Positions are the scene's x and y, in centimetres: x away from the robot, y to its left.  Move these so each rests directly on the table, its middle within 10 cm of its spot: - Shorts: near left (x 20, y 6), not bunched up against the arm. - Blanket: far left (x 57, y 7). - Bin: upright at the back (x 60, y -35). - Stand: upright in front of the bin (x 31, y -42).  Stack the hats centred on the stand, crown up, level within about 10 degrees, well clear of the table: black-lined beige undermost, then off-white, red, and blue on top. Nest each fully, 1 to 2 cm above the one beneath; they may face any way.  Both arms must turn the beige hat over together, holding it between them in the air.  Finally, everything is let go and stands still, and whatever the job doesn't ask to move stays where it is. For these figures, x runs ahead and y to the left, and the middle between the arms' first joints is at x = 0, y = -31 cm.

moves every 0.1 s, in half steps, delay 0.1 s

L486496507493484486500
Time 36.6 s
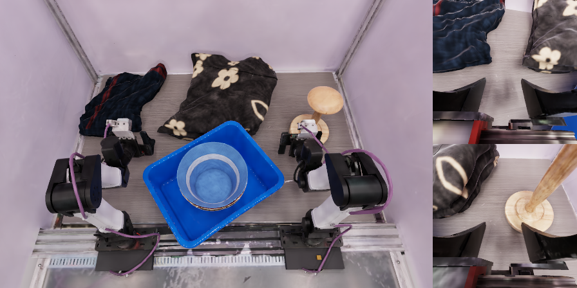C561 R573723382500531595600498501089 L425723383518536592598483488089

L473492517484468470500
L453484527476450451500
L439468542474434438500
L428458547472424432500
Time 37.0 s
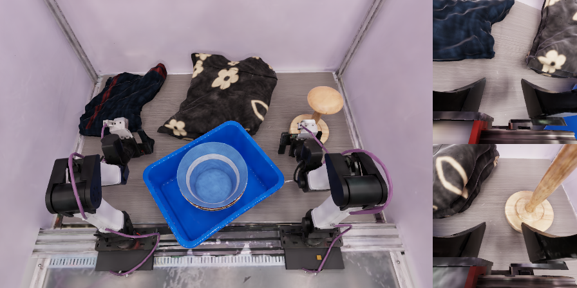C561 R573723382500531595600498501089 L423725384511544589595470503089

L426464541469420427500
L429474534464418423500
L430478529461418422500
L431488526460418421500
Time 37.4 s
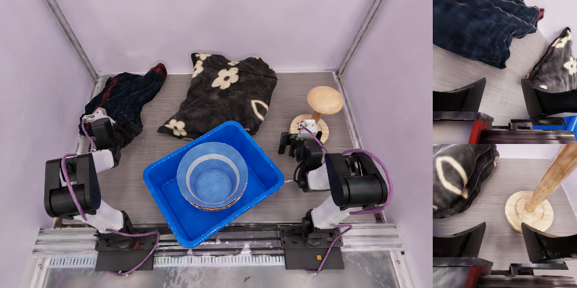C561 R573723382500531595600498501089 L415720391497553585577447535089

L433502522457418420500
L439532520457418420500
L443554523458416422500
L453570523467424431500
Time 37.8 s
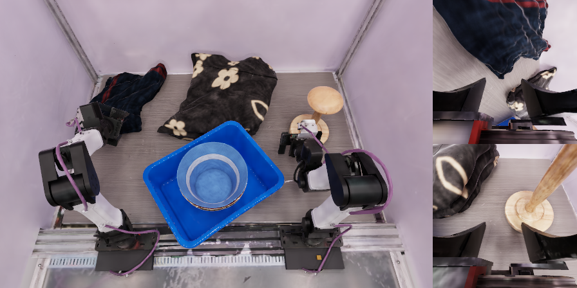C561 R573723382500531595600498501089 L404718398489571569529436571089

L457578522474432440500
L469548514486452461500
L477514513494470477500
L487498506498484489500
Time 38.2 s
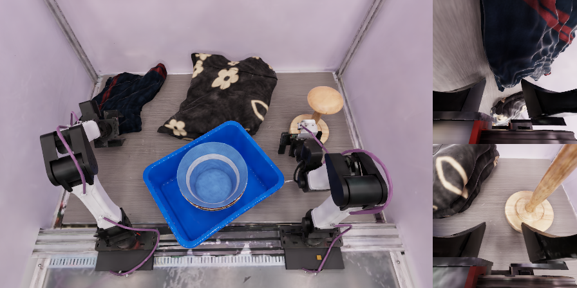C561 R573723382500531595600498501089 L399729401491582556490443582089

L491498504498492494500
L491498504498494497500
L491498504
L491498504
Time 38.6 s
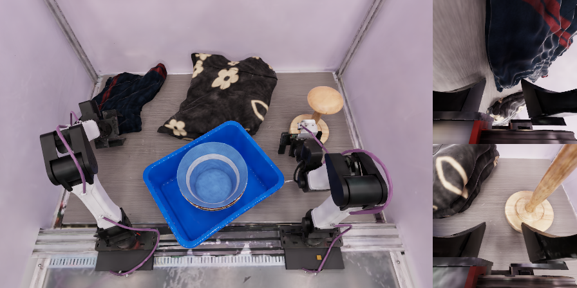C561 R573723382500531595600498501089 L399729401491583555485444582089

L492496503
L493496500
L494496502
L497496502
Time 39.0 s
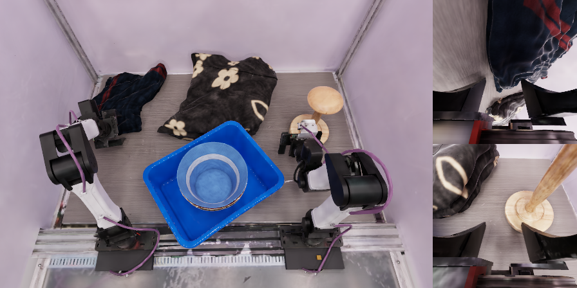C561 R573723382500531595600498501089 L398730401491584554484446582089

L499496503
L499496503
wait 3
L501504512
L501508523
L503514522501502502483
L506520513500502500483
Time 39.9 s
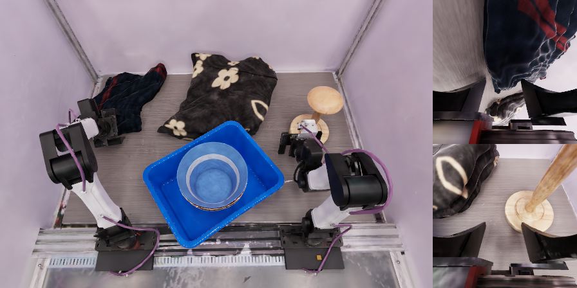C561 R573723382500531595600498501089 L397729403491584554484445582086

L511524502500502500465
L514522503501502502477
L516526499503502501462
L517526496503502501475
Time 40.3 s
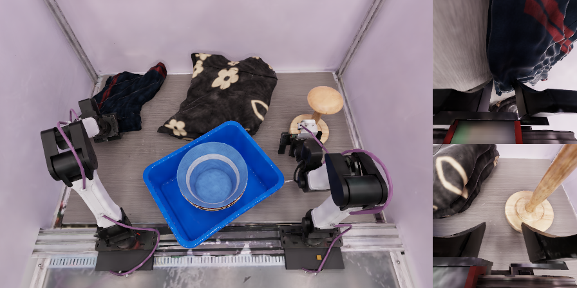C561 R573723382500531595600498501089 L397731404490584554484446582051

L515528494502502499460
L518530490499502498460
L516530489496502498460
L518530488496500498460
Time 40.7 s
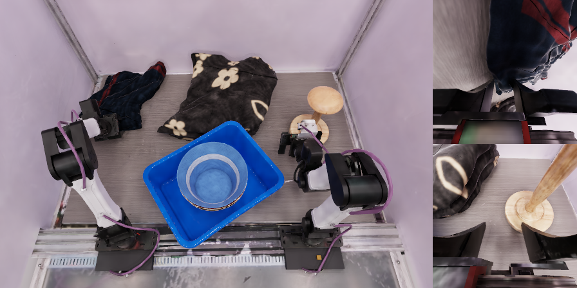C561 R573723382500531595600498501089 L397732405490582556484443581046

L518528488496502498460
L517528486
L518514459
L516498431493502497490
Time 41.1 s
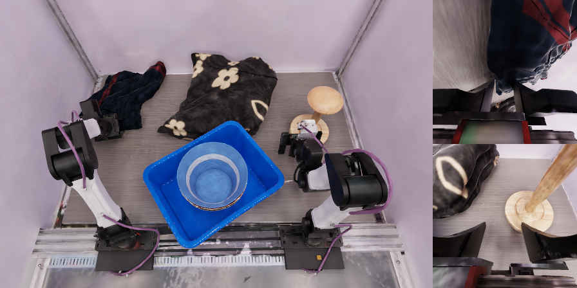C561 R573723382500531595600498501089 L397732405489582557484442580046

L514486398489502498490
L514478376482504498490
L505478363477506499490
L500474362476508500490
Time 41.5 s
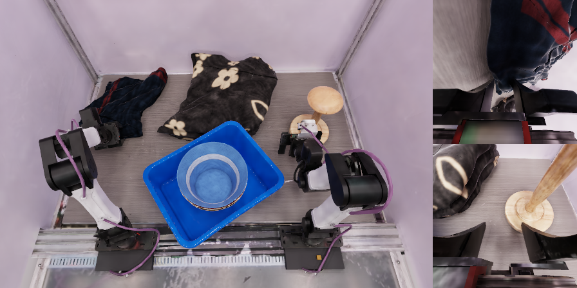C561 R573723382500531595600498501089 L399731393489584553484445582045

L499478357474512501490
L503486350471516500490
L508494346468518500490
L512498341467520498490
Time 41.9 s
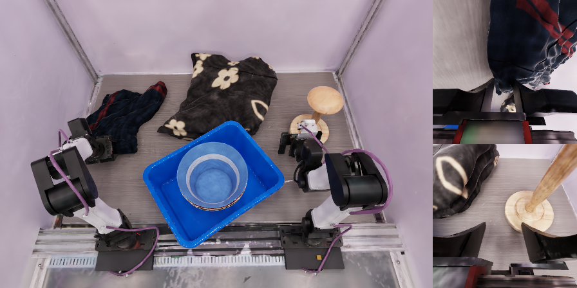C561 R573723382500531595600498501089 L397729373488589543486455588037

L513500343467520498472
L517504338464522498475
L517506335462522497475
L521508333461522496475
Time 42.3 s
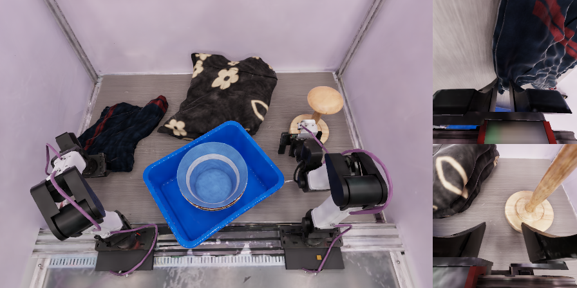C561 R573723382500531595600498501089 L395728353488594533492466594026

L523510329458522495490
L522510324458520495490
L524512320455522495490
L527514317453522496490
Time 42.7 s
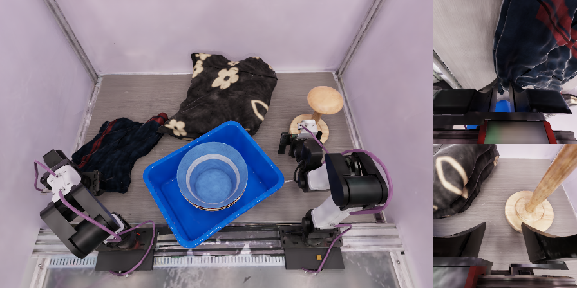C561 R573723382500531595600498501089 L394727335489597523496476597026

L533514329454524493490
L537514343454524490490
L539512383462522487490
L541512418468520486490
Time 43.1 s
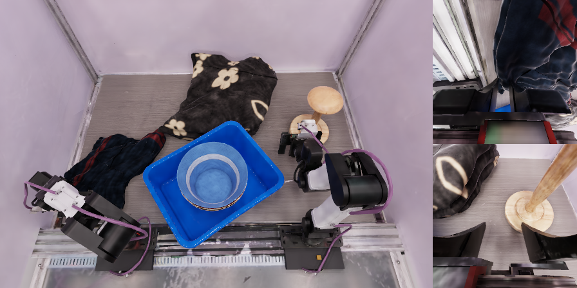C561 R573723382500531595600498501089 L392727314485598511500489599026

L542510444475516485490
L540510456479512488490
L539510458481508486516
L539510458481508486516
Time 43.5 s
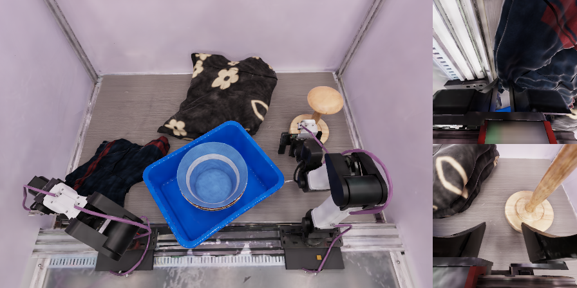C561 R573723382500531595600498501089 L392728310485599507505493600026

L537508462483506485515
L523500484493502490500
L504496499
L497496507
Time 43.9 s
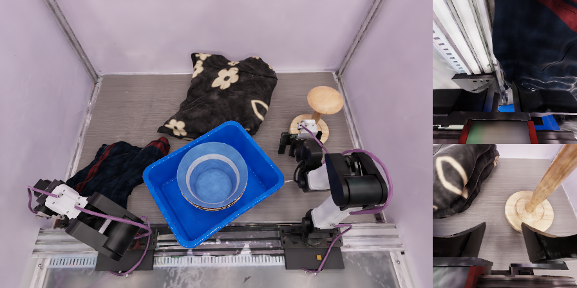C561 R573723382500531595600498501089 L397729305492600498509503600040

L497496507
L499458513
L501420519507496500500
L507388549512496496508
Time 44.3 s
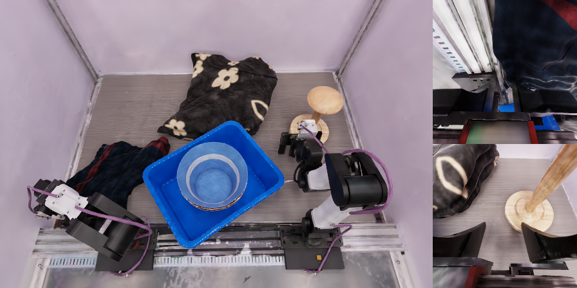C561 R573723382500531595600498501089 L398729304492600498509503600040

L513376579520494494508
L529398594521492485511
L540422596522488480506
L532454571516484481500
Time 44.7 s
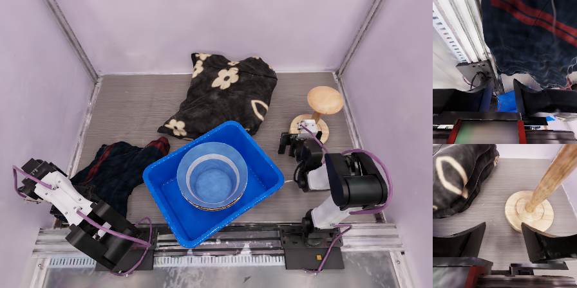C561 R573723382500531595600498501089 L399710313492600503511498599051

L520474547514486488500
L507486532512486492500
L501486526512490499500
L497488527513494501500
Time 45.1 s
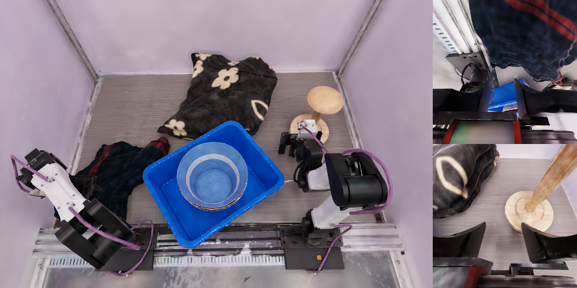C561 R573723382500531595600498501089 L402708317500600503507497600053

L495488528513494501500
L494488526511496502500
L493490522509498503500
L493496515507500503500
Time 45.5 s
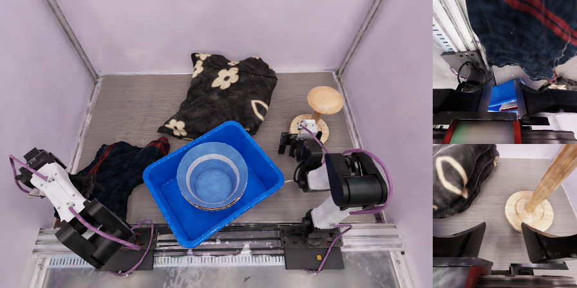C561 R573723382500531595600498501089 L403707319501600506503494600053

L494500509
L495500503
L496500501
hold
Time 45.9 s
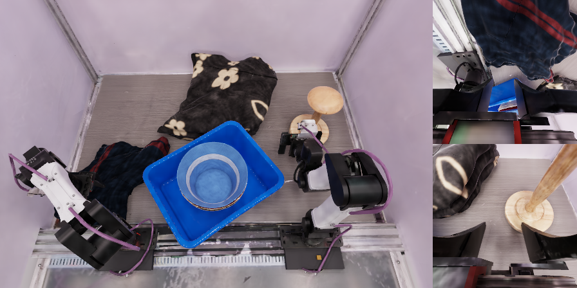C561 R573723382500531595600498501089 L402706320500600509504491600053

hold
hold
L516502530506512501500
L533504562513524501500
L559504610524542500508
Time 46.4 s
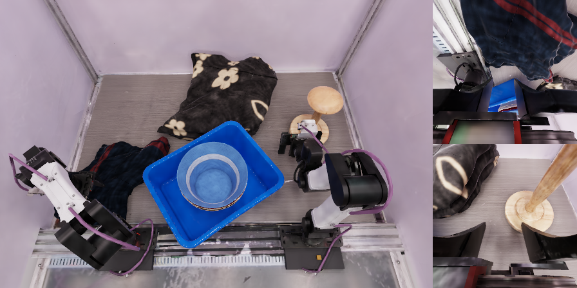C561 R573723382500531595600498501089 L403706322499600510506490599053

L576506642532550497508
L582508665538552496510
L585506680543552495505
L583502688548552496508
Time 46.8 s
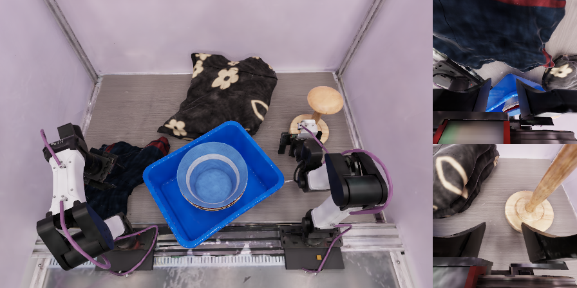C561 R573723382500531595600498501089 L416708340506598521537478590063

L583498695550554495505
L586496696553556495508
L587496697553560495505
L592494694554564497509
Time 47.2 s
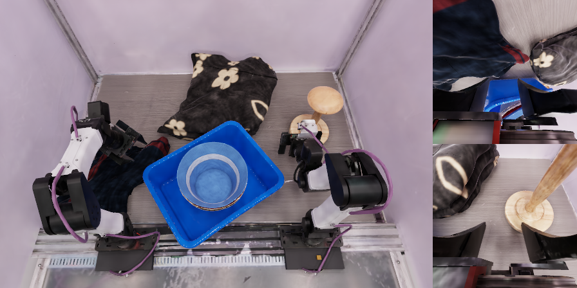C561 R573723382500531595600498501089 L429710366517592536559462571072

L594492693555568496506
L597492690555570496508
L599492687555572496505
L601496675551570496507
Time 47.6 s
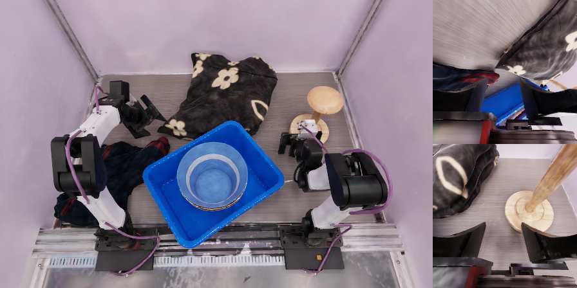C561 R573723382500531595600498501089 L441712391530584546574449545080

L602502665549568498505
L598518639539556497505
L592532616532546497500
L582548587520532498500
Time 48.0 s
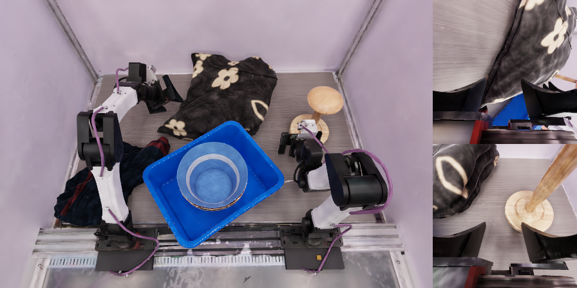C561 R573723382500531595600498501089 L456714420548572551581442506088

L575554570516522499500
L567554558512514499500
L561552553509508499500
L543532541509506499500
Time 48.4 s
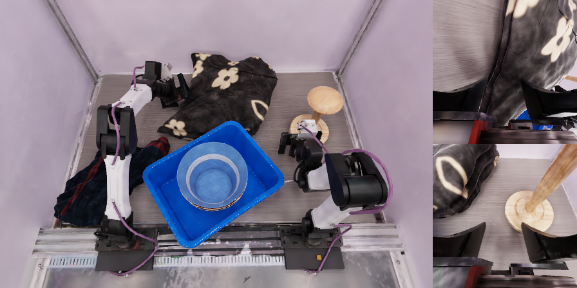C561 R573723382500531595600498501089 L467723431553569549581442495089

L525526522
L515524504
L513522501
L513522501
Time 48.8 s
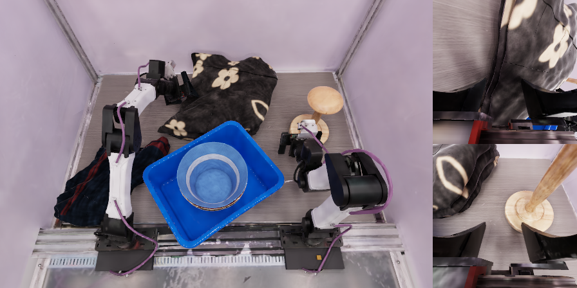C561 R573723382500531595600498501089 L469724435554567551580441492089

L512520499
L510520500
L509518499
L505518497
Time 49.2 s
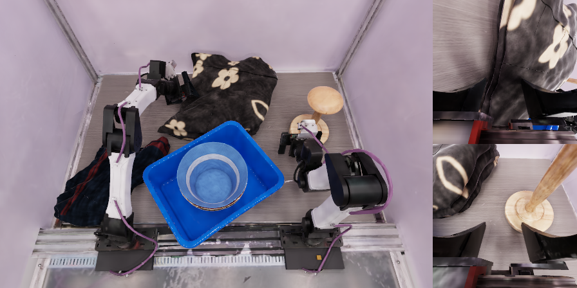C561 R573723382500531595600498501089 L470725435554567551580441491089

L504516495
L503514493
L502514492
L502514492
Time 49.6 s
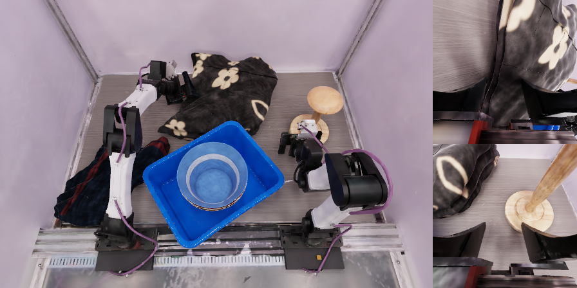C561 R573723382500531595600498501089 L470725436555566552580441491089

L500514493
L500512493
L502512492
L502512492
L502512492
L500512493
L500512493
L500510493
L500510493
L500510493
L500510493
L500510493
L500510493
L500508493
L500508493
L500510493
L500508493
L500508493496500501460
L500510493496500501460
L494512495497500502460
L490518490492498503460
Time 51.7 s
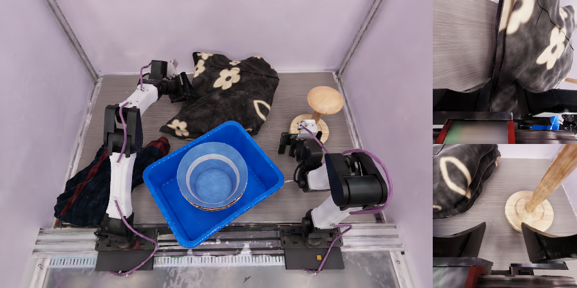C561 R573723382500531595600498501089 L472724436556565552579440490054

L490516490494500502460
L488518489492498503462
L488520486491498504468
L488522486489500502468
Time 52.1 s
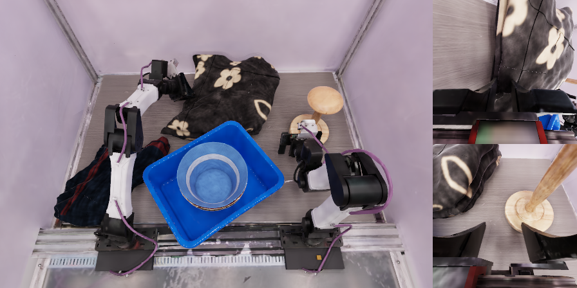C561 R573723382500531595600498501089 L472724437555564553579440489033

L487522485489500502468
L487522485489500502490
L487522485489500502490
L471500496492496506490
L453480506493492507490
L433460515494488512490
L413444521495484513490
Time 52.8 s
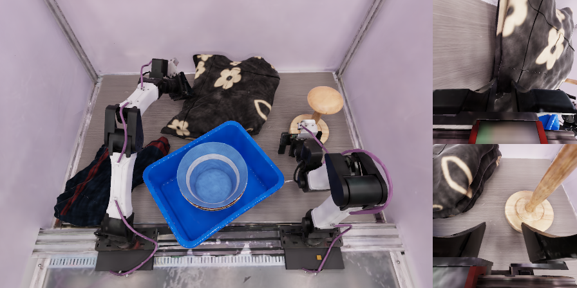C561 R573723382500531595600498501089 L472723437555565552580441490033

L387430527499480516490
L359418532504476517490
L328416536510470518490
L304414540515466519490
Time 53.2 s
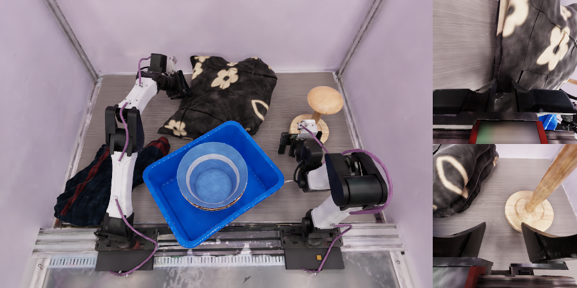C561 R573723382500531595600498501089 L469722436551571548583445493033

L290418540521464520490
L283416538525462522490
L277416532525460526490
L270418530527458528490
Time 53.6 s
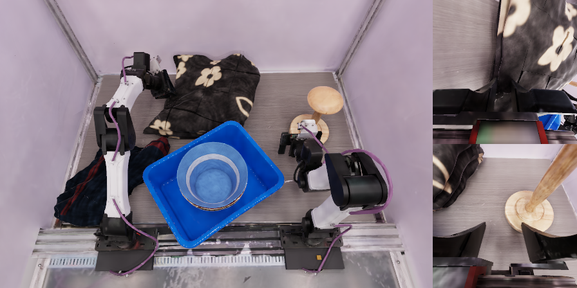C561 R573723382500531595600498501089 L452722438545574550586449499033

L263420533528456530490
L257420532529454531490
L250422532528452534490
L246424529529450536490
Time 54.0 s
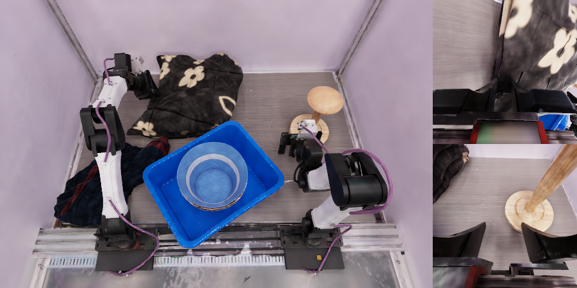C561 R573723382500531595600498501089 L432721437538575554588453504032

L243426529529448538490
L241426526528448541490
L240436524528448541490
L238446522527448542490
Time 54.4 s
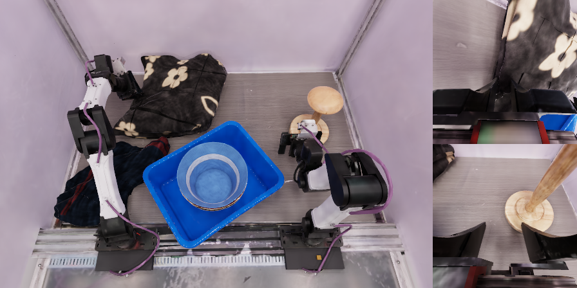C561 R573723382500531595600498501089 L414721438530575558590457508031

L246462519526450541490
L257480517524452539490
L277498515521458534490
L302514508518466529481
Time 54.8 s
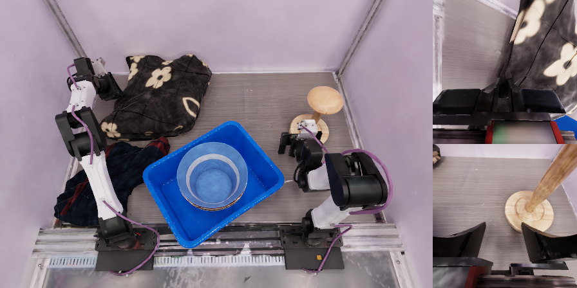C561 R573723382500531595600498501089 L394722438518574565592463516019

L337504510515472526483
L356502507514474524483
L378500496508476522540
L389502491504476519540
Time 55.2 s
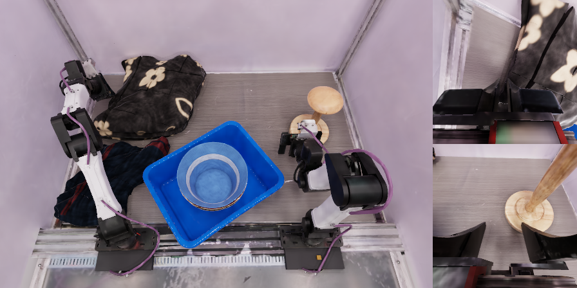C561 R573723382500531595600498501089 L385723441513571569592466518019

L396500489502478518540
L420480497508484512509
L430478497508486512500
L436478498508486512500
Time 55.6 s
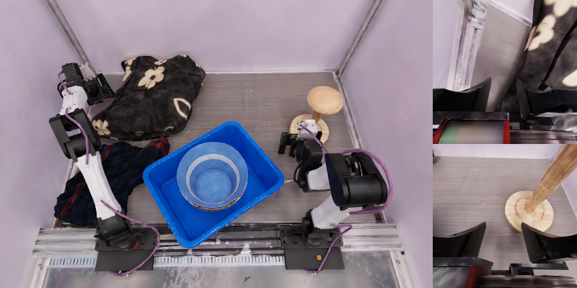C561 R573723382500531595600498501089 L379726440508572569593469522063

L447478500507488510500
L463480503507492510500
L486482507506496505500
L509450492505502504500
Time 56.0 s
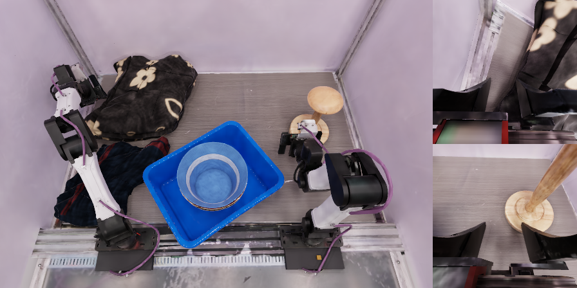C561 R573723382500531595600498501089 L370726438501572569592472528063

L523420470504506502500
L534386440500510507500
L544354419496512512500
L564332410495520518500
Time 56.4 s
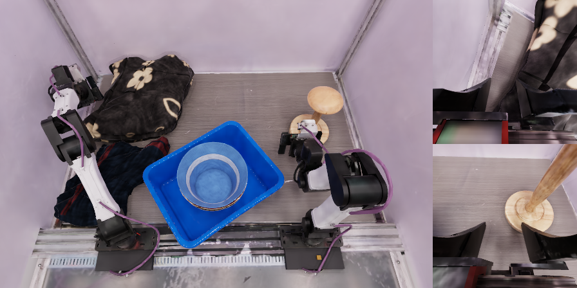C561 R573723382500531595600498501089 L368725435495573568593478531063

L583324409494526523500
L593344416493528522500
L597370426492528520500
L589416453495526506500
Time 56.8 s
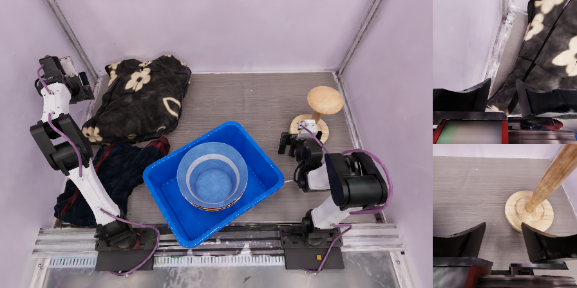C561 R573723382500531595600498501089 L368702419482575563596498529063

L582456475495522496500
L574478491498520487500
L570482496501518484500
L569478501503518483500
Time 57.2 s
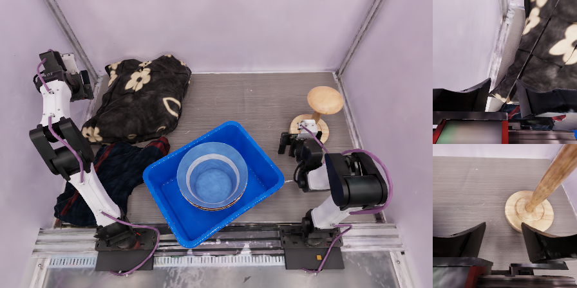C561 R573723382500531595600498501089 L370696414479576561596507525063

L570476503505518482500
L562470506507516485500
L555468509510514486500
L541470510511512488500
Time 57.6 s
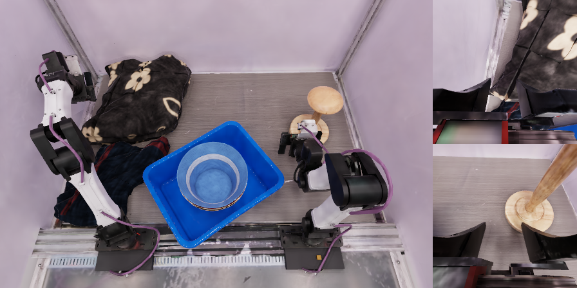C561 R573723382500531595600498501089 L374697413482578560597505523063

L526482506508508490500
L511498505504502492500
L502508503
L498510501
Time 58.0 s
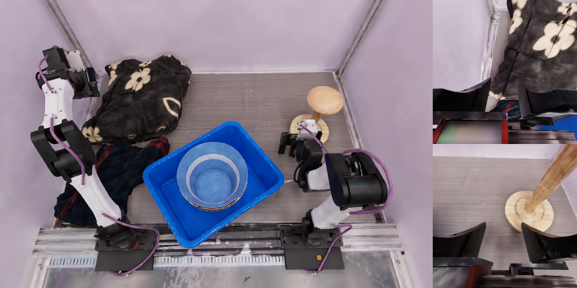C561 R573723382500531595600498501089 L379692415488576564598501518063

L496510501
L493510500
L494508502
L492504503
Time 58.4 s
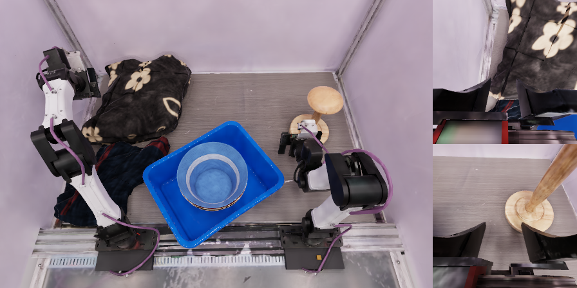C561 R573723382500531595600498501089 L380693414489576564598499518063

L492502503
L492502503
L492502503
L495502503
L495502503
L498502504
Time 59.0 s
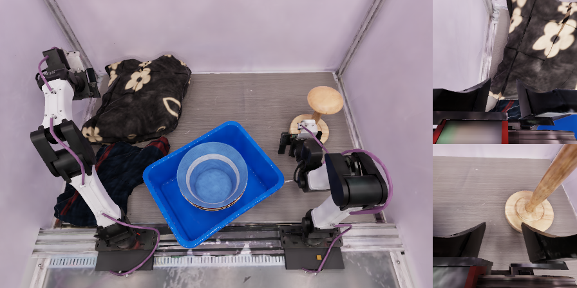C561 R573723382500531595600498501089 L379693414489576564598499519063

L497504502
L497504502
L498504501
L498504501
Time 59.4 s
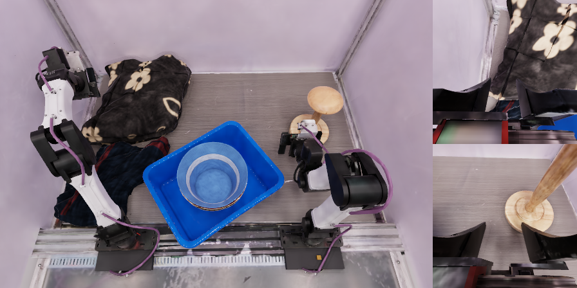C561 R573723382500531595600498501089 L379693415488576564598499519063

L498504501
L498504501
hold
hold
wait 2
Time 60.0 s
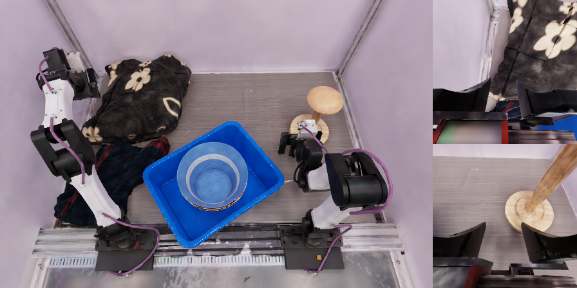C561 R573723382500531595600498501089 L379694415488576563598499519063

hold
R486474490497498499494 L519498475496498498500
R473446482493496497494 L540500448493496497500
R455410470489494495488 L565502411489492495500
R446388467485494496492 L586486389492490496500
R445402455472496495486 L596462385496488498500
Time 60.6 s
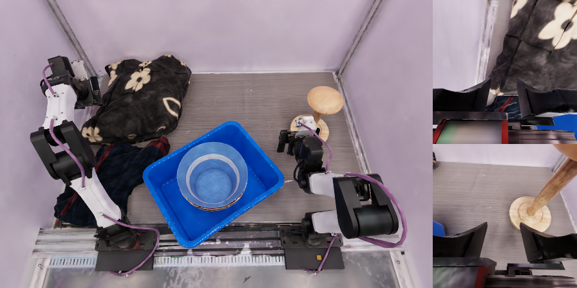C561 R568711381496528596600497505079 L383700406488581557598499522063

R449432443457496491491 L597458387498488497500
R450472428435492484487 L592472383495486496495
R449488419424484477492 L591494374488484494495
R453514418415478471491 L588508367483482493500
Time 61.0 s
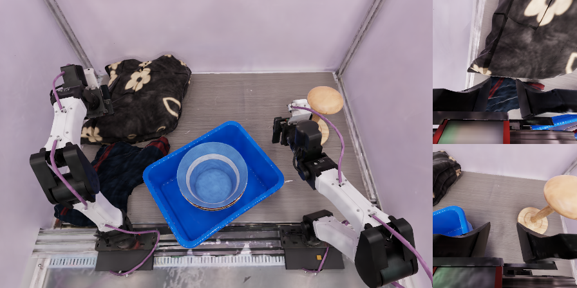C561 R556691377489535593599496514064 L398694391487581557597498524061

R459536416408474469495 L588508364480482492500
R465562415404470467494 L587508362480482492500
R468566411404464467500 L586508361480480492500
R464554408406460470494 L585512356478480493500
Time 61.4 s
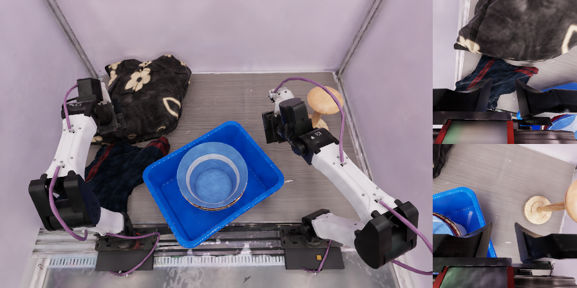C561 R548689371485563576596492526057 L410694376487584552596497529059

R462540410410458472500 L581514354477478494500
R465530417421460477495 L578518352477478494500
R473526419430464480500 L576520350475476495500
R490516432449476486500 L571520349473474497495
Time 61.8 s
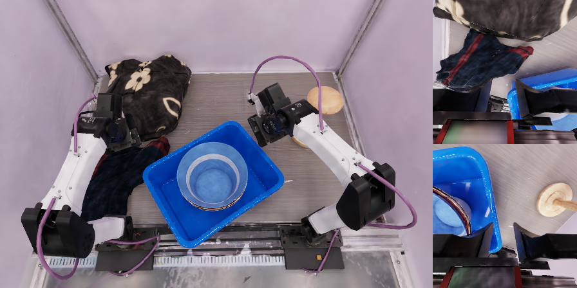C561 R540696363485591538588495547050 L426693356488588546594495534059

R500504447467484491500 L568520349474474498495
R504498461481490496500 L561522349473472499495
R503494473489492498500 L555522348474470501500
R501494480492494498500 L550520351473468504500
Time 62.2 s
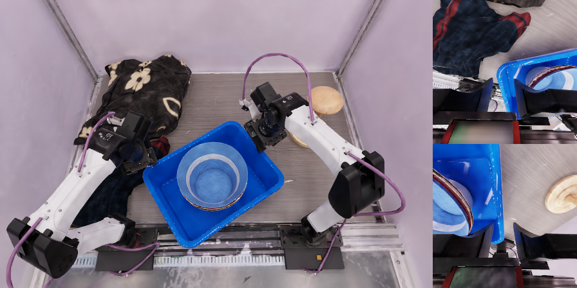C561 R539698358488596524585498553050 L442693338491592539593494537053

R499492484493494500500 L547518353475466505500
R498494487494496499500 L543516358477464506500
R499496491 L539514366480462509500
R501500494 L532508388484462509500
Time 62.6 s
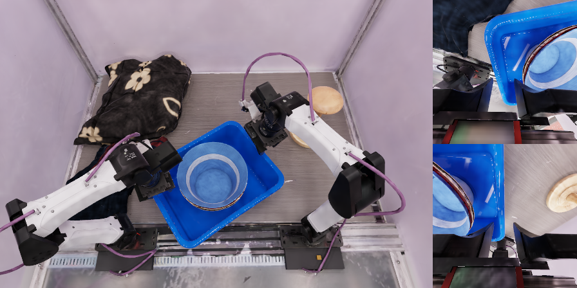C561 R539697356487597521584499554050 L456696317492596529591496540053

L526502407486464507500
L506496442492468506500
L488494465493476507500
L475492481496482508500
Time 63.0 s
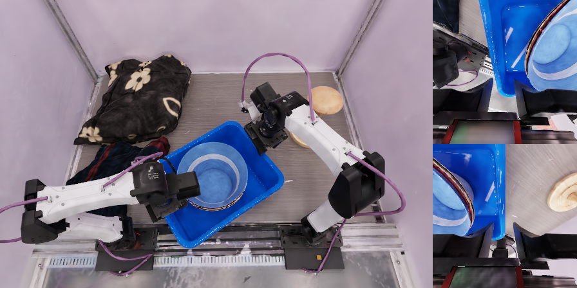C561 R540697355488597520584499555050 L464697305490597523587497550053

L471492486495490511500
L472492488495494511500
L472492488495498511500
L475494488495500511500
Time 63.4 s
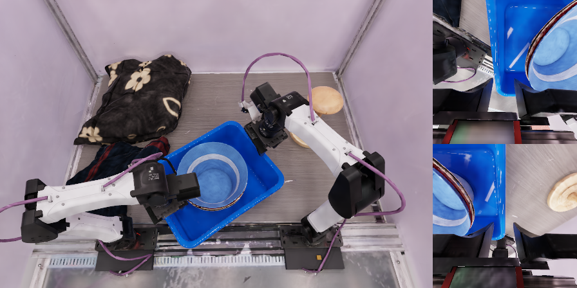C561 R540697355488597520584499555050 L464697304489597522583497555053

L476496490497500509500
L483498493497500507500
L491500497
hold
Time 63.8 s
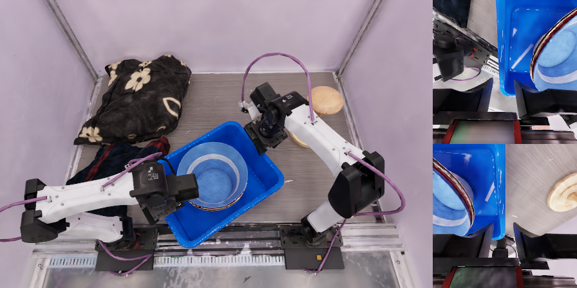C561 R540697355488597520584499555050 L461696303485597521583501556053

hold
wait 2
R492522510 L496522508
R487544516 L491544516
R481568522 L486568522
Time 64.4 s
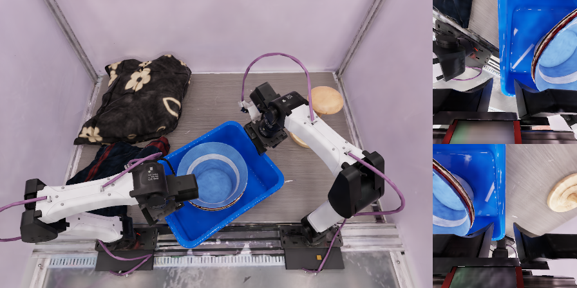C561 R539697356487597521584499555050 L460697303484597520583502556053

R482586520 L485584525
R484590519 L491584526
R482584520 L497580527504504495500
R487558514 L503556522504504495500
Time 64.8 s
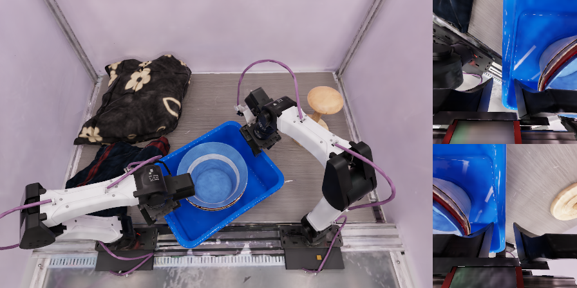C561 R537708360488597519583499555049 L456708305481597518582505557053

R493534505 L507534517505504494500
R498516497501500502460 L509516513504504495460
R502512492500500500460 L504514509503504498460
R504514488497500499463 L498514508503502501460
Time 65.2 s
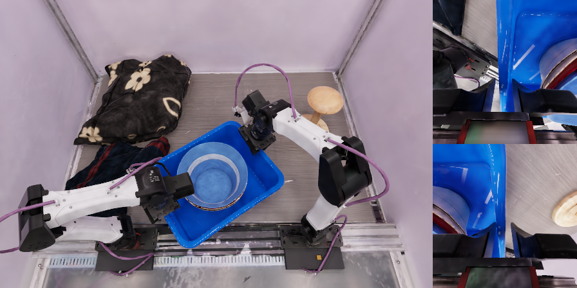C561 R534712362486597521583501555029 L457711307484597519582502557031

R510512490499500496480 L493514505501502502480
R510512490499498496480 L493514505502502503480
R510512490499498496480 L493512505502502503480
R510512490 L492512503
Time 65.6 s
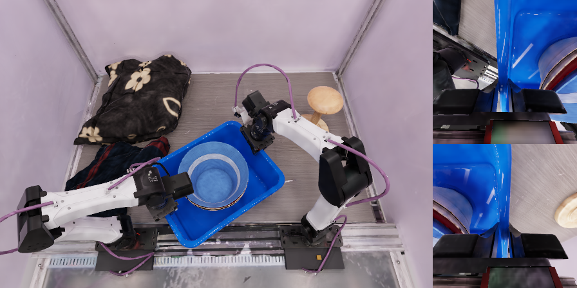C561 R534712362485597521584502555020 L457712307486597520583500556021

R510510490 L492512503
R509510489498498494490 L492510503
R510512490498498494490 L492512503
R510512490498498494490 L492510503502500506490
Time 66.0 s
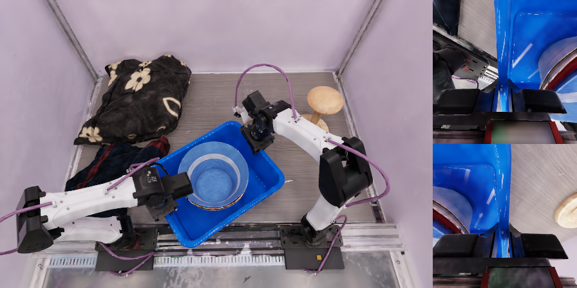C561 R534712362484597521584502555020 L457712307487597520583499556021

R510510490497498495490 L492510503
R510510490497498495490 L492510503502500506490
R509510489497498495490 L492510503
R510510490497498495490 L493510505
R510510490497498495490 L493510505
R509510489497498495490 L492510503
R510510490497498495490 L493510505
R510510490497498495490 L493510505
R516486499497502495490 L494486523501504504490
R525462507497506495490 L493462543501508504490
R542460519497516495490 L496458583501518504490
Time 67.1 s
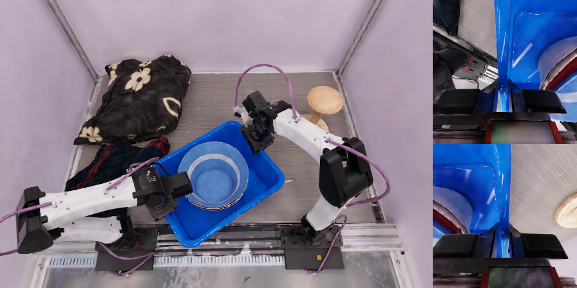C561 R534712362484596521584502554020 L457712307487597520583499556021

R557460526497522495490 L506458615502528503490
R566464529498528494490 L508468635504534502490
R570470527497530492490 L512474645506540501490
R565470531498530494490 L513478646506540501490
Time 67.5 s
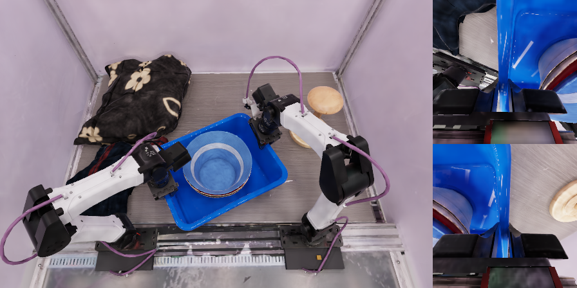C561 R541710367487597522591502542020 L458709324489598519589502545021

R558468535499530496490 L513478649508538502490
R550466548511526498490 L513476656519536504490
R543464558522524500490 L514474661529534507490
R535462575533520502490 L513472666540530509490
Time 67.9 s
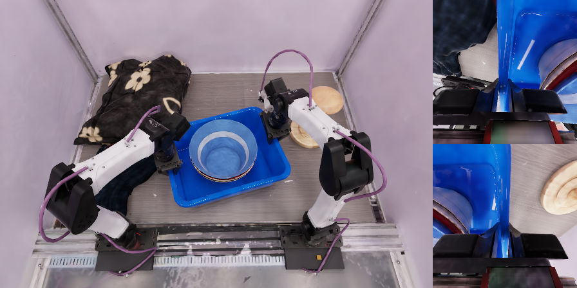C561 R549711372491597522596502527020 L459709341492598519595502531021

R528462590539518504490 L511468675547528509490
R523462608547516504490 L509464686554524511490
R518462618551516504490 L509460696558524511490
R519464630556518503490 L511460706564520509490
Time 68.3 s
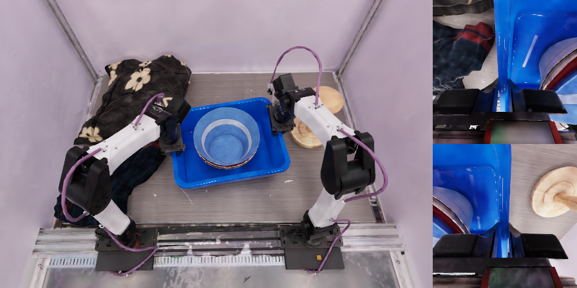C561 R554710380493594534599502515020 L461710362495595530599500516021

R519464644562518501490 L513460719570518510490
R521468651560518500490 L521458717569520508490
R532482641550520499490 L534460700562522506490
R540496643546520500490 L545466688558522504490
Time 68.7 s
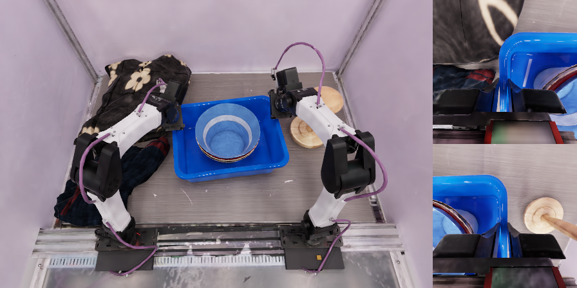C561 R554705398493581559599502510018 L459709390493584554599501511021

R542498646543518499490 L550468682556522503490
R546494655532516497490 L555470678543518502490
R500500500500500500490 L500500500500500500490
R500500500500500500490 L500500500500500500490
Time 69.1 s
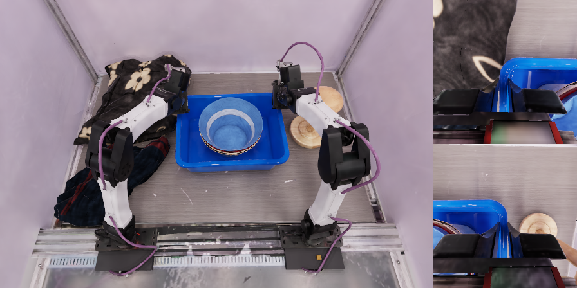C561 R558706414498572570600501503019 L464709412497574568600501504021

R488502447494498502490 L495502465
R494504446493502500490 L503500483493504505490
R500504461491502501490 L504500488493504505490
R497504475491500501490 L502500489495502506490
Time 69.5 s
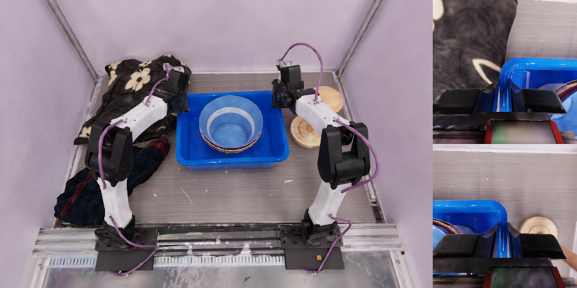C561 R558706413497570572600501503019 L463709411498573568600499504020

R497504475490500500490 L500500490495500506490
R497502475491500501490 L500500490495500506490
R497504475491500501531 L500500490496500505530
R497504478491500501531 L500500490496500505530
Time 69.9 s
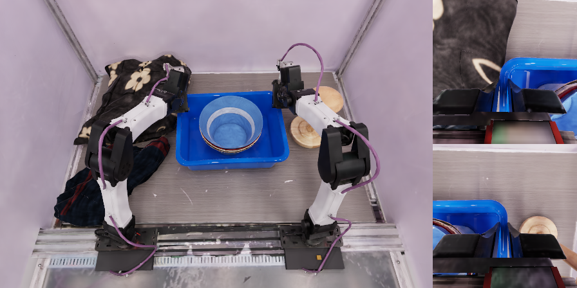C561 R558706413497570572600501503019 L463709411498573568600499504020

R498502482493500500528 L499500496498500504527
R497486502 L510490510505500497500
R498474518511500502500 L515482521512500492500
R498472521512500504500 L516480523513500491500
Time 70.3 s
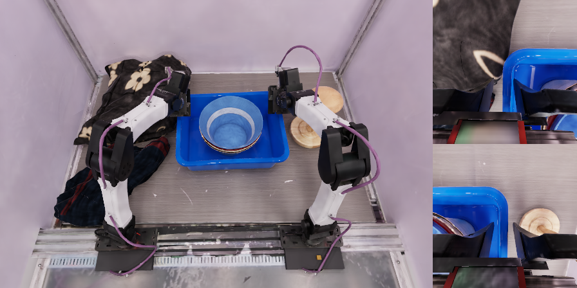C561 R558709407498576565600500504048 L461712407493578563600506503049

R498474521512500504500 L516478523513500491500
R498486497507500503500 L515484494509500492500
R500496471501500502500 L514492464503502493500
R499510442494502502500 L510502430495502496500
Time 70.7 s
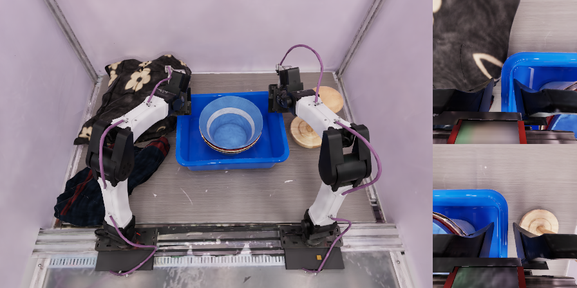C561 R558708407498575566600500504048 L462711408494576565600505503049

R499526421487502499500 L505506405491502497500
R499534413483502500500 L503502398491500497500
R501542410479502498500 L497502397489498495500
R506544411478502496500 L493508398488498496500
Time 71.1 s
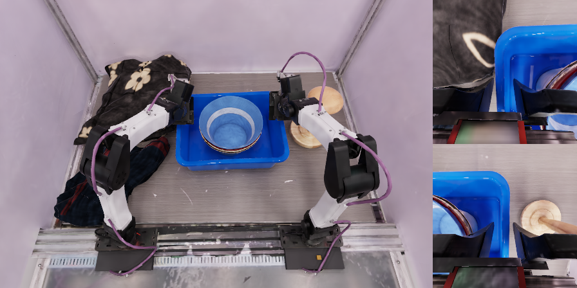C561 R557708397497576565600501504048 L465712397497578563600504500049

R508544412478502496500 L487516397486496500500
R509538436481502496500 L485514423487496502500
R509530460485502496500 L485512447489496502500
R507524478489502495500 L483508468493496500500
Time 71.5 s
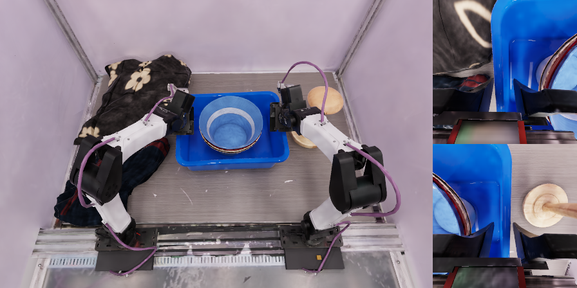C561 R557710387496580560600502504048 L466712387498580560600503499049

R506524484489502495500 L481508472494494502500
R506524484489502495500 L479508473494496502500
R507524483489502495500 L480506475494496502500
R507522485491502497500 L482506478494496502500
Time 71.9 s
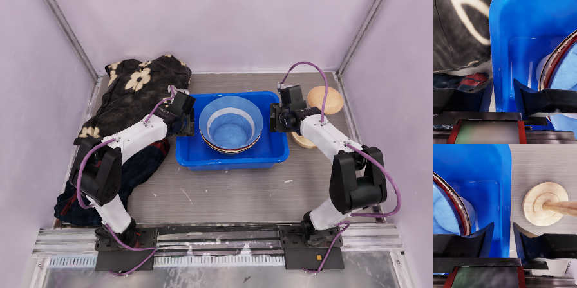C561 R557710386497580560600502503048 L466713385498580559600502499049

R505520489492502496500 L489502488
R503516493493500497500 L492502496
R501512497 L493504497
R500510500 L496502501
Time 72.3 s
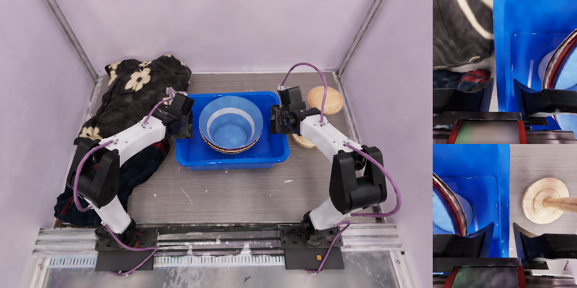C561 R558712385499582557600500502048 L465713383497582558600503501049

R500506500
hold
hold
hold
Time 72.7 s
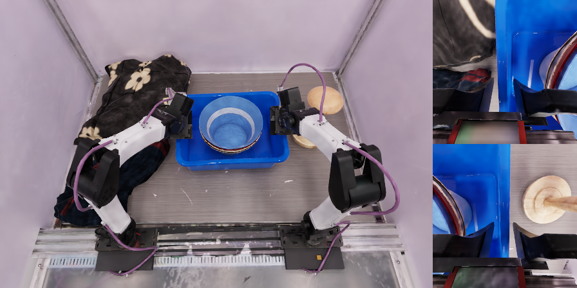C561 R558713384499583556600500502048 L464713382497582557600503501049

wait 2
R499498503503500501460 L501500502502500499460
R499498503503500501460 L501500502502500499460
R499498503503500501464 L501500502502500499463
R501498502502500499479 L500500500502502503479
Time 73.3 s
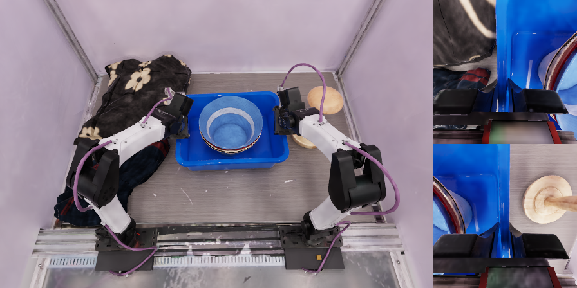C561 R558713384499583556600500502022 L464713383497582557600501503022

R501498502502500499479 L500500500501504504479
R501498502502500499479 L500500500501504504479
L500500500501504504490
L498500501501504504490
L498500501501504504490
hold
R500474514504498499490 L500476514501502502490
R501450526506498498490 L499450527502500499490
R502444559512500499490 L502446562507502500490
R501442594519500499490 L501446597514502500490
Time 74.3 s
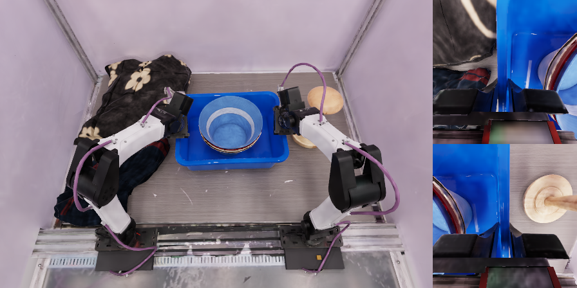C561 R558713384498583555600501501022 L464712383497583556600502503022

R505450623527500496490 L506460625522502497490
R508458631529498497490 L511472636525504497490
R512456637534498496490 L517472644528504495490
R516446647538498496490 L521464651534504496490
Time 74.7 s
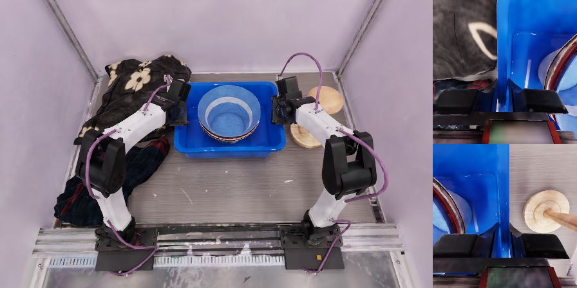C561 R557712396498582558600502500022 L463710396496581559600503502022

R519440654543496495490 L523458657538504496490
R519442662545496495490 L525456660541502496490
R523446664541496496490 L528458660537502497490
R525452663535496495490 L531460658532502497490
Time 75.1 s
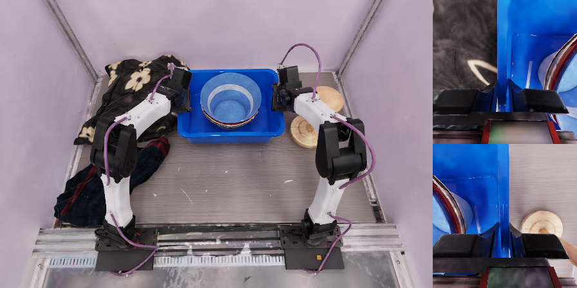C561 R559711413499576565600502499021 L465711414498576565600502501023

R526460657528494495490 L532466653527502496490
R525468648524494496490 L532474641522500497490
R517492610520494494490 L524496602517500496490
R513512576515494494490 L518520568512500496490
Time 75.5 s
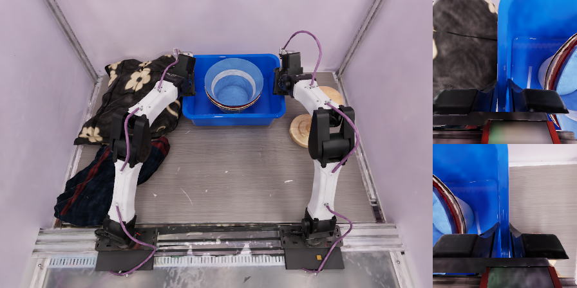C561 R563711434499570571600503498021 L469710435498570572600502501023

R510512542513494494490 L512518535508500497490
R511506534510496493490 L511512526508500497490
R509502530509496492490 L511510524508500497490
R509500528509496492490 L510508522508500497490
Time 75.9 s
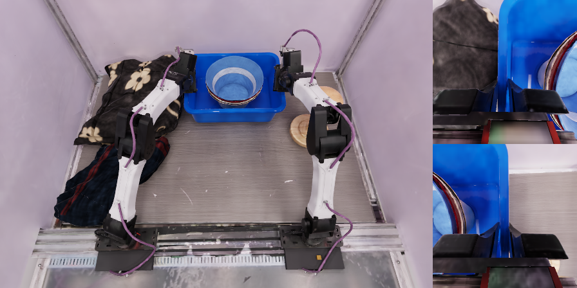C561 R563712438498568573600504499021 L469712438498569573600502501023

R511500526509496492529 L510506522506500498528
R510498525509496492529 L510506522506500498528
R509496523507496493527 L509502520507500495525
R501486512 L498502511503496493500
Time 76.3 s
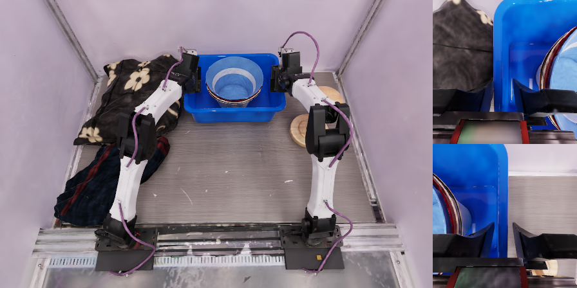C561 R564714439499567574600500501046 L471712440499567574600503499047

R497480507503500505500 L491500508500496493500
R494488499502502506500 L491500504500496493500
R494494495499502506500 L492500503498496494500
R492464478499502506500 L494474485498498494500
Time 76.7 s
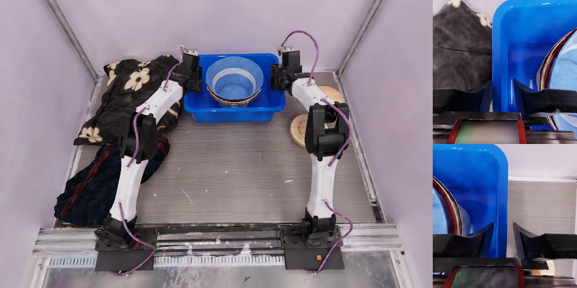C561 R564713442500565576600498502048 L472713441498566575600504499049

R489434464 L497450468
R479402442503502505500 L496422445499500496500
R471370423508502504500 L495394423501500497500
R447362403522502504500 L492372396509500499500
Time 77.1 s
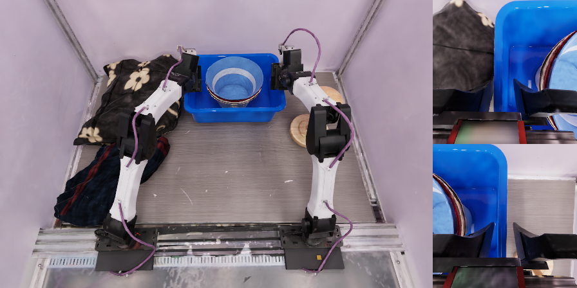C561 R564708439500566575600499501048 L471711439498566575600502501049

R430378391528500502500 L492362386519502499500
R427414395528502502500 L496382389522502500500
R436432418531502503500 L504398407526502499500
R467458455524506503500 L513430445520504498500
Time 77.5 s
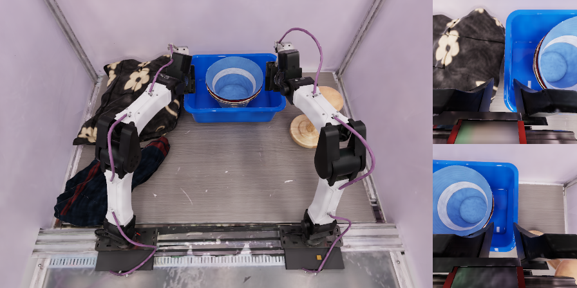C561 R554691425498557582600499504048 L467696426497563578600502502049

R492478478514508503500 L516464467513504501500
R505488494507508503500 L516484481506504501500
R508498494504508502500 L515494480
R507500493 L517496479
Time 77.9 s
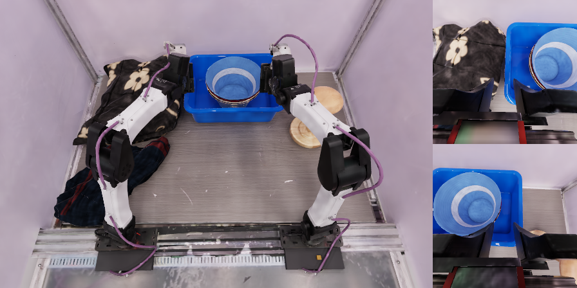C561 R549685420497549587600499504048 L467688422497555583600500503049

R506500491 L517498479499506503500
R506502491 L514494481
R504496492 L511486485
R501492494 L504482492
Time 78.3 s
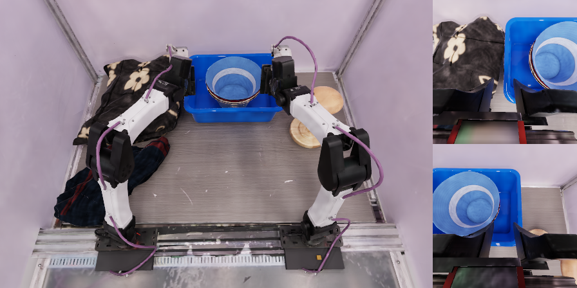C561 R550687420499549587600499501048 L468690420498556583600502501049

R499490498 L499484496
R499496498 L493496500
L496506501
R500506500 L497510502
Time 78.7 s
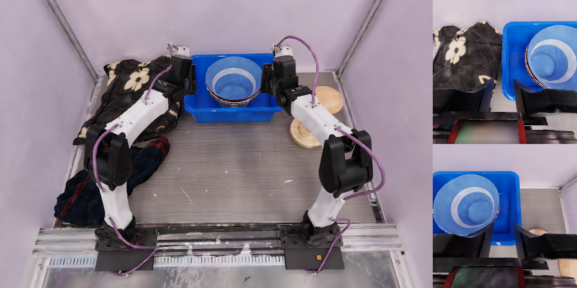C561 R550685419499548588600500501048 L469686419499554584600501500049

R500506500 L497510502
R500506500 L497508502
R500506500 L497508502
R500506500 L497508502
R498504501 L497508502
R497504499 L497508502
L497508502
L498508501
L500508500
L503506501
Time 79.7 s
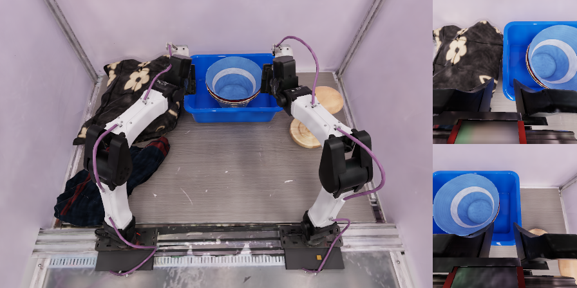C561 R550685419499548588600500501048 L469686419499555584600501501049

L503506501
R501508466507498500500 L502498496498508489500
R502512433514496500500 L503490493498514482500
R507512386526494502505 L505478487494524470500
R501480371541492503505 L510454483496530459500
R500460369554492504506 L520428476500536451500
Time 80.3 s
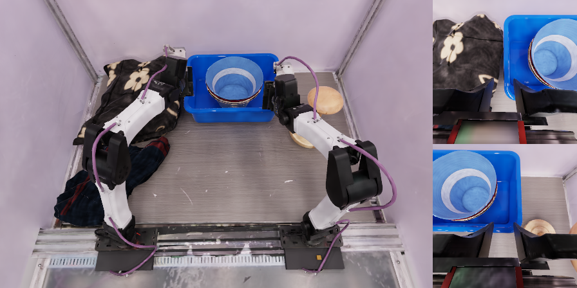C561 R552694408499550587600499502050 L467689419502558581600499498049

R503456374559494505500 L527416469501540446500
R525472395556500503500 L534414465500542444500
R550490410549508500500 L537420465500544444500
R576500448539516500500 L538428464497546443500
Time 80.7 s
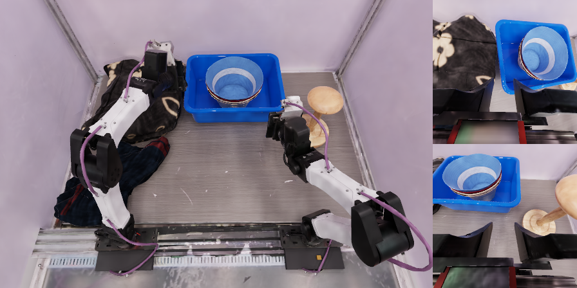C561 R553695382494528596600500507055 L465682418526556578596476485049

R590506472530520498500 L539426461497546443500
R601508496523524499500 L538420459499546442500
R600514504519522499500 L539414458502546443500
R589516506516516499500 L538408457502548443500
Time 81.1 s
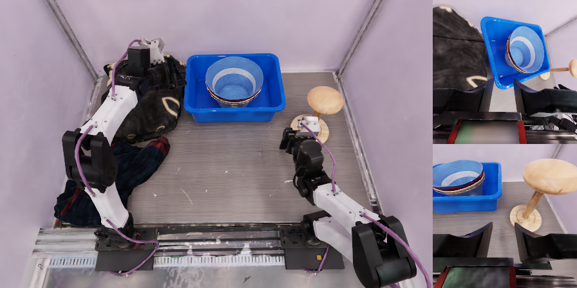C561 R569700375507516598600500493055 L466678416550551570585454474049

R583518511515514497500 L537406455502548443500
R571518519513508498500 L534406455502548443500
R561514526515502497500 L533408456503548444500
R549506536515496497500 L531412457503548444500
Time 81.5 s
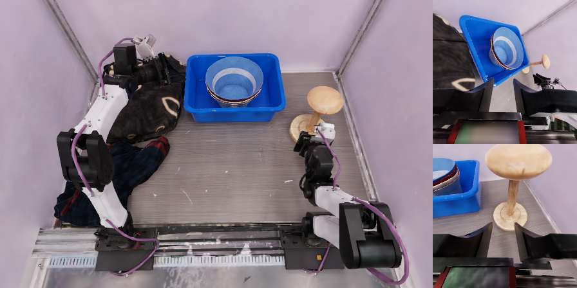C561 R584707375519515597598500480055 L467670413570538560566435464049

R540500540517494496500 L529418458501550446500
R517484535517490496500 L524434461499546452500
R503468529517490496500 L521452464496542459500
R495456525518490495500 L517470469495532472500
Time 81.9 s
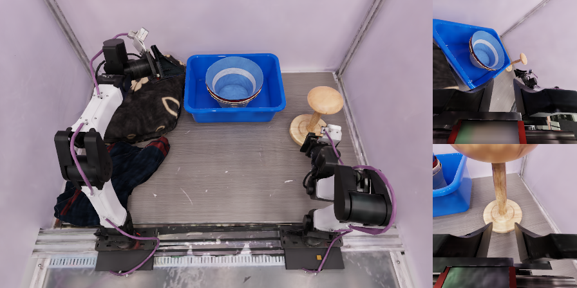C561 R591713378521516596598501479055 L469660411585518549543422454049

R498460521515492494500 L515478473498524482500
R501468519511494495500 L513484476499518488500
R501474516509496496500 L508490480500514493500
R500480514507498495500 L507496483498512494500
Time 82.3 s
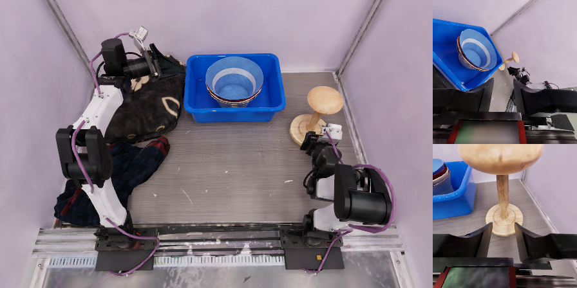C561 R590710379519511598598501481055 L470657409590511543533419452049

R500486510 L506496484498512497500
R499496506 L505498487499510498500
R498504501 L503500491499506498500
R498506501
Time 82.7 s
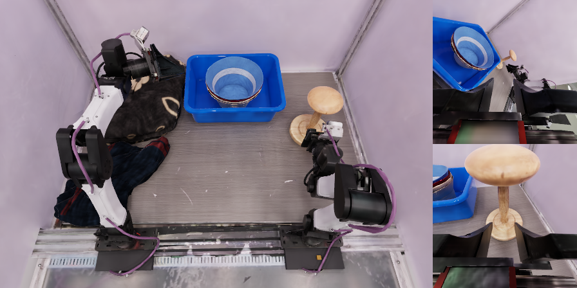C561 R591707381518507598598500482055 L471656407592509539529418451049

R497506499
R497506499
R499504498
R500504500
R502504499
R500504500
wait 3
R505502518501500502500
R509502538503500501500
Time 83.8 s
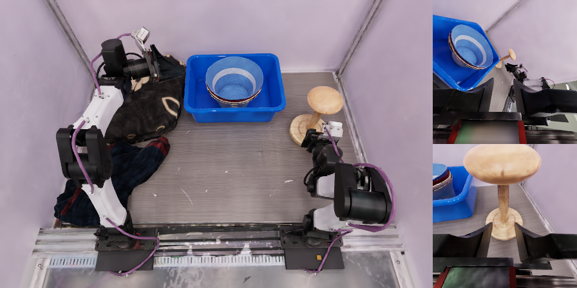C561 R591708381518508598598500482055 L471656407592509537528418451049

R510502554506500501500
R509492559510500500500
R510484561513500498500
R510480561516500499500
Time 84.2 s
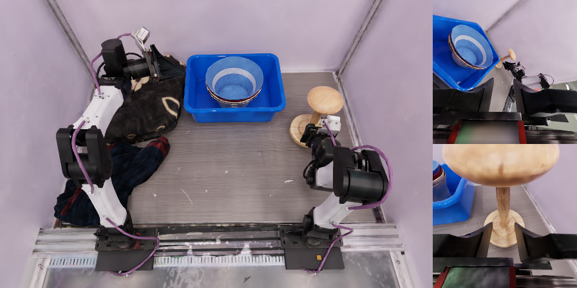C561 R592711388518510598598500482055 L471656407592509537528418451049

R509482559516500499500
R510486556513500498500
R506484537512498499500
R504482519509500499500
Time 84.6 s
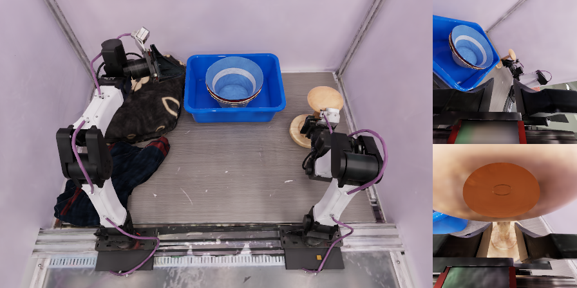C561 R594711398518505598598500482055 L471657407592509538528418451049

R499484503507498500500
R500488500
R498490501504498499460
R498492501503498501460
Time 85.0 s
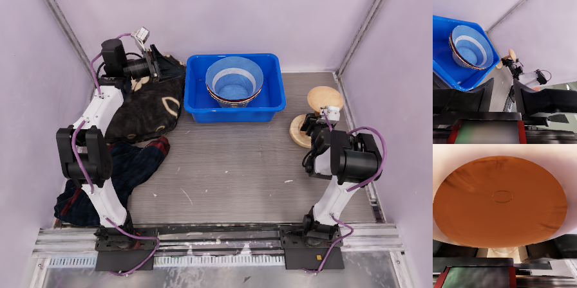C561 R594710400518503598598500482050 L471657407592509538529418451049

R500492500503500501460
R500494500503500501471
R500494500503500501471
R500494500503500501471
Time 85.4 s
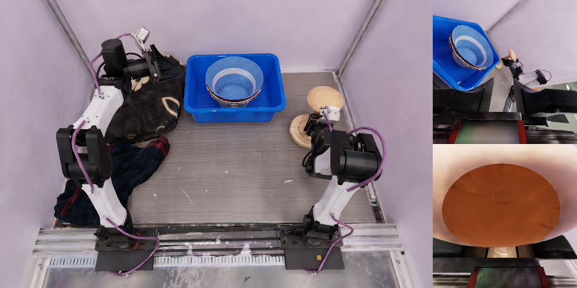C561 R594710400518503598598500482030 L471657407592509538529418451049

R500494500
R500494500
R500494500
R500494500
R500494500
R500494500
R500494500
R500494500
R500494500
R500494500
R500494500
R500496500
R500496500
R499468496
R499440491
R476432461503484501490
R453428432504470499490
R432442416507456500490
R418462413504448499490
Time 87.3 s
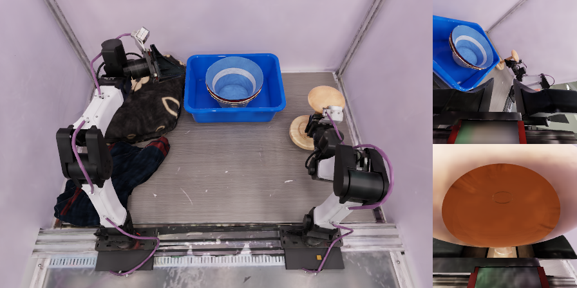C561 R592704395513504599599501487030 L471657407592509538529418451049

R406478427503442501490
R400484436503440501490
R393484450503438501490
R391484458504438499490
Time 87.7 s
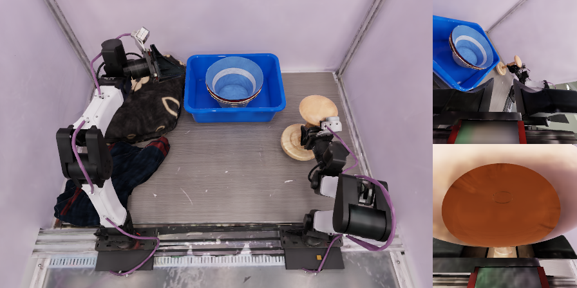C561 R578701381485504599599503515030 L471657407592509538529418451049

R391484466504440499490
R387486471504440499490
R377486470504438499490
R373486471504438499490
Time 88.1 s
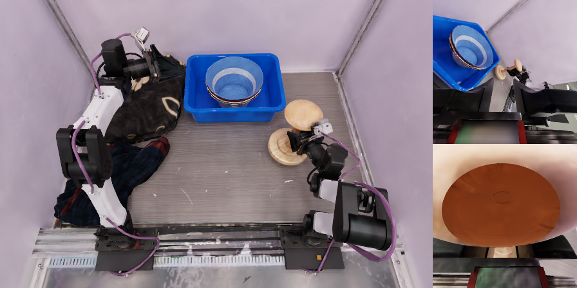C561 R564700376459503591591504541030 L471657407592509538529418451049

R368486474504440499490
R364486482506444498490
R365478494509450499490
R367466504514458500490
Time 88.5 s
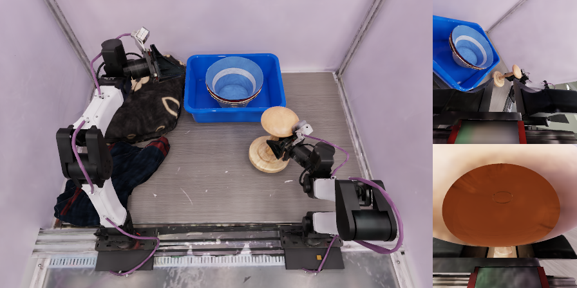C561 R546703371436506577577507564030 L471657407592509538529418451049

R374458511518466502490
R378458516518472502490
R384460522517476503490
R385462523517478503490
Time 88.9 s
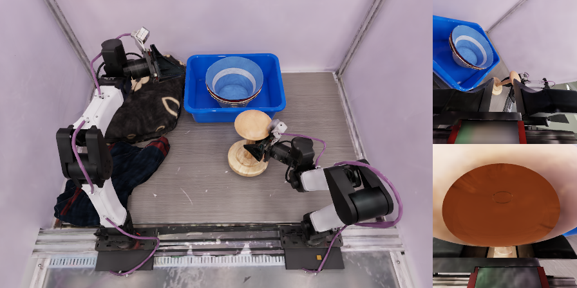C561 R523704367417507556556508582030 L471657407592509538529418451049

R416474526518488505490
R447488525516496506490
R477498523516502506490
R488498525516504506490
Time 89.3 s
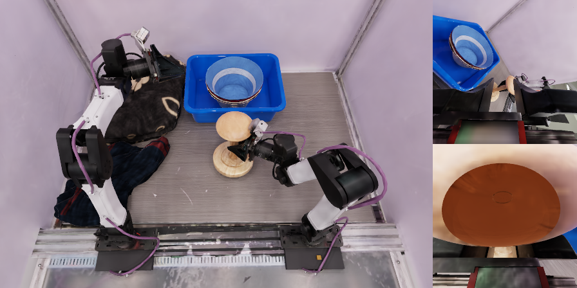C561 R510705367412507547547508588030 L471657407592509538529418451049

R491492523519506506490
R494500519516504506490
R494498516512504504490
R497496514509504503490
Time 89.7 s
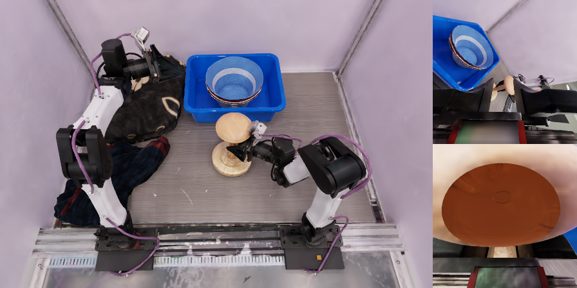C561 R509709369412503547547505588030 L471657407592509538529418451049

R497494509506504501490
R497494509
R497494509504504499540
R498494508504504499540
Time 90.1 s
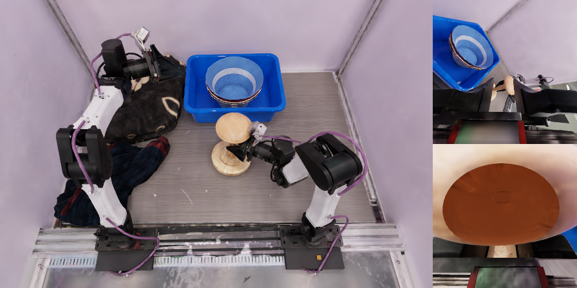C561 R509709369412502547547504588031 L471657407592509538529418451049

R500494510503504501539
R501512504495504496505
R500522500491502494500
R499524498489502495500
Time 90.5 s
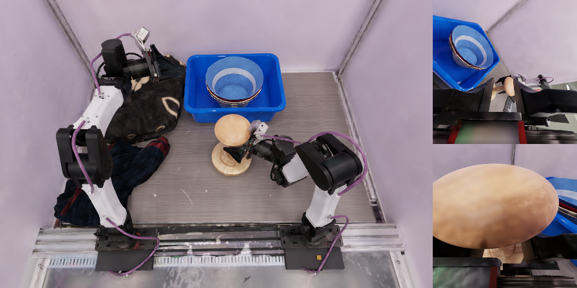C561 R509705371413497548549500587071 L471657407592509538529418451049

R499524496489500495500
R499520496491500494500
R523516484492500496500
R544510472
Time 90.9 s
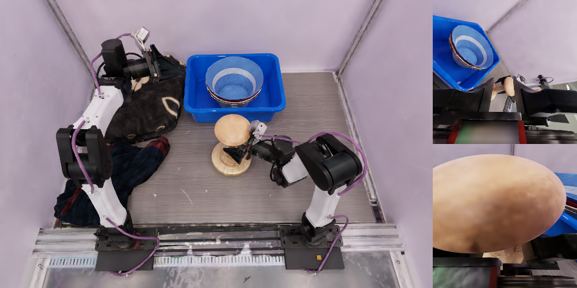C561 R509707371413499549549502587071 L471657407592509538529418451049

R570500461
R586498455499500498500
R591484474497508492493
R590476486493514486493
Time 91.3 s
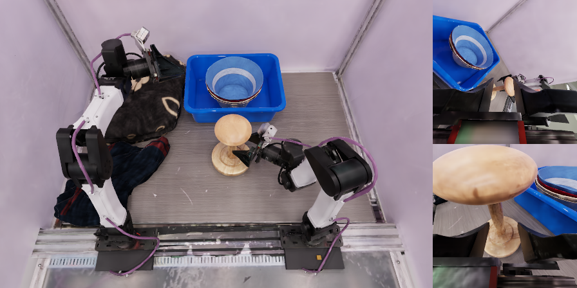C561 R519707368416502554554503584070 L471657407592509538529418451049

R589474502485522479488
R592492507476526475493
R580520510466524475491
R572534513462524477495
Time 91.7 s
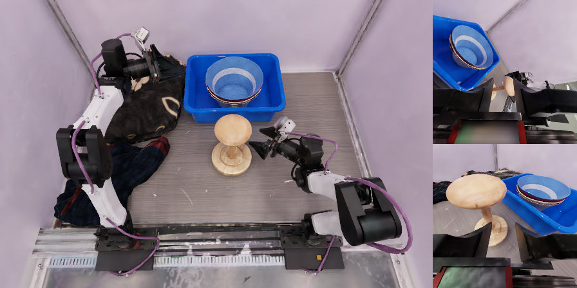C561 R533696370423505564564496577058 L471657407592509538529418451049

R547544504465514485500
R528542498474508491500
R514532495483504497500
R509518499492502498500
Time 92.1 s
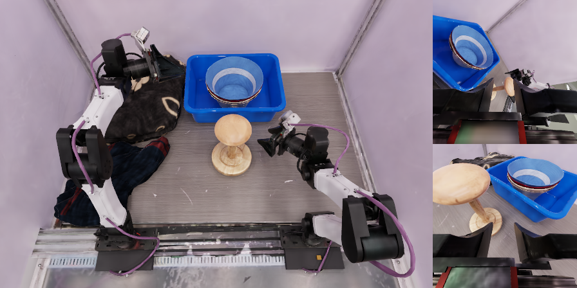C561 R539699371429520568569501572054 L471657407592509538529418451049

R508508502
R508504502
R507502503
hold
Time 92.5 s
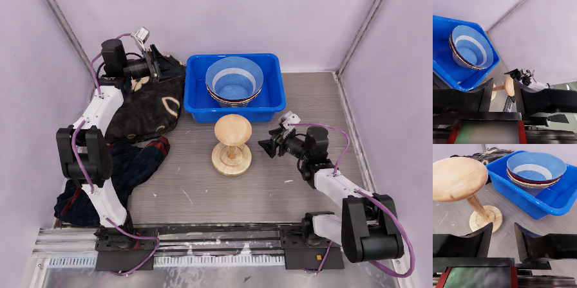C561 R540701371430522568570502571054 L471657407592509538529418451049

hold
hold
hold
hold
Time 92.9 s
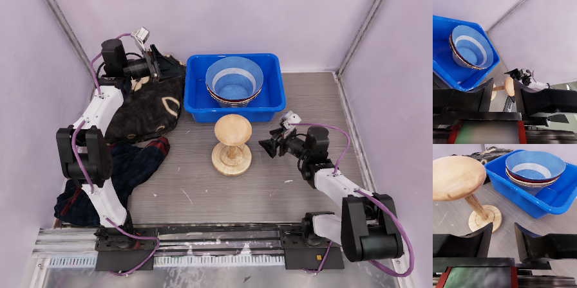C561 R541701371431522569571502571054 L471657407592509538529418451049

R497496499
R497496499
R506480523486512507492
R512464545469526514492
R524446573445544523483
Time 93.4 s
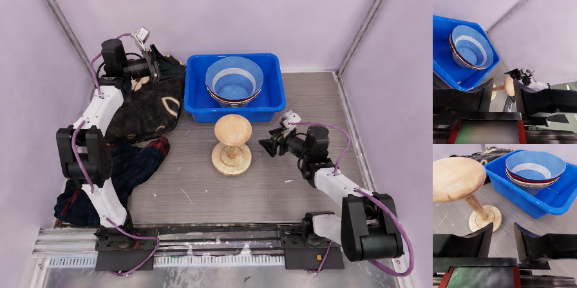C561 R541701372431522568571503571052 L471657407592509538529418451049

R533448587427558528488
R536468584411566532483
R536488577402570534491
R528508568397572534489
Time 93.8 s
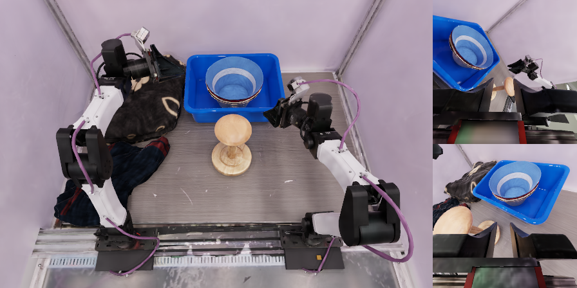C561 R543685387441528576581523554033 L471657407592509538529418451049

R520520561396574535495
R507532556397574534500
R498540550397574534500
R486544543400574535500
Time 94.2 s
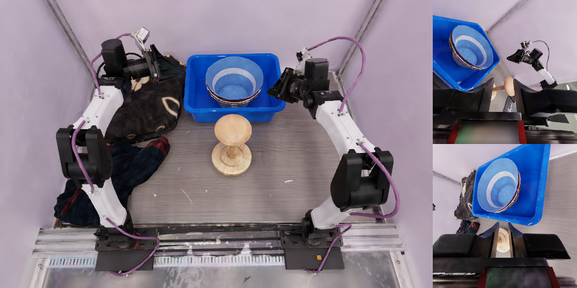C561 R547680405460554574584554506023 L471657407592509538529418451049

R482546541401572532500
R480562531418560525500
R479576522434548517500
R483572493452530509500
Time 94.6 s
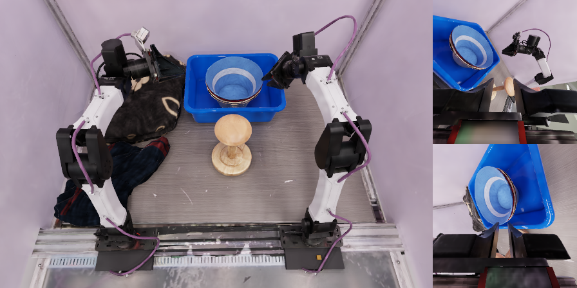C561 R544683418468574560569561462023 L471657407592509538529418451049

R488544482470520502500
R494516480484512499500
R495498486493508497500
R495496489497506495500
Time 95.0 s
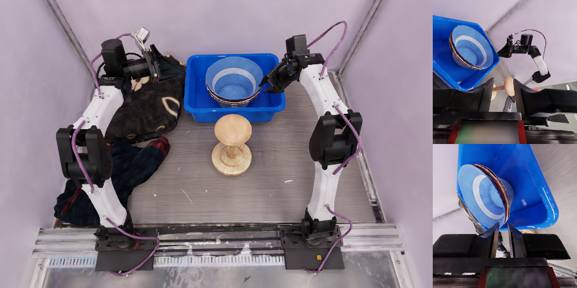C561 R543691418470581550563557447023 L471657407592509538529418451049

R495496489497504495500
R495496489
R497494492
R502492496
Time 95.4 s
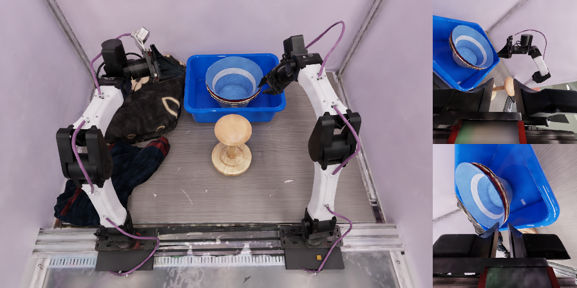C561 R542692417472582549563554445023 L471657407592509538529418451049

R503492498
R502490499
R500490500
R500490500
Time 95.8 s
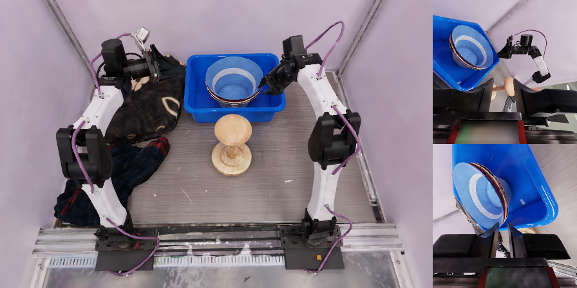C561 R542692416473583549563553444023 L471657407592509538529418451049

R500490500
R500490500
R500492500
R500494500
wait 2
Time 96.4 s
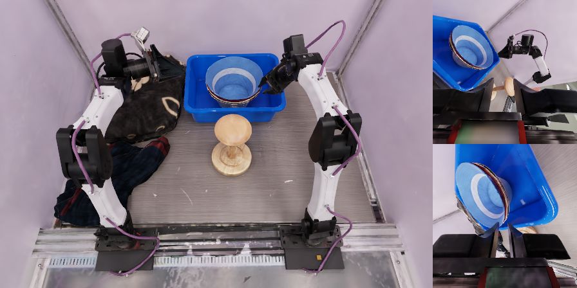C561 R542691416473583549563554444023 L471657407592509538529418451049

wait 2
R496512508
R492520510502500499500
R490526514
R489526515
R487534514
R489540512
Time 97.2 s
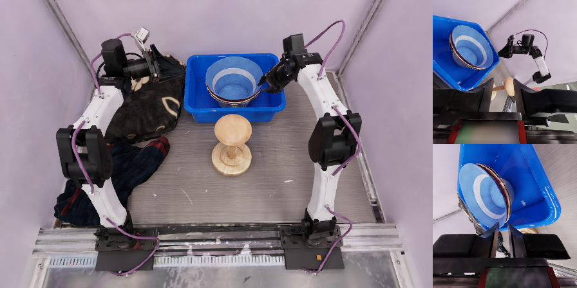C561 R541690417473581551563555446023 L471657407592509538529418451049

R490546514498502497500
R490552514
R489558512
R491560508493502497500
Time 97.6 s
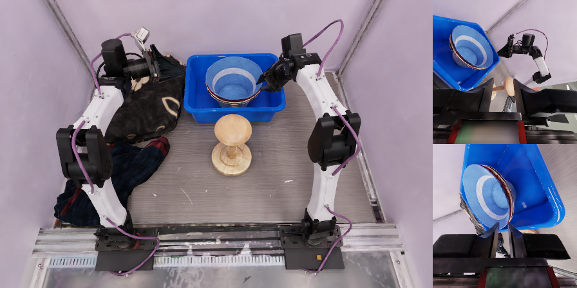C561 R540689419473580554563557448023 L471657407592509538529418451049

R495558506491502497500
R496556505491502497500
R498554504491502497500
R498554504491502497500
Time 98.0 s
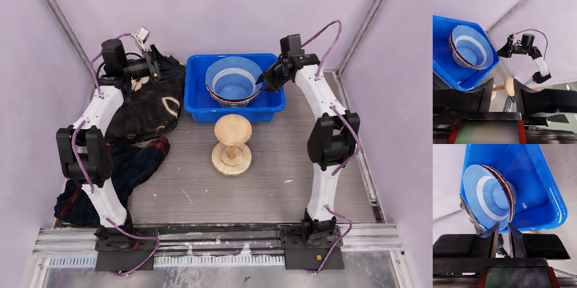C561 R540690419473579554564557448023 L471657407592509538529418451049

R495554503492500498500
R497552502490500500500
R497544499490500500500
R498522501
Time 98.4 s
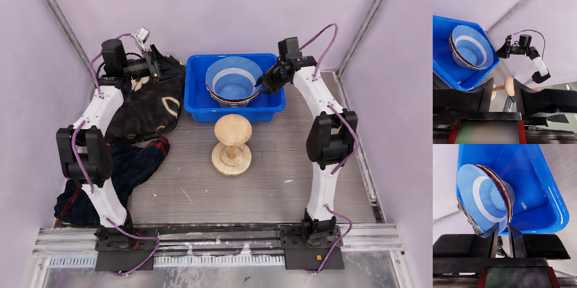C561 R539694420474581553564556447023 L471657407592509538529418451049

R499502498
R501492497
R499490498
R499490498
R499490498
R499490498
R499490498
R499490498
R499490498
R499492498
R500494500503500501484
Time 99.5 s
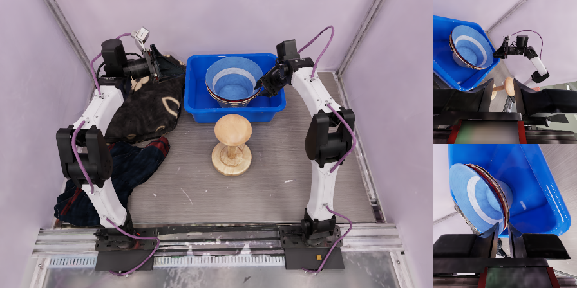C561 R539698420474582550564554445023 L471657407592509538529418451049

R501496502503500501484
R501496502503500501490
hold
hold
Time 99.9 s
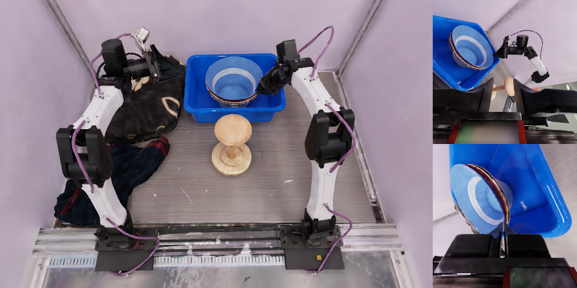C561 R539698420474582551564554445004 L471657407592509538529418451049

hold
R496504501
R491510501
R491510501
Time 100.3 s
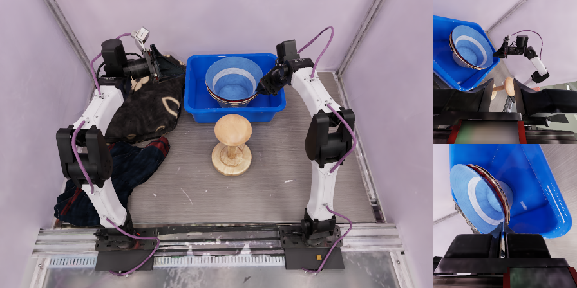C561 R539698420474582551564555445004 L471657407592509538529418451049

R493508500
R498504501501500497496
hold
R498504501
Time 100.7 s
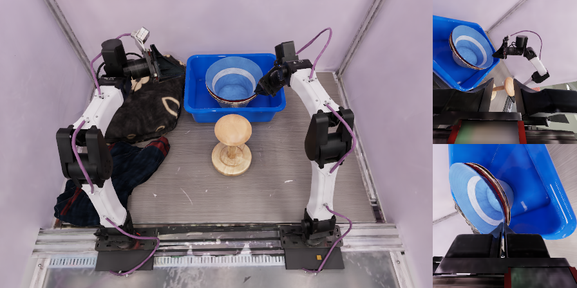C561 R538699420473581552563555446002 L471657407592509538529418451049

R499506498
R498506497
R498506497
R498504497
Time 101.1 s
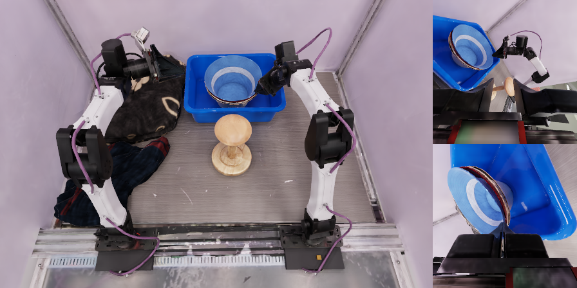C561 R538699421474581552563555446002 L471657407592509538529418451049

R498506497
R503474493
R508444490500498500499
R511410488502498503499
R515386487507500510499
R518368488512500518499
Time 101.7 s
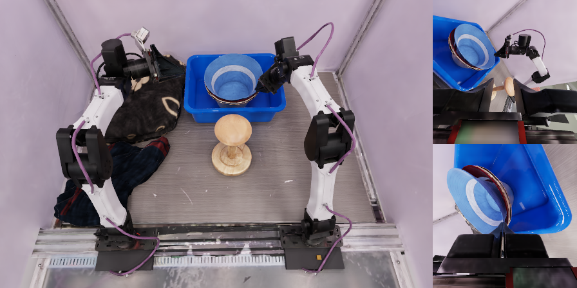C561 R538693420476582552565553446001 L471657407592509538529418451049

R517358486517500525499
R520352486522500531499
R523350491527502535499
R518384498522502529499
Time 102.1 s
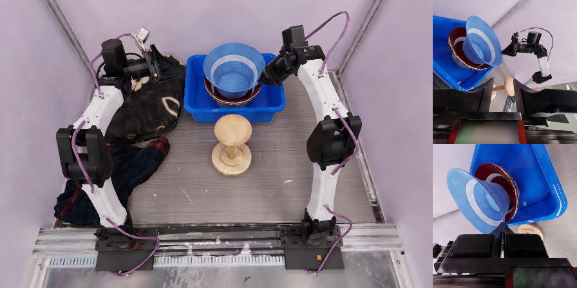C561 R539679417470578555562559449001 L471657407592509538529418451049

R509416503516502523499
R503444508512502518499
R502460511509502516499
R504464509507502514499
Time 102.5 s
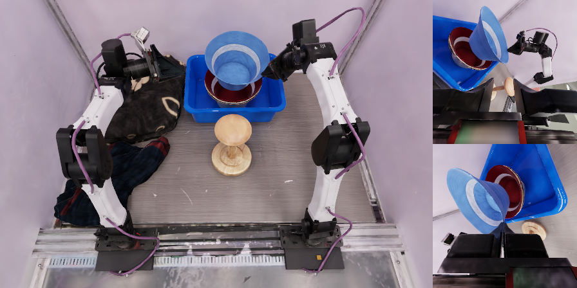C561 R541671416466574559559565452001 L471657407592509538529418451049

R505464511507502514499
R507466510508502512499
R505468511508502509499
R501476509508502504499
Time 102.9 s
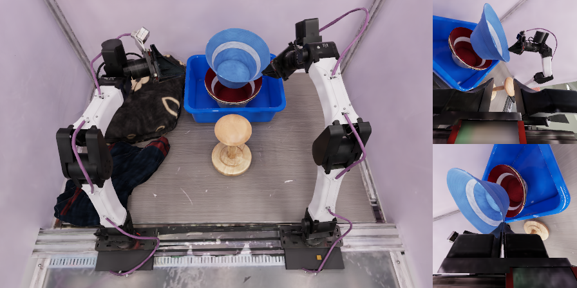C561 R541669417463572559556568452001 L471657407592509538529418451049

R496484505507500503499
R498490504
R498494501
hold
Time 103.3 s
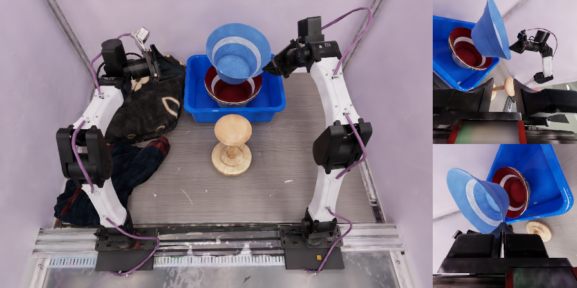C561 R541667418462569561554570453001 L471657407592509538529418451049

hold
hold
R501504497
R501506497
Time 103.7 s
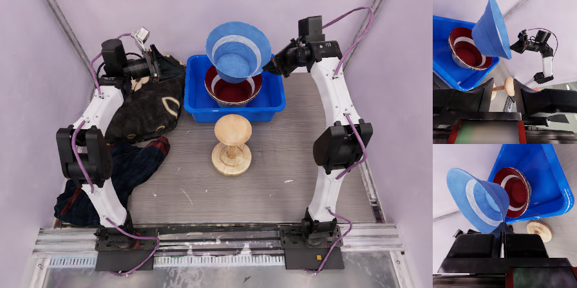C561 R541666418462569562554571454001 L471657407592509538529418451049

R500506500
R500508500
R500508500
R500508500
R529504482494518499499
R557500466492534498499
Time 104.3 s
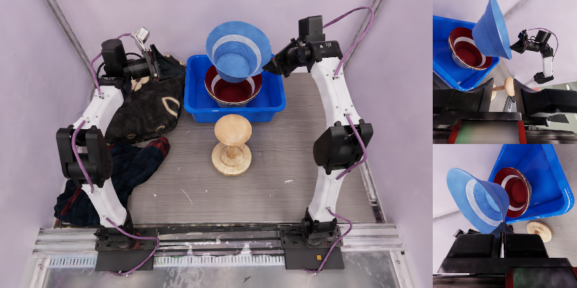C561 R541666418462568562554571454002 L471657407592509538529418451049

R601498442484562499499
R636488433483582497499
R656488434479598498499
R659502434473606497499
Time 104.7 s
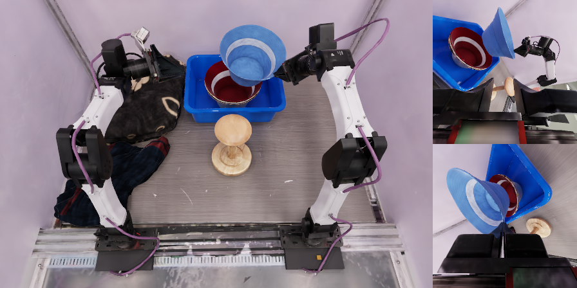C561 R553664408477572566540568439002 L471657407592509538529418451049

R654520442464608498499
R652538446457610498499
R654546455460592498499
R656538463469574497499
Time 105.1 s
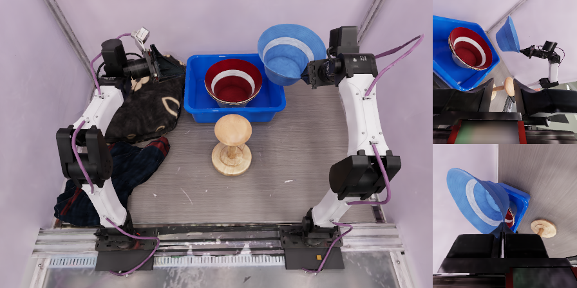C561 R573660400507578562506562422002 L471657407592509538529418451049

R650552472475548495499
R638566478478528496499
R597596486482512495499
R563628493483502497499
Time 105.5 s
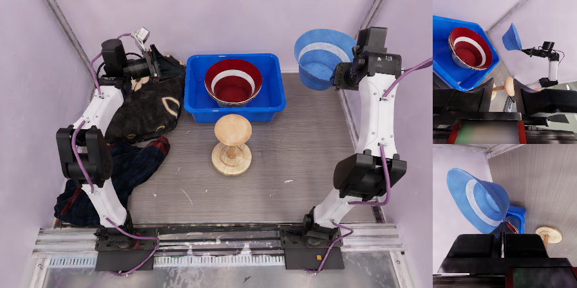C561 R595662396523581553484557420002 L471657407592509538529418451049

R526644499486496497499
R512624506498494497499
R512608514505496494499
R513602515508498494499
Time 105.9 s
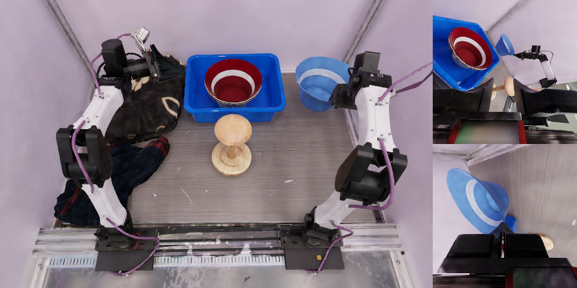C561 R598685393521587545484548414002 L471657407592509538529418451049

R515596519508500494499
R516594516507500495499
R516576516505500494499
R516562513504500495499
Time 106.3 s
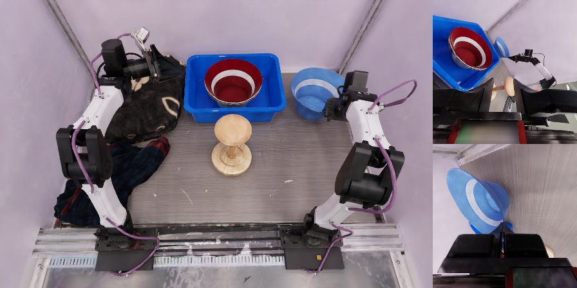C561 R598700393521586547484550415002 L471657407592509538529418451049

R515540511
R515530507
R513528501
R511530495493500497499
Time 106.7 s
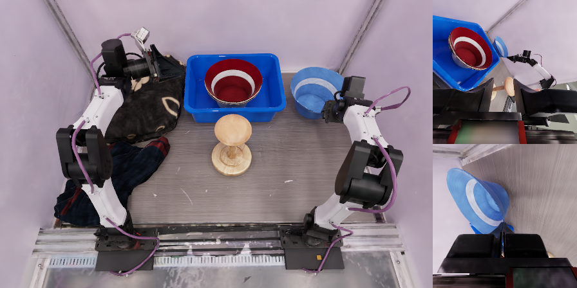C561 R599703395522583551485555418002 L471657407592509538529418451049

R509532492490500500514
R508532490490502500514
R505526494490502500512
R502522492492500498500
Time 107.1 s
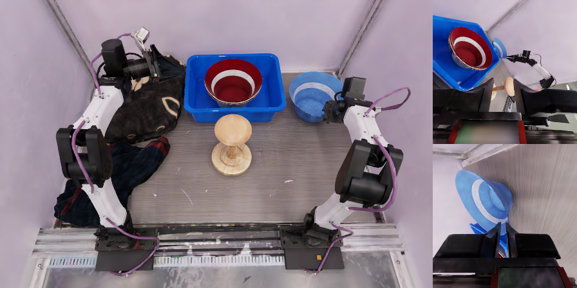C561 R600704396523583551485555418014 L471657407592509538529418451049

R502516492493500500500
R502516492493500500500
R502516492493500500500
R494490477494500499500
R489468464494502499500
R458440468494488499500
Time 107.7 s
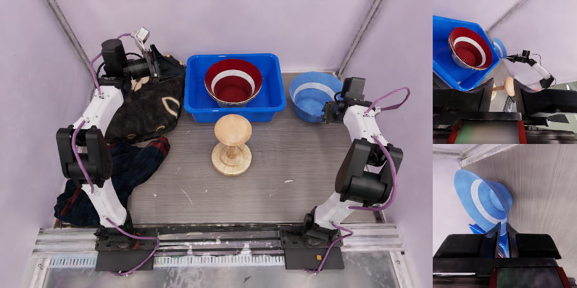C561 R600705395523583550486554417014 L471657407592509538529418451049

R431410477498474497500
R393388513507452495507
R364376545514434495507
R344400559513422498505
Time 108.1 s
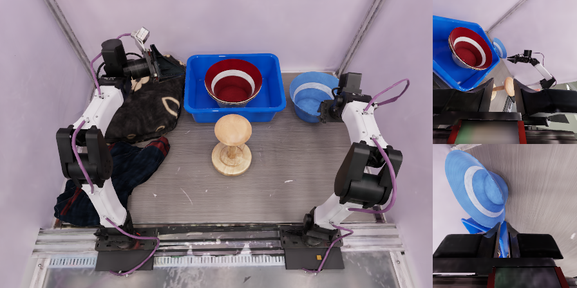C561 R592699394518586548497549413018 L471657407592509538529418451049

R335432560510416500500
R331470558503414501500
R330482556501412502500
R330474559506412501500
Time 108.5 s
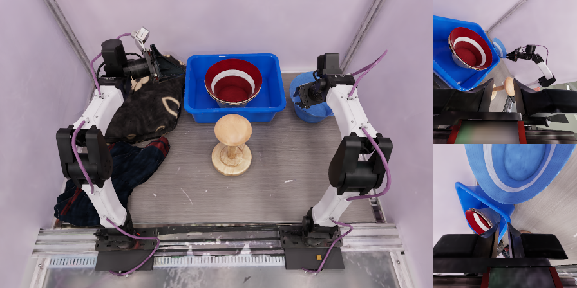C561 R570692404500584554531551420020 L471657407592509538529418451049

R334466559509412503500
R364482550511432505500
R395500541508450504500
R436498517506470505500
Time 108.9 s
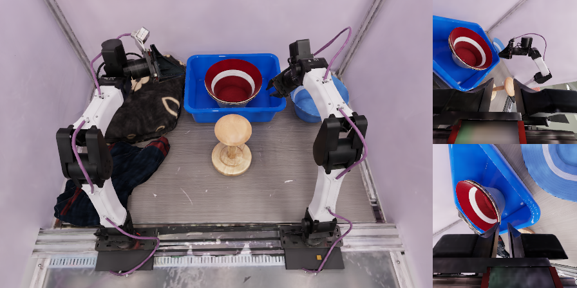C561 R548695416481584550559551437020 L471657407592509538529418451049

R461480510507482507500
R473458504510490508500
R476446504513492508500
R476446504513494508500
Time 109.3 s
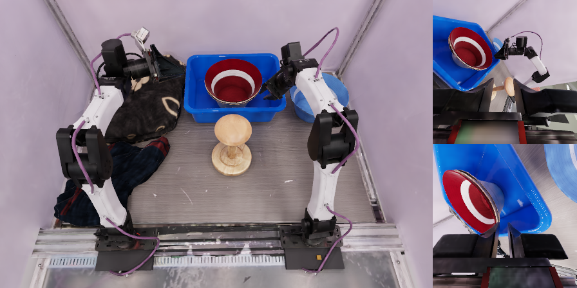C561 R544700417478586546564549440020 L471657407592509538529418451049

R478446503513494508500
R481452504510496508500
R486460500509496506500
R489466498508498504500
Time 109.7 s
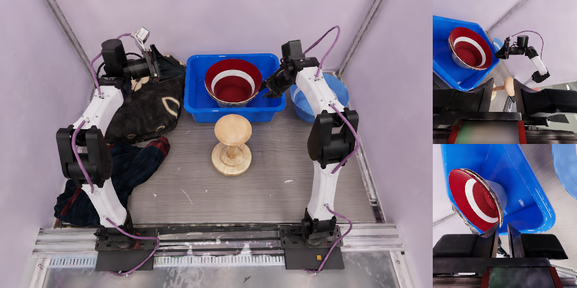C561 R543698417475584547563551442020 L471657407592509538529418451049

R492476496
R498482497
R499492498
hold
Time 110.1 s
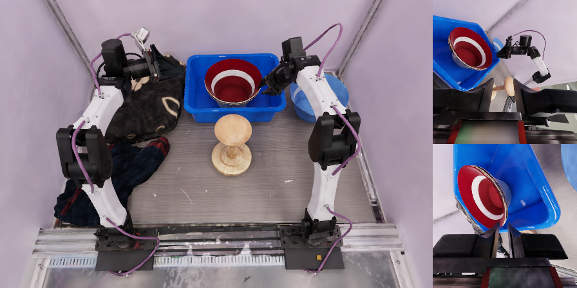C561 R542693417473582550563555445020 L471657407592509538529418451049

R503510501
R503510501
R503510501
R503510501
R503510501
R503510501
R503510501
R502508499
R501506502
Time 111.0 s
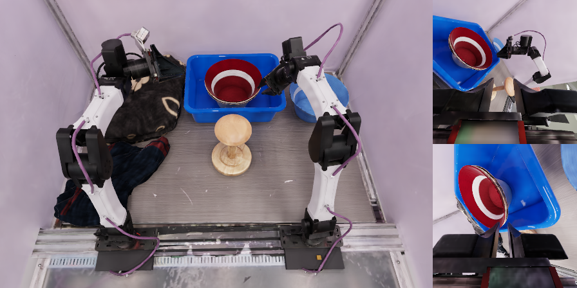C561 R542693417473582550563555445020 L471657407592509538529418451049

R501504502
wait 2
R495514503
R490522507501500497500
R486530507
R485526506
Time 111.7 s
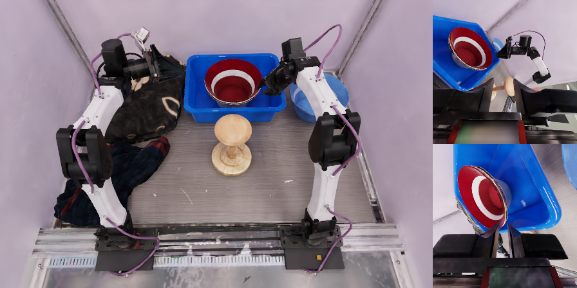C561 R541694417473582551563555445020 L471657407592509538529418451049

R486526507
R491528508
R491534508499502496500
R490538507
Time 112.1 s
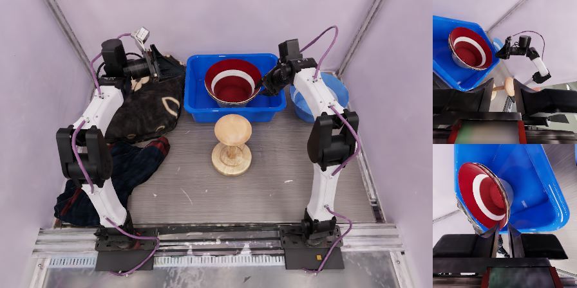C561 R539695418472581552563556446020 L471657407592509538529418451049

R487540506
R490534507
R496530508
R499528506
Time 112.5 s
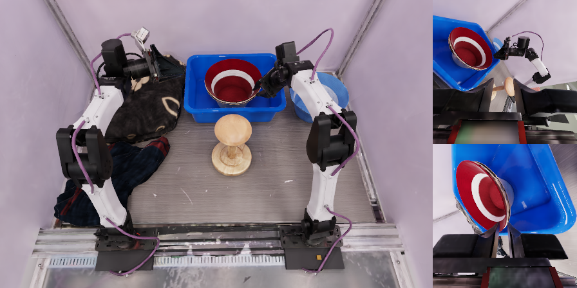C561 R537697418473581552563556446020 L471657407592509538529418451049

R501528504
R499528503
R499528503
R499526503
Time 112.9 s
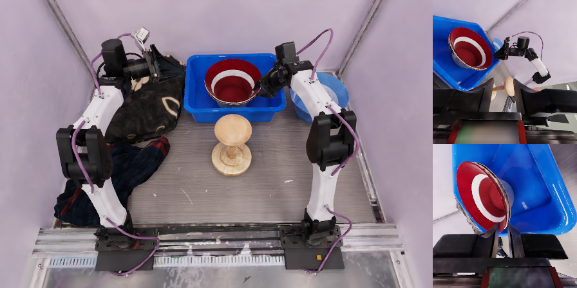C561 R538698419473581553563556446020 L471657407592509538529418451049

R500518500
R500506500
hold
R500494500
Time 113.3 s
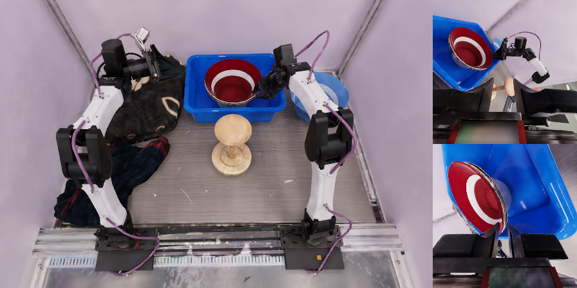C561 R537701419474582551564554445020 L471657407592509538529418451049

R499496498
R499496498
R499496498
R500494500
R500496500
R500496500
R500496500
R501494502
R502494503
R502494503
R501494504
R501494504
R502494503
R502494503
R501494504
R501494504
R501496502
hold
R501506497
R501506497
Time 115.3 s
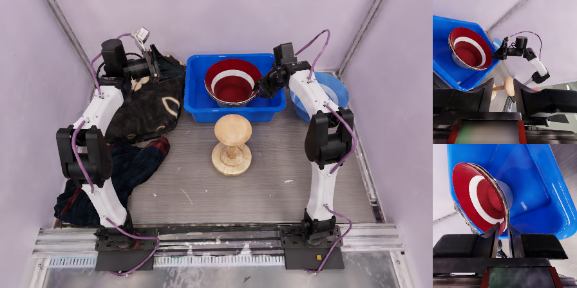C561 R537700420474582552564555446020 L471657407592509538529418451049

R501506497
R499504498
R500504500
hold
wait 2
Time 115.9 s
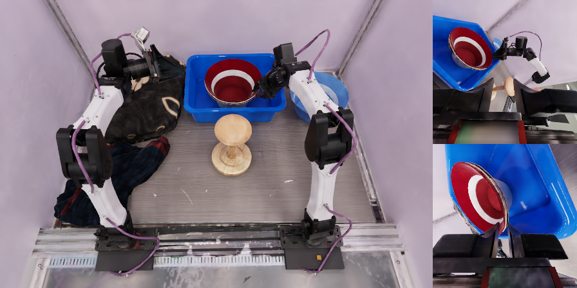C561 R537700419474582551564554445020 L471657407592509538529418451049

hold
hold
hold
hold
R500498500502498499486
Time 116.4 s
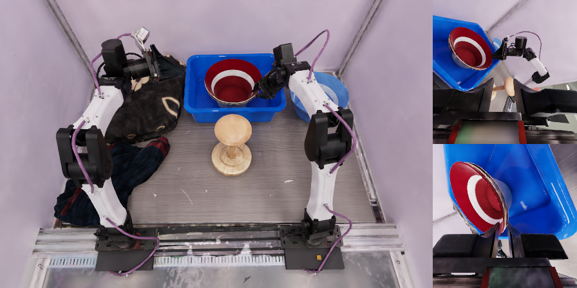C561 R537700419474582551564554445020 L471657407592509538529418451049

R498498501502498499486
R499498503502500499491
hold
hold
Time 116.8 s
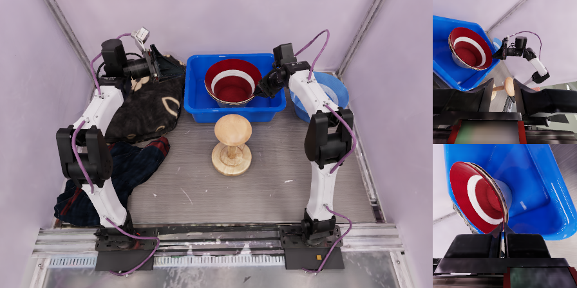C561 R537700419474582551564554445004 L471657407592509538529418451049

hold
R498506504
R497512507500500500500
R497512507
R500508507
R499506506500500500496
R499504503
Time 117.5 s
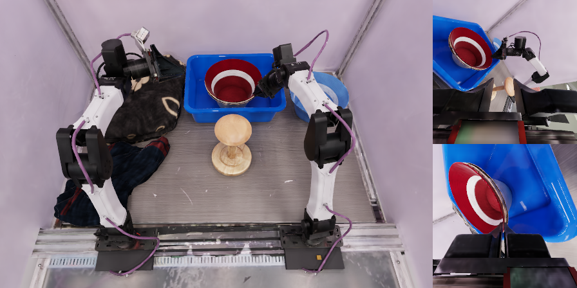C561 R537701420474582551564554445003 L471657407592509538529418451049

R499504503
R499504503
R499504503
R499504503
R499504503
R503472498
R507442495501500502499
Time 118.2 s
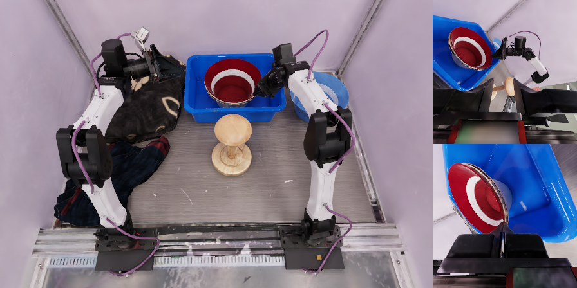C561 R537701420474582551564554445002 L471657407592509538529418451049

R510408490505500507499
R513382484508500509499
R517370479513500515499
R520356472515500521499
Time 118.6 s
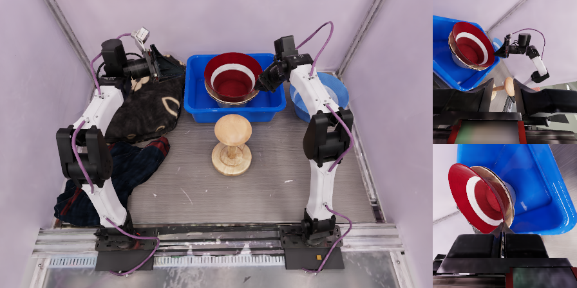C561 R537693421474581552564555446002 L471657407592509538529418451049

R520350469521500527499
R514338468526500531499
R505360472524498525499
R497392475519498521499
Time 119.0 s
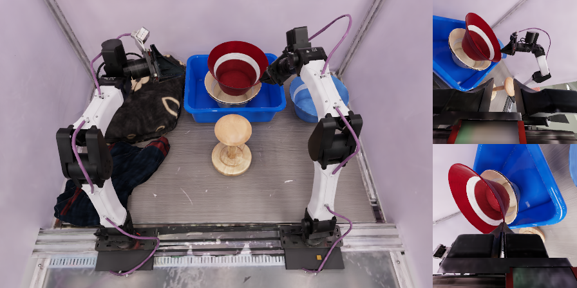C561 R541681420469576556559562449002 L471657407592509538529418451049

R492426481513498515499
R494446485508498512499
R497448485508500512499
R497450485508500512499
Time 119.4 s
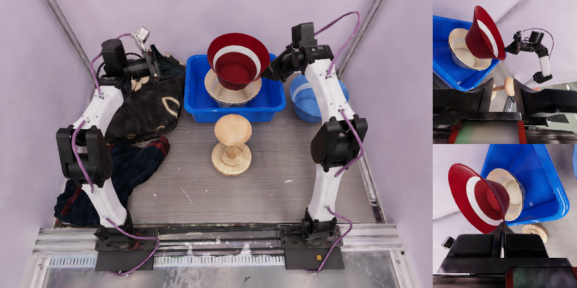C561 R541676419466574558557566451002 L471657407592509538529418451049

R498450487508500509499
R501456487509500506499
R500474493505500504499
hold
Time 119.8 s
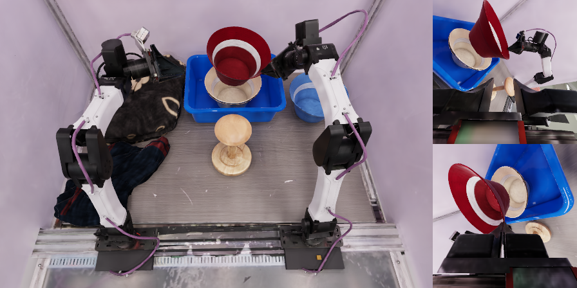C561 R540670418463570561555570453002 L471657407592509538529418451049

R501516504
R502520506
R502520506
R502520506
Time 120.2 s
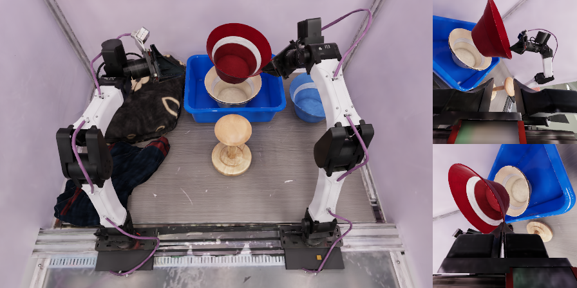C561 R540667417462568562554571455002 L471657407592509538529418451049

R500520507
R500520507
R500520507
R501516504
R499508503
hold
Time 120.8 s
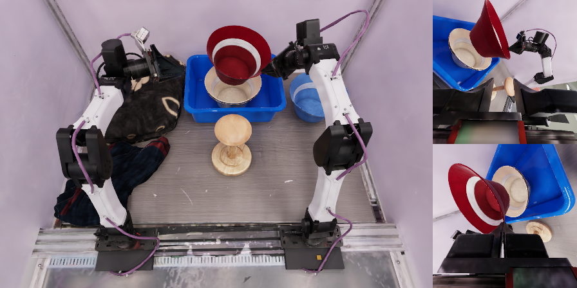C561 R540669417462570561554570453002 L471657407592509538529418451049

hold
hold
R530498484496518498499
R558498467493536497499
R602492444487562495499
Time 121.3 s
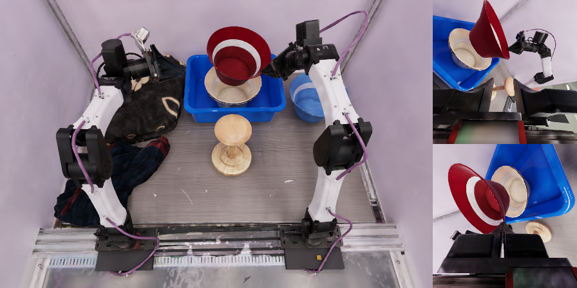C561 R541670417462570561554570453002 L471657407592509538529418451049

R636462426488582494499
R653436426493596490499
R659440424488606486499
R659464431481608486499
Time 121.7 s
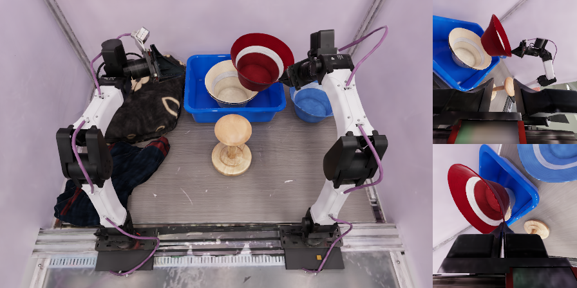C561 R558670408486576563534563431002 L471657407592509538529418451049

R654492435473610489499
R652502446474584491499
R652494453484562491499
R640508464490536492499
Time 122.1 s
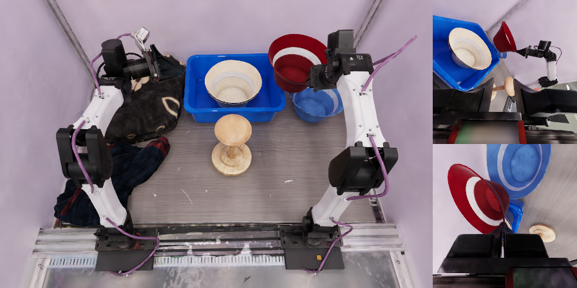C561 R579668402515582555501556417002 L471657407592509538529418451049

R621528468493520493499
R575556475493508493499
R536578482495498496499
R508574490502494496499
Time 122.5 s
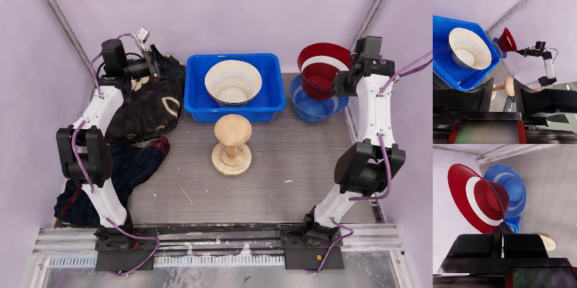C561 R599676398524585546489550414002 L471657407592509538529418451049

R499558498511494495499
R503546505514496493499
R507544507516498491499
R510542510514500493499
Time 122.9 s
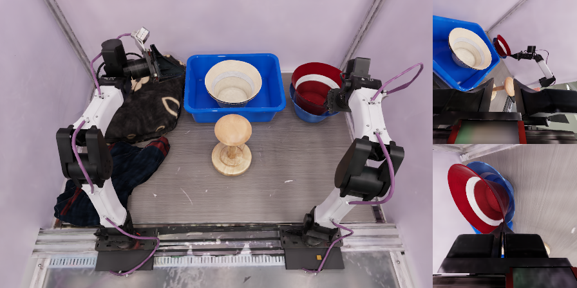C561 R598692395521587544490546412002 L471657407592509538529418451049

R508542509514500493499
R506530505512500492499
R503524505510498493499
R502512506507498495499
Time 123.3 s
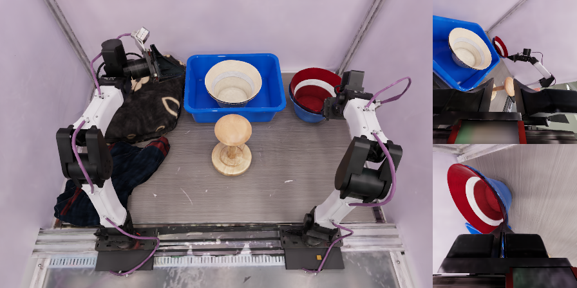C561 R599702396523585547491550414002 L471657407592509538529418451049

R503508508504498495499
R503506508
R501504504
R501504502501500497514
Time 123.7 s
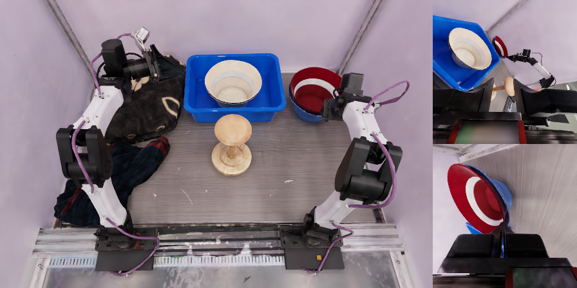C561 R599703396523584549492552415002 L471657407592509538529418451049

R501504502501500497513
R500504500499500498512
R499506496
R498506494
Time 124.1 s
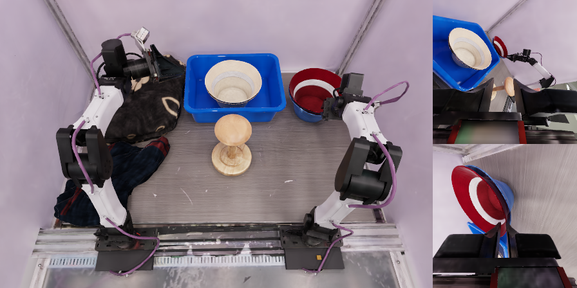C561 R599702397524583551492554416014 L471657407592509538529418451049

R498506494
R494482480
R488460465
R460440470497488499500
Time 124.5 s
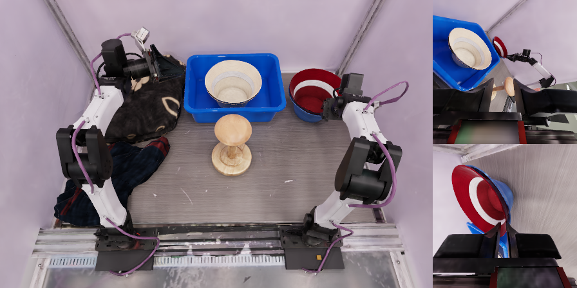C561 R599703397524583551492554416014 L471657407592509538529418451049

R431416477501474497500
R390412510505452497507
R366422534506436498507
R350446547506426501505
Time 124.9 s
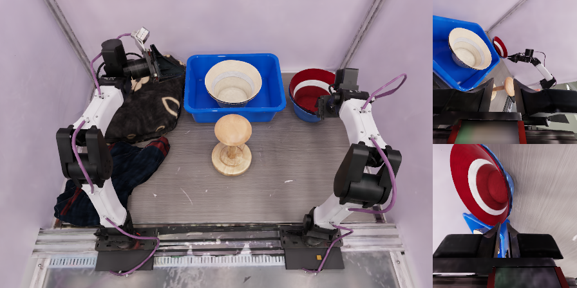C561 R589696396518583552504553415018 L471657407592509538529418451049

R345474551499422503500
R345494551497420502500
R344496549497418502500
R347490550499418503500
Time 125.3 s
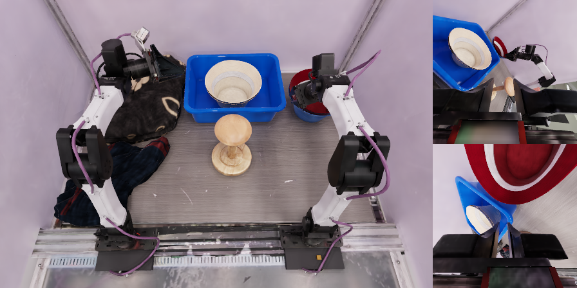C561 R566693406498583556534553423020 L471657407592509538529418451049

R352486549501420502500
R383504542501438502500
R412524531499456503500
R452522509497474502500
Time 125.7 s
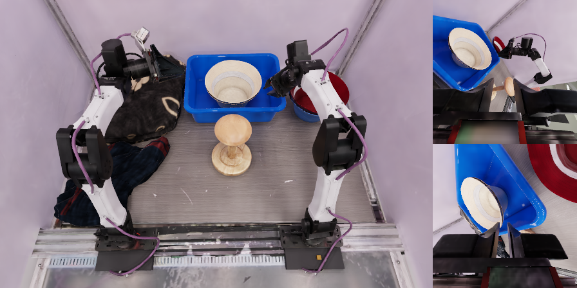C561 R546695417479582553559554440020 L471657407592509538529418451049

R474502501498486504500
R486478500503492505500
R488466501506494505500
R491468501505496504500
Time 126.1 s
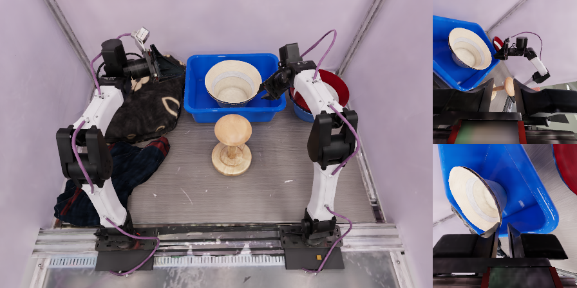C561 R542700417476584549563551442020 L471657407592509538529418451049

R491468501503496505500
R493472500503496505500
R495482496
R497496492
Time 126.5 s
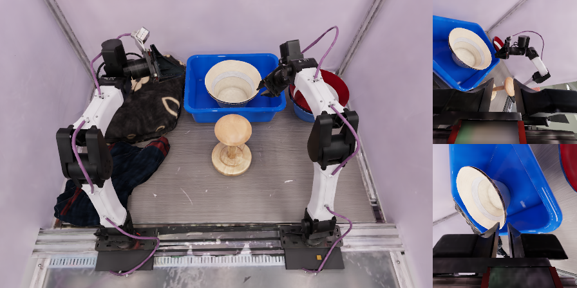C561 R541697418474582551563554444020 L471657407592509538529418451049

R498498494
R501498497
hold
hold
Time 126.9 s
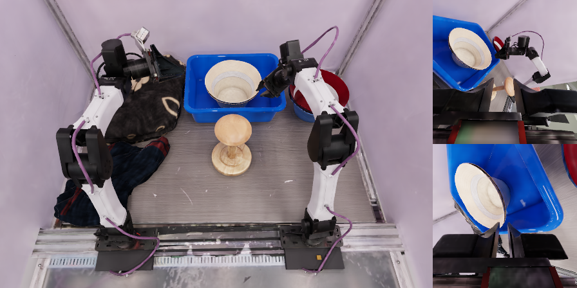C561 R541697417473583549563554444020 L471657407592509538529418451049

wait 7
R496508505
R493516507503500498500
R491520511
R492522510
R491528508
R491534508
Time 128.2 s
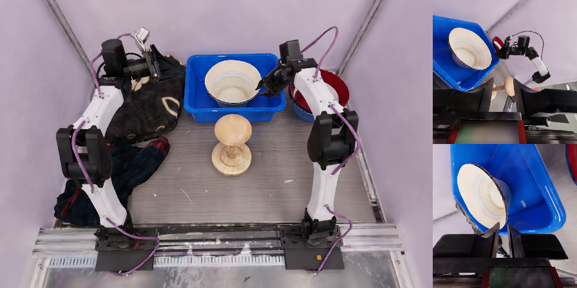C561 R540696418472582551563555446020 L471657407592509538529418451049

R491538508
R490542510498502497500
R490546510
R493546507497502495500
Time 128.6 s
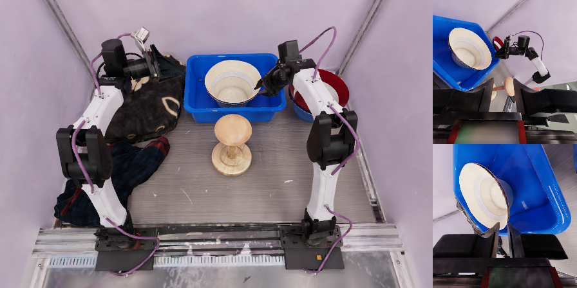C561 R539696419472581552563556447020 L471657407592509538529418451049

R496546505495504496500
R501546504495504496500
R501544504493504497500
R501540504495504496500
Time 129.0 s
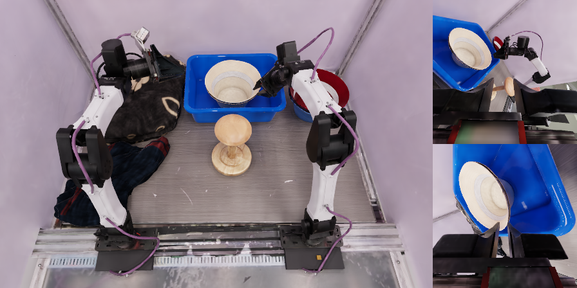C561 R538697419472580553564557448020 L471657407592509538529418451049

R501538504495504496500
R501538504493504497500
R499532503493504497500
R500520500
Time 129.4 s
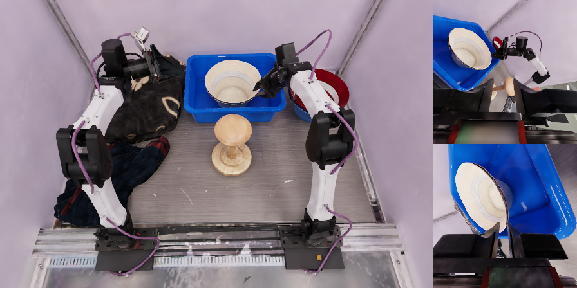C561 R538699420473581552564556447020 L471657407592509538529418451049

R500506500
R500494500
R500492500
R500492500
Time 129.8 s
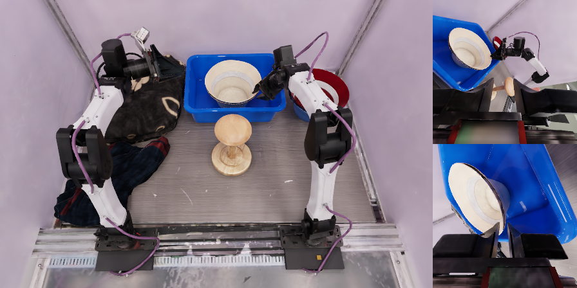C561 R538703420475582551564554445020 L471657407592509538529418451049

R500492500
R500492500
R500492500
R500494500
R500492500
R500492500
R500494500501498502486
R501496502501498502486
R498496501501498502491
hold
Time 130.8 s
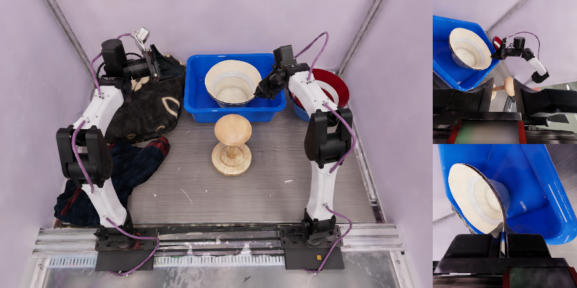C561 R538703420474582551564554445004 L471657407592509538529418451049

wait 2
R498504504
R495510506
R495510506
R495510503
R495510503499500498496
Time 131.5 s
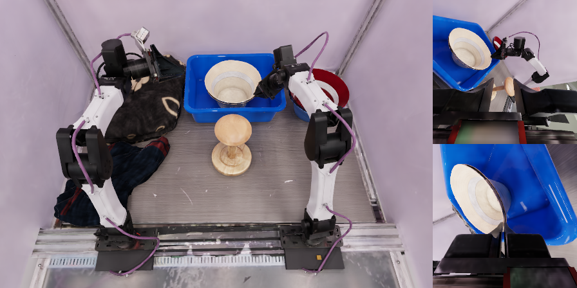C561 R538703420474582551564554445004 L471657407592509538529418451049

R495510503
R495512503
R494510502
R494510502
R494510502
R495510503
R499480498
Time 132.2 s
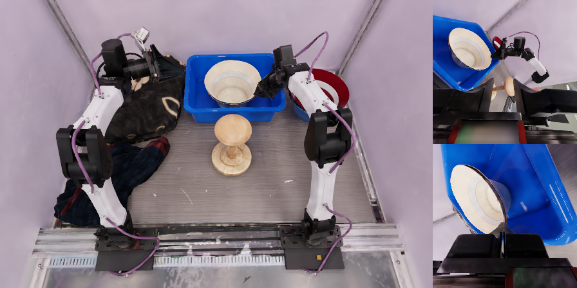C561 R538703421474582551564554445002 L471657407592509538529418451049

R503448493501500502499
R508416487503500505499
R516388484507500510499
R519364482514500517499
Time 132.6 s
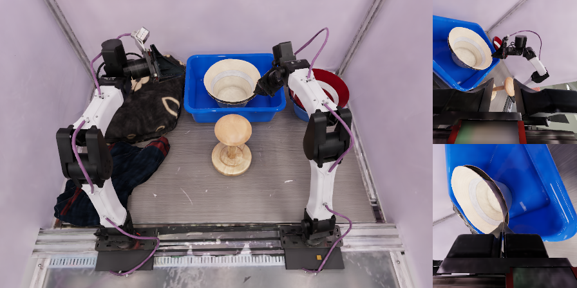C561 R537700421475582551564553445001 L471657407592509538529418451049

R521346478519498524499
R523342474522500529499
R527334476528502530499
R522360480524502525499
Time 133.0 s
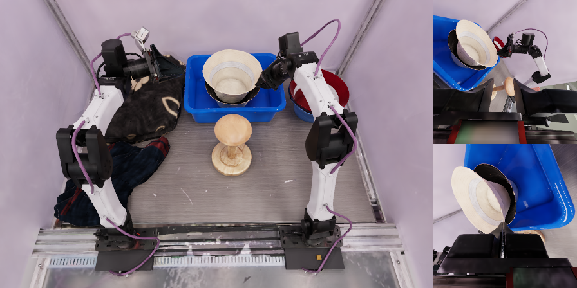C561 R538687420470579554561559448001 L471657407592509538529418451049

R513392484521500520499
R508424487515498514499
R508442490511500512499
R512444492511500509499
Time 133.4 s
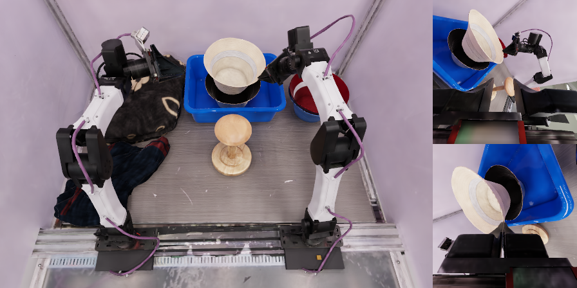C561 R539678419466574558557565451001 L471657407592509538529418451049

R513444491511500509499
R513448494510500508499
R510454493509500506499
R502470496507500503499
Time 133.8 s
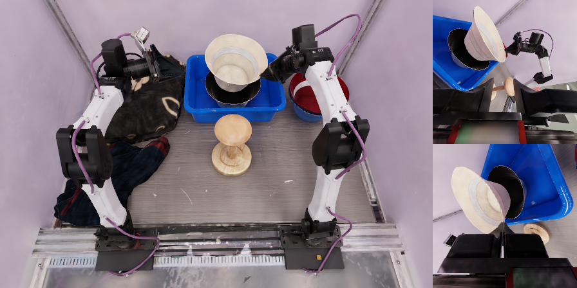C561 R540674418463571560555568452001 L471657407592509538529418451049

R497490499
R497504502
R498510504
R498508504
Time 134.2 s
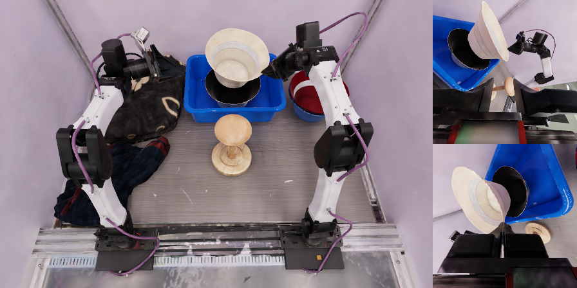C561 R541670417462569562554570454001 L471657407592509538529418451049

R498508504
R498508504
R497512502
R497514502
R499512503
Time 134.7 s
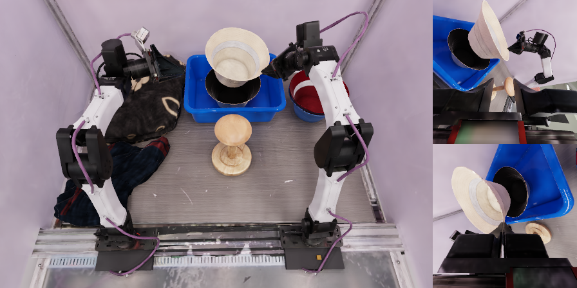C561 R541670417462569562554571455001 L471657407592509538529418451049

R502512503
R530504487494518499499
R558494467493536497499
R597490443488562496499
R633472425487584495499
R658452425487600492499
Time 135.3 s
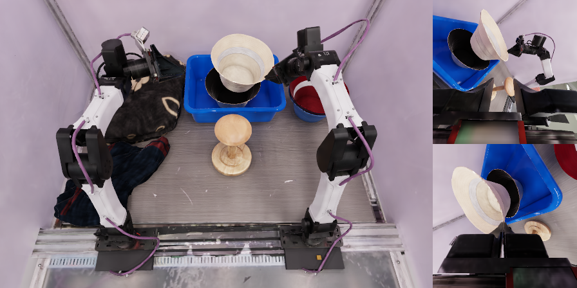C561 R544673414468573561550567445001 L471657407592509538529418451049

R664458428484608491499
R660482436477612491499
R656506441470612492499
R657512450473590492499
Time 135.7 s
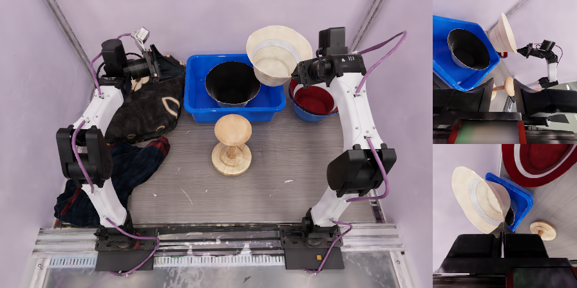C561 R566664404503576564516563424001 L471657407592509538529418451049

R661506459480568492499
R654526467484544491499
R640542471485526493499
R593572480488512494499
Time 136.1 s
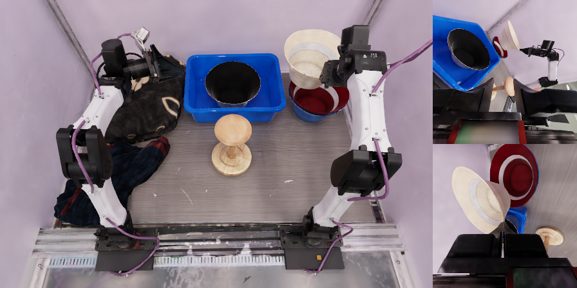C561 R589662400524580555490559420001 L471657407592509538529418451049

R555598484488500494499
R520608491492496496499
R507588495501494494499
R508568502510496493499
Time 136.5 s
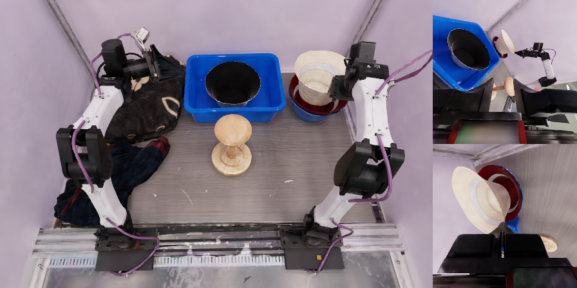C561 R597680397525585545486550414001 L471657407592509538529418451049

R509564503514498493499
R511562505512498492499
R512562504512498492499
R513548505510500493499
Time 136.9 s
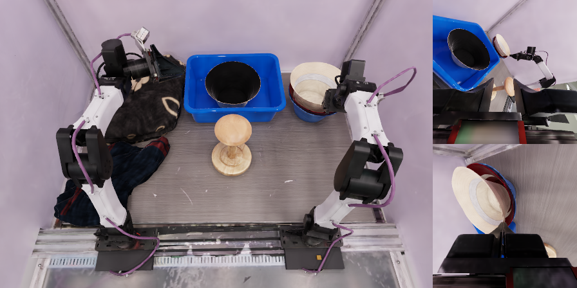C561 R597693397525585547487551415001 L471657407592509538529418451049

R510544500508498494499
R510526500505500494499
R509522503504500495499
R511520505
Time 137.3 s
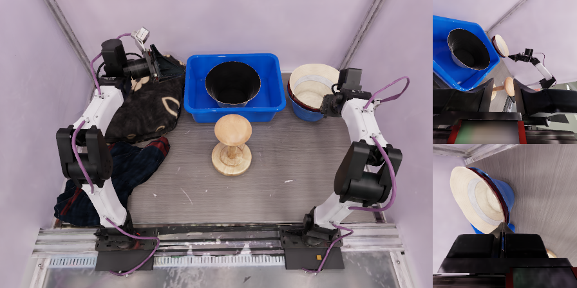C561 R597698397526583550488554416001 L471657407592509538529418451049

R511520505
R511518505502500496514
R509518503499500496514
R508516502499500496512
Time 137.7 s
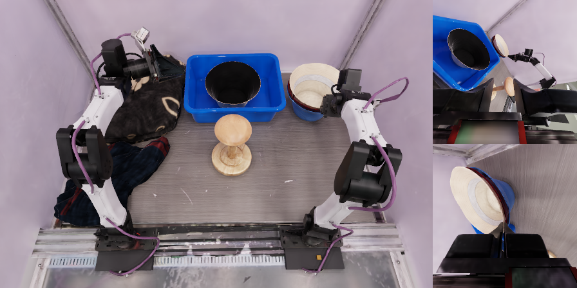C561 R597698398526582551489555418008 L471657407592509538529418451049

R507516493
R506514488493500497500
R506510491494502499500
R506506491
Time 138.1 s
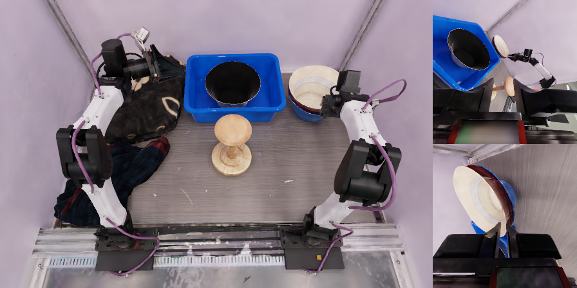C561 R597699398526581552490556418014 L471657407592509538529418451049

R496482476
R486454461
R449444472497478499509
R416430490499456498509
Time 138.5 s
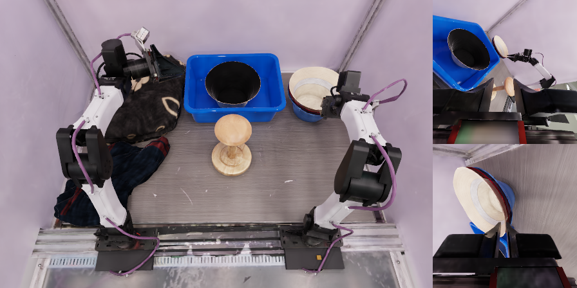C561 R598699396527582550489554417015 L471657407592509538529418451049

R385436523502430499514
R358452547501410502508
R349478556499400503506
R346504555493396505500
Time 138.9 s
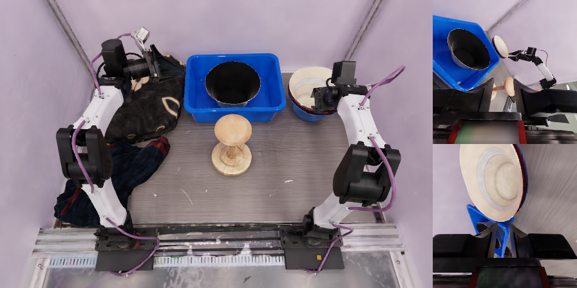C561 R585691401514581558514556418030 L471657407592509538529418451049

R344506552493394505500
R344494552496394505500
R344488549499394506500
R343490543499394506500
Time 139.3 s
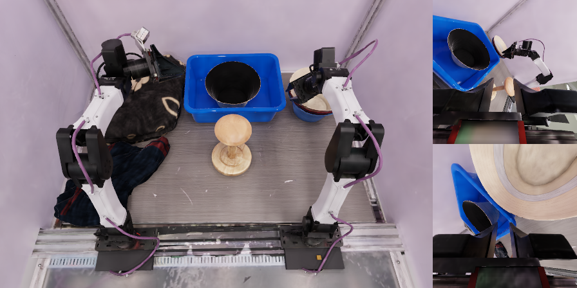C561 R566695414488582555550553432030 L471657407592509538529418451049

R365512530496414505500
R385530516495432506500
R423526490492456506500
R450502481493474507500
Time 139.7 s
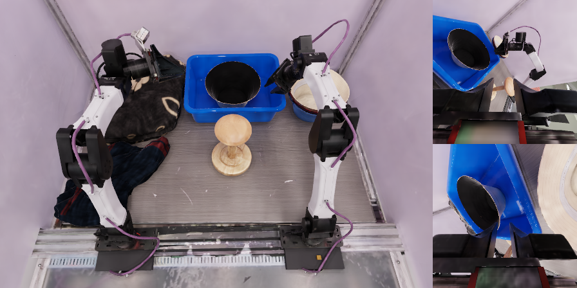C561 R549700424468583547572553455030 L471657407592509538529418451049

R468478478497484507500
R473464485501488509500
R474464487501490509500
R474466487501492509500
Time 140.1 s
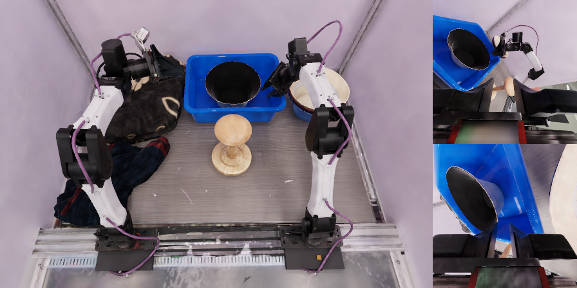C561 R547703423466584543575552458030 L471657407592509538529418451049

R476472487500492507500
R480482489499494506500
R487484492
R493490497
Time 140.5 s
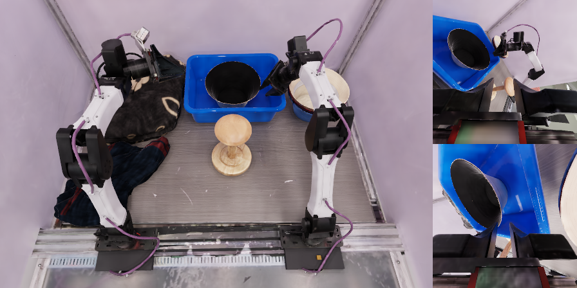C561 R544700422462583541574554460030 L471657407592509538529418451049

R500496500
hold
R503498501
R504498502
R504498502
R502496503
R501498502
R503498501
R501498502
R501498502
R494514512
R485530525
R478544532
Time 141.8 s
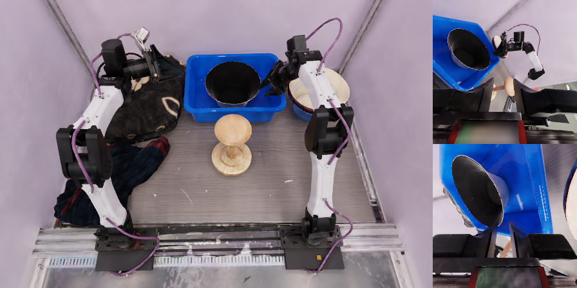C561 R544699421461582541574555461030 L471657407592509538529418451049

R472560537
R467578540497502499494
R468588542496504498494
R478572535496506498495
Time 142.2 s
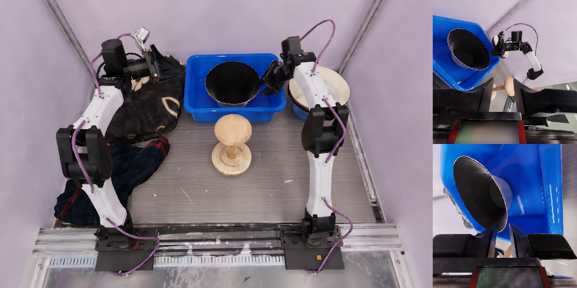C561 R539703425460581542575556464027 L471657407592509538529418451049

R489548527498506497500
R498528521499506498500
R502520518501506497500
R501524516
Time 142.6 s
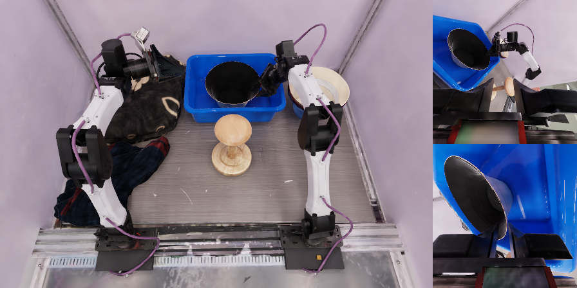C561 R537708427460582542575555463025 L471657407592509538529418451049

R502528511496506498500
R501528509496504498500
R501524504
R498512501
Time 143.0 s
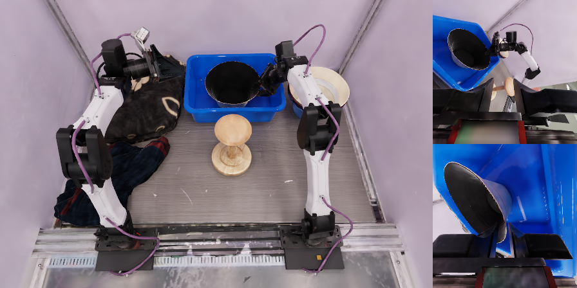C561 R537710428462582542574554461025 L471657407592509538529418451049

hold
R498492501
R497492499
R499494498
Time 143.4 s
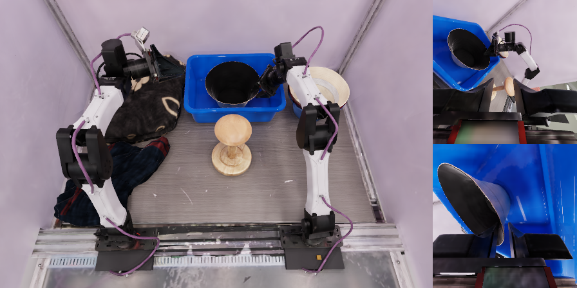C561 R537712429462583542575554461025 L471657407592509538529418451049

R500494500
R499494498
R499494498
R499496498
R499496498
R499496498
R502496499501500502475
R502496499501500502475
R502496499500500500486
R501496497
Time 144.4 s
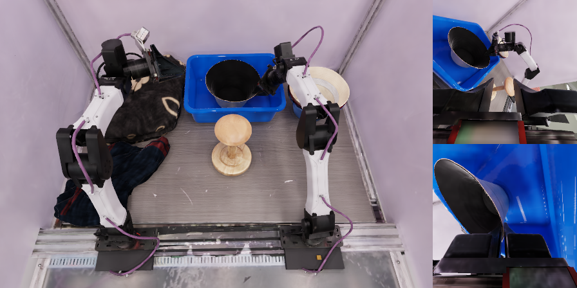C561 R537712429462583542575554461004 L471657407592509538529418451049

R499496498
R499496498
R504462495503500508496
R507428493506500513496
R509390492508500519496
R508354490513498525496
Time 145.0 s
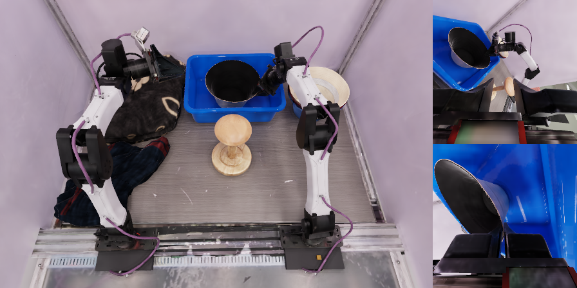C561 R537712428462583541575554461004 L471657407592509538529418451049

R514326495519500531496
R517320493518500534496
R516326484518498534496
R511334478519494531496
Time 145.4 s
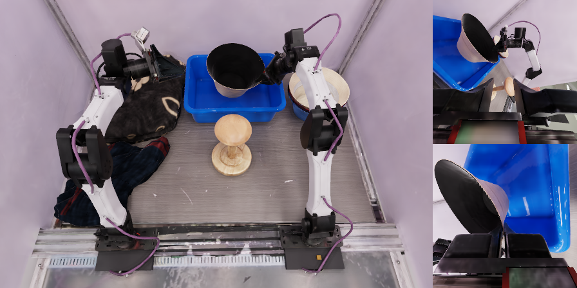C561 R539694429455576546569563464004 L471657407592509538529418451049

R500368458525482515496
R495388447532474497496
R488412437541466482496
R482424439550460470496
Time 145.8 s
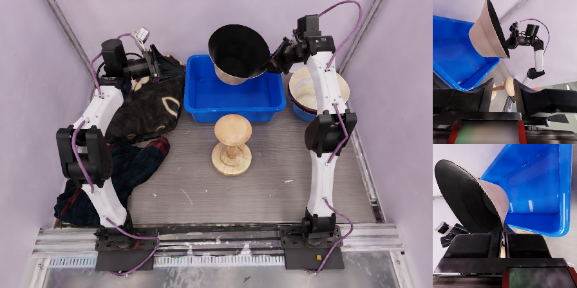C561 R540674425448567553567571476004 L471657407592509538529418451049

R478436447554458463496
R470442457559458459496
R473452472555464460496
R482460478550470463496
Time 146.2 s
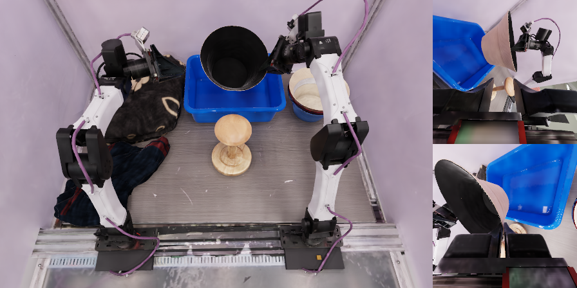C561 R538665416447564556577563501004 L471657407592509538529418451049

R495470496538482474496
R503482508526490485496
R505490514516496491496
R506494515511498495496
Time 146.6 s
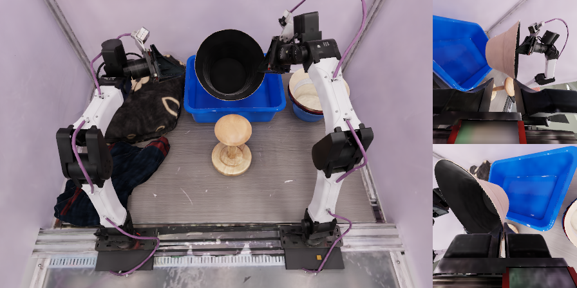C561 R535661411448561560584550521004 L471657407592509538529418451049

R504496512509500496496
R502494513509500499496
R501496512507500500496
R500494507
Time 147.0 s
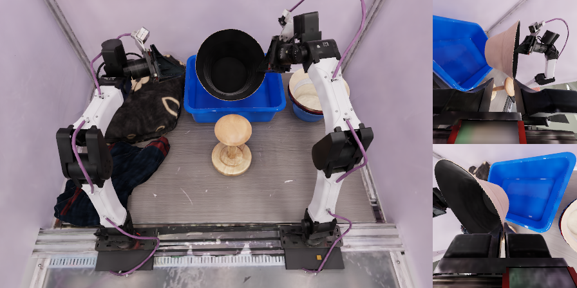C561 R535661412449561561585548523004 L471657407592509538529418451049

R501494504
R500496500
hold
hold
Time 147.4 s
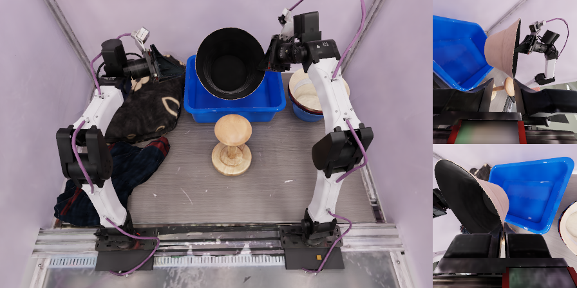C561 R535660413449559562584548524004 L471657407592509538529418451049

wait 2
L520492511495514496500
L541484520490528492500
L561484526489530491500
L576498518484528491500
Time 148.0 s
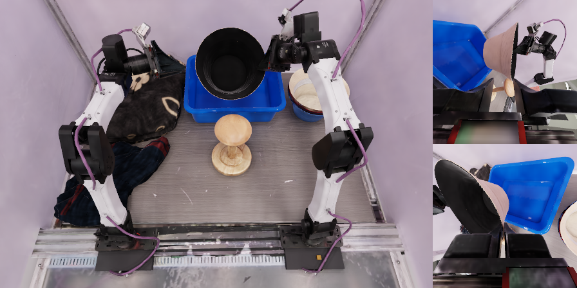C561 R535660413449559562584548524004 L472655409593508536527418449049

L583508504484520494500
L580502503488512496500
L553498503492506498500
L528496505
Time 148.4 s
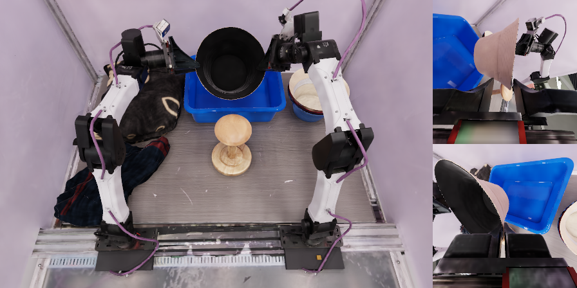C561 R535660413449559562584548524005 L486655412597506523517415450049

L507500510496498501495
L501502512496496501495
L501504512496496501494
L500506510496496501495
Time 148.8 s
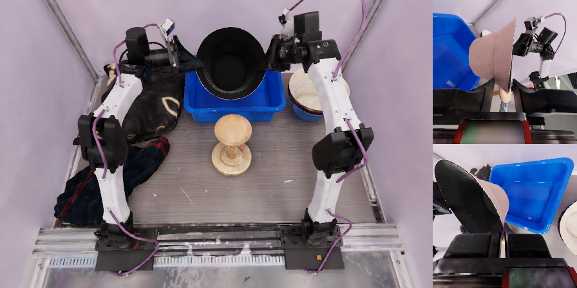C561 R535660413449559562584548524005 L488654412597506522517415450044

L500504507
hold
hold
hold
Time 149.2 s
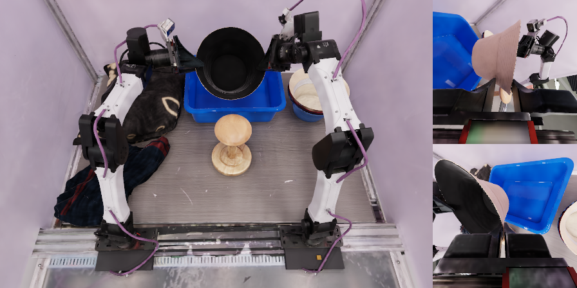C561 R535660413449559562584548524005 L488655413597507524518414453040

hold
L499498498502502499495
L501498497502502499495
L501498497502502499494
L501498497502502499494
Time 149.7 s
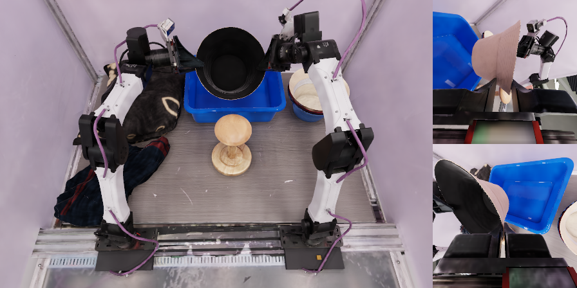C561 R535660413449559562584548524005 L488655413597507524518414453036

L501498497502502499494
L501498497502502499494
L501498497503502501495
L499500498503502501495
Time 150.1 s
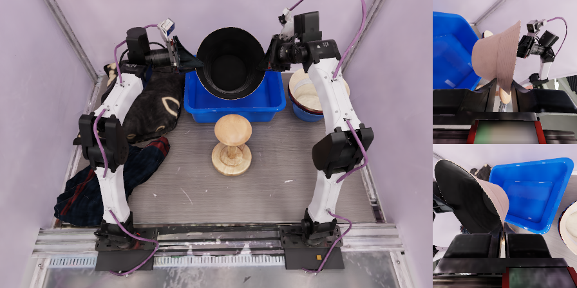C561 R535660413449559562584548524005 L488655413597507524518413453034

L499498498503502501507
L501498497
L501498497
hold
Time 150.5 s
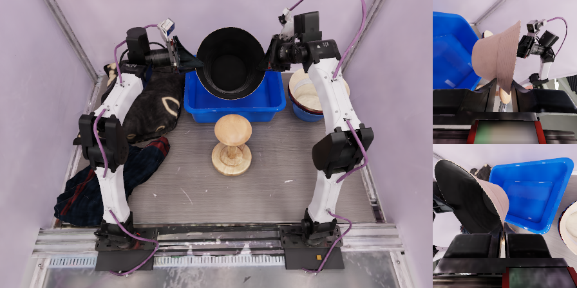C561 R535660413449559562584548524005 L488655413597507524518413453034

R499500498500494510508
R496500498500486522500
R491498497500480532500
R489492498503474539500 L500496500
R486486497503472544508 L500494500
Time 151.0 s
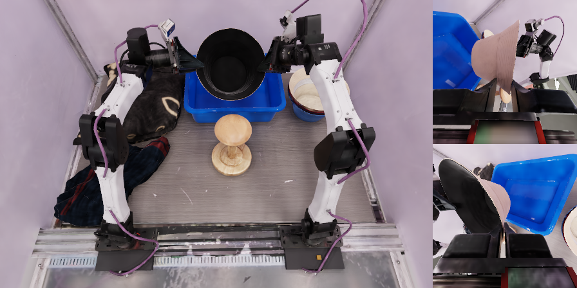C561 R535661413443556560580553527006 L488656413597507523518414452034

R487478495505470545500 L498496501
R484470491506468547508
R486466490507468549500
R485466489506466551508
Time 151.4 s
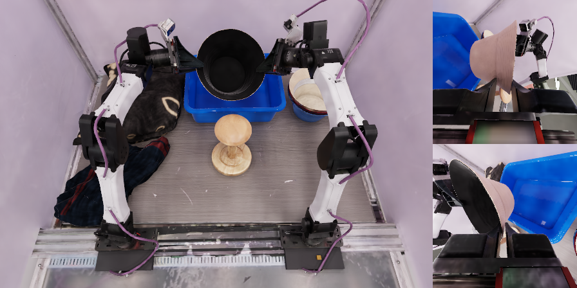C561 R535663413431547555570564533010 L488655413597507523518414452035

R485464489506466551500 L500500500499498498507
R486460487506466551509
R486458487508466550500
R487458485507466549508
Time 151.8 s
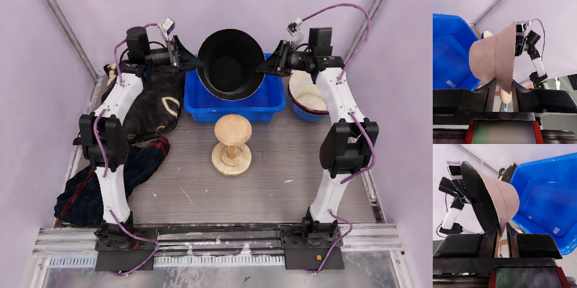C561 R534663414418531548552576539016 L488655413597506523517414451036

R487460485506466544500 L501506497
R488462482506466540508 L501506497
R488466482505466535500 L502508496
R488472482503468532508 L502512496
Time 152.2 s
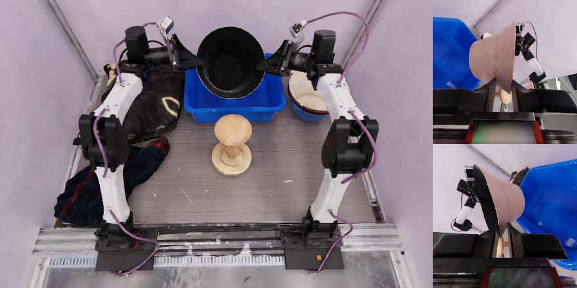C561 R534661414412518545539581544020 L487654413597505524517415450036

R488476482503468529500 L502512496
R489478481503472522508 L502510496
R493480483503478515500 L503508498
R491484484501480509508 L503506498
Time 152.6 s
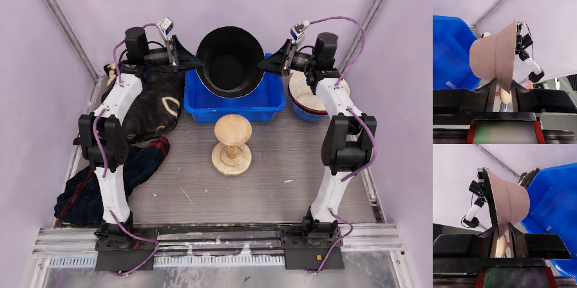C561 R534659414408505539524585547025 L487654413597506524517414451034

R491490484502484506500 L503504498
R490496485501484504500
R491498487502486503508 L501502502498500501507
R490502490501488502500
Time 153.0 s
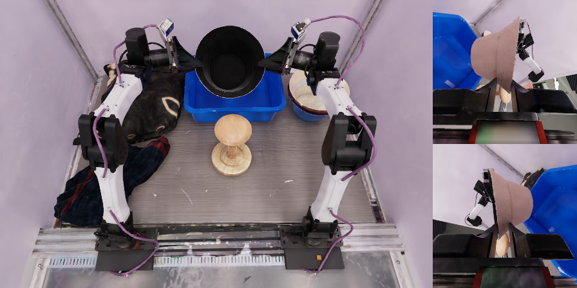C561 R535657414407502536520585548026 L487655413597506523517414453033

R490502490500490500500 L499496503
R492500491502492499500 L502494503
R493498493502494499500 L502492503
R494498495 L502492503
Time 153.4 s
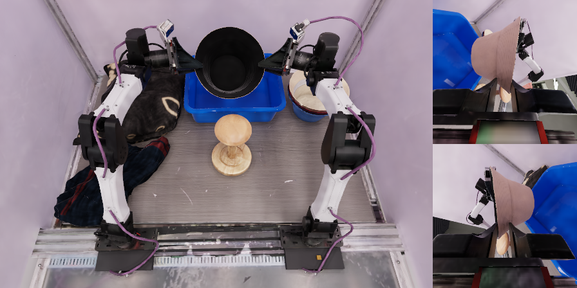C561 R534657413406501533518586548027 L487656412597507523518413454032

R494498495 L502492503
R493498497 L502492503
R493498497502498499508 L502492503
R494500499 L502492503
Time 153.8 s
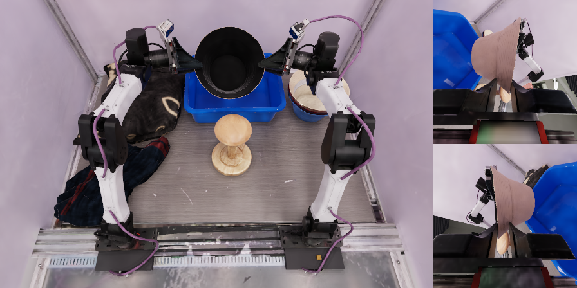C561 R534657413405501532518586548027 L487656412597507523518413454032

R494504499 L502496503
R496506501
R495506503
R495506503
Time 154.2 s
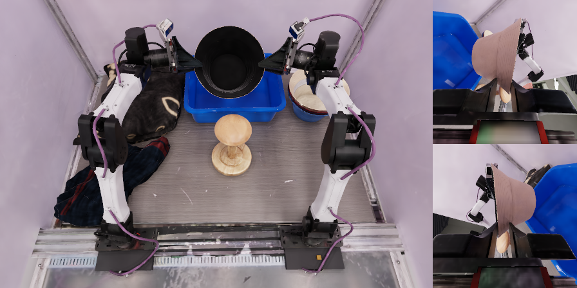C561 R534656412405501530517585550028 L487655413597507523518413453032

R495506503
R494502499509504499500 L503496498514502500506
R495500493520506498500 L507494495528502498500
R495494486538506496500 L508492490545506498500
R495488479551506494500 L509488484559510498500
R496476473561506490500 L510480476571512497500
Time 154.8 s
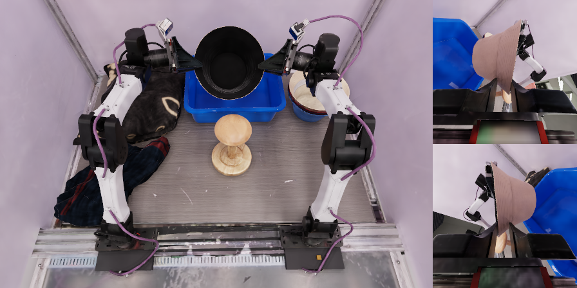C561 R534657411405500530518580557028 L487656413597505524518417446032

R497464471570506488500 L510470469577516498500
R497458468573506486500 L511466463580516500500
R497456468576506487500 L512462458580516500500
R499456467577506485500 L513464455582516502500
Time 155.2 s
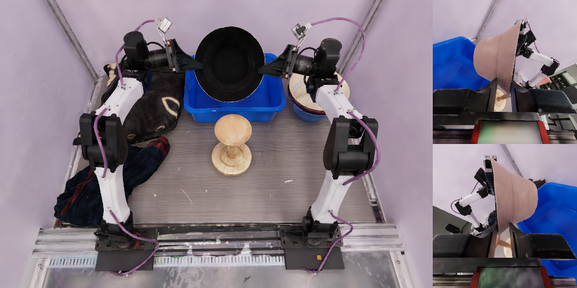C561 R534656408405497530522562576028 L487655413598498520514437424031

R499458467576506487500 L515466451580516503500
R501462466575506485500 L516470450580516503506
R501464466575508485500 L517474447578514504500
R501468463575508485500 L516478443578514504500
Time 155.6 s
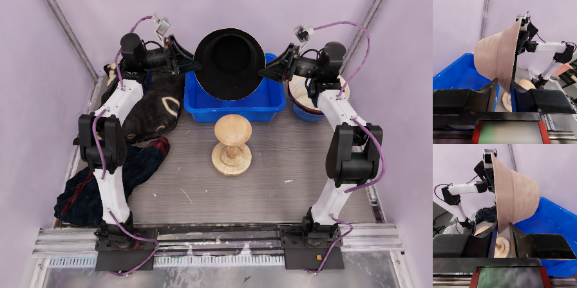C561 R534653404405495529526537589029 L487652411599494515511462408031

R502474460574508483500 L515482441577512505500
R500478458575508482500 L516484438577512505500
R500482458575508482500 L515488437577510505500
R502488457575508482500 L514494432576510504500
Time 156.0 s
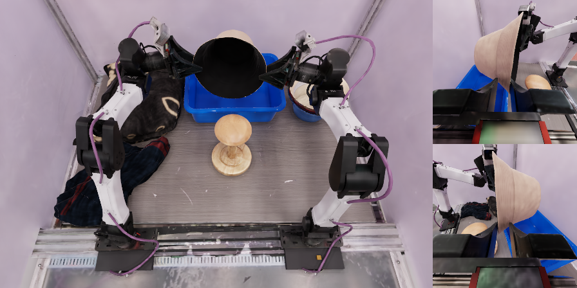C561 R534650398405494529529506596029 L487650407599491510510495401030

R503494459575508482500 L513498430574508505500
R503498459574508481500 L514502429574508505500
R503500459574510481500 L513502428574508505500
R505502458574510481500 L514504425574508505500
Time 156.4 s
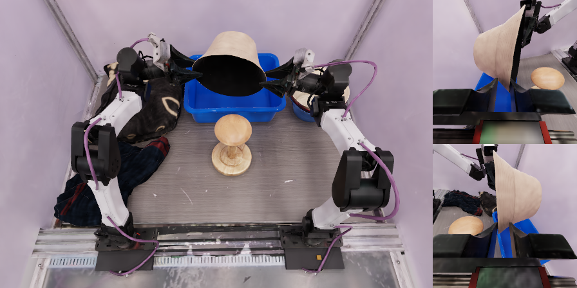C561 R533650392404493529529474592029 L487650402599491508510527404030

R505504458575512482500 L514506425574508505500
R506508459574510481500 L513510423574510505500
R507510461573510479500 L513514423574510505500
R510516462572510477500 L512520422573510508500
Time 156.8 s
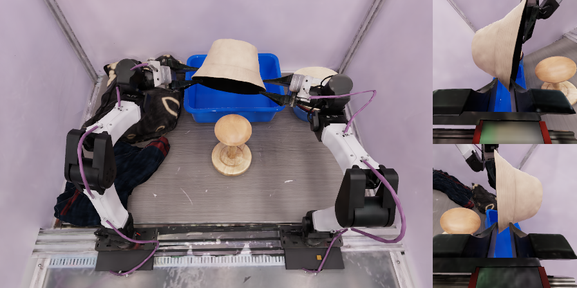C561 R533650384404492528527443578030 L487650395599490506511557419030

R512522460570510478500 L510524420572510509500
R513530462567512478500 L509532418572510509500
R514536464567514478500 L508540419570510510500
R515544465566514476500 L506548421569510508508
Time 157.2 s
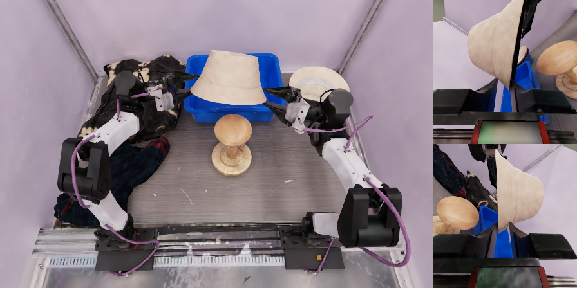C561 R532652375404493527520416551030 L487652388599491504510584446031

R516546467565516477500 L507552422569510508500
R516550470566518479500 L507556422569510508500
R518552473564518480500 L505558423571510507500
R518546480559518484500 L505552426564512505508
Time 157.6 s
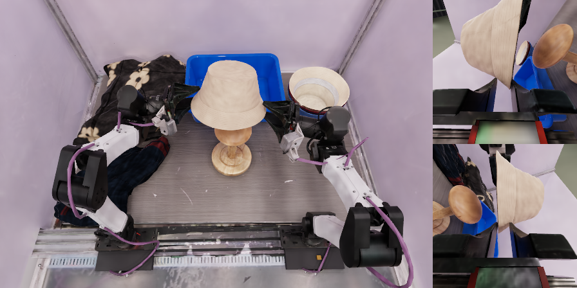C561 R532657367404495526512404526030 L487657382600492503508595471033

R520538486554516487500 L506544431558512504500
R517524500539516493500 L503520452543514502500
R517514510524516496500 L501504470528514502500
R516508516513516498500 L502500474517514503500
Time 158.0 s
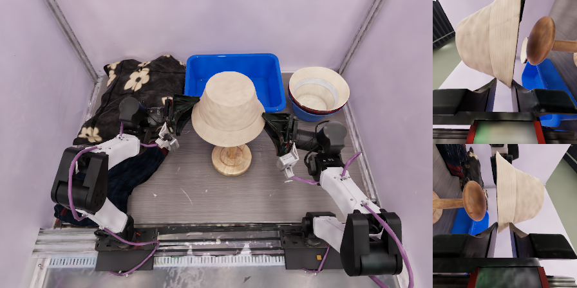C561 R532662362403495525505400498030 L487662376600493502507600499035

R517512517503516501500 L503508476508514504500
R518516519498516501500 L504512478503514505500
R519516521497516502500 L505514479502512506500
R519518521496516501500 L505514479500512507500
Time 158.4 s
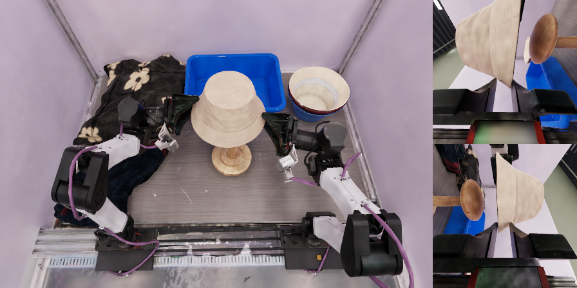C561 R531662361403494525504400493030 L486660376600492501508600504035

R519516521494516502500 L505514479499512506500
R516514520494514502500 L504512481497512507500
R516512520494514502500 L504510481498510504500
R516510520494512502500 L503508483498510504500
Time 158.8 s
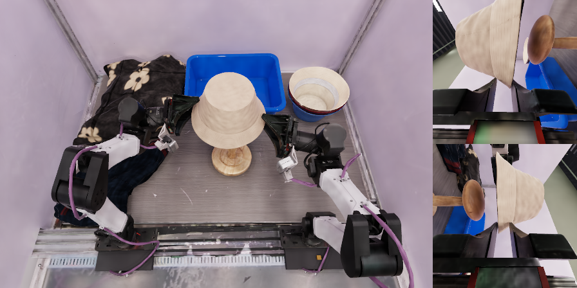C561 R531663361403495525504400493030 L486662376600493500507600504035

R514506520494512502500 L503502483501508502500
R512504518494510502500 L504500485501508502500
R510504518494510502500 L503500486501506502500
R509504516494508502500 L504500488503506501500
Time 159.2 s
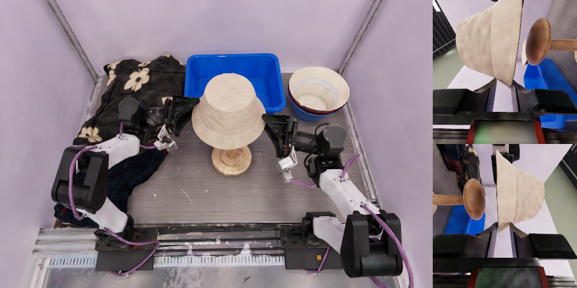C561 R532663361404495526503400492030 L487662375600494498506600502035

R507504514494508502500 L502498489
R506504513494506502500 L502496492
R502502503 L501496494
L501496497
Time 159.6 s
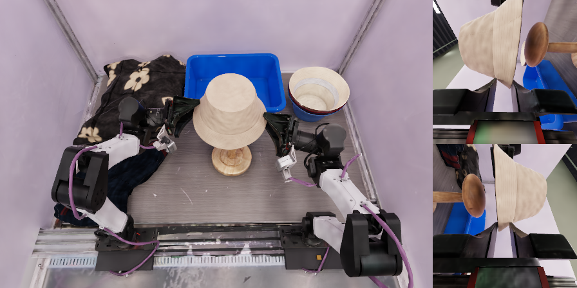C561 R533664363405494530504400493030 L487663374600495496505600501035

L501496497
hold
R497500495 L501498504
R495500493 L499500506
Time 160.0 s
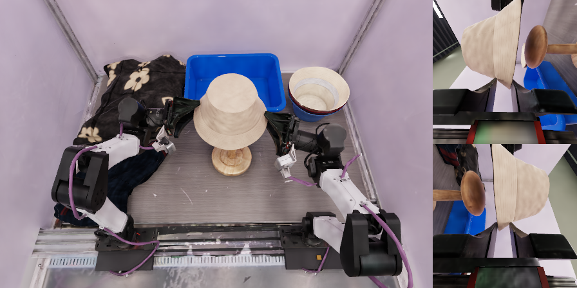C561 R534664364405494532504400494030 L487662373600495494505600503034

R494500495 L498500508
R493500493 L498500508499494498500
R493500493 L498502508497494499500
R494500492 L498502508497494499500
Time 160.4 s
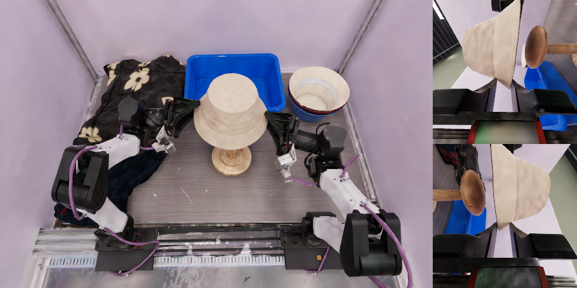C561 R534664364406494533504400495030 L487662373600495493506600504034

R495498493 L498502508
R495498493 L498500508
R495498493 L498500508
R497496495 L497500507
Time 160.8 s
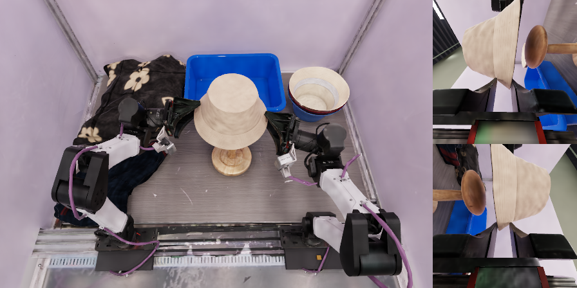C561 R534664364406495533504400495030 L487662373600495494506600504034

R497496495 L497498507
R495494493 L498498504
R495494493504496499500 L498498504
R495494493504496499500 L498498504
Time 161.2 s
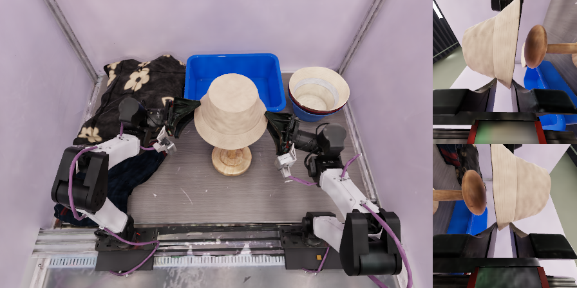C561 R534665364406495533504400497030 L487663373600495494505600504034

R495494493504496499500 L498498504
R497494495504496499500
R502516489502496496500 L503524498
R507538483500496493500 L506550491496498501500
R510564479499496491500 L509576489494498502500
R510582476498498489500 L509594489493500505500
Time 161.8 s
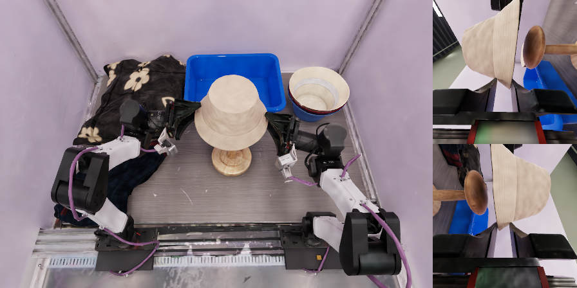C561 R534665364405496532504400497030 L488664372600494496506600503034

R508588480499500491500 L508598494497500507500
R506590484502500492500 L506600498498502508500
R502592489503498493500 L503598501500502510500
R500590490505498494500 L501598504501502512500
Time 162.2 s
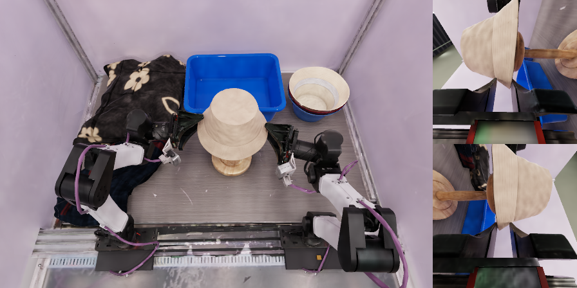C561 R536677362405500532500400501031 L489676370600497496503600500034

R500582490507498495506 L501594504501502509500
R498574487509498496500 L499590503503502508500
R500558486512498496500 L500580500
R500540486515498497500 L500564500506502501500
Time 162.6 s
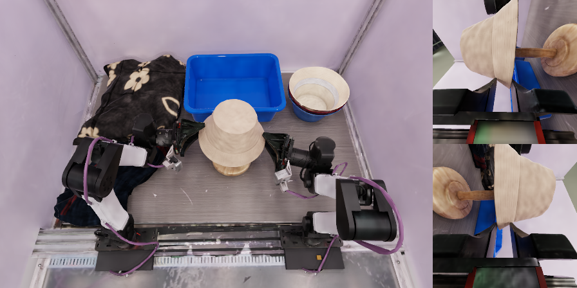C561 R536693362405504532498400506032 L489690370600502497498600498035

R498514487516498499500 L500540500507502500500
R499498488516498499500 L498524501507502500500
R498488487516498499500 L497514499506502498500
R498488487513498498500 L497514499
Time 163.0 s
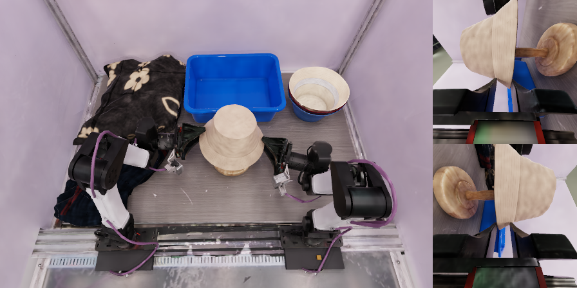C561 R536698362405504532498400505032 L489695370600502497497600499035

R498490487512498499500 L497516499
R498494487509498499500 L497518499
R499494488507498500500 L499518498
R499492491507498500500 L497514499
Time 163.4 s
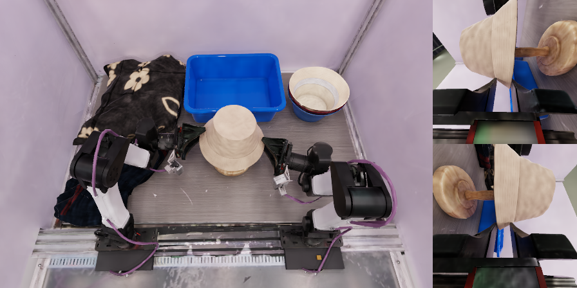C561 R536698361405503532497400503032 L489695370600502496498600503035

R498490494507498500500 L497512499
R498490497507498500500 L498510501494500502500
R499490498506498498500 L498510501494500502500
R499492498 L498510501494498502500
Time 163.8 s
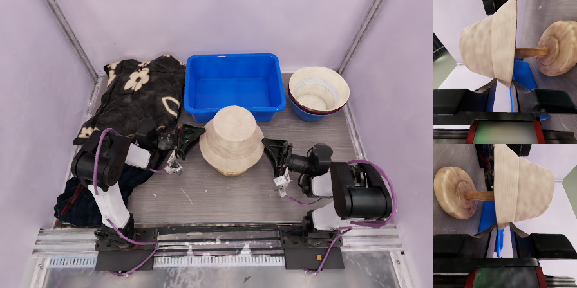C561 R536698361405503532497400502032 L489695370600501495499600504035

R499492498 L498510501492498503500
R498496501 L498510501494500502500
L498510501494500502500
L498508501494500502500
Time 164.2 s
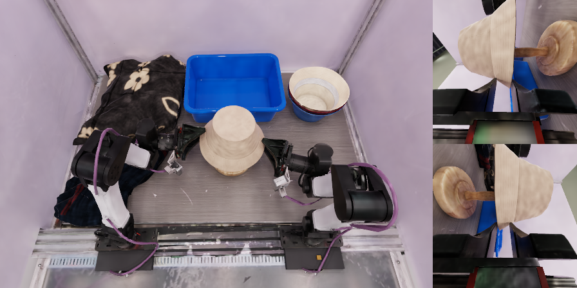C561 R536697360405503532497400501031 L489696370600501495499600504035

L498506501494500502500
R499496503 L498504501
R499494503
R499494503
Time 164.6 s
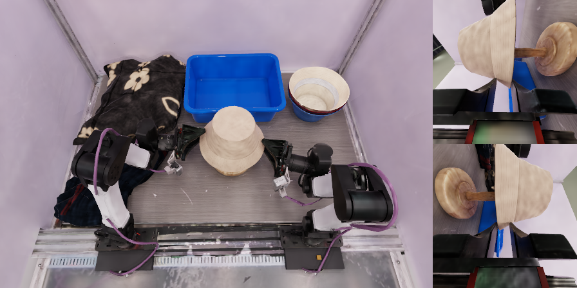C561 R536698360405503532497400502031 L489697370600502495498600502035

R499492503
R499492503
R501492504
R501492504
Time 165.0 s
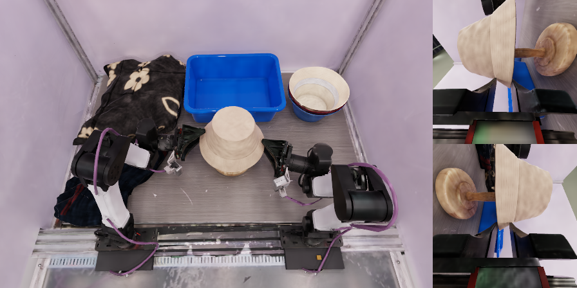C561 R536698360405503532497400502030 L489697370600502495498600501036

R499494503
R499496503
R499496503
R502506503501500502504 L504508502500498500490
R505518504 L507520503
R504528502 L507528503
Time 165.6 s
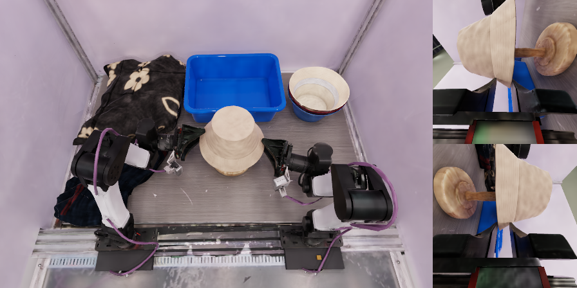C561 R536697361405503531497400500030 L488697370600502495498600501035

R504534499 L506536501
R503522498 L504526499502500499504
R504510495 L505514497
R503504493500502500524 L505506497502500499519
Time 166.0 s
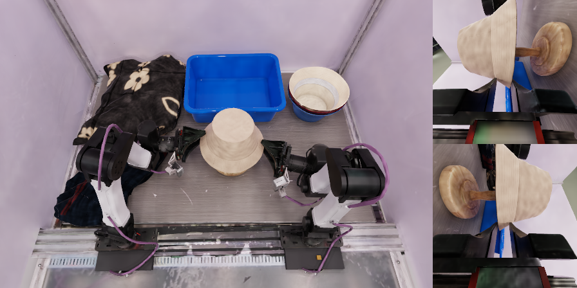C561 R536701362405503530497400500029 L489701371600502496497600500035

R503504493498502501525 L505508497500500500519
R504510495494504502519 L504508495500500500516
R507520503484510501500
R509528506480512502500 L496496501506500498500
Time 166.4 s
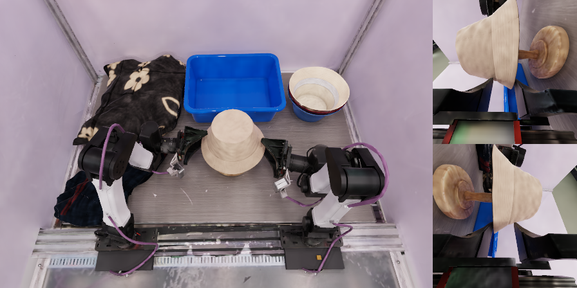C561 R535698360404500526497401490053 L490702369600503495497600497053

R509532506477512501500 L497492502508500497500
R508530504477510501500 L498490504508500497500
R529528514481518501500 L475492510508494497500
R549520522488526501500 L451496514506488498500
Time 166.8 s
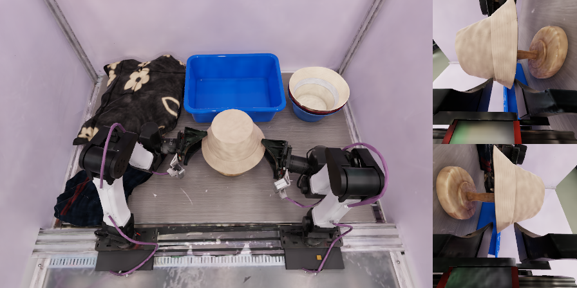C561 R536700360404501529497400496053 L490703369600503495497600498053

R564514526494530502500 L432500520502484499500
R572508530498534501500 L424500521498482501500
R569496540487534506500 L445480543469486497500
R566482549477536513500 L464464561438490494500
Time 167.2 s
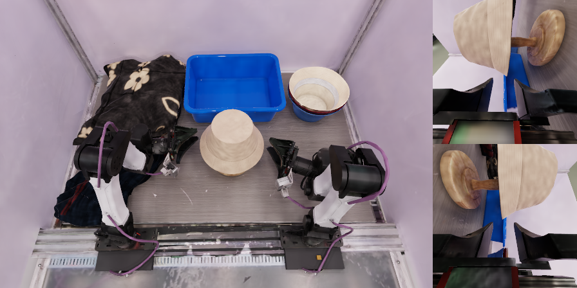C561 R544704364410503543498400504053 L480704374600503506497600496053

R565466569449540528500 L481440581407490489509
R564454589428544540500 L487420597386490486509
R566452600408548554500 L484414593368488482511
R569466596392552562500 L481418586357486479505
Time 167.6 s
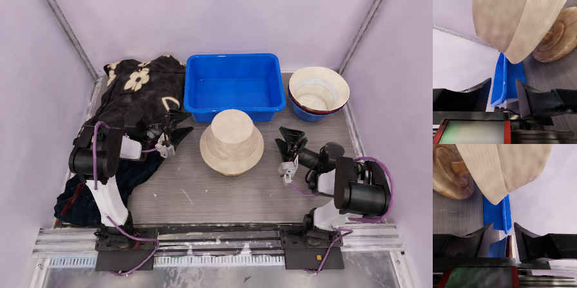C561 R551699371417503555508402519053 L477699384599502511502594467061

R567492583382556572500 L479420572350484477508
R564498572381558575500 L477416562346482475505
R562494559388562577500 L476404550347482472508
R560482551394566578500 L476394543349482468505
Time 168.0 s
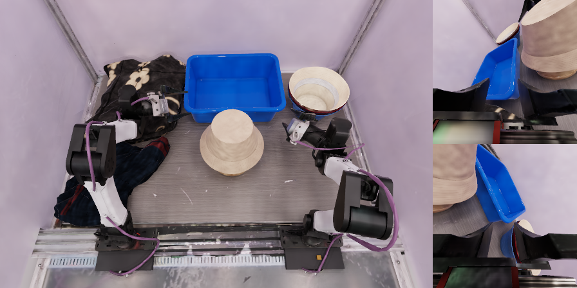C561 R561692387432513573548433557053 L474685399598500517515549414071

R556476542401570578494 L477386530350482465508
R553474534405574577495 L477380523352482461505
R550480526411578579495 L476378514353482460507
R548488520415582578500 L477374509355482459500
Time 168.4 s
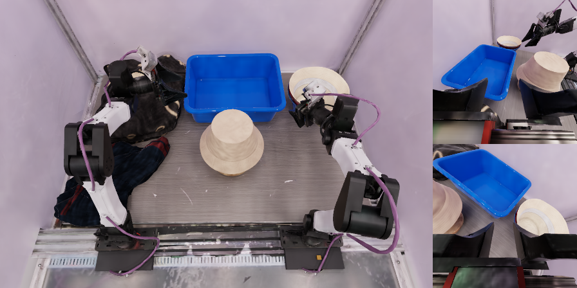C561 R569687394451529582582484555048 L471670406597500525525483405080

R545492513421586579500 L479386505372484462506
R546488510427590577500 L482398502389486465500
R545488505435596574500 L487432499425490476500
R546486503442600571500 L492456498454492486500
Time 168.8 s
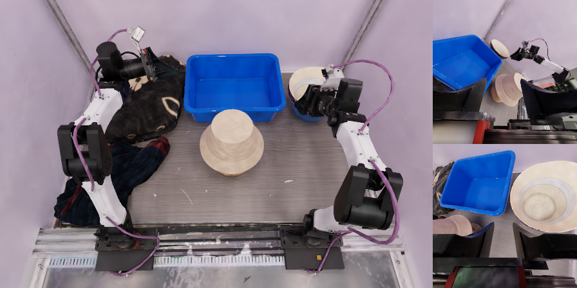C561 R574687396469546583594527521047 L469656407595500531524434429086

R547492497449606567500 L494472499478496493500
R549494493455610565500 L494474499491496497500
R554496487462616561494 L494472499
R558496482468620556494 L496472501
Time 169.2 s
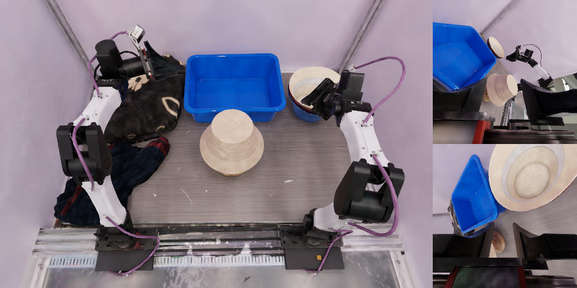C561 R581688395493566574572555458047 L468654407594502533521418446086

R562498477474622550495 L496472501507498500500
R562500474477624545500 L496476498507498500500
R561516494486602532500 L498484497506500501500
R558532514491578523500 L499488496
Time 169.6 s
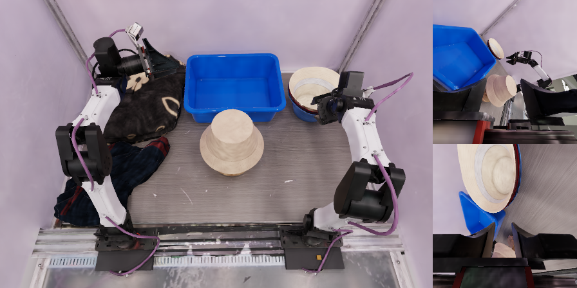C561 R587691390514580559522556420041 L468652408594502534521418446086

R542524522498548511500 L499490496
R528508522502528503500 L499492496
R521486517508514497500 L499494496
R517476515509508496500 L499494496
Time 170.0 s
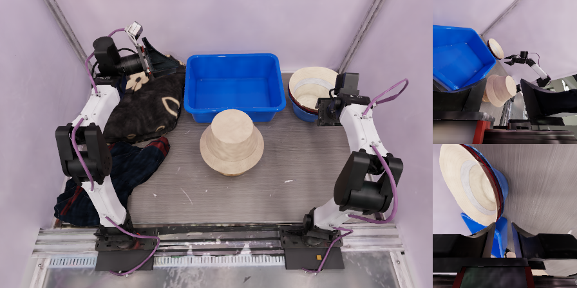C561 R591697390520585549497551414041 L467652408594502534521418446086

R515476514508504494500 L501494497
R515476514508502494500 L501496497
R512478514508502494500
R511478512508500494500
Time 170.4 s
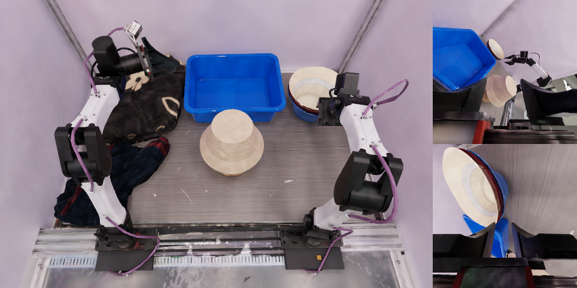C561 R592697390522584549495551414041 L467651407594501535522420445086

R508484512508500497500
R506486508506500498500
R503490505
R502492503
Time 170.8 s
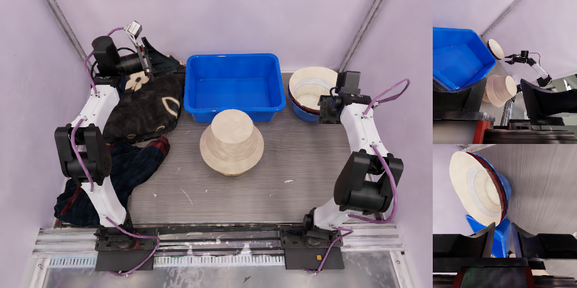C561 R593695392523583551495553416041 L467651407594501535522420445086

hold
hold
hold
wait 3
R506518505
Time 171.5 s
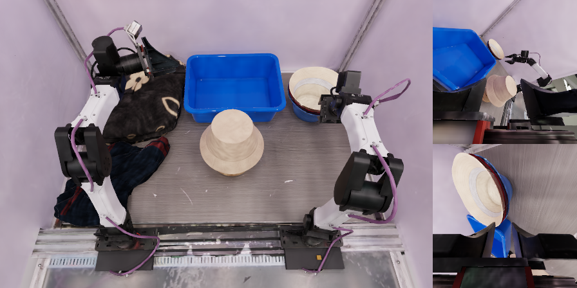C561 R593695392524582551495554416041 L467651407594501535522420445086

R515536511
R519552521
R515574526
R507592527491496504500
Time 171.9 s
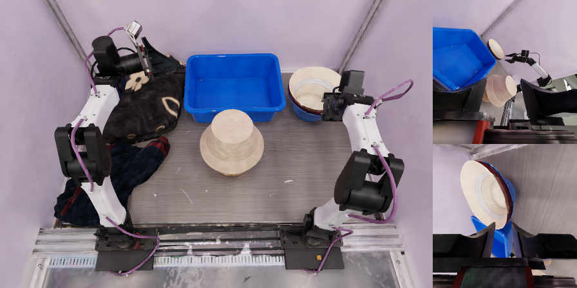C561 R596694395526579555495558419041 L467651407594501535522420445086

R504600527489496505500
R504594527491496504500
R505588525493498505500
R500572514493498505500
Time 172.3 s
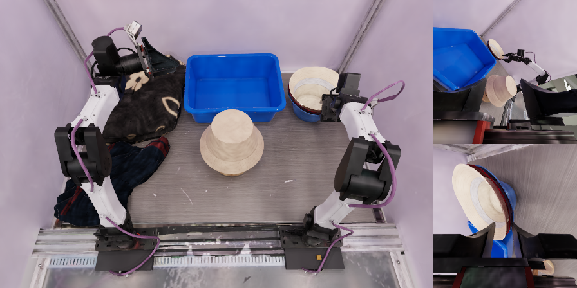C561 R598703400526580554496557418041 L467651407594501535522420445086

R500500500500500500500
R500500500
R496498491
R497498492
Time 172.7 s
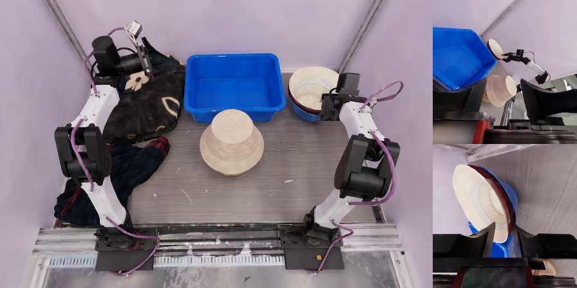C561 R599703401526579555496558418041 L467651407594501535522420445086

R497500492
R497500492
R498502489
R497502492
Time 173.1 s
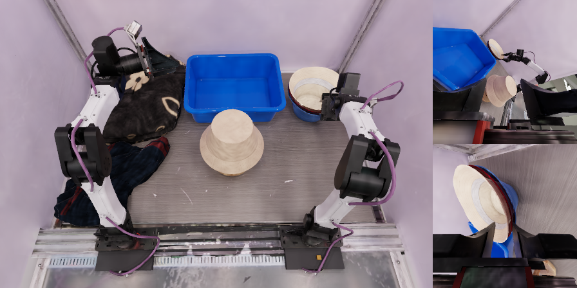C561 R599703401526580555496557418041 L467651407594501535522420445086

R498500494
R499502496
hold
hold
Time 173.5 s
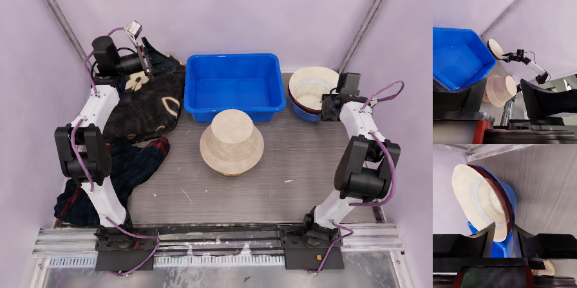C561 R599703400526580554496557418041 L467651407594501535522420445086

hold
R494490487
R487476475
R479484463495498503509
R471500454493496507509
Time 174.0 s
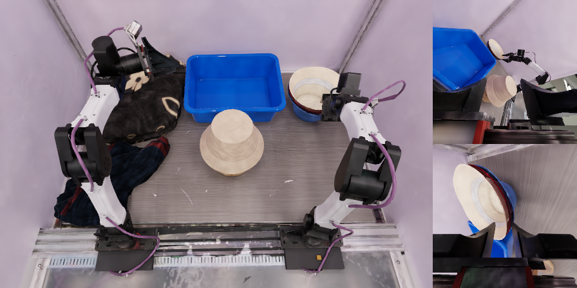C561 R598700399526580554496557418042 L467651407594501535522420445086

R473520465490496507506
R476534473488496508500
R482548491488496508500
R487556502490496507500
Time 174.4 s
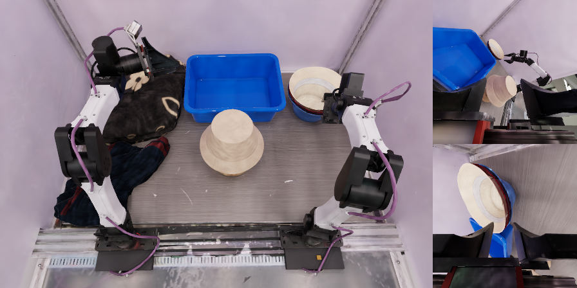C561 R597697395526580554496557418050 L467651407594501535522420445086

R489566512493496507500
R493576517493496507500
R494580523493496507500
R497576527495496506500
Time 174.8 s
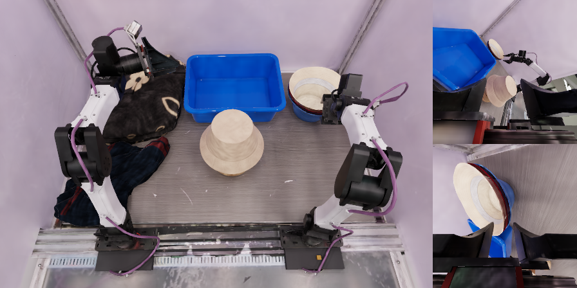C561 R597700396526580554496556418050 L467651407594501535522420445086

R499570530496496505491
R502568530496496505491
R499556523496498505494
R496544515496498505500
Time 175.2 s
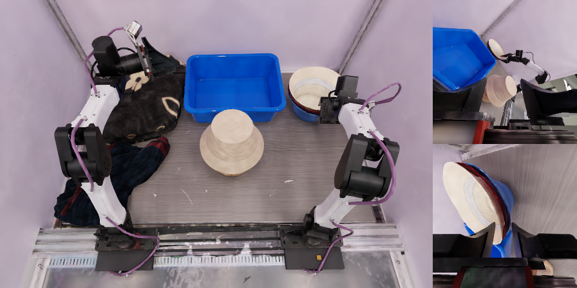C561 R598707400525582552496555416041 L467651407594501535522420445086

R495530511
R494524509
R494524509
R496524508
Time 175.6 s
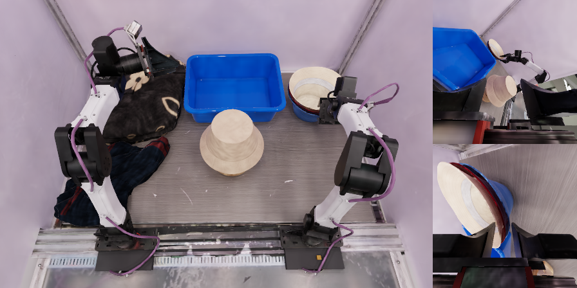C561 R598709400525582552496554416041 L467651407594501535522420445086

R495524506
R495518503
R496510501
R498504497
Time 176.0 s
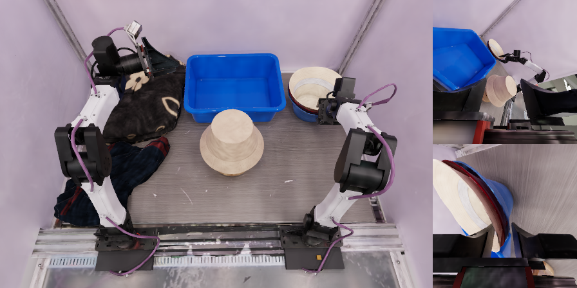C561 R598711402523582552496554416041 L467651407594501535522420445086

R498504497
R499504496
R499504496
R499504496
R499506496
R499504496
R499504496
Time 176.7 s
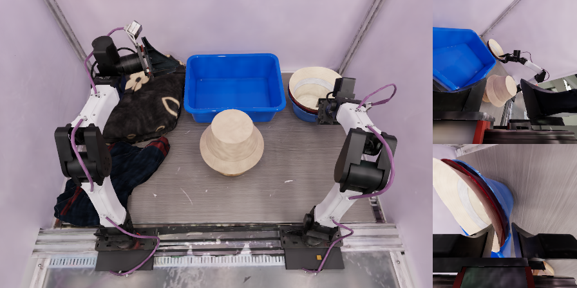C561 R598712402523583552496554416041 L467651407594501535522420445086

hold
hold
hold
hold
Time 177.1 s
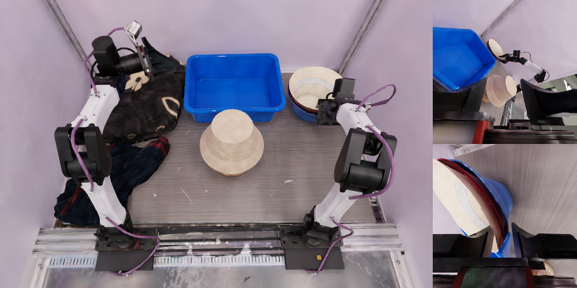C561 R598712401522583551496553416041 L467651407594501535522420445086

hold
R502498499502500499460
R502496499502500499460
R502496499502500499473
R500494500502498499484
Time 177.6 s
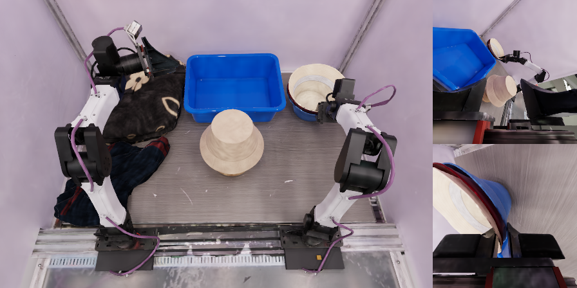C561 R598712401522583551495554416017 L467651407594501535522420445086

R500458500506498498484
R498422497509498499485
R498384494513498498486
R499346496518498498486
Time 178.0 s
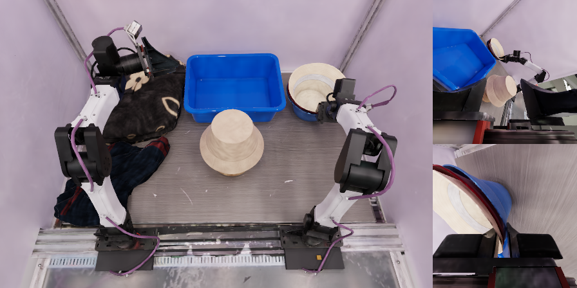C561 R598712401522583551494554416015 L467651407594501535522420445086

R501312509528498495490
R505294518537498494490
R503294515537498494490
R502304506534498496490
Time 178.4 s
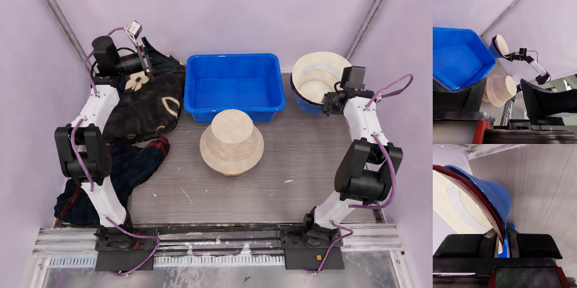C561 R598693399523581554495557418015 L467651407594501535522420445086

R487316502534486493490
R472324498534474489490
R449356496534454482490
R430382500535440476490
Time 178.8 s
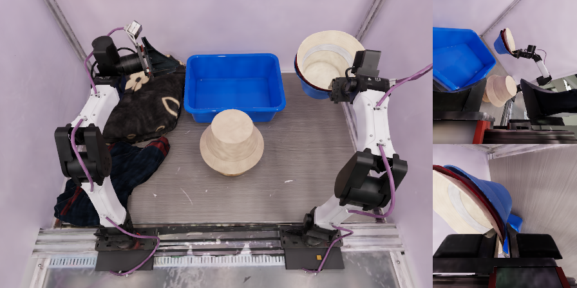C561 R597675399522575562500563423015 L467651407594501535522420445086

R414410509536430471490
R403426518536422468490
R394434529538418467490
R392434538541416467490
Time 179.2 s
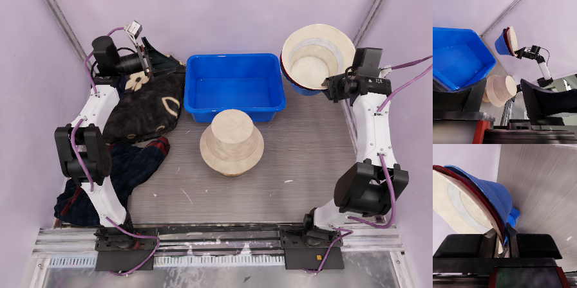C561 R587669397510571570527566430015 L467651407594501535522420445086

R391428543543418468490
R389426547543416468490
R384428553542416469490
R378426560540416470490
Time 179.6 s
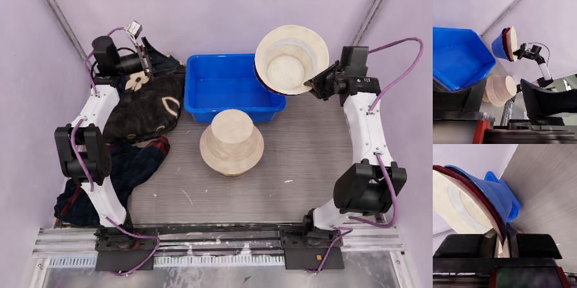C561 R575668399494566575555565448015 L467651407594501535522420445086

R372416564543416470490
R367410560544416472490
R359412553541416474490
R356418548536416475490
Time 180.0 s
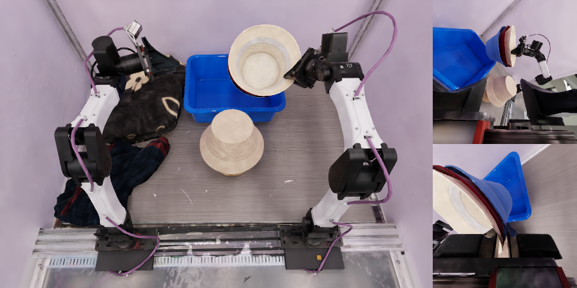C561 R556665408472561574580558483015 L467651407594501535522420445086

R366428539531426478490
R378438528528434481490
R418450508521454488490
R452454497517470496490
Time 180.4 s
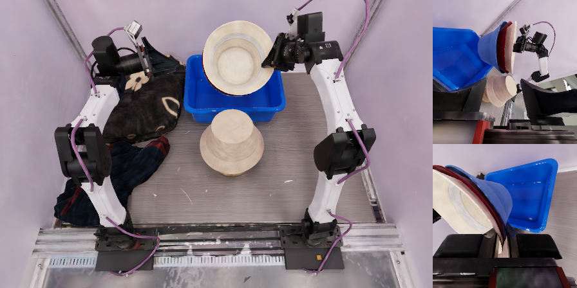C561 R538660416456560567587547515015 L467651407594501535522420445086

R476456490513482501490
R481452494515486504490
R481446501517488507490
R481448504518490509490
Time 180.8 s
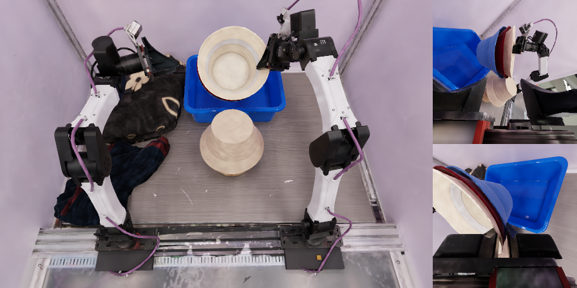C561 R536661415454562563587544521014 L467651407594501535522420445086

R481452504516490509490
R486464505513492505490
R491470504511496505490
R495486506507498503490
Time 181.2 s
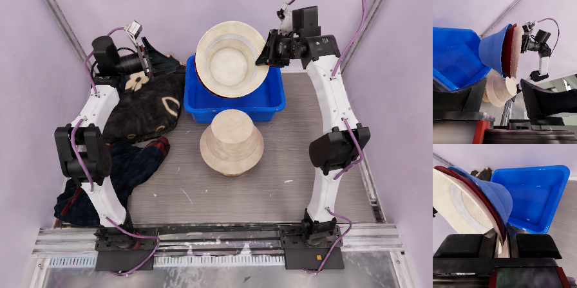C561 R534655415449557564585545527014 L467651407594501535522420445086

hold
hold
R503504501
R502504499
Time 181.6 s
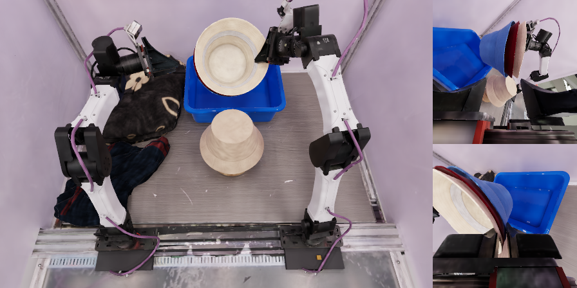C561 R533654416448555565584546529014 L467651407594501535522420445086

R502506499
R502506499
R502506499
R502506499
R502506499
R502504499
hold
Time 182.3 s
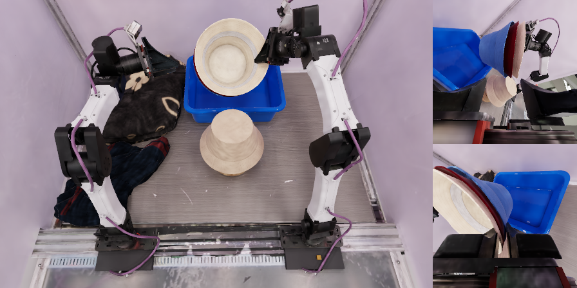C561 R533655416448555565584546528014 L467651407594501535522420445086

hold
R503496501
R503496501
R503496501 L520504498503506491500
R502496499 L539508497506514481500
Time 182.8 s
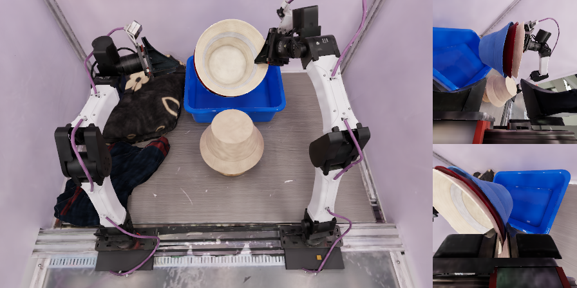C561 R533655416448556565584546528014 L467650407594501535521419445086

R502496499 L560510500509518477500
R502496499 L576518504506520477500
R502496499 L577516505503516483500
R502496499 L569504506503510491500
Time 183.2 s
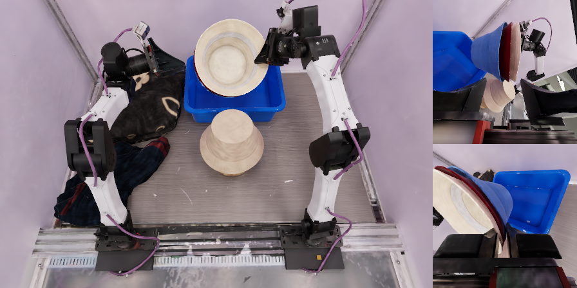C561 R533655416448556565584546528014 L475651408596492528510419442086

R502496499 L561492511505502494500
R502496499 L556484522507498495500
R502496499 L539488524505496497500
R499496498 L525502522
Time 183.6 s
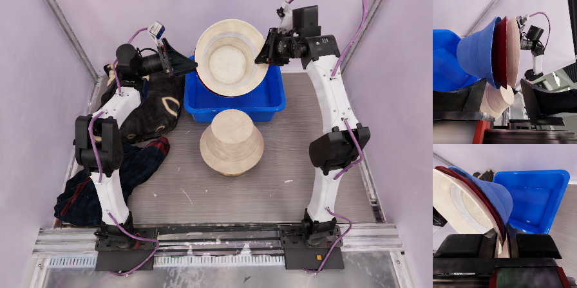C561 R534655416449556565585545527014 L484650407597488523505420440086

R498498497 L515508519
R497498495 L512506514
R497498495 L512506514
R497498495 L512506514
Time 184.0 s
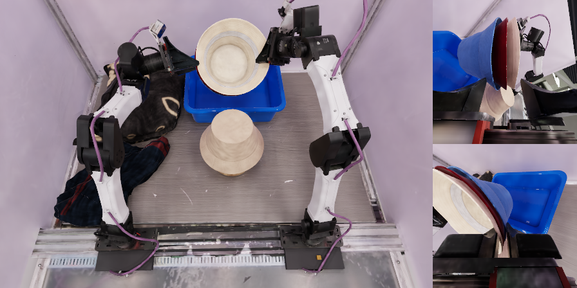C561 R534655416450556566585545527014 L485650408597488523505420440086

R497498495 L511504512502496499495
R494498495 L508504509502496499495
R493496493 L506502505500498500494
R491496494 L506498501500500500494
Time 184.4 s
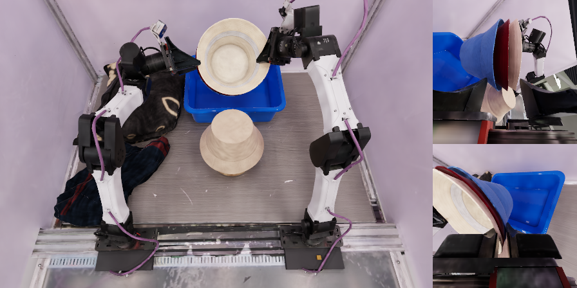C561 R535655417451556567586545526014 L486651410596488525506420440081

R490496492 L504498499500500500494
R490498492 L503496498502500499494
R491500494 L502498496502500499494
R491500494 L504498495502502499494
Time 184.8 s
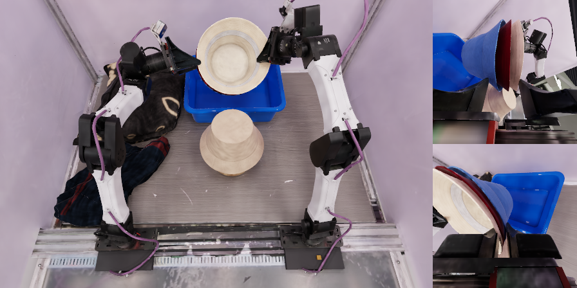C561 R535655417451556567586545526014 L486651411596488526506420441075

R491500494 L504498495502502499494
R491500494 L504496495502502499494
R491500494 L502498496500502500494
R491502494 L502498496500502500494
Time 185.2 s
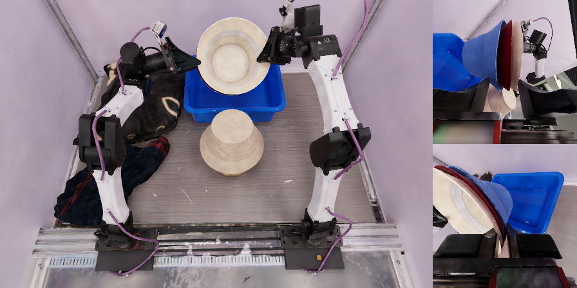C561 R535654417451556567586544526015 L486651411596488526506420441069

R491502494 L502498496500502500494
R492500496 L502500496500502500494
R492500496 L502500496501500502494
R492500496 L502500496501500502494
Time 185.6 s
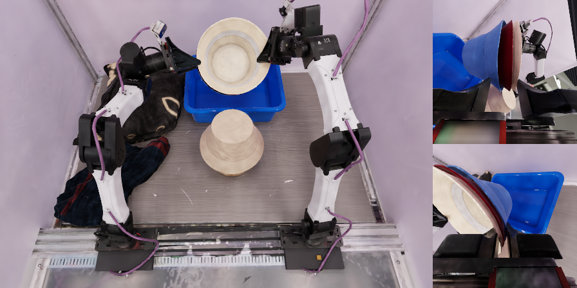C561 R535655416451556567586544526015 L486651411596488526506420441065

R492500496 L502500496501500502494
R492500496 L501500497501500502494
R492500496 L501500497501500502494
R492500496 L501500497501500502494
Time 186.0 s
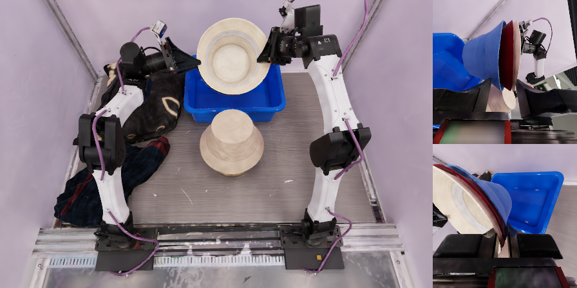C561 R536655416451556567586544527015 L486651410596488526506420441061

R491498497 L501500497501500502495
R491498497 L501500497500500500507
R492498496
R492498496
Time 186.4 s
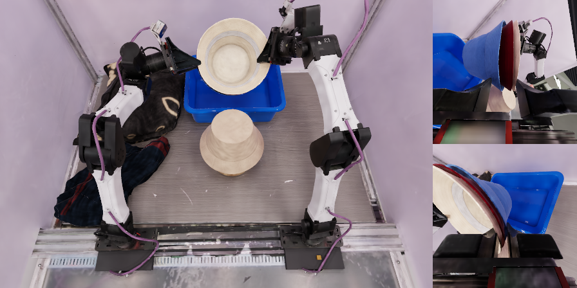C561 R536655416451556567586544527015 L486651410596488526506420441060

R493500497
R493500497
R493498497
R493498497
R493498497
R493498497
R493500497
R493500497
R493498497
R493498497
R493498497
R492496496498494508508
R491494494500488514500
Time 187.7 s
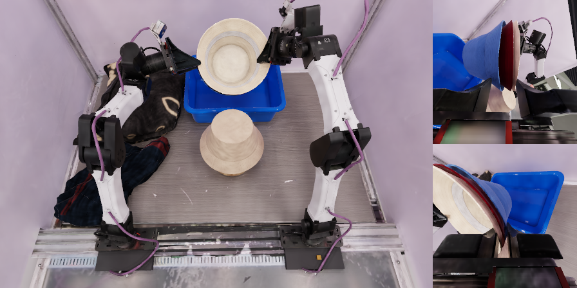C561 R535655416451556566586544527015 L486651410596488526506420441060

R488492494500482522500
R487488492501478526500
R487476492505474528508
R485468493509472530500
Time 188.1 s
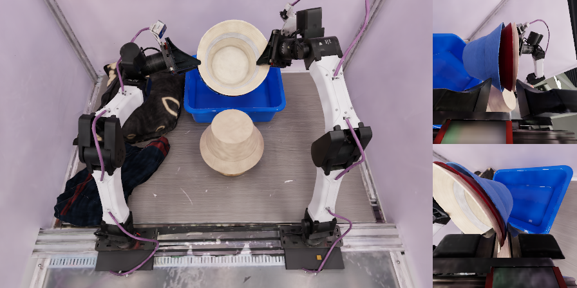C561 R535657415445555563582550528018 L486651411595488527507420441060

R486464490510472532508 L502500496
R486464490511470534500 L502500496
R485460489509470535514 L503502493501506502500
R486454487511468536500 L503502491501508502500
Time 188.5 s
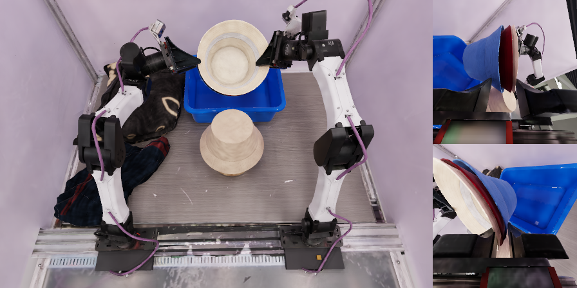C561 R535657415434549557573559534023 L486650412595487529507420441060

R486456487512468535500 L503502491501508502500
R492472491513470530495 L503502491499508503500
R494486495512470528495 L506502488498508501507
R497490495512470528495 L510502486498510501500
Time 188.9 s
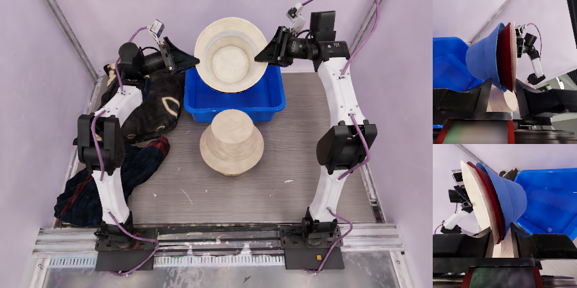C561 R533652414422536551559569542035 L485651412595487529508421440058

R496484488511464534508 L510502486496510501500
R495482482511460536500 L508500487496510501500
R494480477511458536500 L506500488496508501500
R492480478509460535508 L505502489498508501500
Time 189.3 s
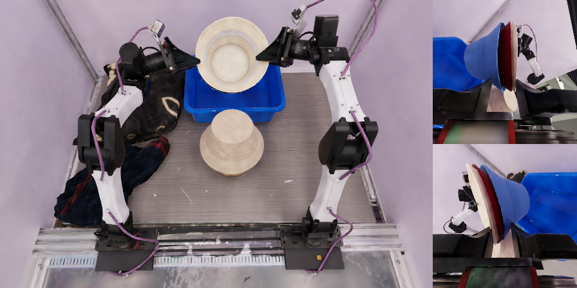C561 R534652416415525547548574547037 L485650412595487529508421440058

R492478478510462532500 L504502492498506501500
R492478478509462530508 L505506494497506502500
R492482481507466524500 L507512495494506502500
R493486483508468522508 L505514497494506502507
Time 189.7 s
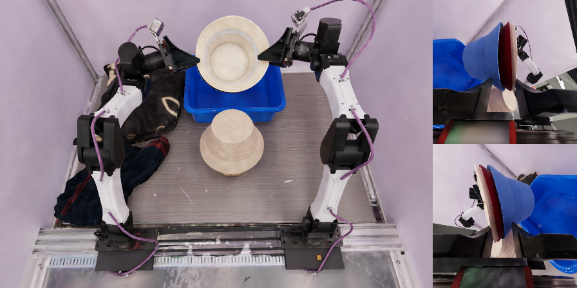C561 R534651415408511538531579553043 L485649411595486528507422438057

R493492486507472517500 L506516498492506503500
R493494486506476515508 L507518500492506503500
R490496490504482509500 L507518500491504501500
R490500492503486505508 L507518503491504501500
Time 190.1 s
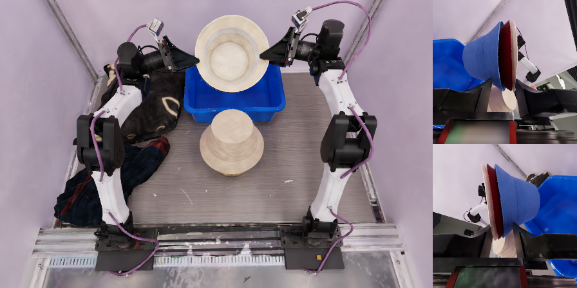C561 R535649414405502530520580557046 L485648410595486527507423437057

R489502498504492502500 L506518505491502501500
R488508504503496501508 L507518507491500501500
R488512511 L506518513490498500500
R487514514 L507516514490496500500
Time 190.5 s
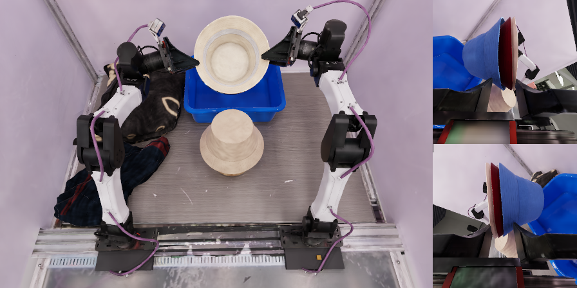C561 R535647411403499523513580559049 L485648408596487523505423436057

R488516518 L507516517490494500500
R486516519502504499508 L508516519490494500500
R488516521 L508516519490494500500
R488516521 L506514520490492500500
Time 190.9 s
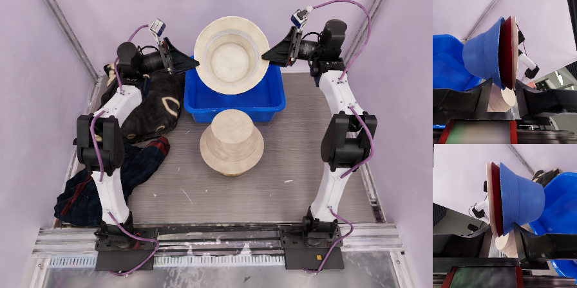C561 R535647410402499522512580559050 L485649408597488522504423437056

R487516524502506499500 L506514520492492498500
R487516524503508501500 L506512520492492498500
R487516524503508501500 L506512520493492497500
R488518525503508501500 L506512520493492497500
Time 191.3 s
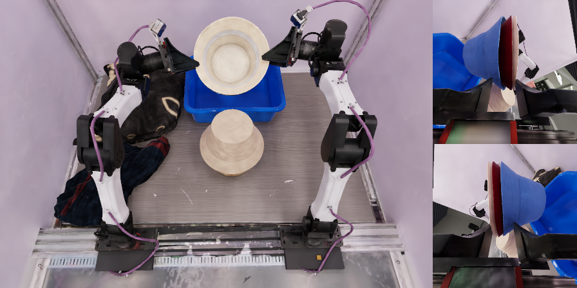C561 R535647410402499521512580559050 L485649408597488522504422437056

R487520526502510499500 L506510520493492497500
R488522528502510499500 L506510523493492497500
R488524528502510499500 L506510523493490497500
R486524529502510499500 L506510523493490497507
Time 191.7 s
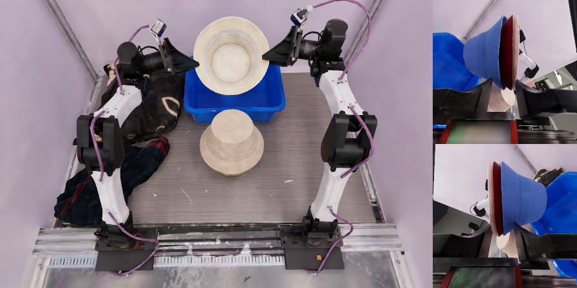C561 R535646409402498520511580560051 L485649408597488521504422437056

R490520524513512498500 L504508519506494498500
R493518517527512496500 L504506517519496499500
R492514510545512495500 L505502514537500501500
R493506505559514494500 L507496510553506503500
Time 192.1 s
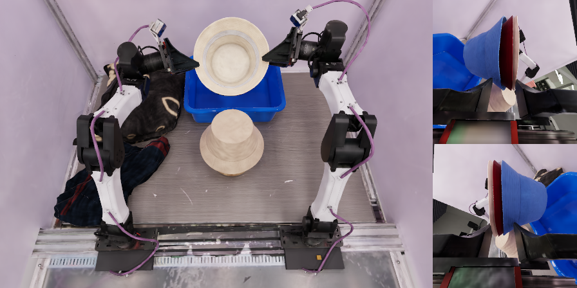C561 R535647409402498519510578562051 L485649408597488521505424435056

R493494500570516493500 L509488506565508506500
R495484496576516491500 L511482502572510506500
R494480495579516492500 L511480495575508507500
R495482496579516492500 L513482494576508508506
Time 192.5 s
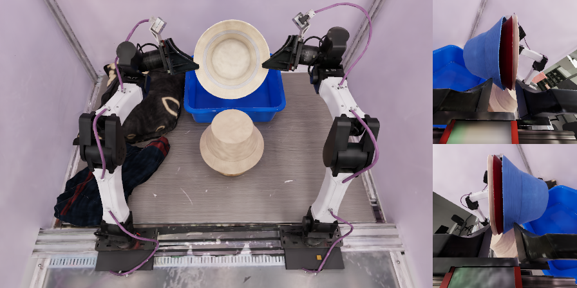C561 R535647405402497518513559580051 L485648407598487512503442418055

R495488496579518492500 L513488494576508508500
R496492498579518492500 L514488495575506507500
R497494495581518490500 L515488490575504507500
R498492497581518490500 L515486487576502504500
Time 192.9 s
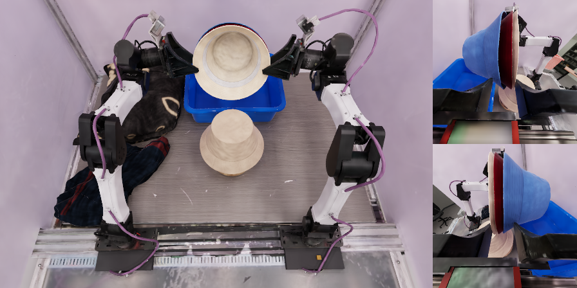C561 R535645399402496517515531594052 L485647404600491502499472404055

R499494496582520489500 L515482480574500502500
R500496493581520488500 L513478474575498499500
R500504493580520486500 L513484467572496499500
R501510494579520487500 L513488467571496497500
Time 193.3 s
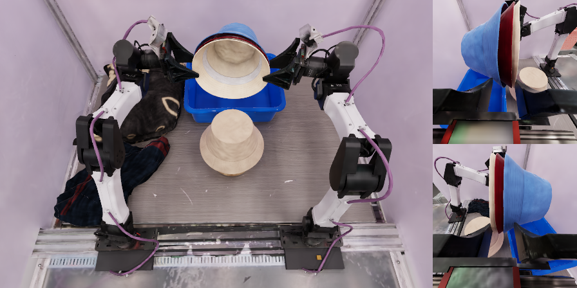C561 R535643392402495517518496598052 L486647400600494495496508400054

R501520497576520487500 L512496465568496497500
R500528500575522485500 L511502463567496495500
R501532502575522485500 L512504460567494495500
R501532502575524485500 L511500456568494497500
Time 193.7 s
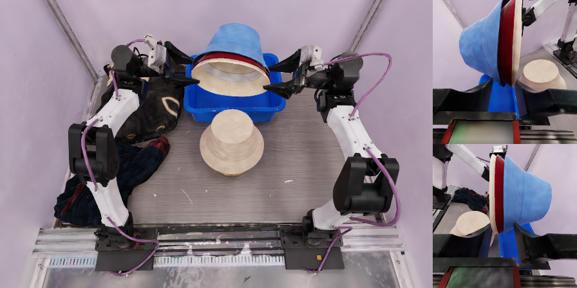C561 R534642384402496517517463591052 L486647395600495494497540408054

R505534504575526485500 L510496452571496497506
R508538509572528484500 L508494448572496499500
R511546512570532486500 L509502445572498499500
R513554515567534485500 L509512445570498500500
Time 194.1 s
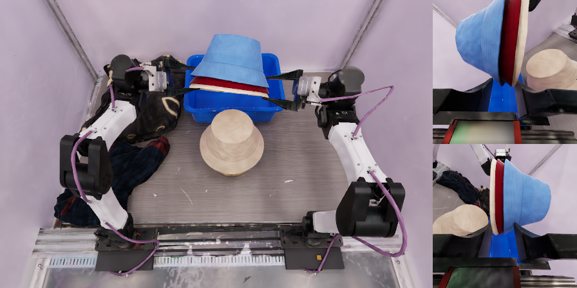C561 R533643374401497515513432572052 L486648389600496497501568426053

R517562517567536485500 L507524444569500498500
R519564521567538485500 L507530439569500498500
R521568524567540485500 L507534437570502500500
R524564527570544486500 L507534432573504501500
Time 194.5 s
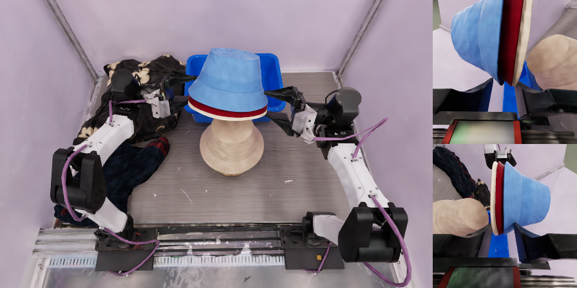C561 R531648364401498514509413548052 L485652382600496502504587451053

R528560530573546489500 L506536431577508498500
R529560531575546489500 L506540428577510498500
R532552539569546491500 L508538434571514497500
R533538548564546495500 L508534438567514498500
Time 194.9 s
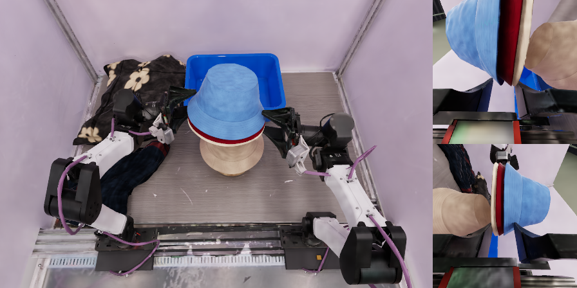C561 R530658355401498514505402521052 L485658375600495504506598479053

R532516561549546498500 L508506458550516499500
R532502571536546499500 L504490478533516502500
R532494578523546501500 L506490484519516504500
R533498579514548503500 L507498485511516505500
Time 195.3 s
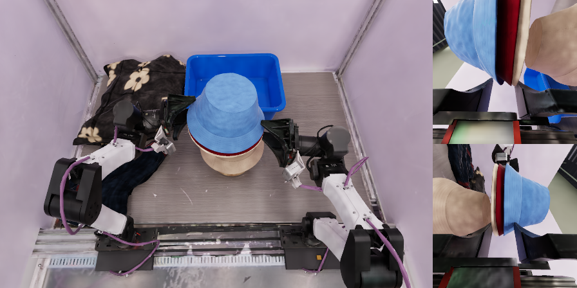C561 R530661352401497512503400500052 L484658372600492504508600500053

R535502583509548503500 L506506484506516505500
R536506584505548504500 L506512484502516506500
R536508584503546505500 L506514484500516507500
R536508584503546505500 L507516485499516506500
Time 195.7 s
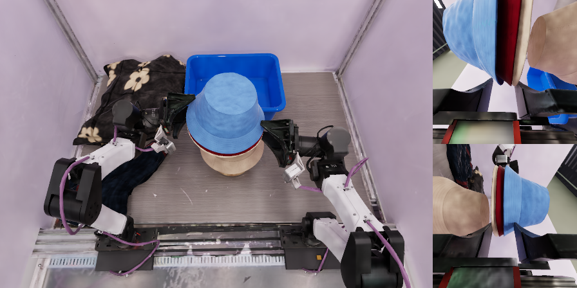C561 R529660351401497512503400497052 L484657372600492503508600504053

R536508584503546505500 L507516485499516506500
R536508587503548505500 L507516485499516506500
R536508587503548505500 L507516485497516507500
R536510587503548505500 L507518485497516507500
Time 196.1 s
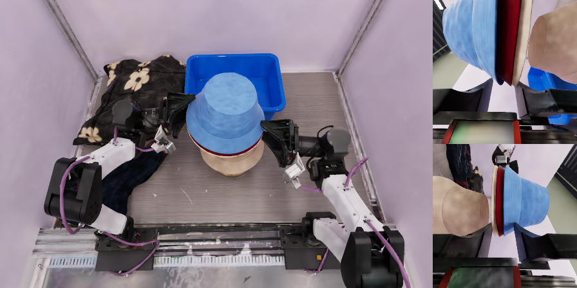C561 R529660351401496512503400496052 L484656372600491503508599505053

R537510586501548504500 L507518485497516507500
R537510586501548504500 L507518485497516507500
R537510586501548504500 L507518485497516507500
R500500500500500500500 L500500500500500500500
hold
R503500508
R511506534499516503500 L500504500
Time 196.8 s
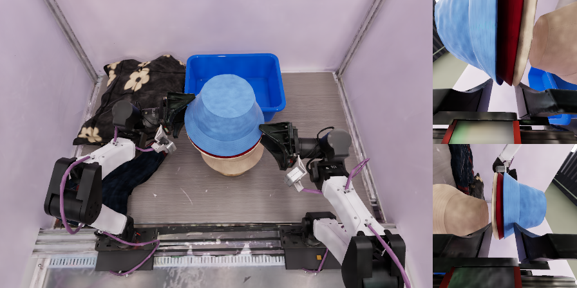C561 R527659345400498502502400494051 L485656372600491504509599505053

R520512561493528505500 L496504501
R523514576488536508500 L492506503
R525510578488538508506 L491504504501500502506
R523508576488538508500 L492504506
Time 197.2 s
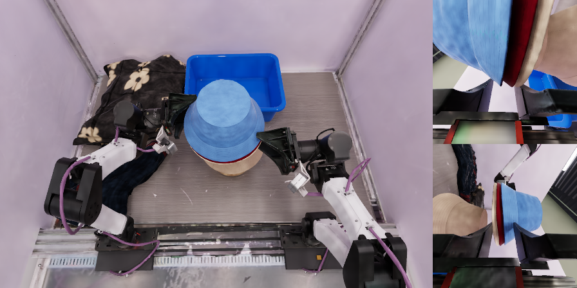C561 R526658340400500494501401490050 L486656372600491502509599506051

R523504572488538508500 L492502503
R520500564490536510500 L494502502
R515496557490534510500 L494500502
R515494553491534508500 L496498501
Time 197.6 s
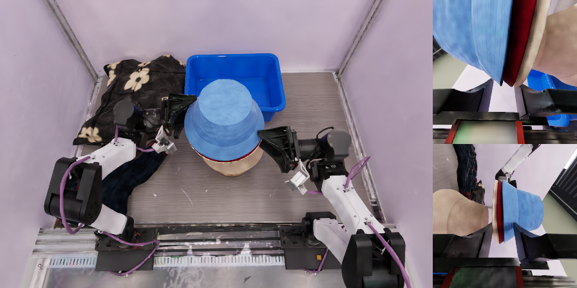C561 R527660343400500496501401489050 L485657372600491502509600504051

R515494550491532508500 L497496499
R513492544493530507500 L499494498
R511492541495526506500 L499494498
R508492529499520506500 L502494499
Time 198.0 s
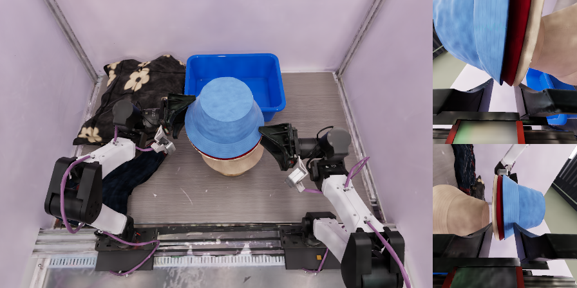C561 R528660347400498503502400494049 L485657372600492502508600503050

R504492519502514503500 L503494498
R501492512504508502500 L503494498504500499506
R501494504506504501500 L506496498
R497494499506500501500 L506498498
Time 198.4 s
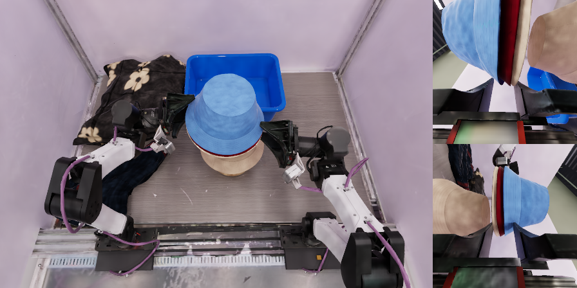C561 R529661351401497511503400498049 L484657373600492503508600505050

R498494497507498500500 L505498497
R497494492507496500500 L505500497
R497492492509496499500 L506500498
R497492492509496499500 L506500498
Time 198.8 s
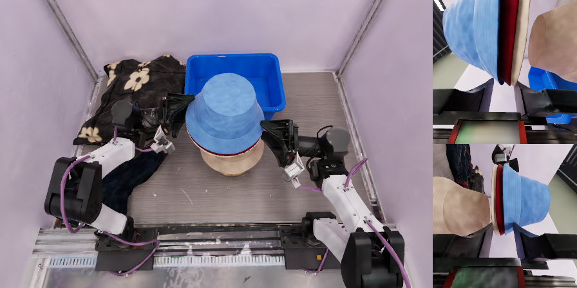C561 R529661351401496513503400499048 L484657373600491503508599507049

R497494492507496500500 L505500497
R497494492506496498500 L503500498496502501506
R503496501503500498500 L507506495493502500514
R510496510501504497500 L509510496491502501500
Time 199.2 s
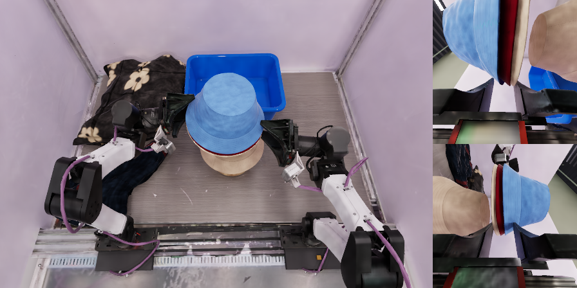C561 R529661352401496513503400498048 L484656373600491503508599507049

R515496519501506497500 L509514496488502501496
R518490522502508496500 L499520506487496502494
R517488525502508496500 L498524508482496502494
R515486526501508497500 L500528507482496505494
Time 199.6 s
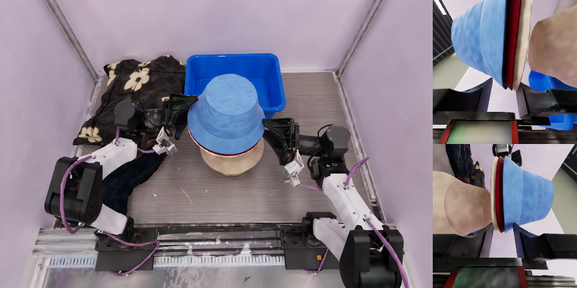C561 R531662355402498518503400502047 L487656371600491500509599507055

R517486527502510499500 L500532507480494506495
R517486527503510501500 L500534507478494508495
R514482524506508501500 L500536507479494505507
R510482522508506502500 L498540508479494505500
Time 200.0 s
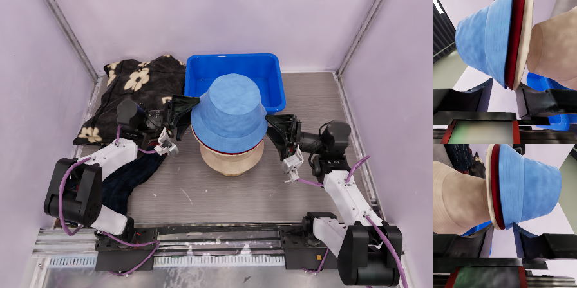C561 R534664359403499524503400507047 L488658370600493500507600505054

R505486514512504499500 L496550512481494504500
R501492504514502500500 L494560516481496504507
R497488495516498499500 L491558518478494503500
R496484491518496498500 L490556521476494504500
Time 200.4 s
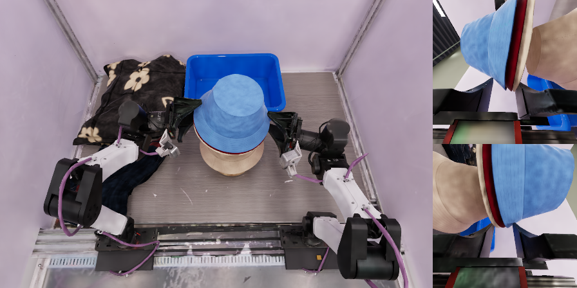C561 R536667364405499531504401512047 L489658369600493498507600506053

R496480488518494498500 L489550520475494505500
R495476486520494498500 L488546518475494505500
R495476486520494498500 L488546518475494505500
R495476486520494498500 L488546518475494505500
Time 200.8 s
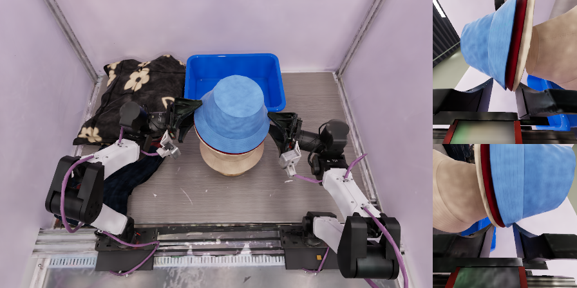C561 R536668364405500532505401512047 L489659369600493498508599507052

R496476488518494498500 L490546517476494504500
R495476489518494498500 L491544516476494504500
R496476491516496499500 L494538512479496505500
R496476491515496497500 L495528511483498504500
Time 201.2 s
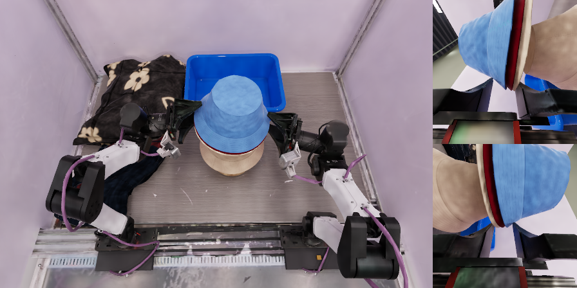C561 R536668364405499532505401511047 L489661370600493500507600504053

R496478491513496498500 L498520508489498502500
R496482491511496498500 L499516506491498501500
R497484492509496499500 L499512506494500502500
R497486495507496500500 L498508501496500501507
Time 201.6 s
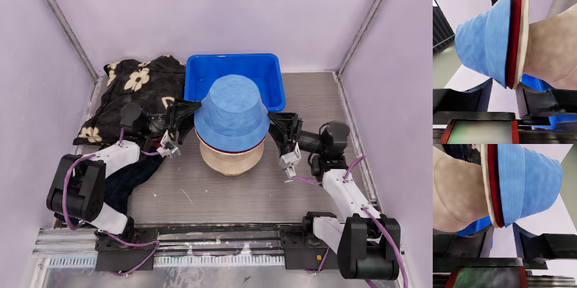C561 R536667363405499532504400507047 L488664371600494501506600498055

R498488497 L500506500
R500490500
R500494500 L502496496
R501494502 L502494496
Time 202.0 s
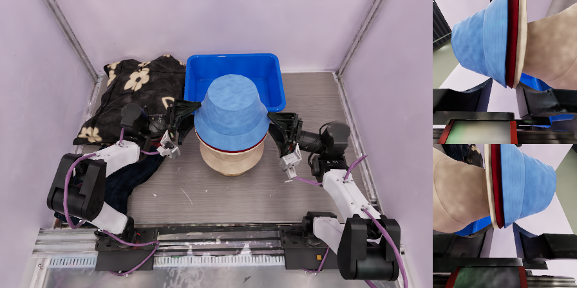C561 R536666363405498530504400504047 L488665371600494502506600496056

R499496503 L501494497
L499496498
L499496498
L501496497
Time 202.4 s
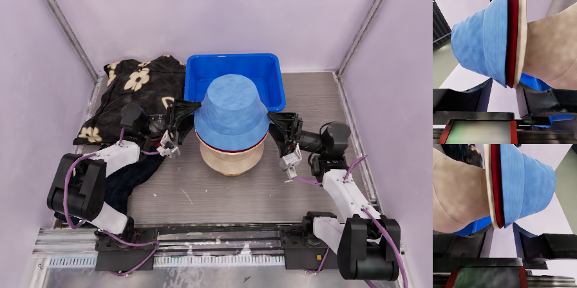C561 R536665363405498530504400504047 L488665371600494502506600496056

L501496497
L501496497
R504526502502500499507 L503522498504500502500
R507554503 L507550500506500505500
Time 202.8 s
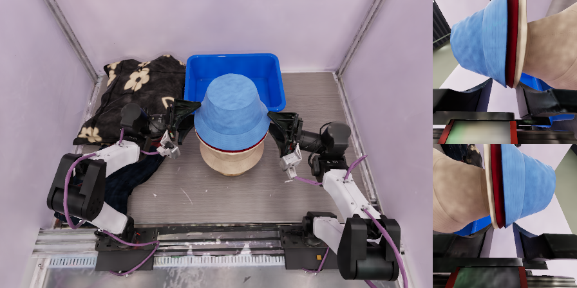C561 R536665363405498530504400504047 L488665371600494502506600496056

R507580503501500497500 L507574500506500505500
R506600498 L508588502506500508500
R504596495 L507582500505502507507
R504586492 L506570498508502504500
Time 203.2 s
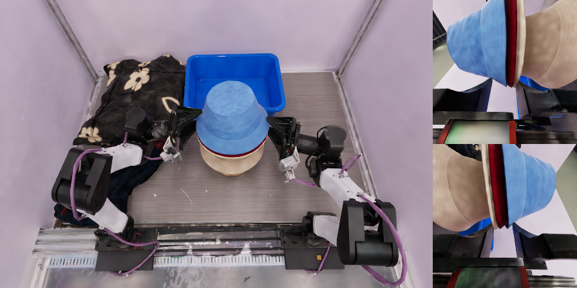C561 R536674364404498529503400505046 L488676372600498502503600495057

R503572491505502497500 L506556498508502502500
R502562489505502497500 L505544497510500500500
R501540487505502497500 L505520497512500499500
R501530487 L505502497512500499500
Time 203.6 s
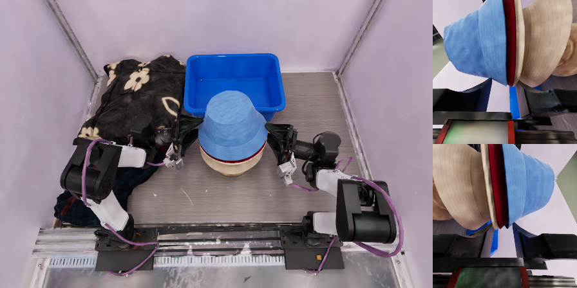C561 R537683364404499529503400504046 L488687372600500502500600493058

R502524489 L506492498511500498507
R502526489 L506494498508502497500
R502528489 L506496498
R502532489493502500500 L506494498
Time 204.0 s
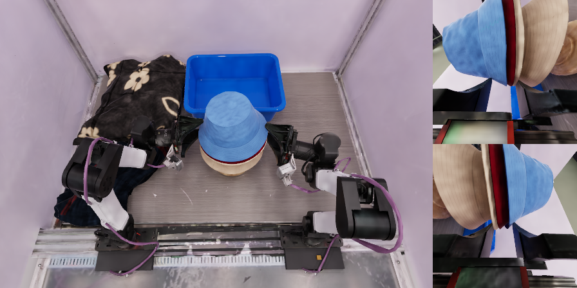C561 R537683364404498529502400499045 L488688371600499502501600497059

R502532492490502500500 L506490498
R502526496490502500500 L504486499
R502522499488502501500 L504484502506500498500
R502520499488502501500 L504484502506500498500
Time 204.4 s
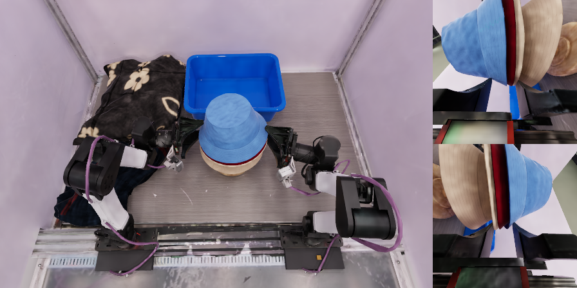C561 R537684363404498529501400497045 L488689371600500501500600496059

R502520499488502501500 L504484502506500498500
R500518500488502501500 L504482502508498497500
R500516500488500501500 L502482503509498499500
R500514500488500501500 L501482502509498499500
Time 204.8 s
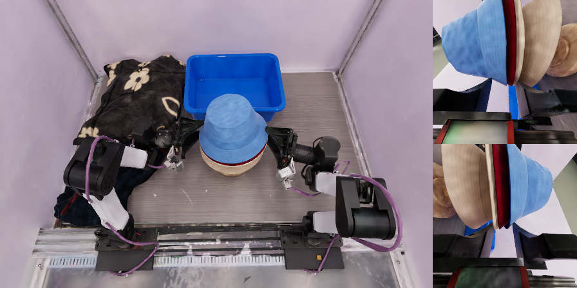C561 R537685363405498530501400497045 L488689371600500501500600494059

R499514498489500502500 L501482502509500499500
R499510498491500501500 L501478502511500498500
R499508498494500502500 L501478502512500496500
R497506499494498502500 L501478502512500496500
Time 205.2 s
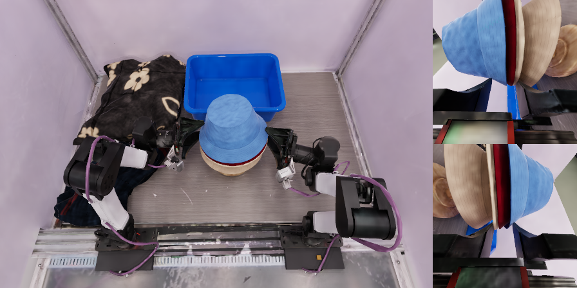C561 R537686363405499531501400499045 L488690371600501501500600492058

R497504499 L501478502512500496500
L500480500511500498500
L502482499511502498500
L501486497507502500500
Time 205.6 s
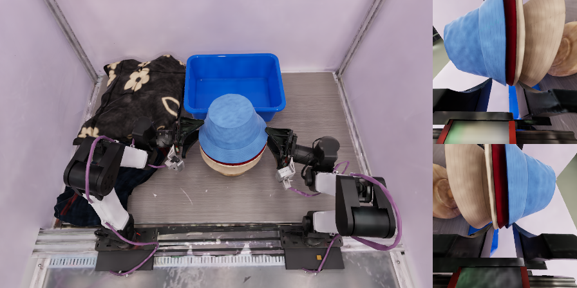C561 R537687363405499531502400502045 L488689372600500503500600495057

R498496497 L502492499
R498496497 L501500497500502500507
R498498497 L502504499
L502506499
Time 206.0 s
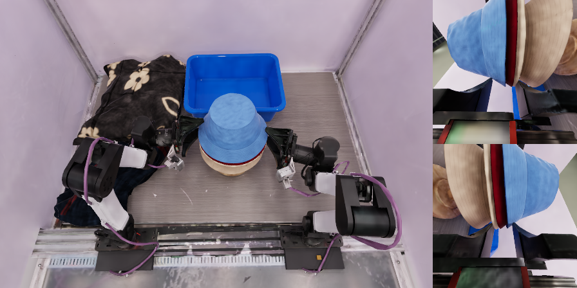C561 R537687363405499531502400502045 L488687372600499503501600499057

L502506499
L502506499
L501506497
L501506497
L501506497
L501506497
R499506498 L501510497
R499514498 L501514497
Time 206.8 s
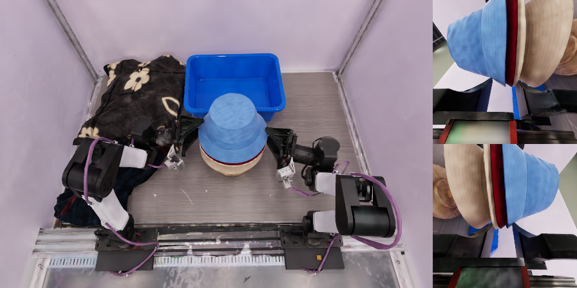C561 R537686363405499531502400502045 L488686372600499503501600499056

R499518496 L499518498
R503518493497500499500 L496522498498500501500
R503514491 L492524496498498501500
R504512492 L491524494
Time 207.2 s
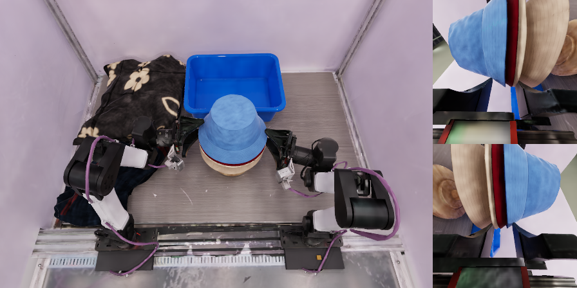C561 R537689363405499531502400503045 L488688372600499502501600497056

R507514493500502500500 L489528495498496501500
R508518494 L487536495496494501500
R509520496 L483540497496494501500
R512518499500504500500 L482538498496492501500
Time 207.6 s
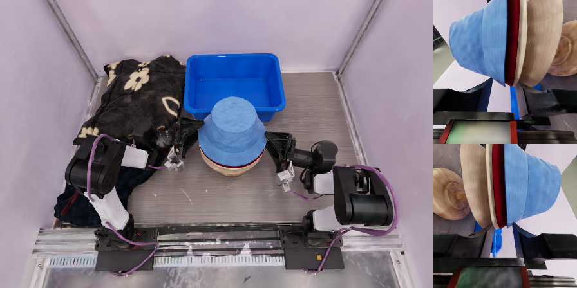C561 R537692362405499530502400504045 L488690371600499501501600497056

R514514503502506499500 L480536502498490501500
R515510504503508501500 L478536503497488502500
R515512504502508499500 L476542504494488502500
R515514504500508500500 L475546505492488503500
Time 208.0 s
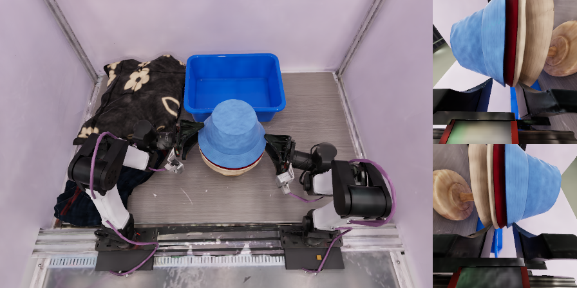C561 R537693361405499530502400504045 L488691370600498501502600499055

R516512506500510500508 L474550508489488502508
R519514506497512499500 L473550507485486503500
R523510509496514501500 L471548508483486504500
R526506509496514501508 L470546506481486504508
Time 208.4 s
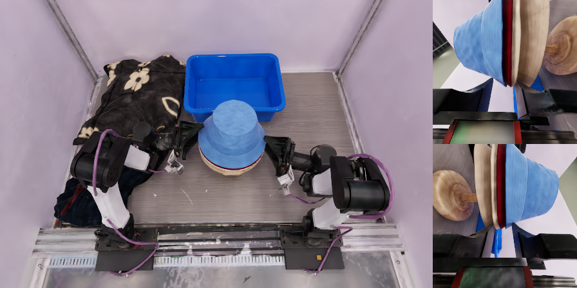C561 R537694360404499529502400502042 L488691370600497501503600505053

R531502510496516501514 L465542509479482505500
R535496512497520499500 L459538511479480505500
R542494512500522500500 L451536517479476505500
R545494513498524501495 L445534519481472504508
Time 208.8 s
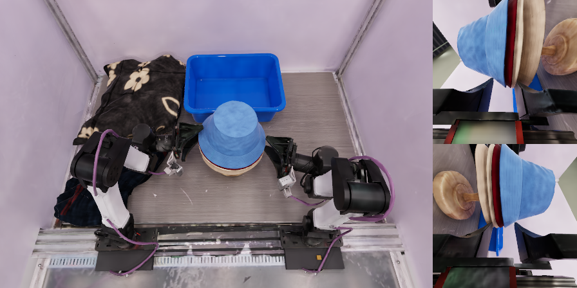C561 R538695359404499530502400503055 L488692369600497501503600504051

R559498518500528500495 L432530528482468502500
R570496524503532501495 L421528533485464503500
R580496525504534499500 L411528537487460502508
R586498526504536499500 L408528532487458502500
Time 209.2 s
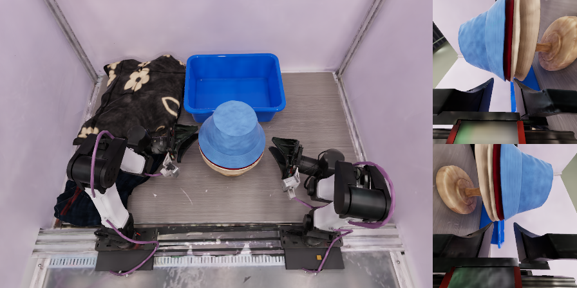C561 R545695359407499536503400506051 L482693370600498506502600502050

R566498522504528499500 L426528527488466501500
R544496518504522499500 L445526523488472501500
R526494513504516499500 L462522519488476501500
R523492516504516499500 L466526518487478502500
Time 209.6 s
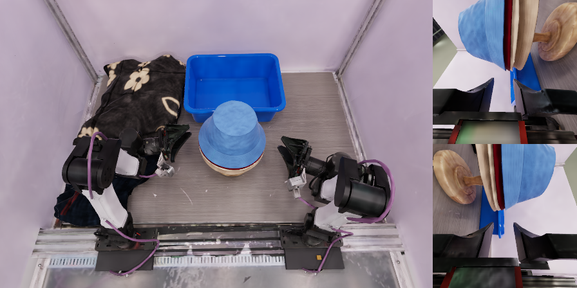C561 R551696360410499543503400505050 L476693371599498513502600502048

R524494517503516498500 L466526518486478500500
R525494519503516498500 L466526518486478500500
R524494517503516498500 L470524516486480500500
R517496515503512498500 L480516516490484500500
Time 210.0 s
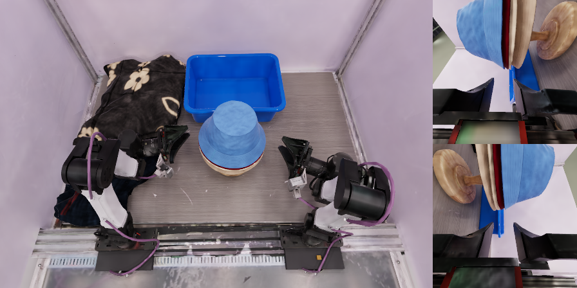C561 R552696360410499544503400505050 L474695371599499517501600500048

R512500514502510499500 L489510512493490500500
R507498510502506499500 L496506508496496501500
R505496507 L497504502
R502494503 L500502500
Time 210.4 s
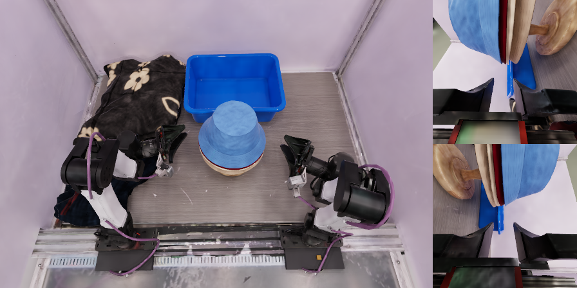C561 R554696361412500548503400505050 L472696373597499522501600497048

R501494502
R501496502 L502498496
R501496502 L502496496
L503496498
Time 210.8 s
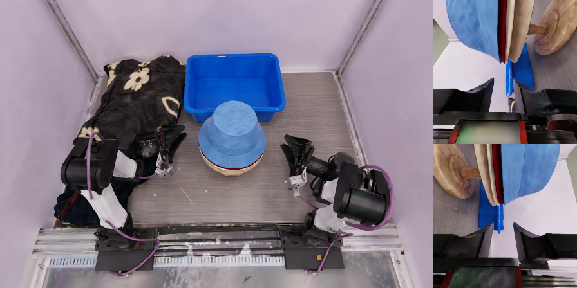C561 R554696362413500549503400504050 L471697373597500523501600495048

L502498499
hold
hold
hold
R480502499501496497516 L516498491502500503521
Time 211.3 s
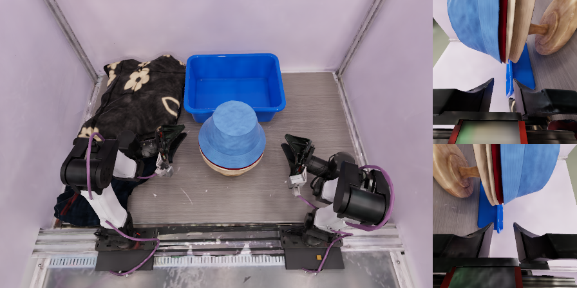C561 R554695362413500549502400503050 L471697373597500523501600496048

R462506497500494493515 L531496486504500509521
R446510496499492488529 L542496480504498512536
R442514496498492487518 L547500477503498515521
R464524501493498490513 L528516488498496511515
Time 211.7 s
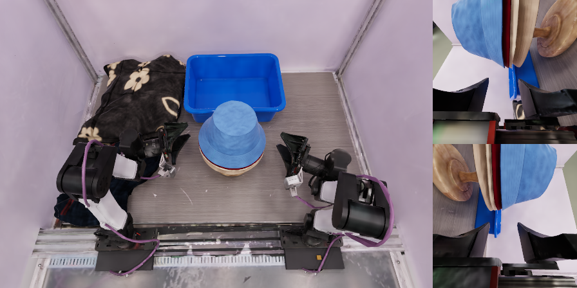C561 R550694361411501546499400500070 L475694372598501522499600500075

R483532504488502496500 L511530498491494508500
R477528506489496498500 L518532502492500506500
R460518506492488498500 L537526497491510504500
R443514505494480499500 L554522494492518503500
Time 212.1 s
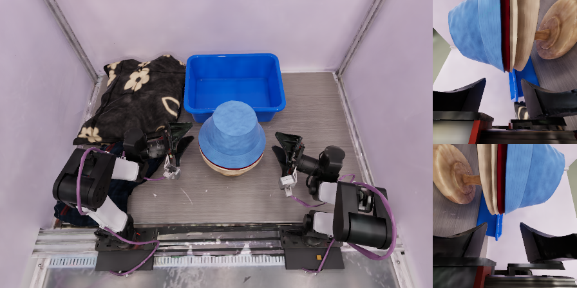C561 R545696362410505544495400502083 L479694370597505522495600502089

R441510506497478499500 L563518496494522502500
R459508504497484499500 L546508503498516501500
R477502501502492499500 L526506502498510501500
R490494500 L513504501
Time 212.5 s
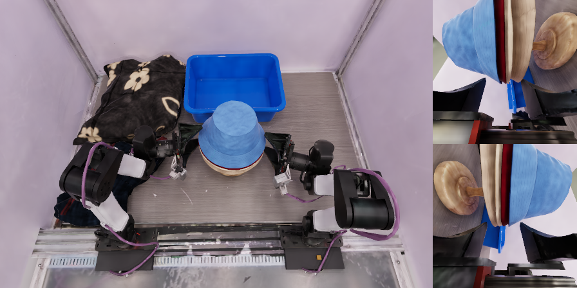C561 R538698362407506535495400505083 L486696369599506514494600500089

R492496498 L510504500
R491496497 L510502500
R491496497 L510500500
R493496497 L509500499
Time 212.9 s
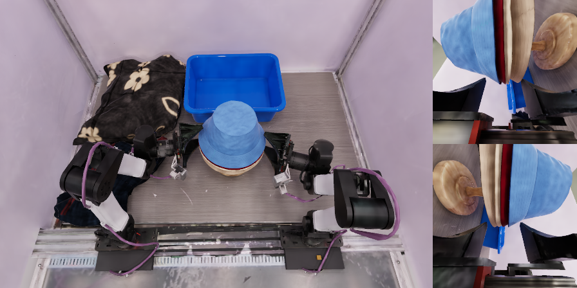C561 R538698363406506535495400505083 L486696369599507514493600499089

R496496498 L506504498
R499496498 L503504498
hold
hold
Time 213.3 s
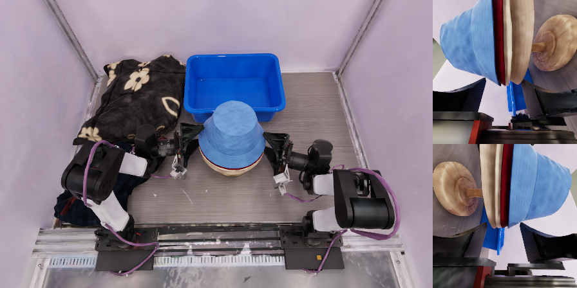C561 R537698362406506534495400504083 L487697369599507512493600499089

hold
hold
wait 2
R498502501500500500494 L503508501500498500494
R496502501500500500494 L506516501500500500494
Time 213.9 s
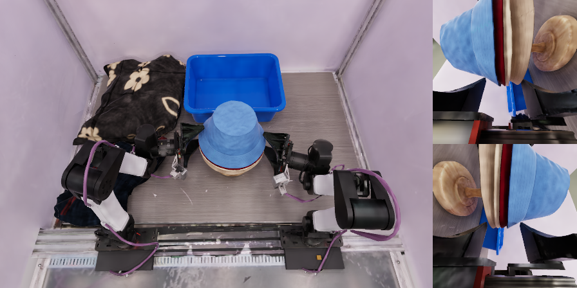C561 R537697362406506534495400503082 L487697369599507511493600499088

R496502501498500501488 L503516501500498500488
R497504502497500499488 L501510502502498499488
R497508499494498502488 L500506500500498500488
R496512498491498501488 L500506500499498498488
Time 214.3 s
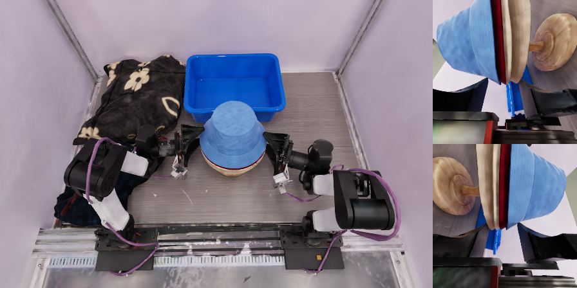C561 R537696363406505535494400499070 L488698370599507512493600500076

R496512498491498501488 L501504497499498498488
R496512498491498501488 L501502497499498498488
R496512498493498500488 L501502497500498500488
R496510498493498500504 L499500496500500500488
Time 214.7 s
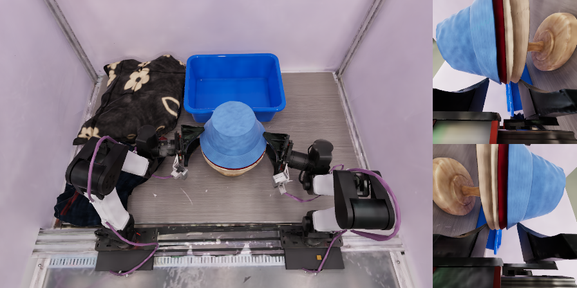C561 R537696363406505535495400500067 L487699370599506512494600499072

R496510498494498499500 L501500494500500500488
R498510497 L501498494500500500488
R498510497 L501496494502502499488
R498508497 L502496496503502501494
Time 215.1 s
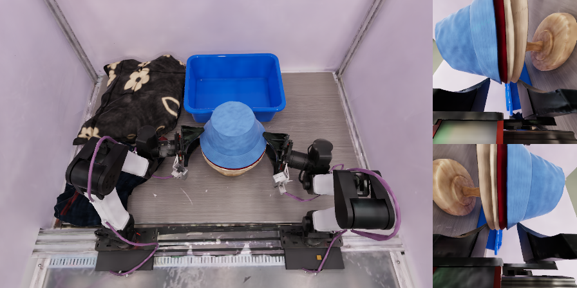C561 R537696363406505535495400501067 L487699370599507513494600498067

R498508497 L502496496503502501494
R498508497 L502496496503502501494
R498508497 L502496496502502499504
R501510494497500499514 L499498496502502499514
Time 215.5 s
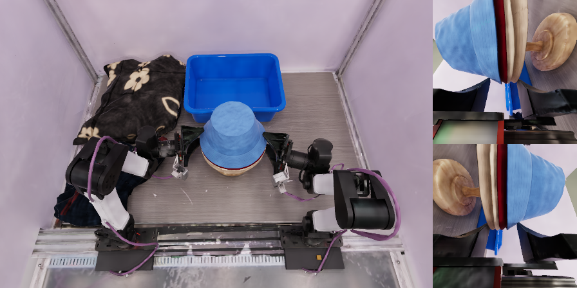C561 R537696363406506534495400502067 L487699370599507513494600498067

R504512495497500499511 L497500495502502499511
R503510493496498501508 L497500495502502499509
R504500495 L495500496
R504498495 L496504498
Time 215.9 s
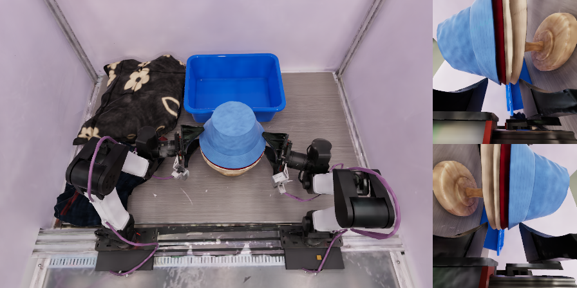C561 R536698363406507534494400504078 L487699370599506513494600499078

R504498495 L496504498
R504498495 L496506498
R504498495 L496506498
R503498493 L496504498
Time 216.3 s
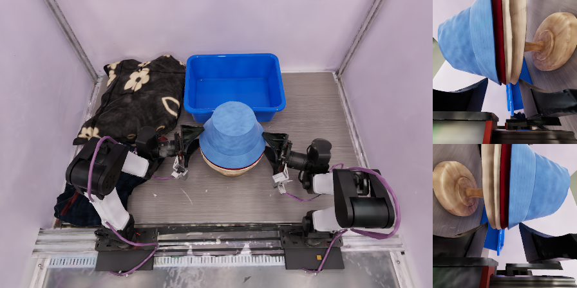C561 R536698363406507534494400504078 L487699370599506513494600500078

R501498494 L496504498
R501498494 L498504497
R502498496 L501504497
L499504498
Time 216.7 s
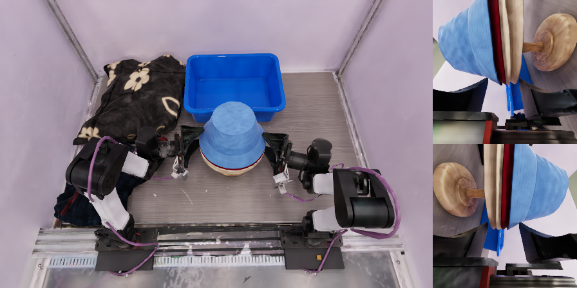C561 R536698363406507533494400504078 L487699369599506513494600500078

hold
hold
L498504501
L499504503
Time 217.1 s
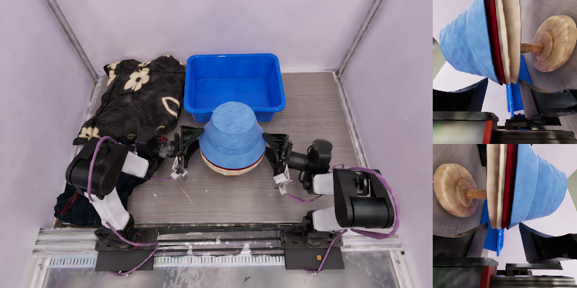C561 R536698362406506533495400503078 L487699369599506512494600500078

R519500499500510500507 L475502505498490501509
R537498497502516499507 L451502507498480501509
R556494500503524501510 L424496513498472501510
R566484508506528498505 L408480525504468499500
R569486516503532498500 L406464533509468499500
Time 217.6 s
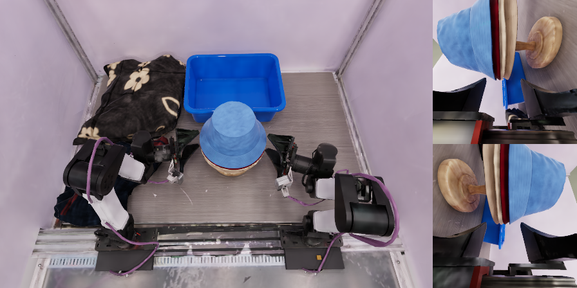C561 R542698361408506540495400504087 L481702368598507517493600495088

R572486521502534499500 L408468532507470500500
R571490522500534500500 L439478520503478501500
R570496524496534501500 L465488512501486502500
R548500520496524501500 L487498506498492501500
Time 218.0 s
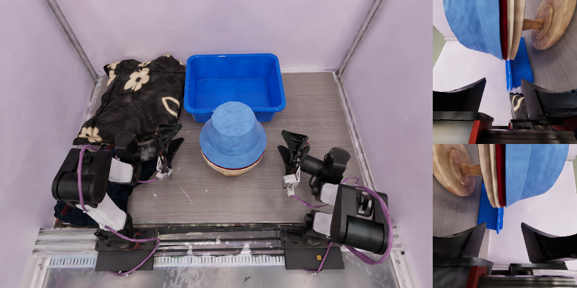C561 R551696363415505552495400502088 L469697372595505529495600498089

R530498516499516498500 L491502508498494501500
R516498513499512498500 L491500508498492501500
R514498513499510498500 L490500510498492501500
R514498513501510497500 L491500511498492501500
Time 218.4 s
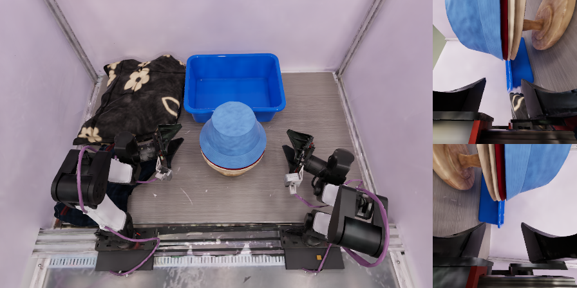C561 R556696364418505557496400504088 L469697371596505529495600498089

R514498513501510497500 L491498511499492503500
R512496514501508497500 L492498510501494502500
R510494510503506498500 L493496507
R507494507503504498500 L497498507
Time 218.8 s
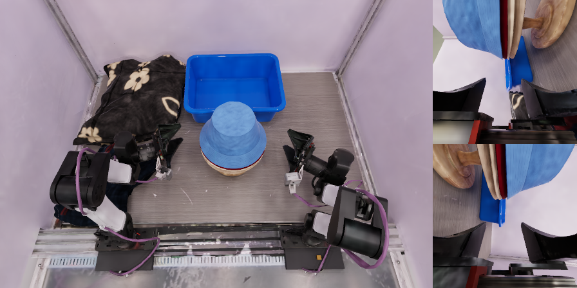C561 R557697364420506559497400506088 L468697372595506531494600497089

R505492507 L498500504
R502492506 L501498502
R501492504
R499492503
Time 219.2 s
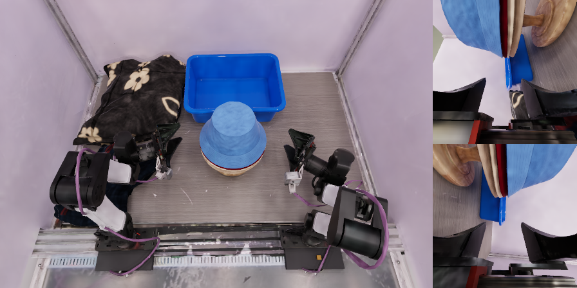C561 R558697365421507561496400507088 L467697372594507532494600498089

R498494501
R497496499
hold
hold
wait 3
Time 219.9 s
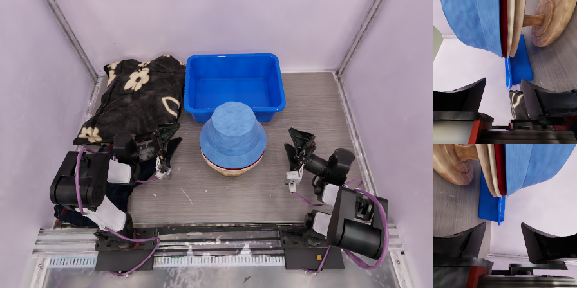C561 R558696365421507561496400505088 L467697372594507532494600498089

hold
hold
hold
hold
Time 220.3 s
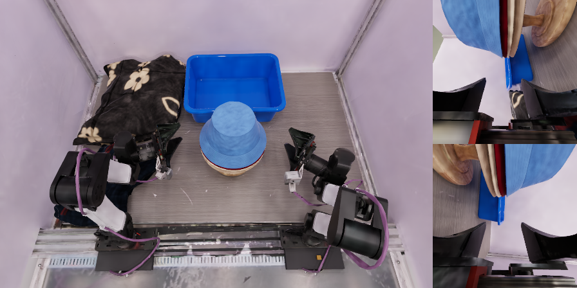C561 R558696365421506561496400505088 L467697372594507532494600498089

hold
hold
hold
hold
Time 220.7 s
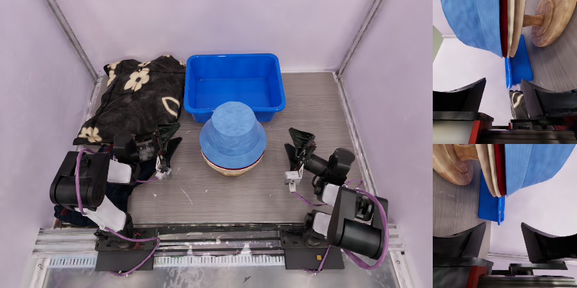C561 R558696365421506561496400505088 L467697372594507532494600498089

done
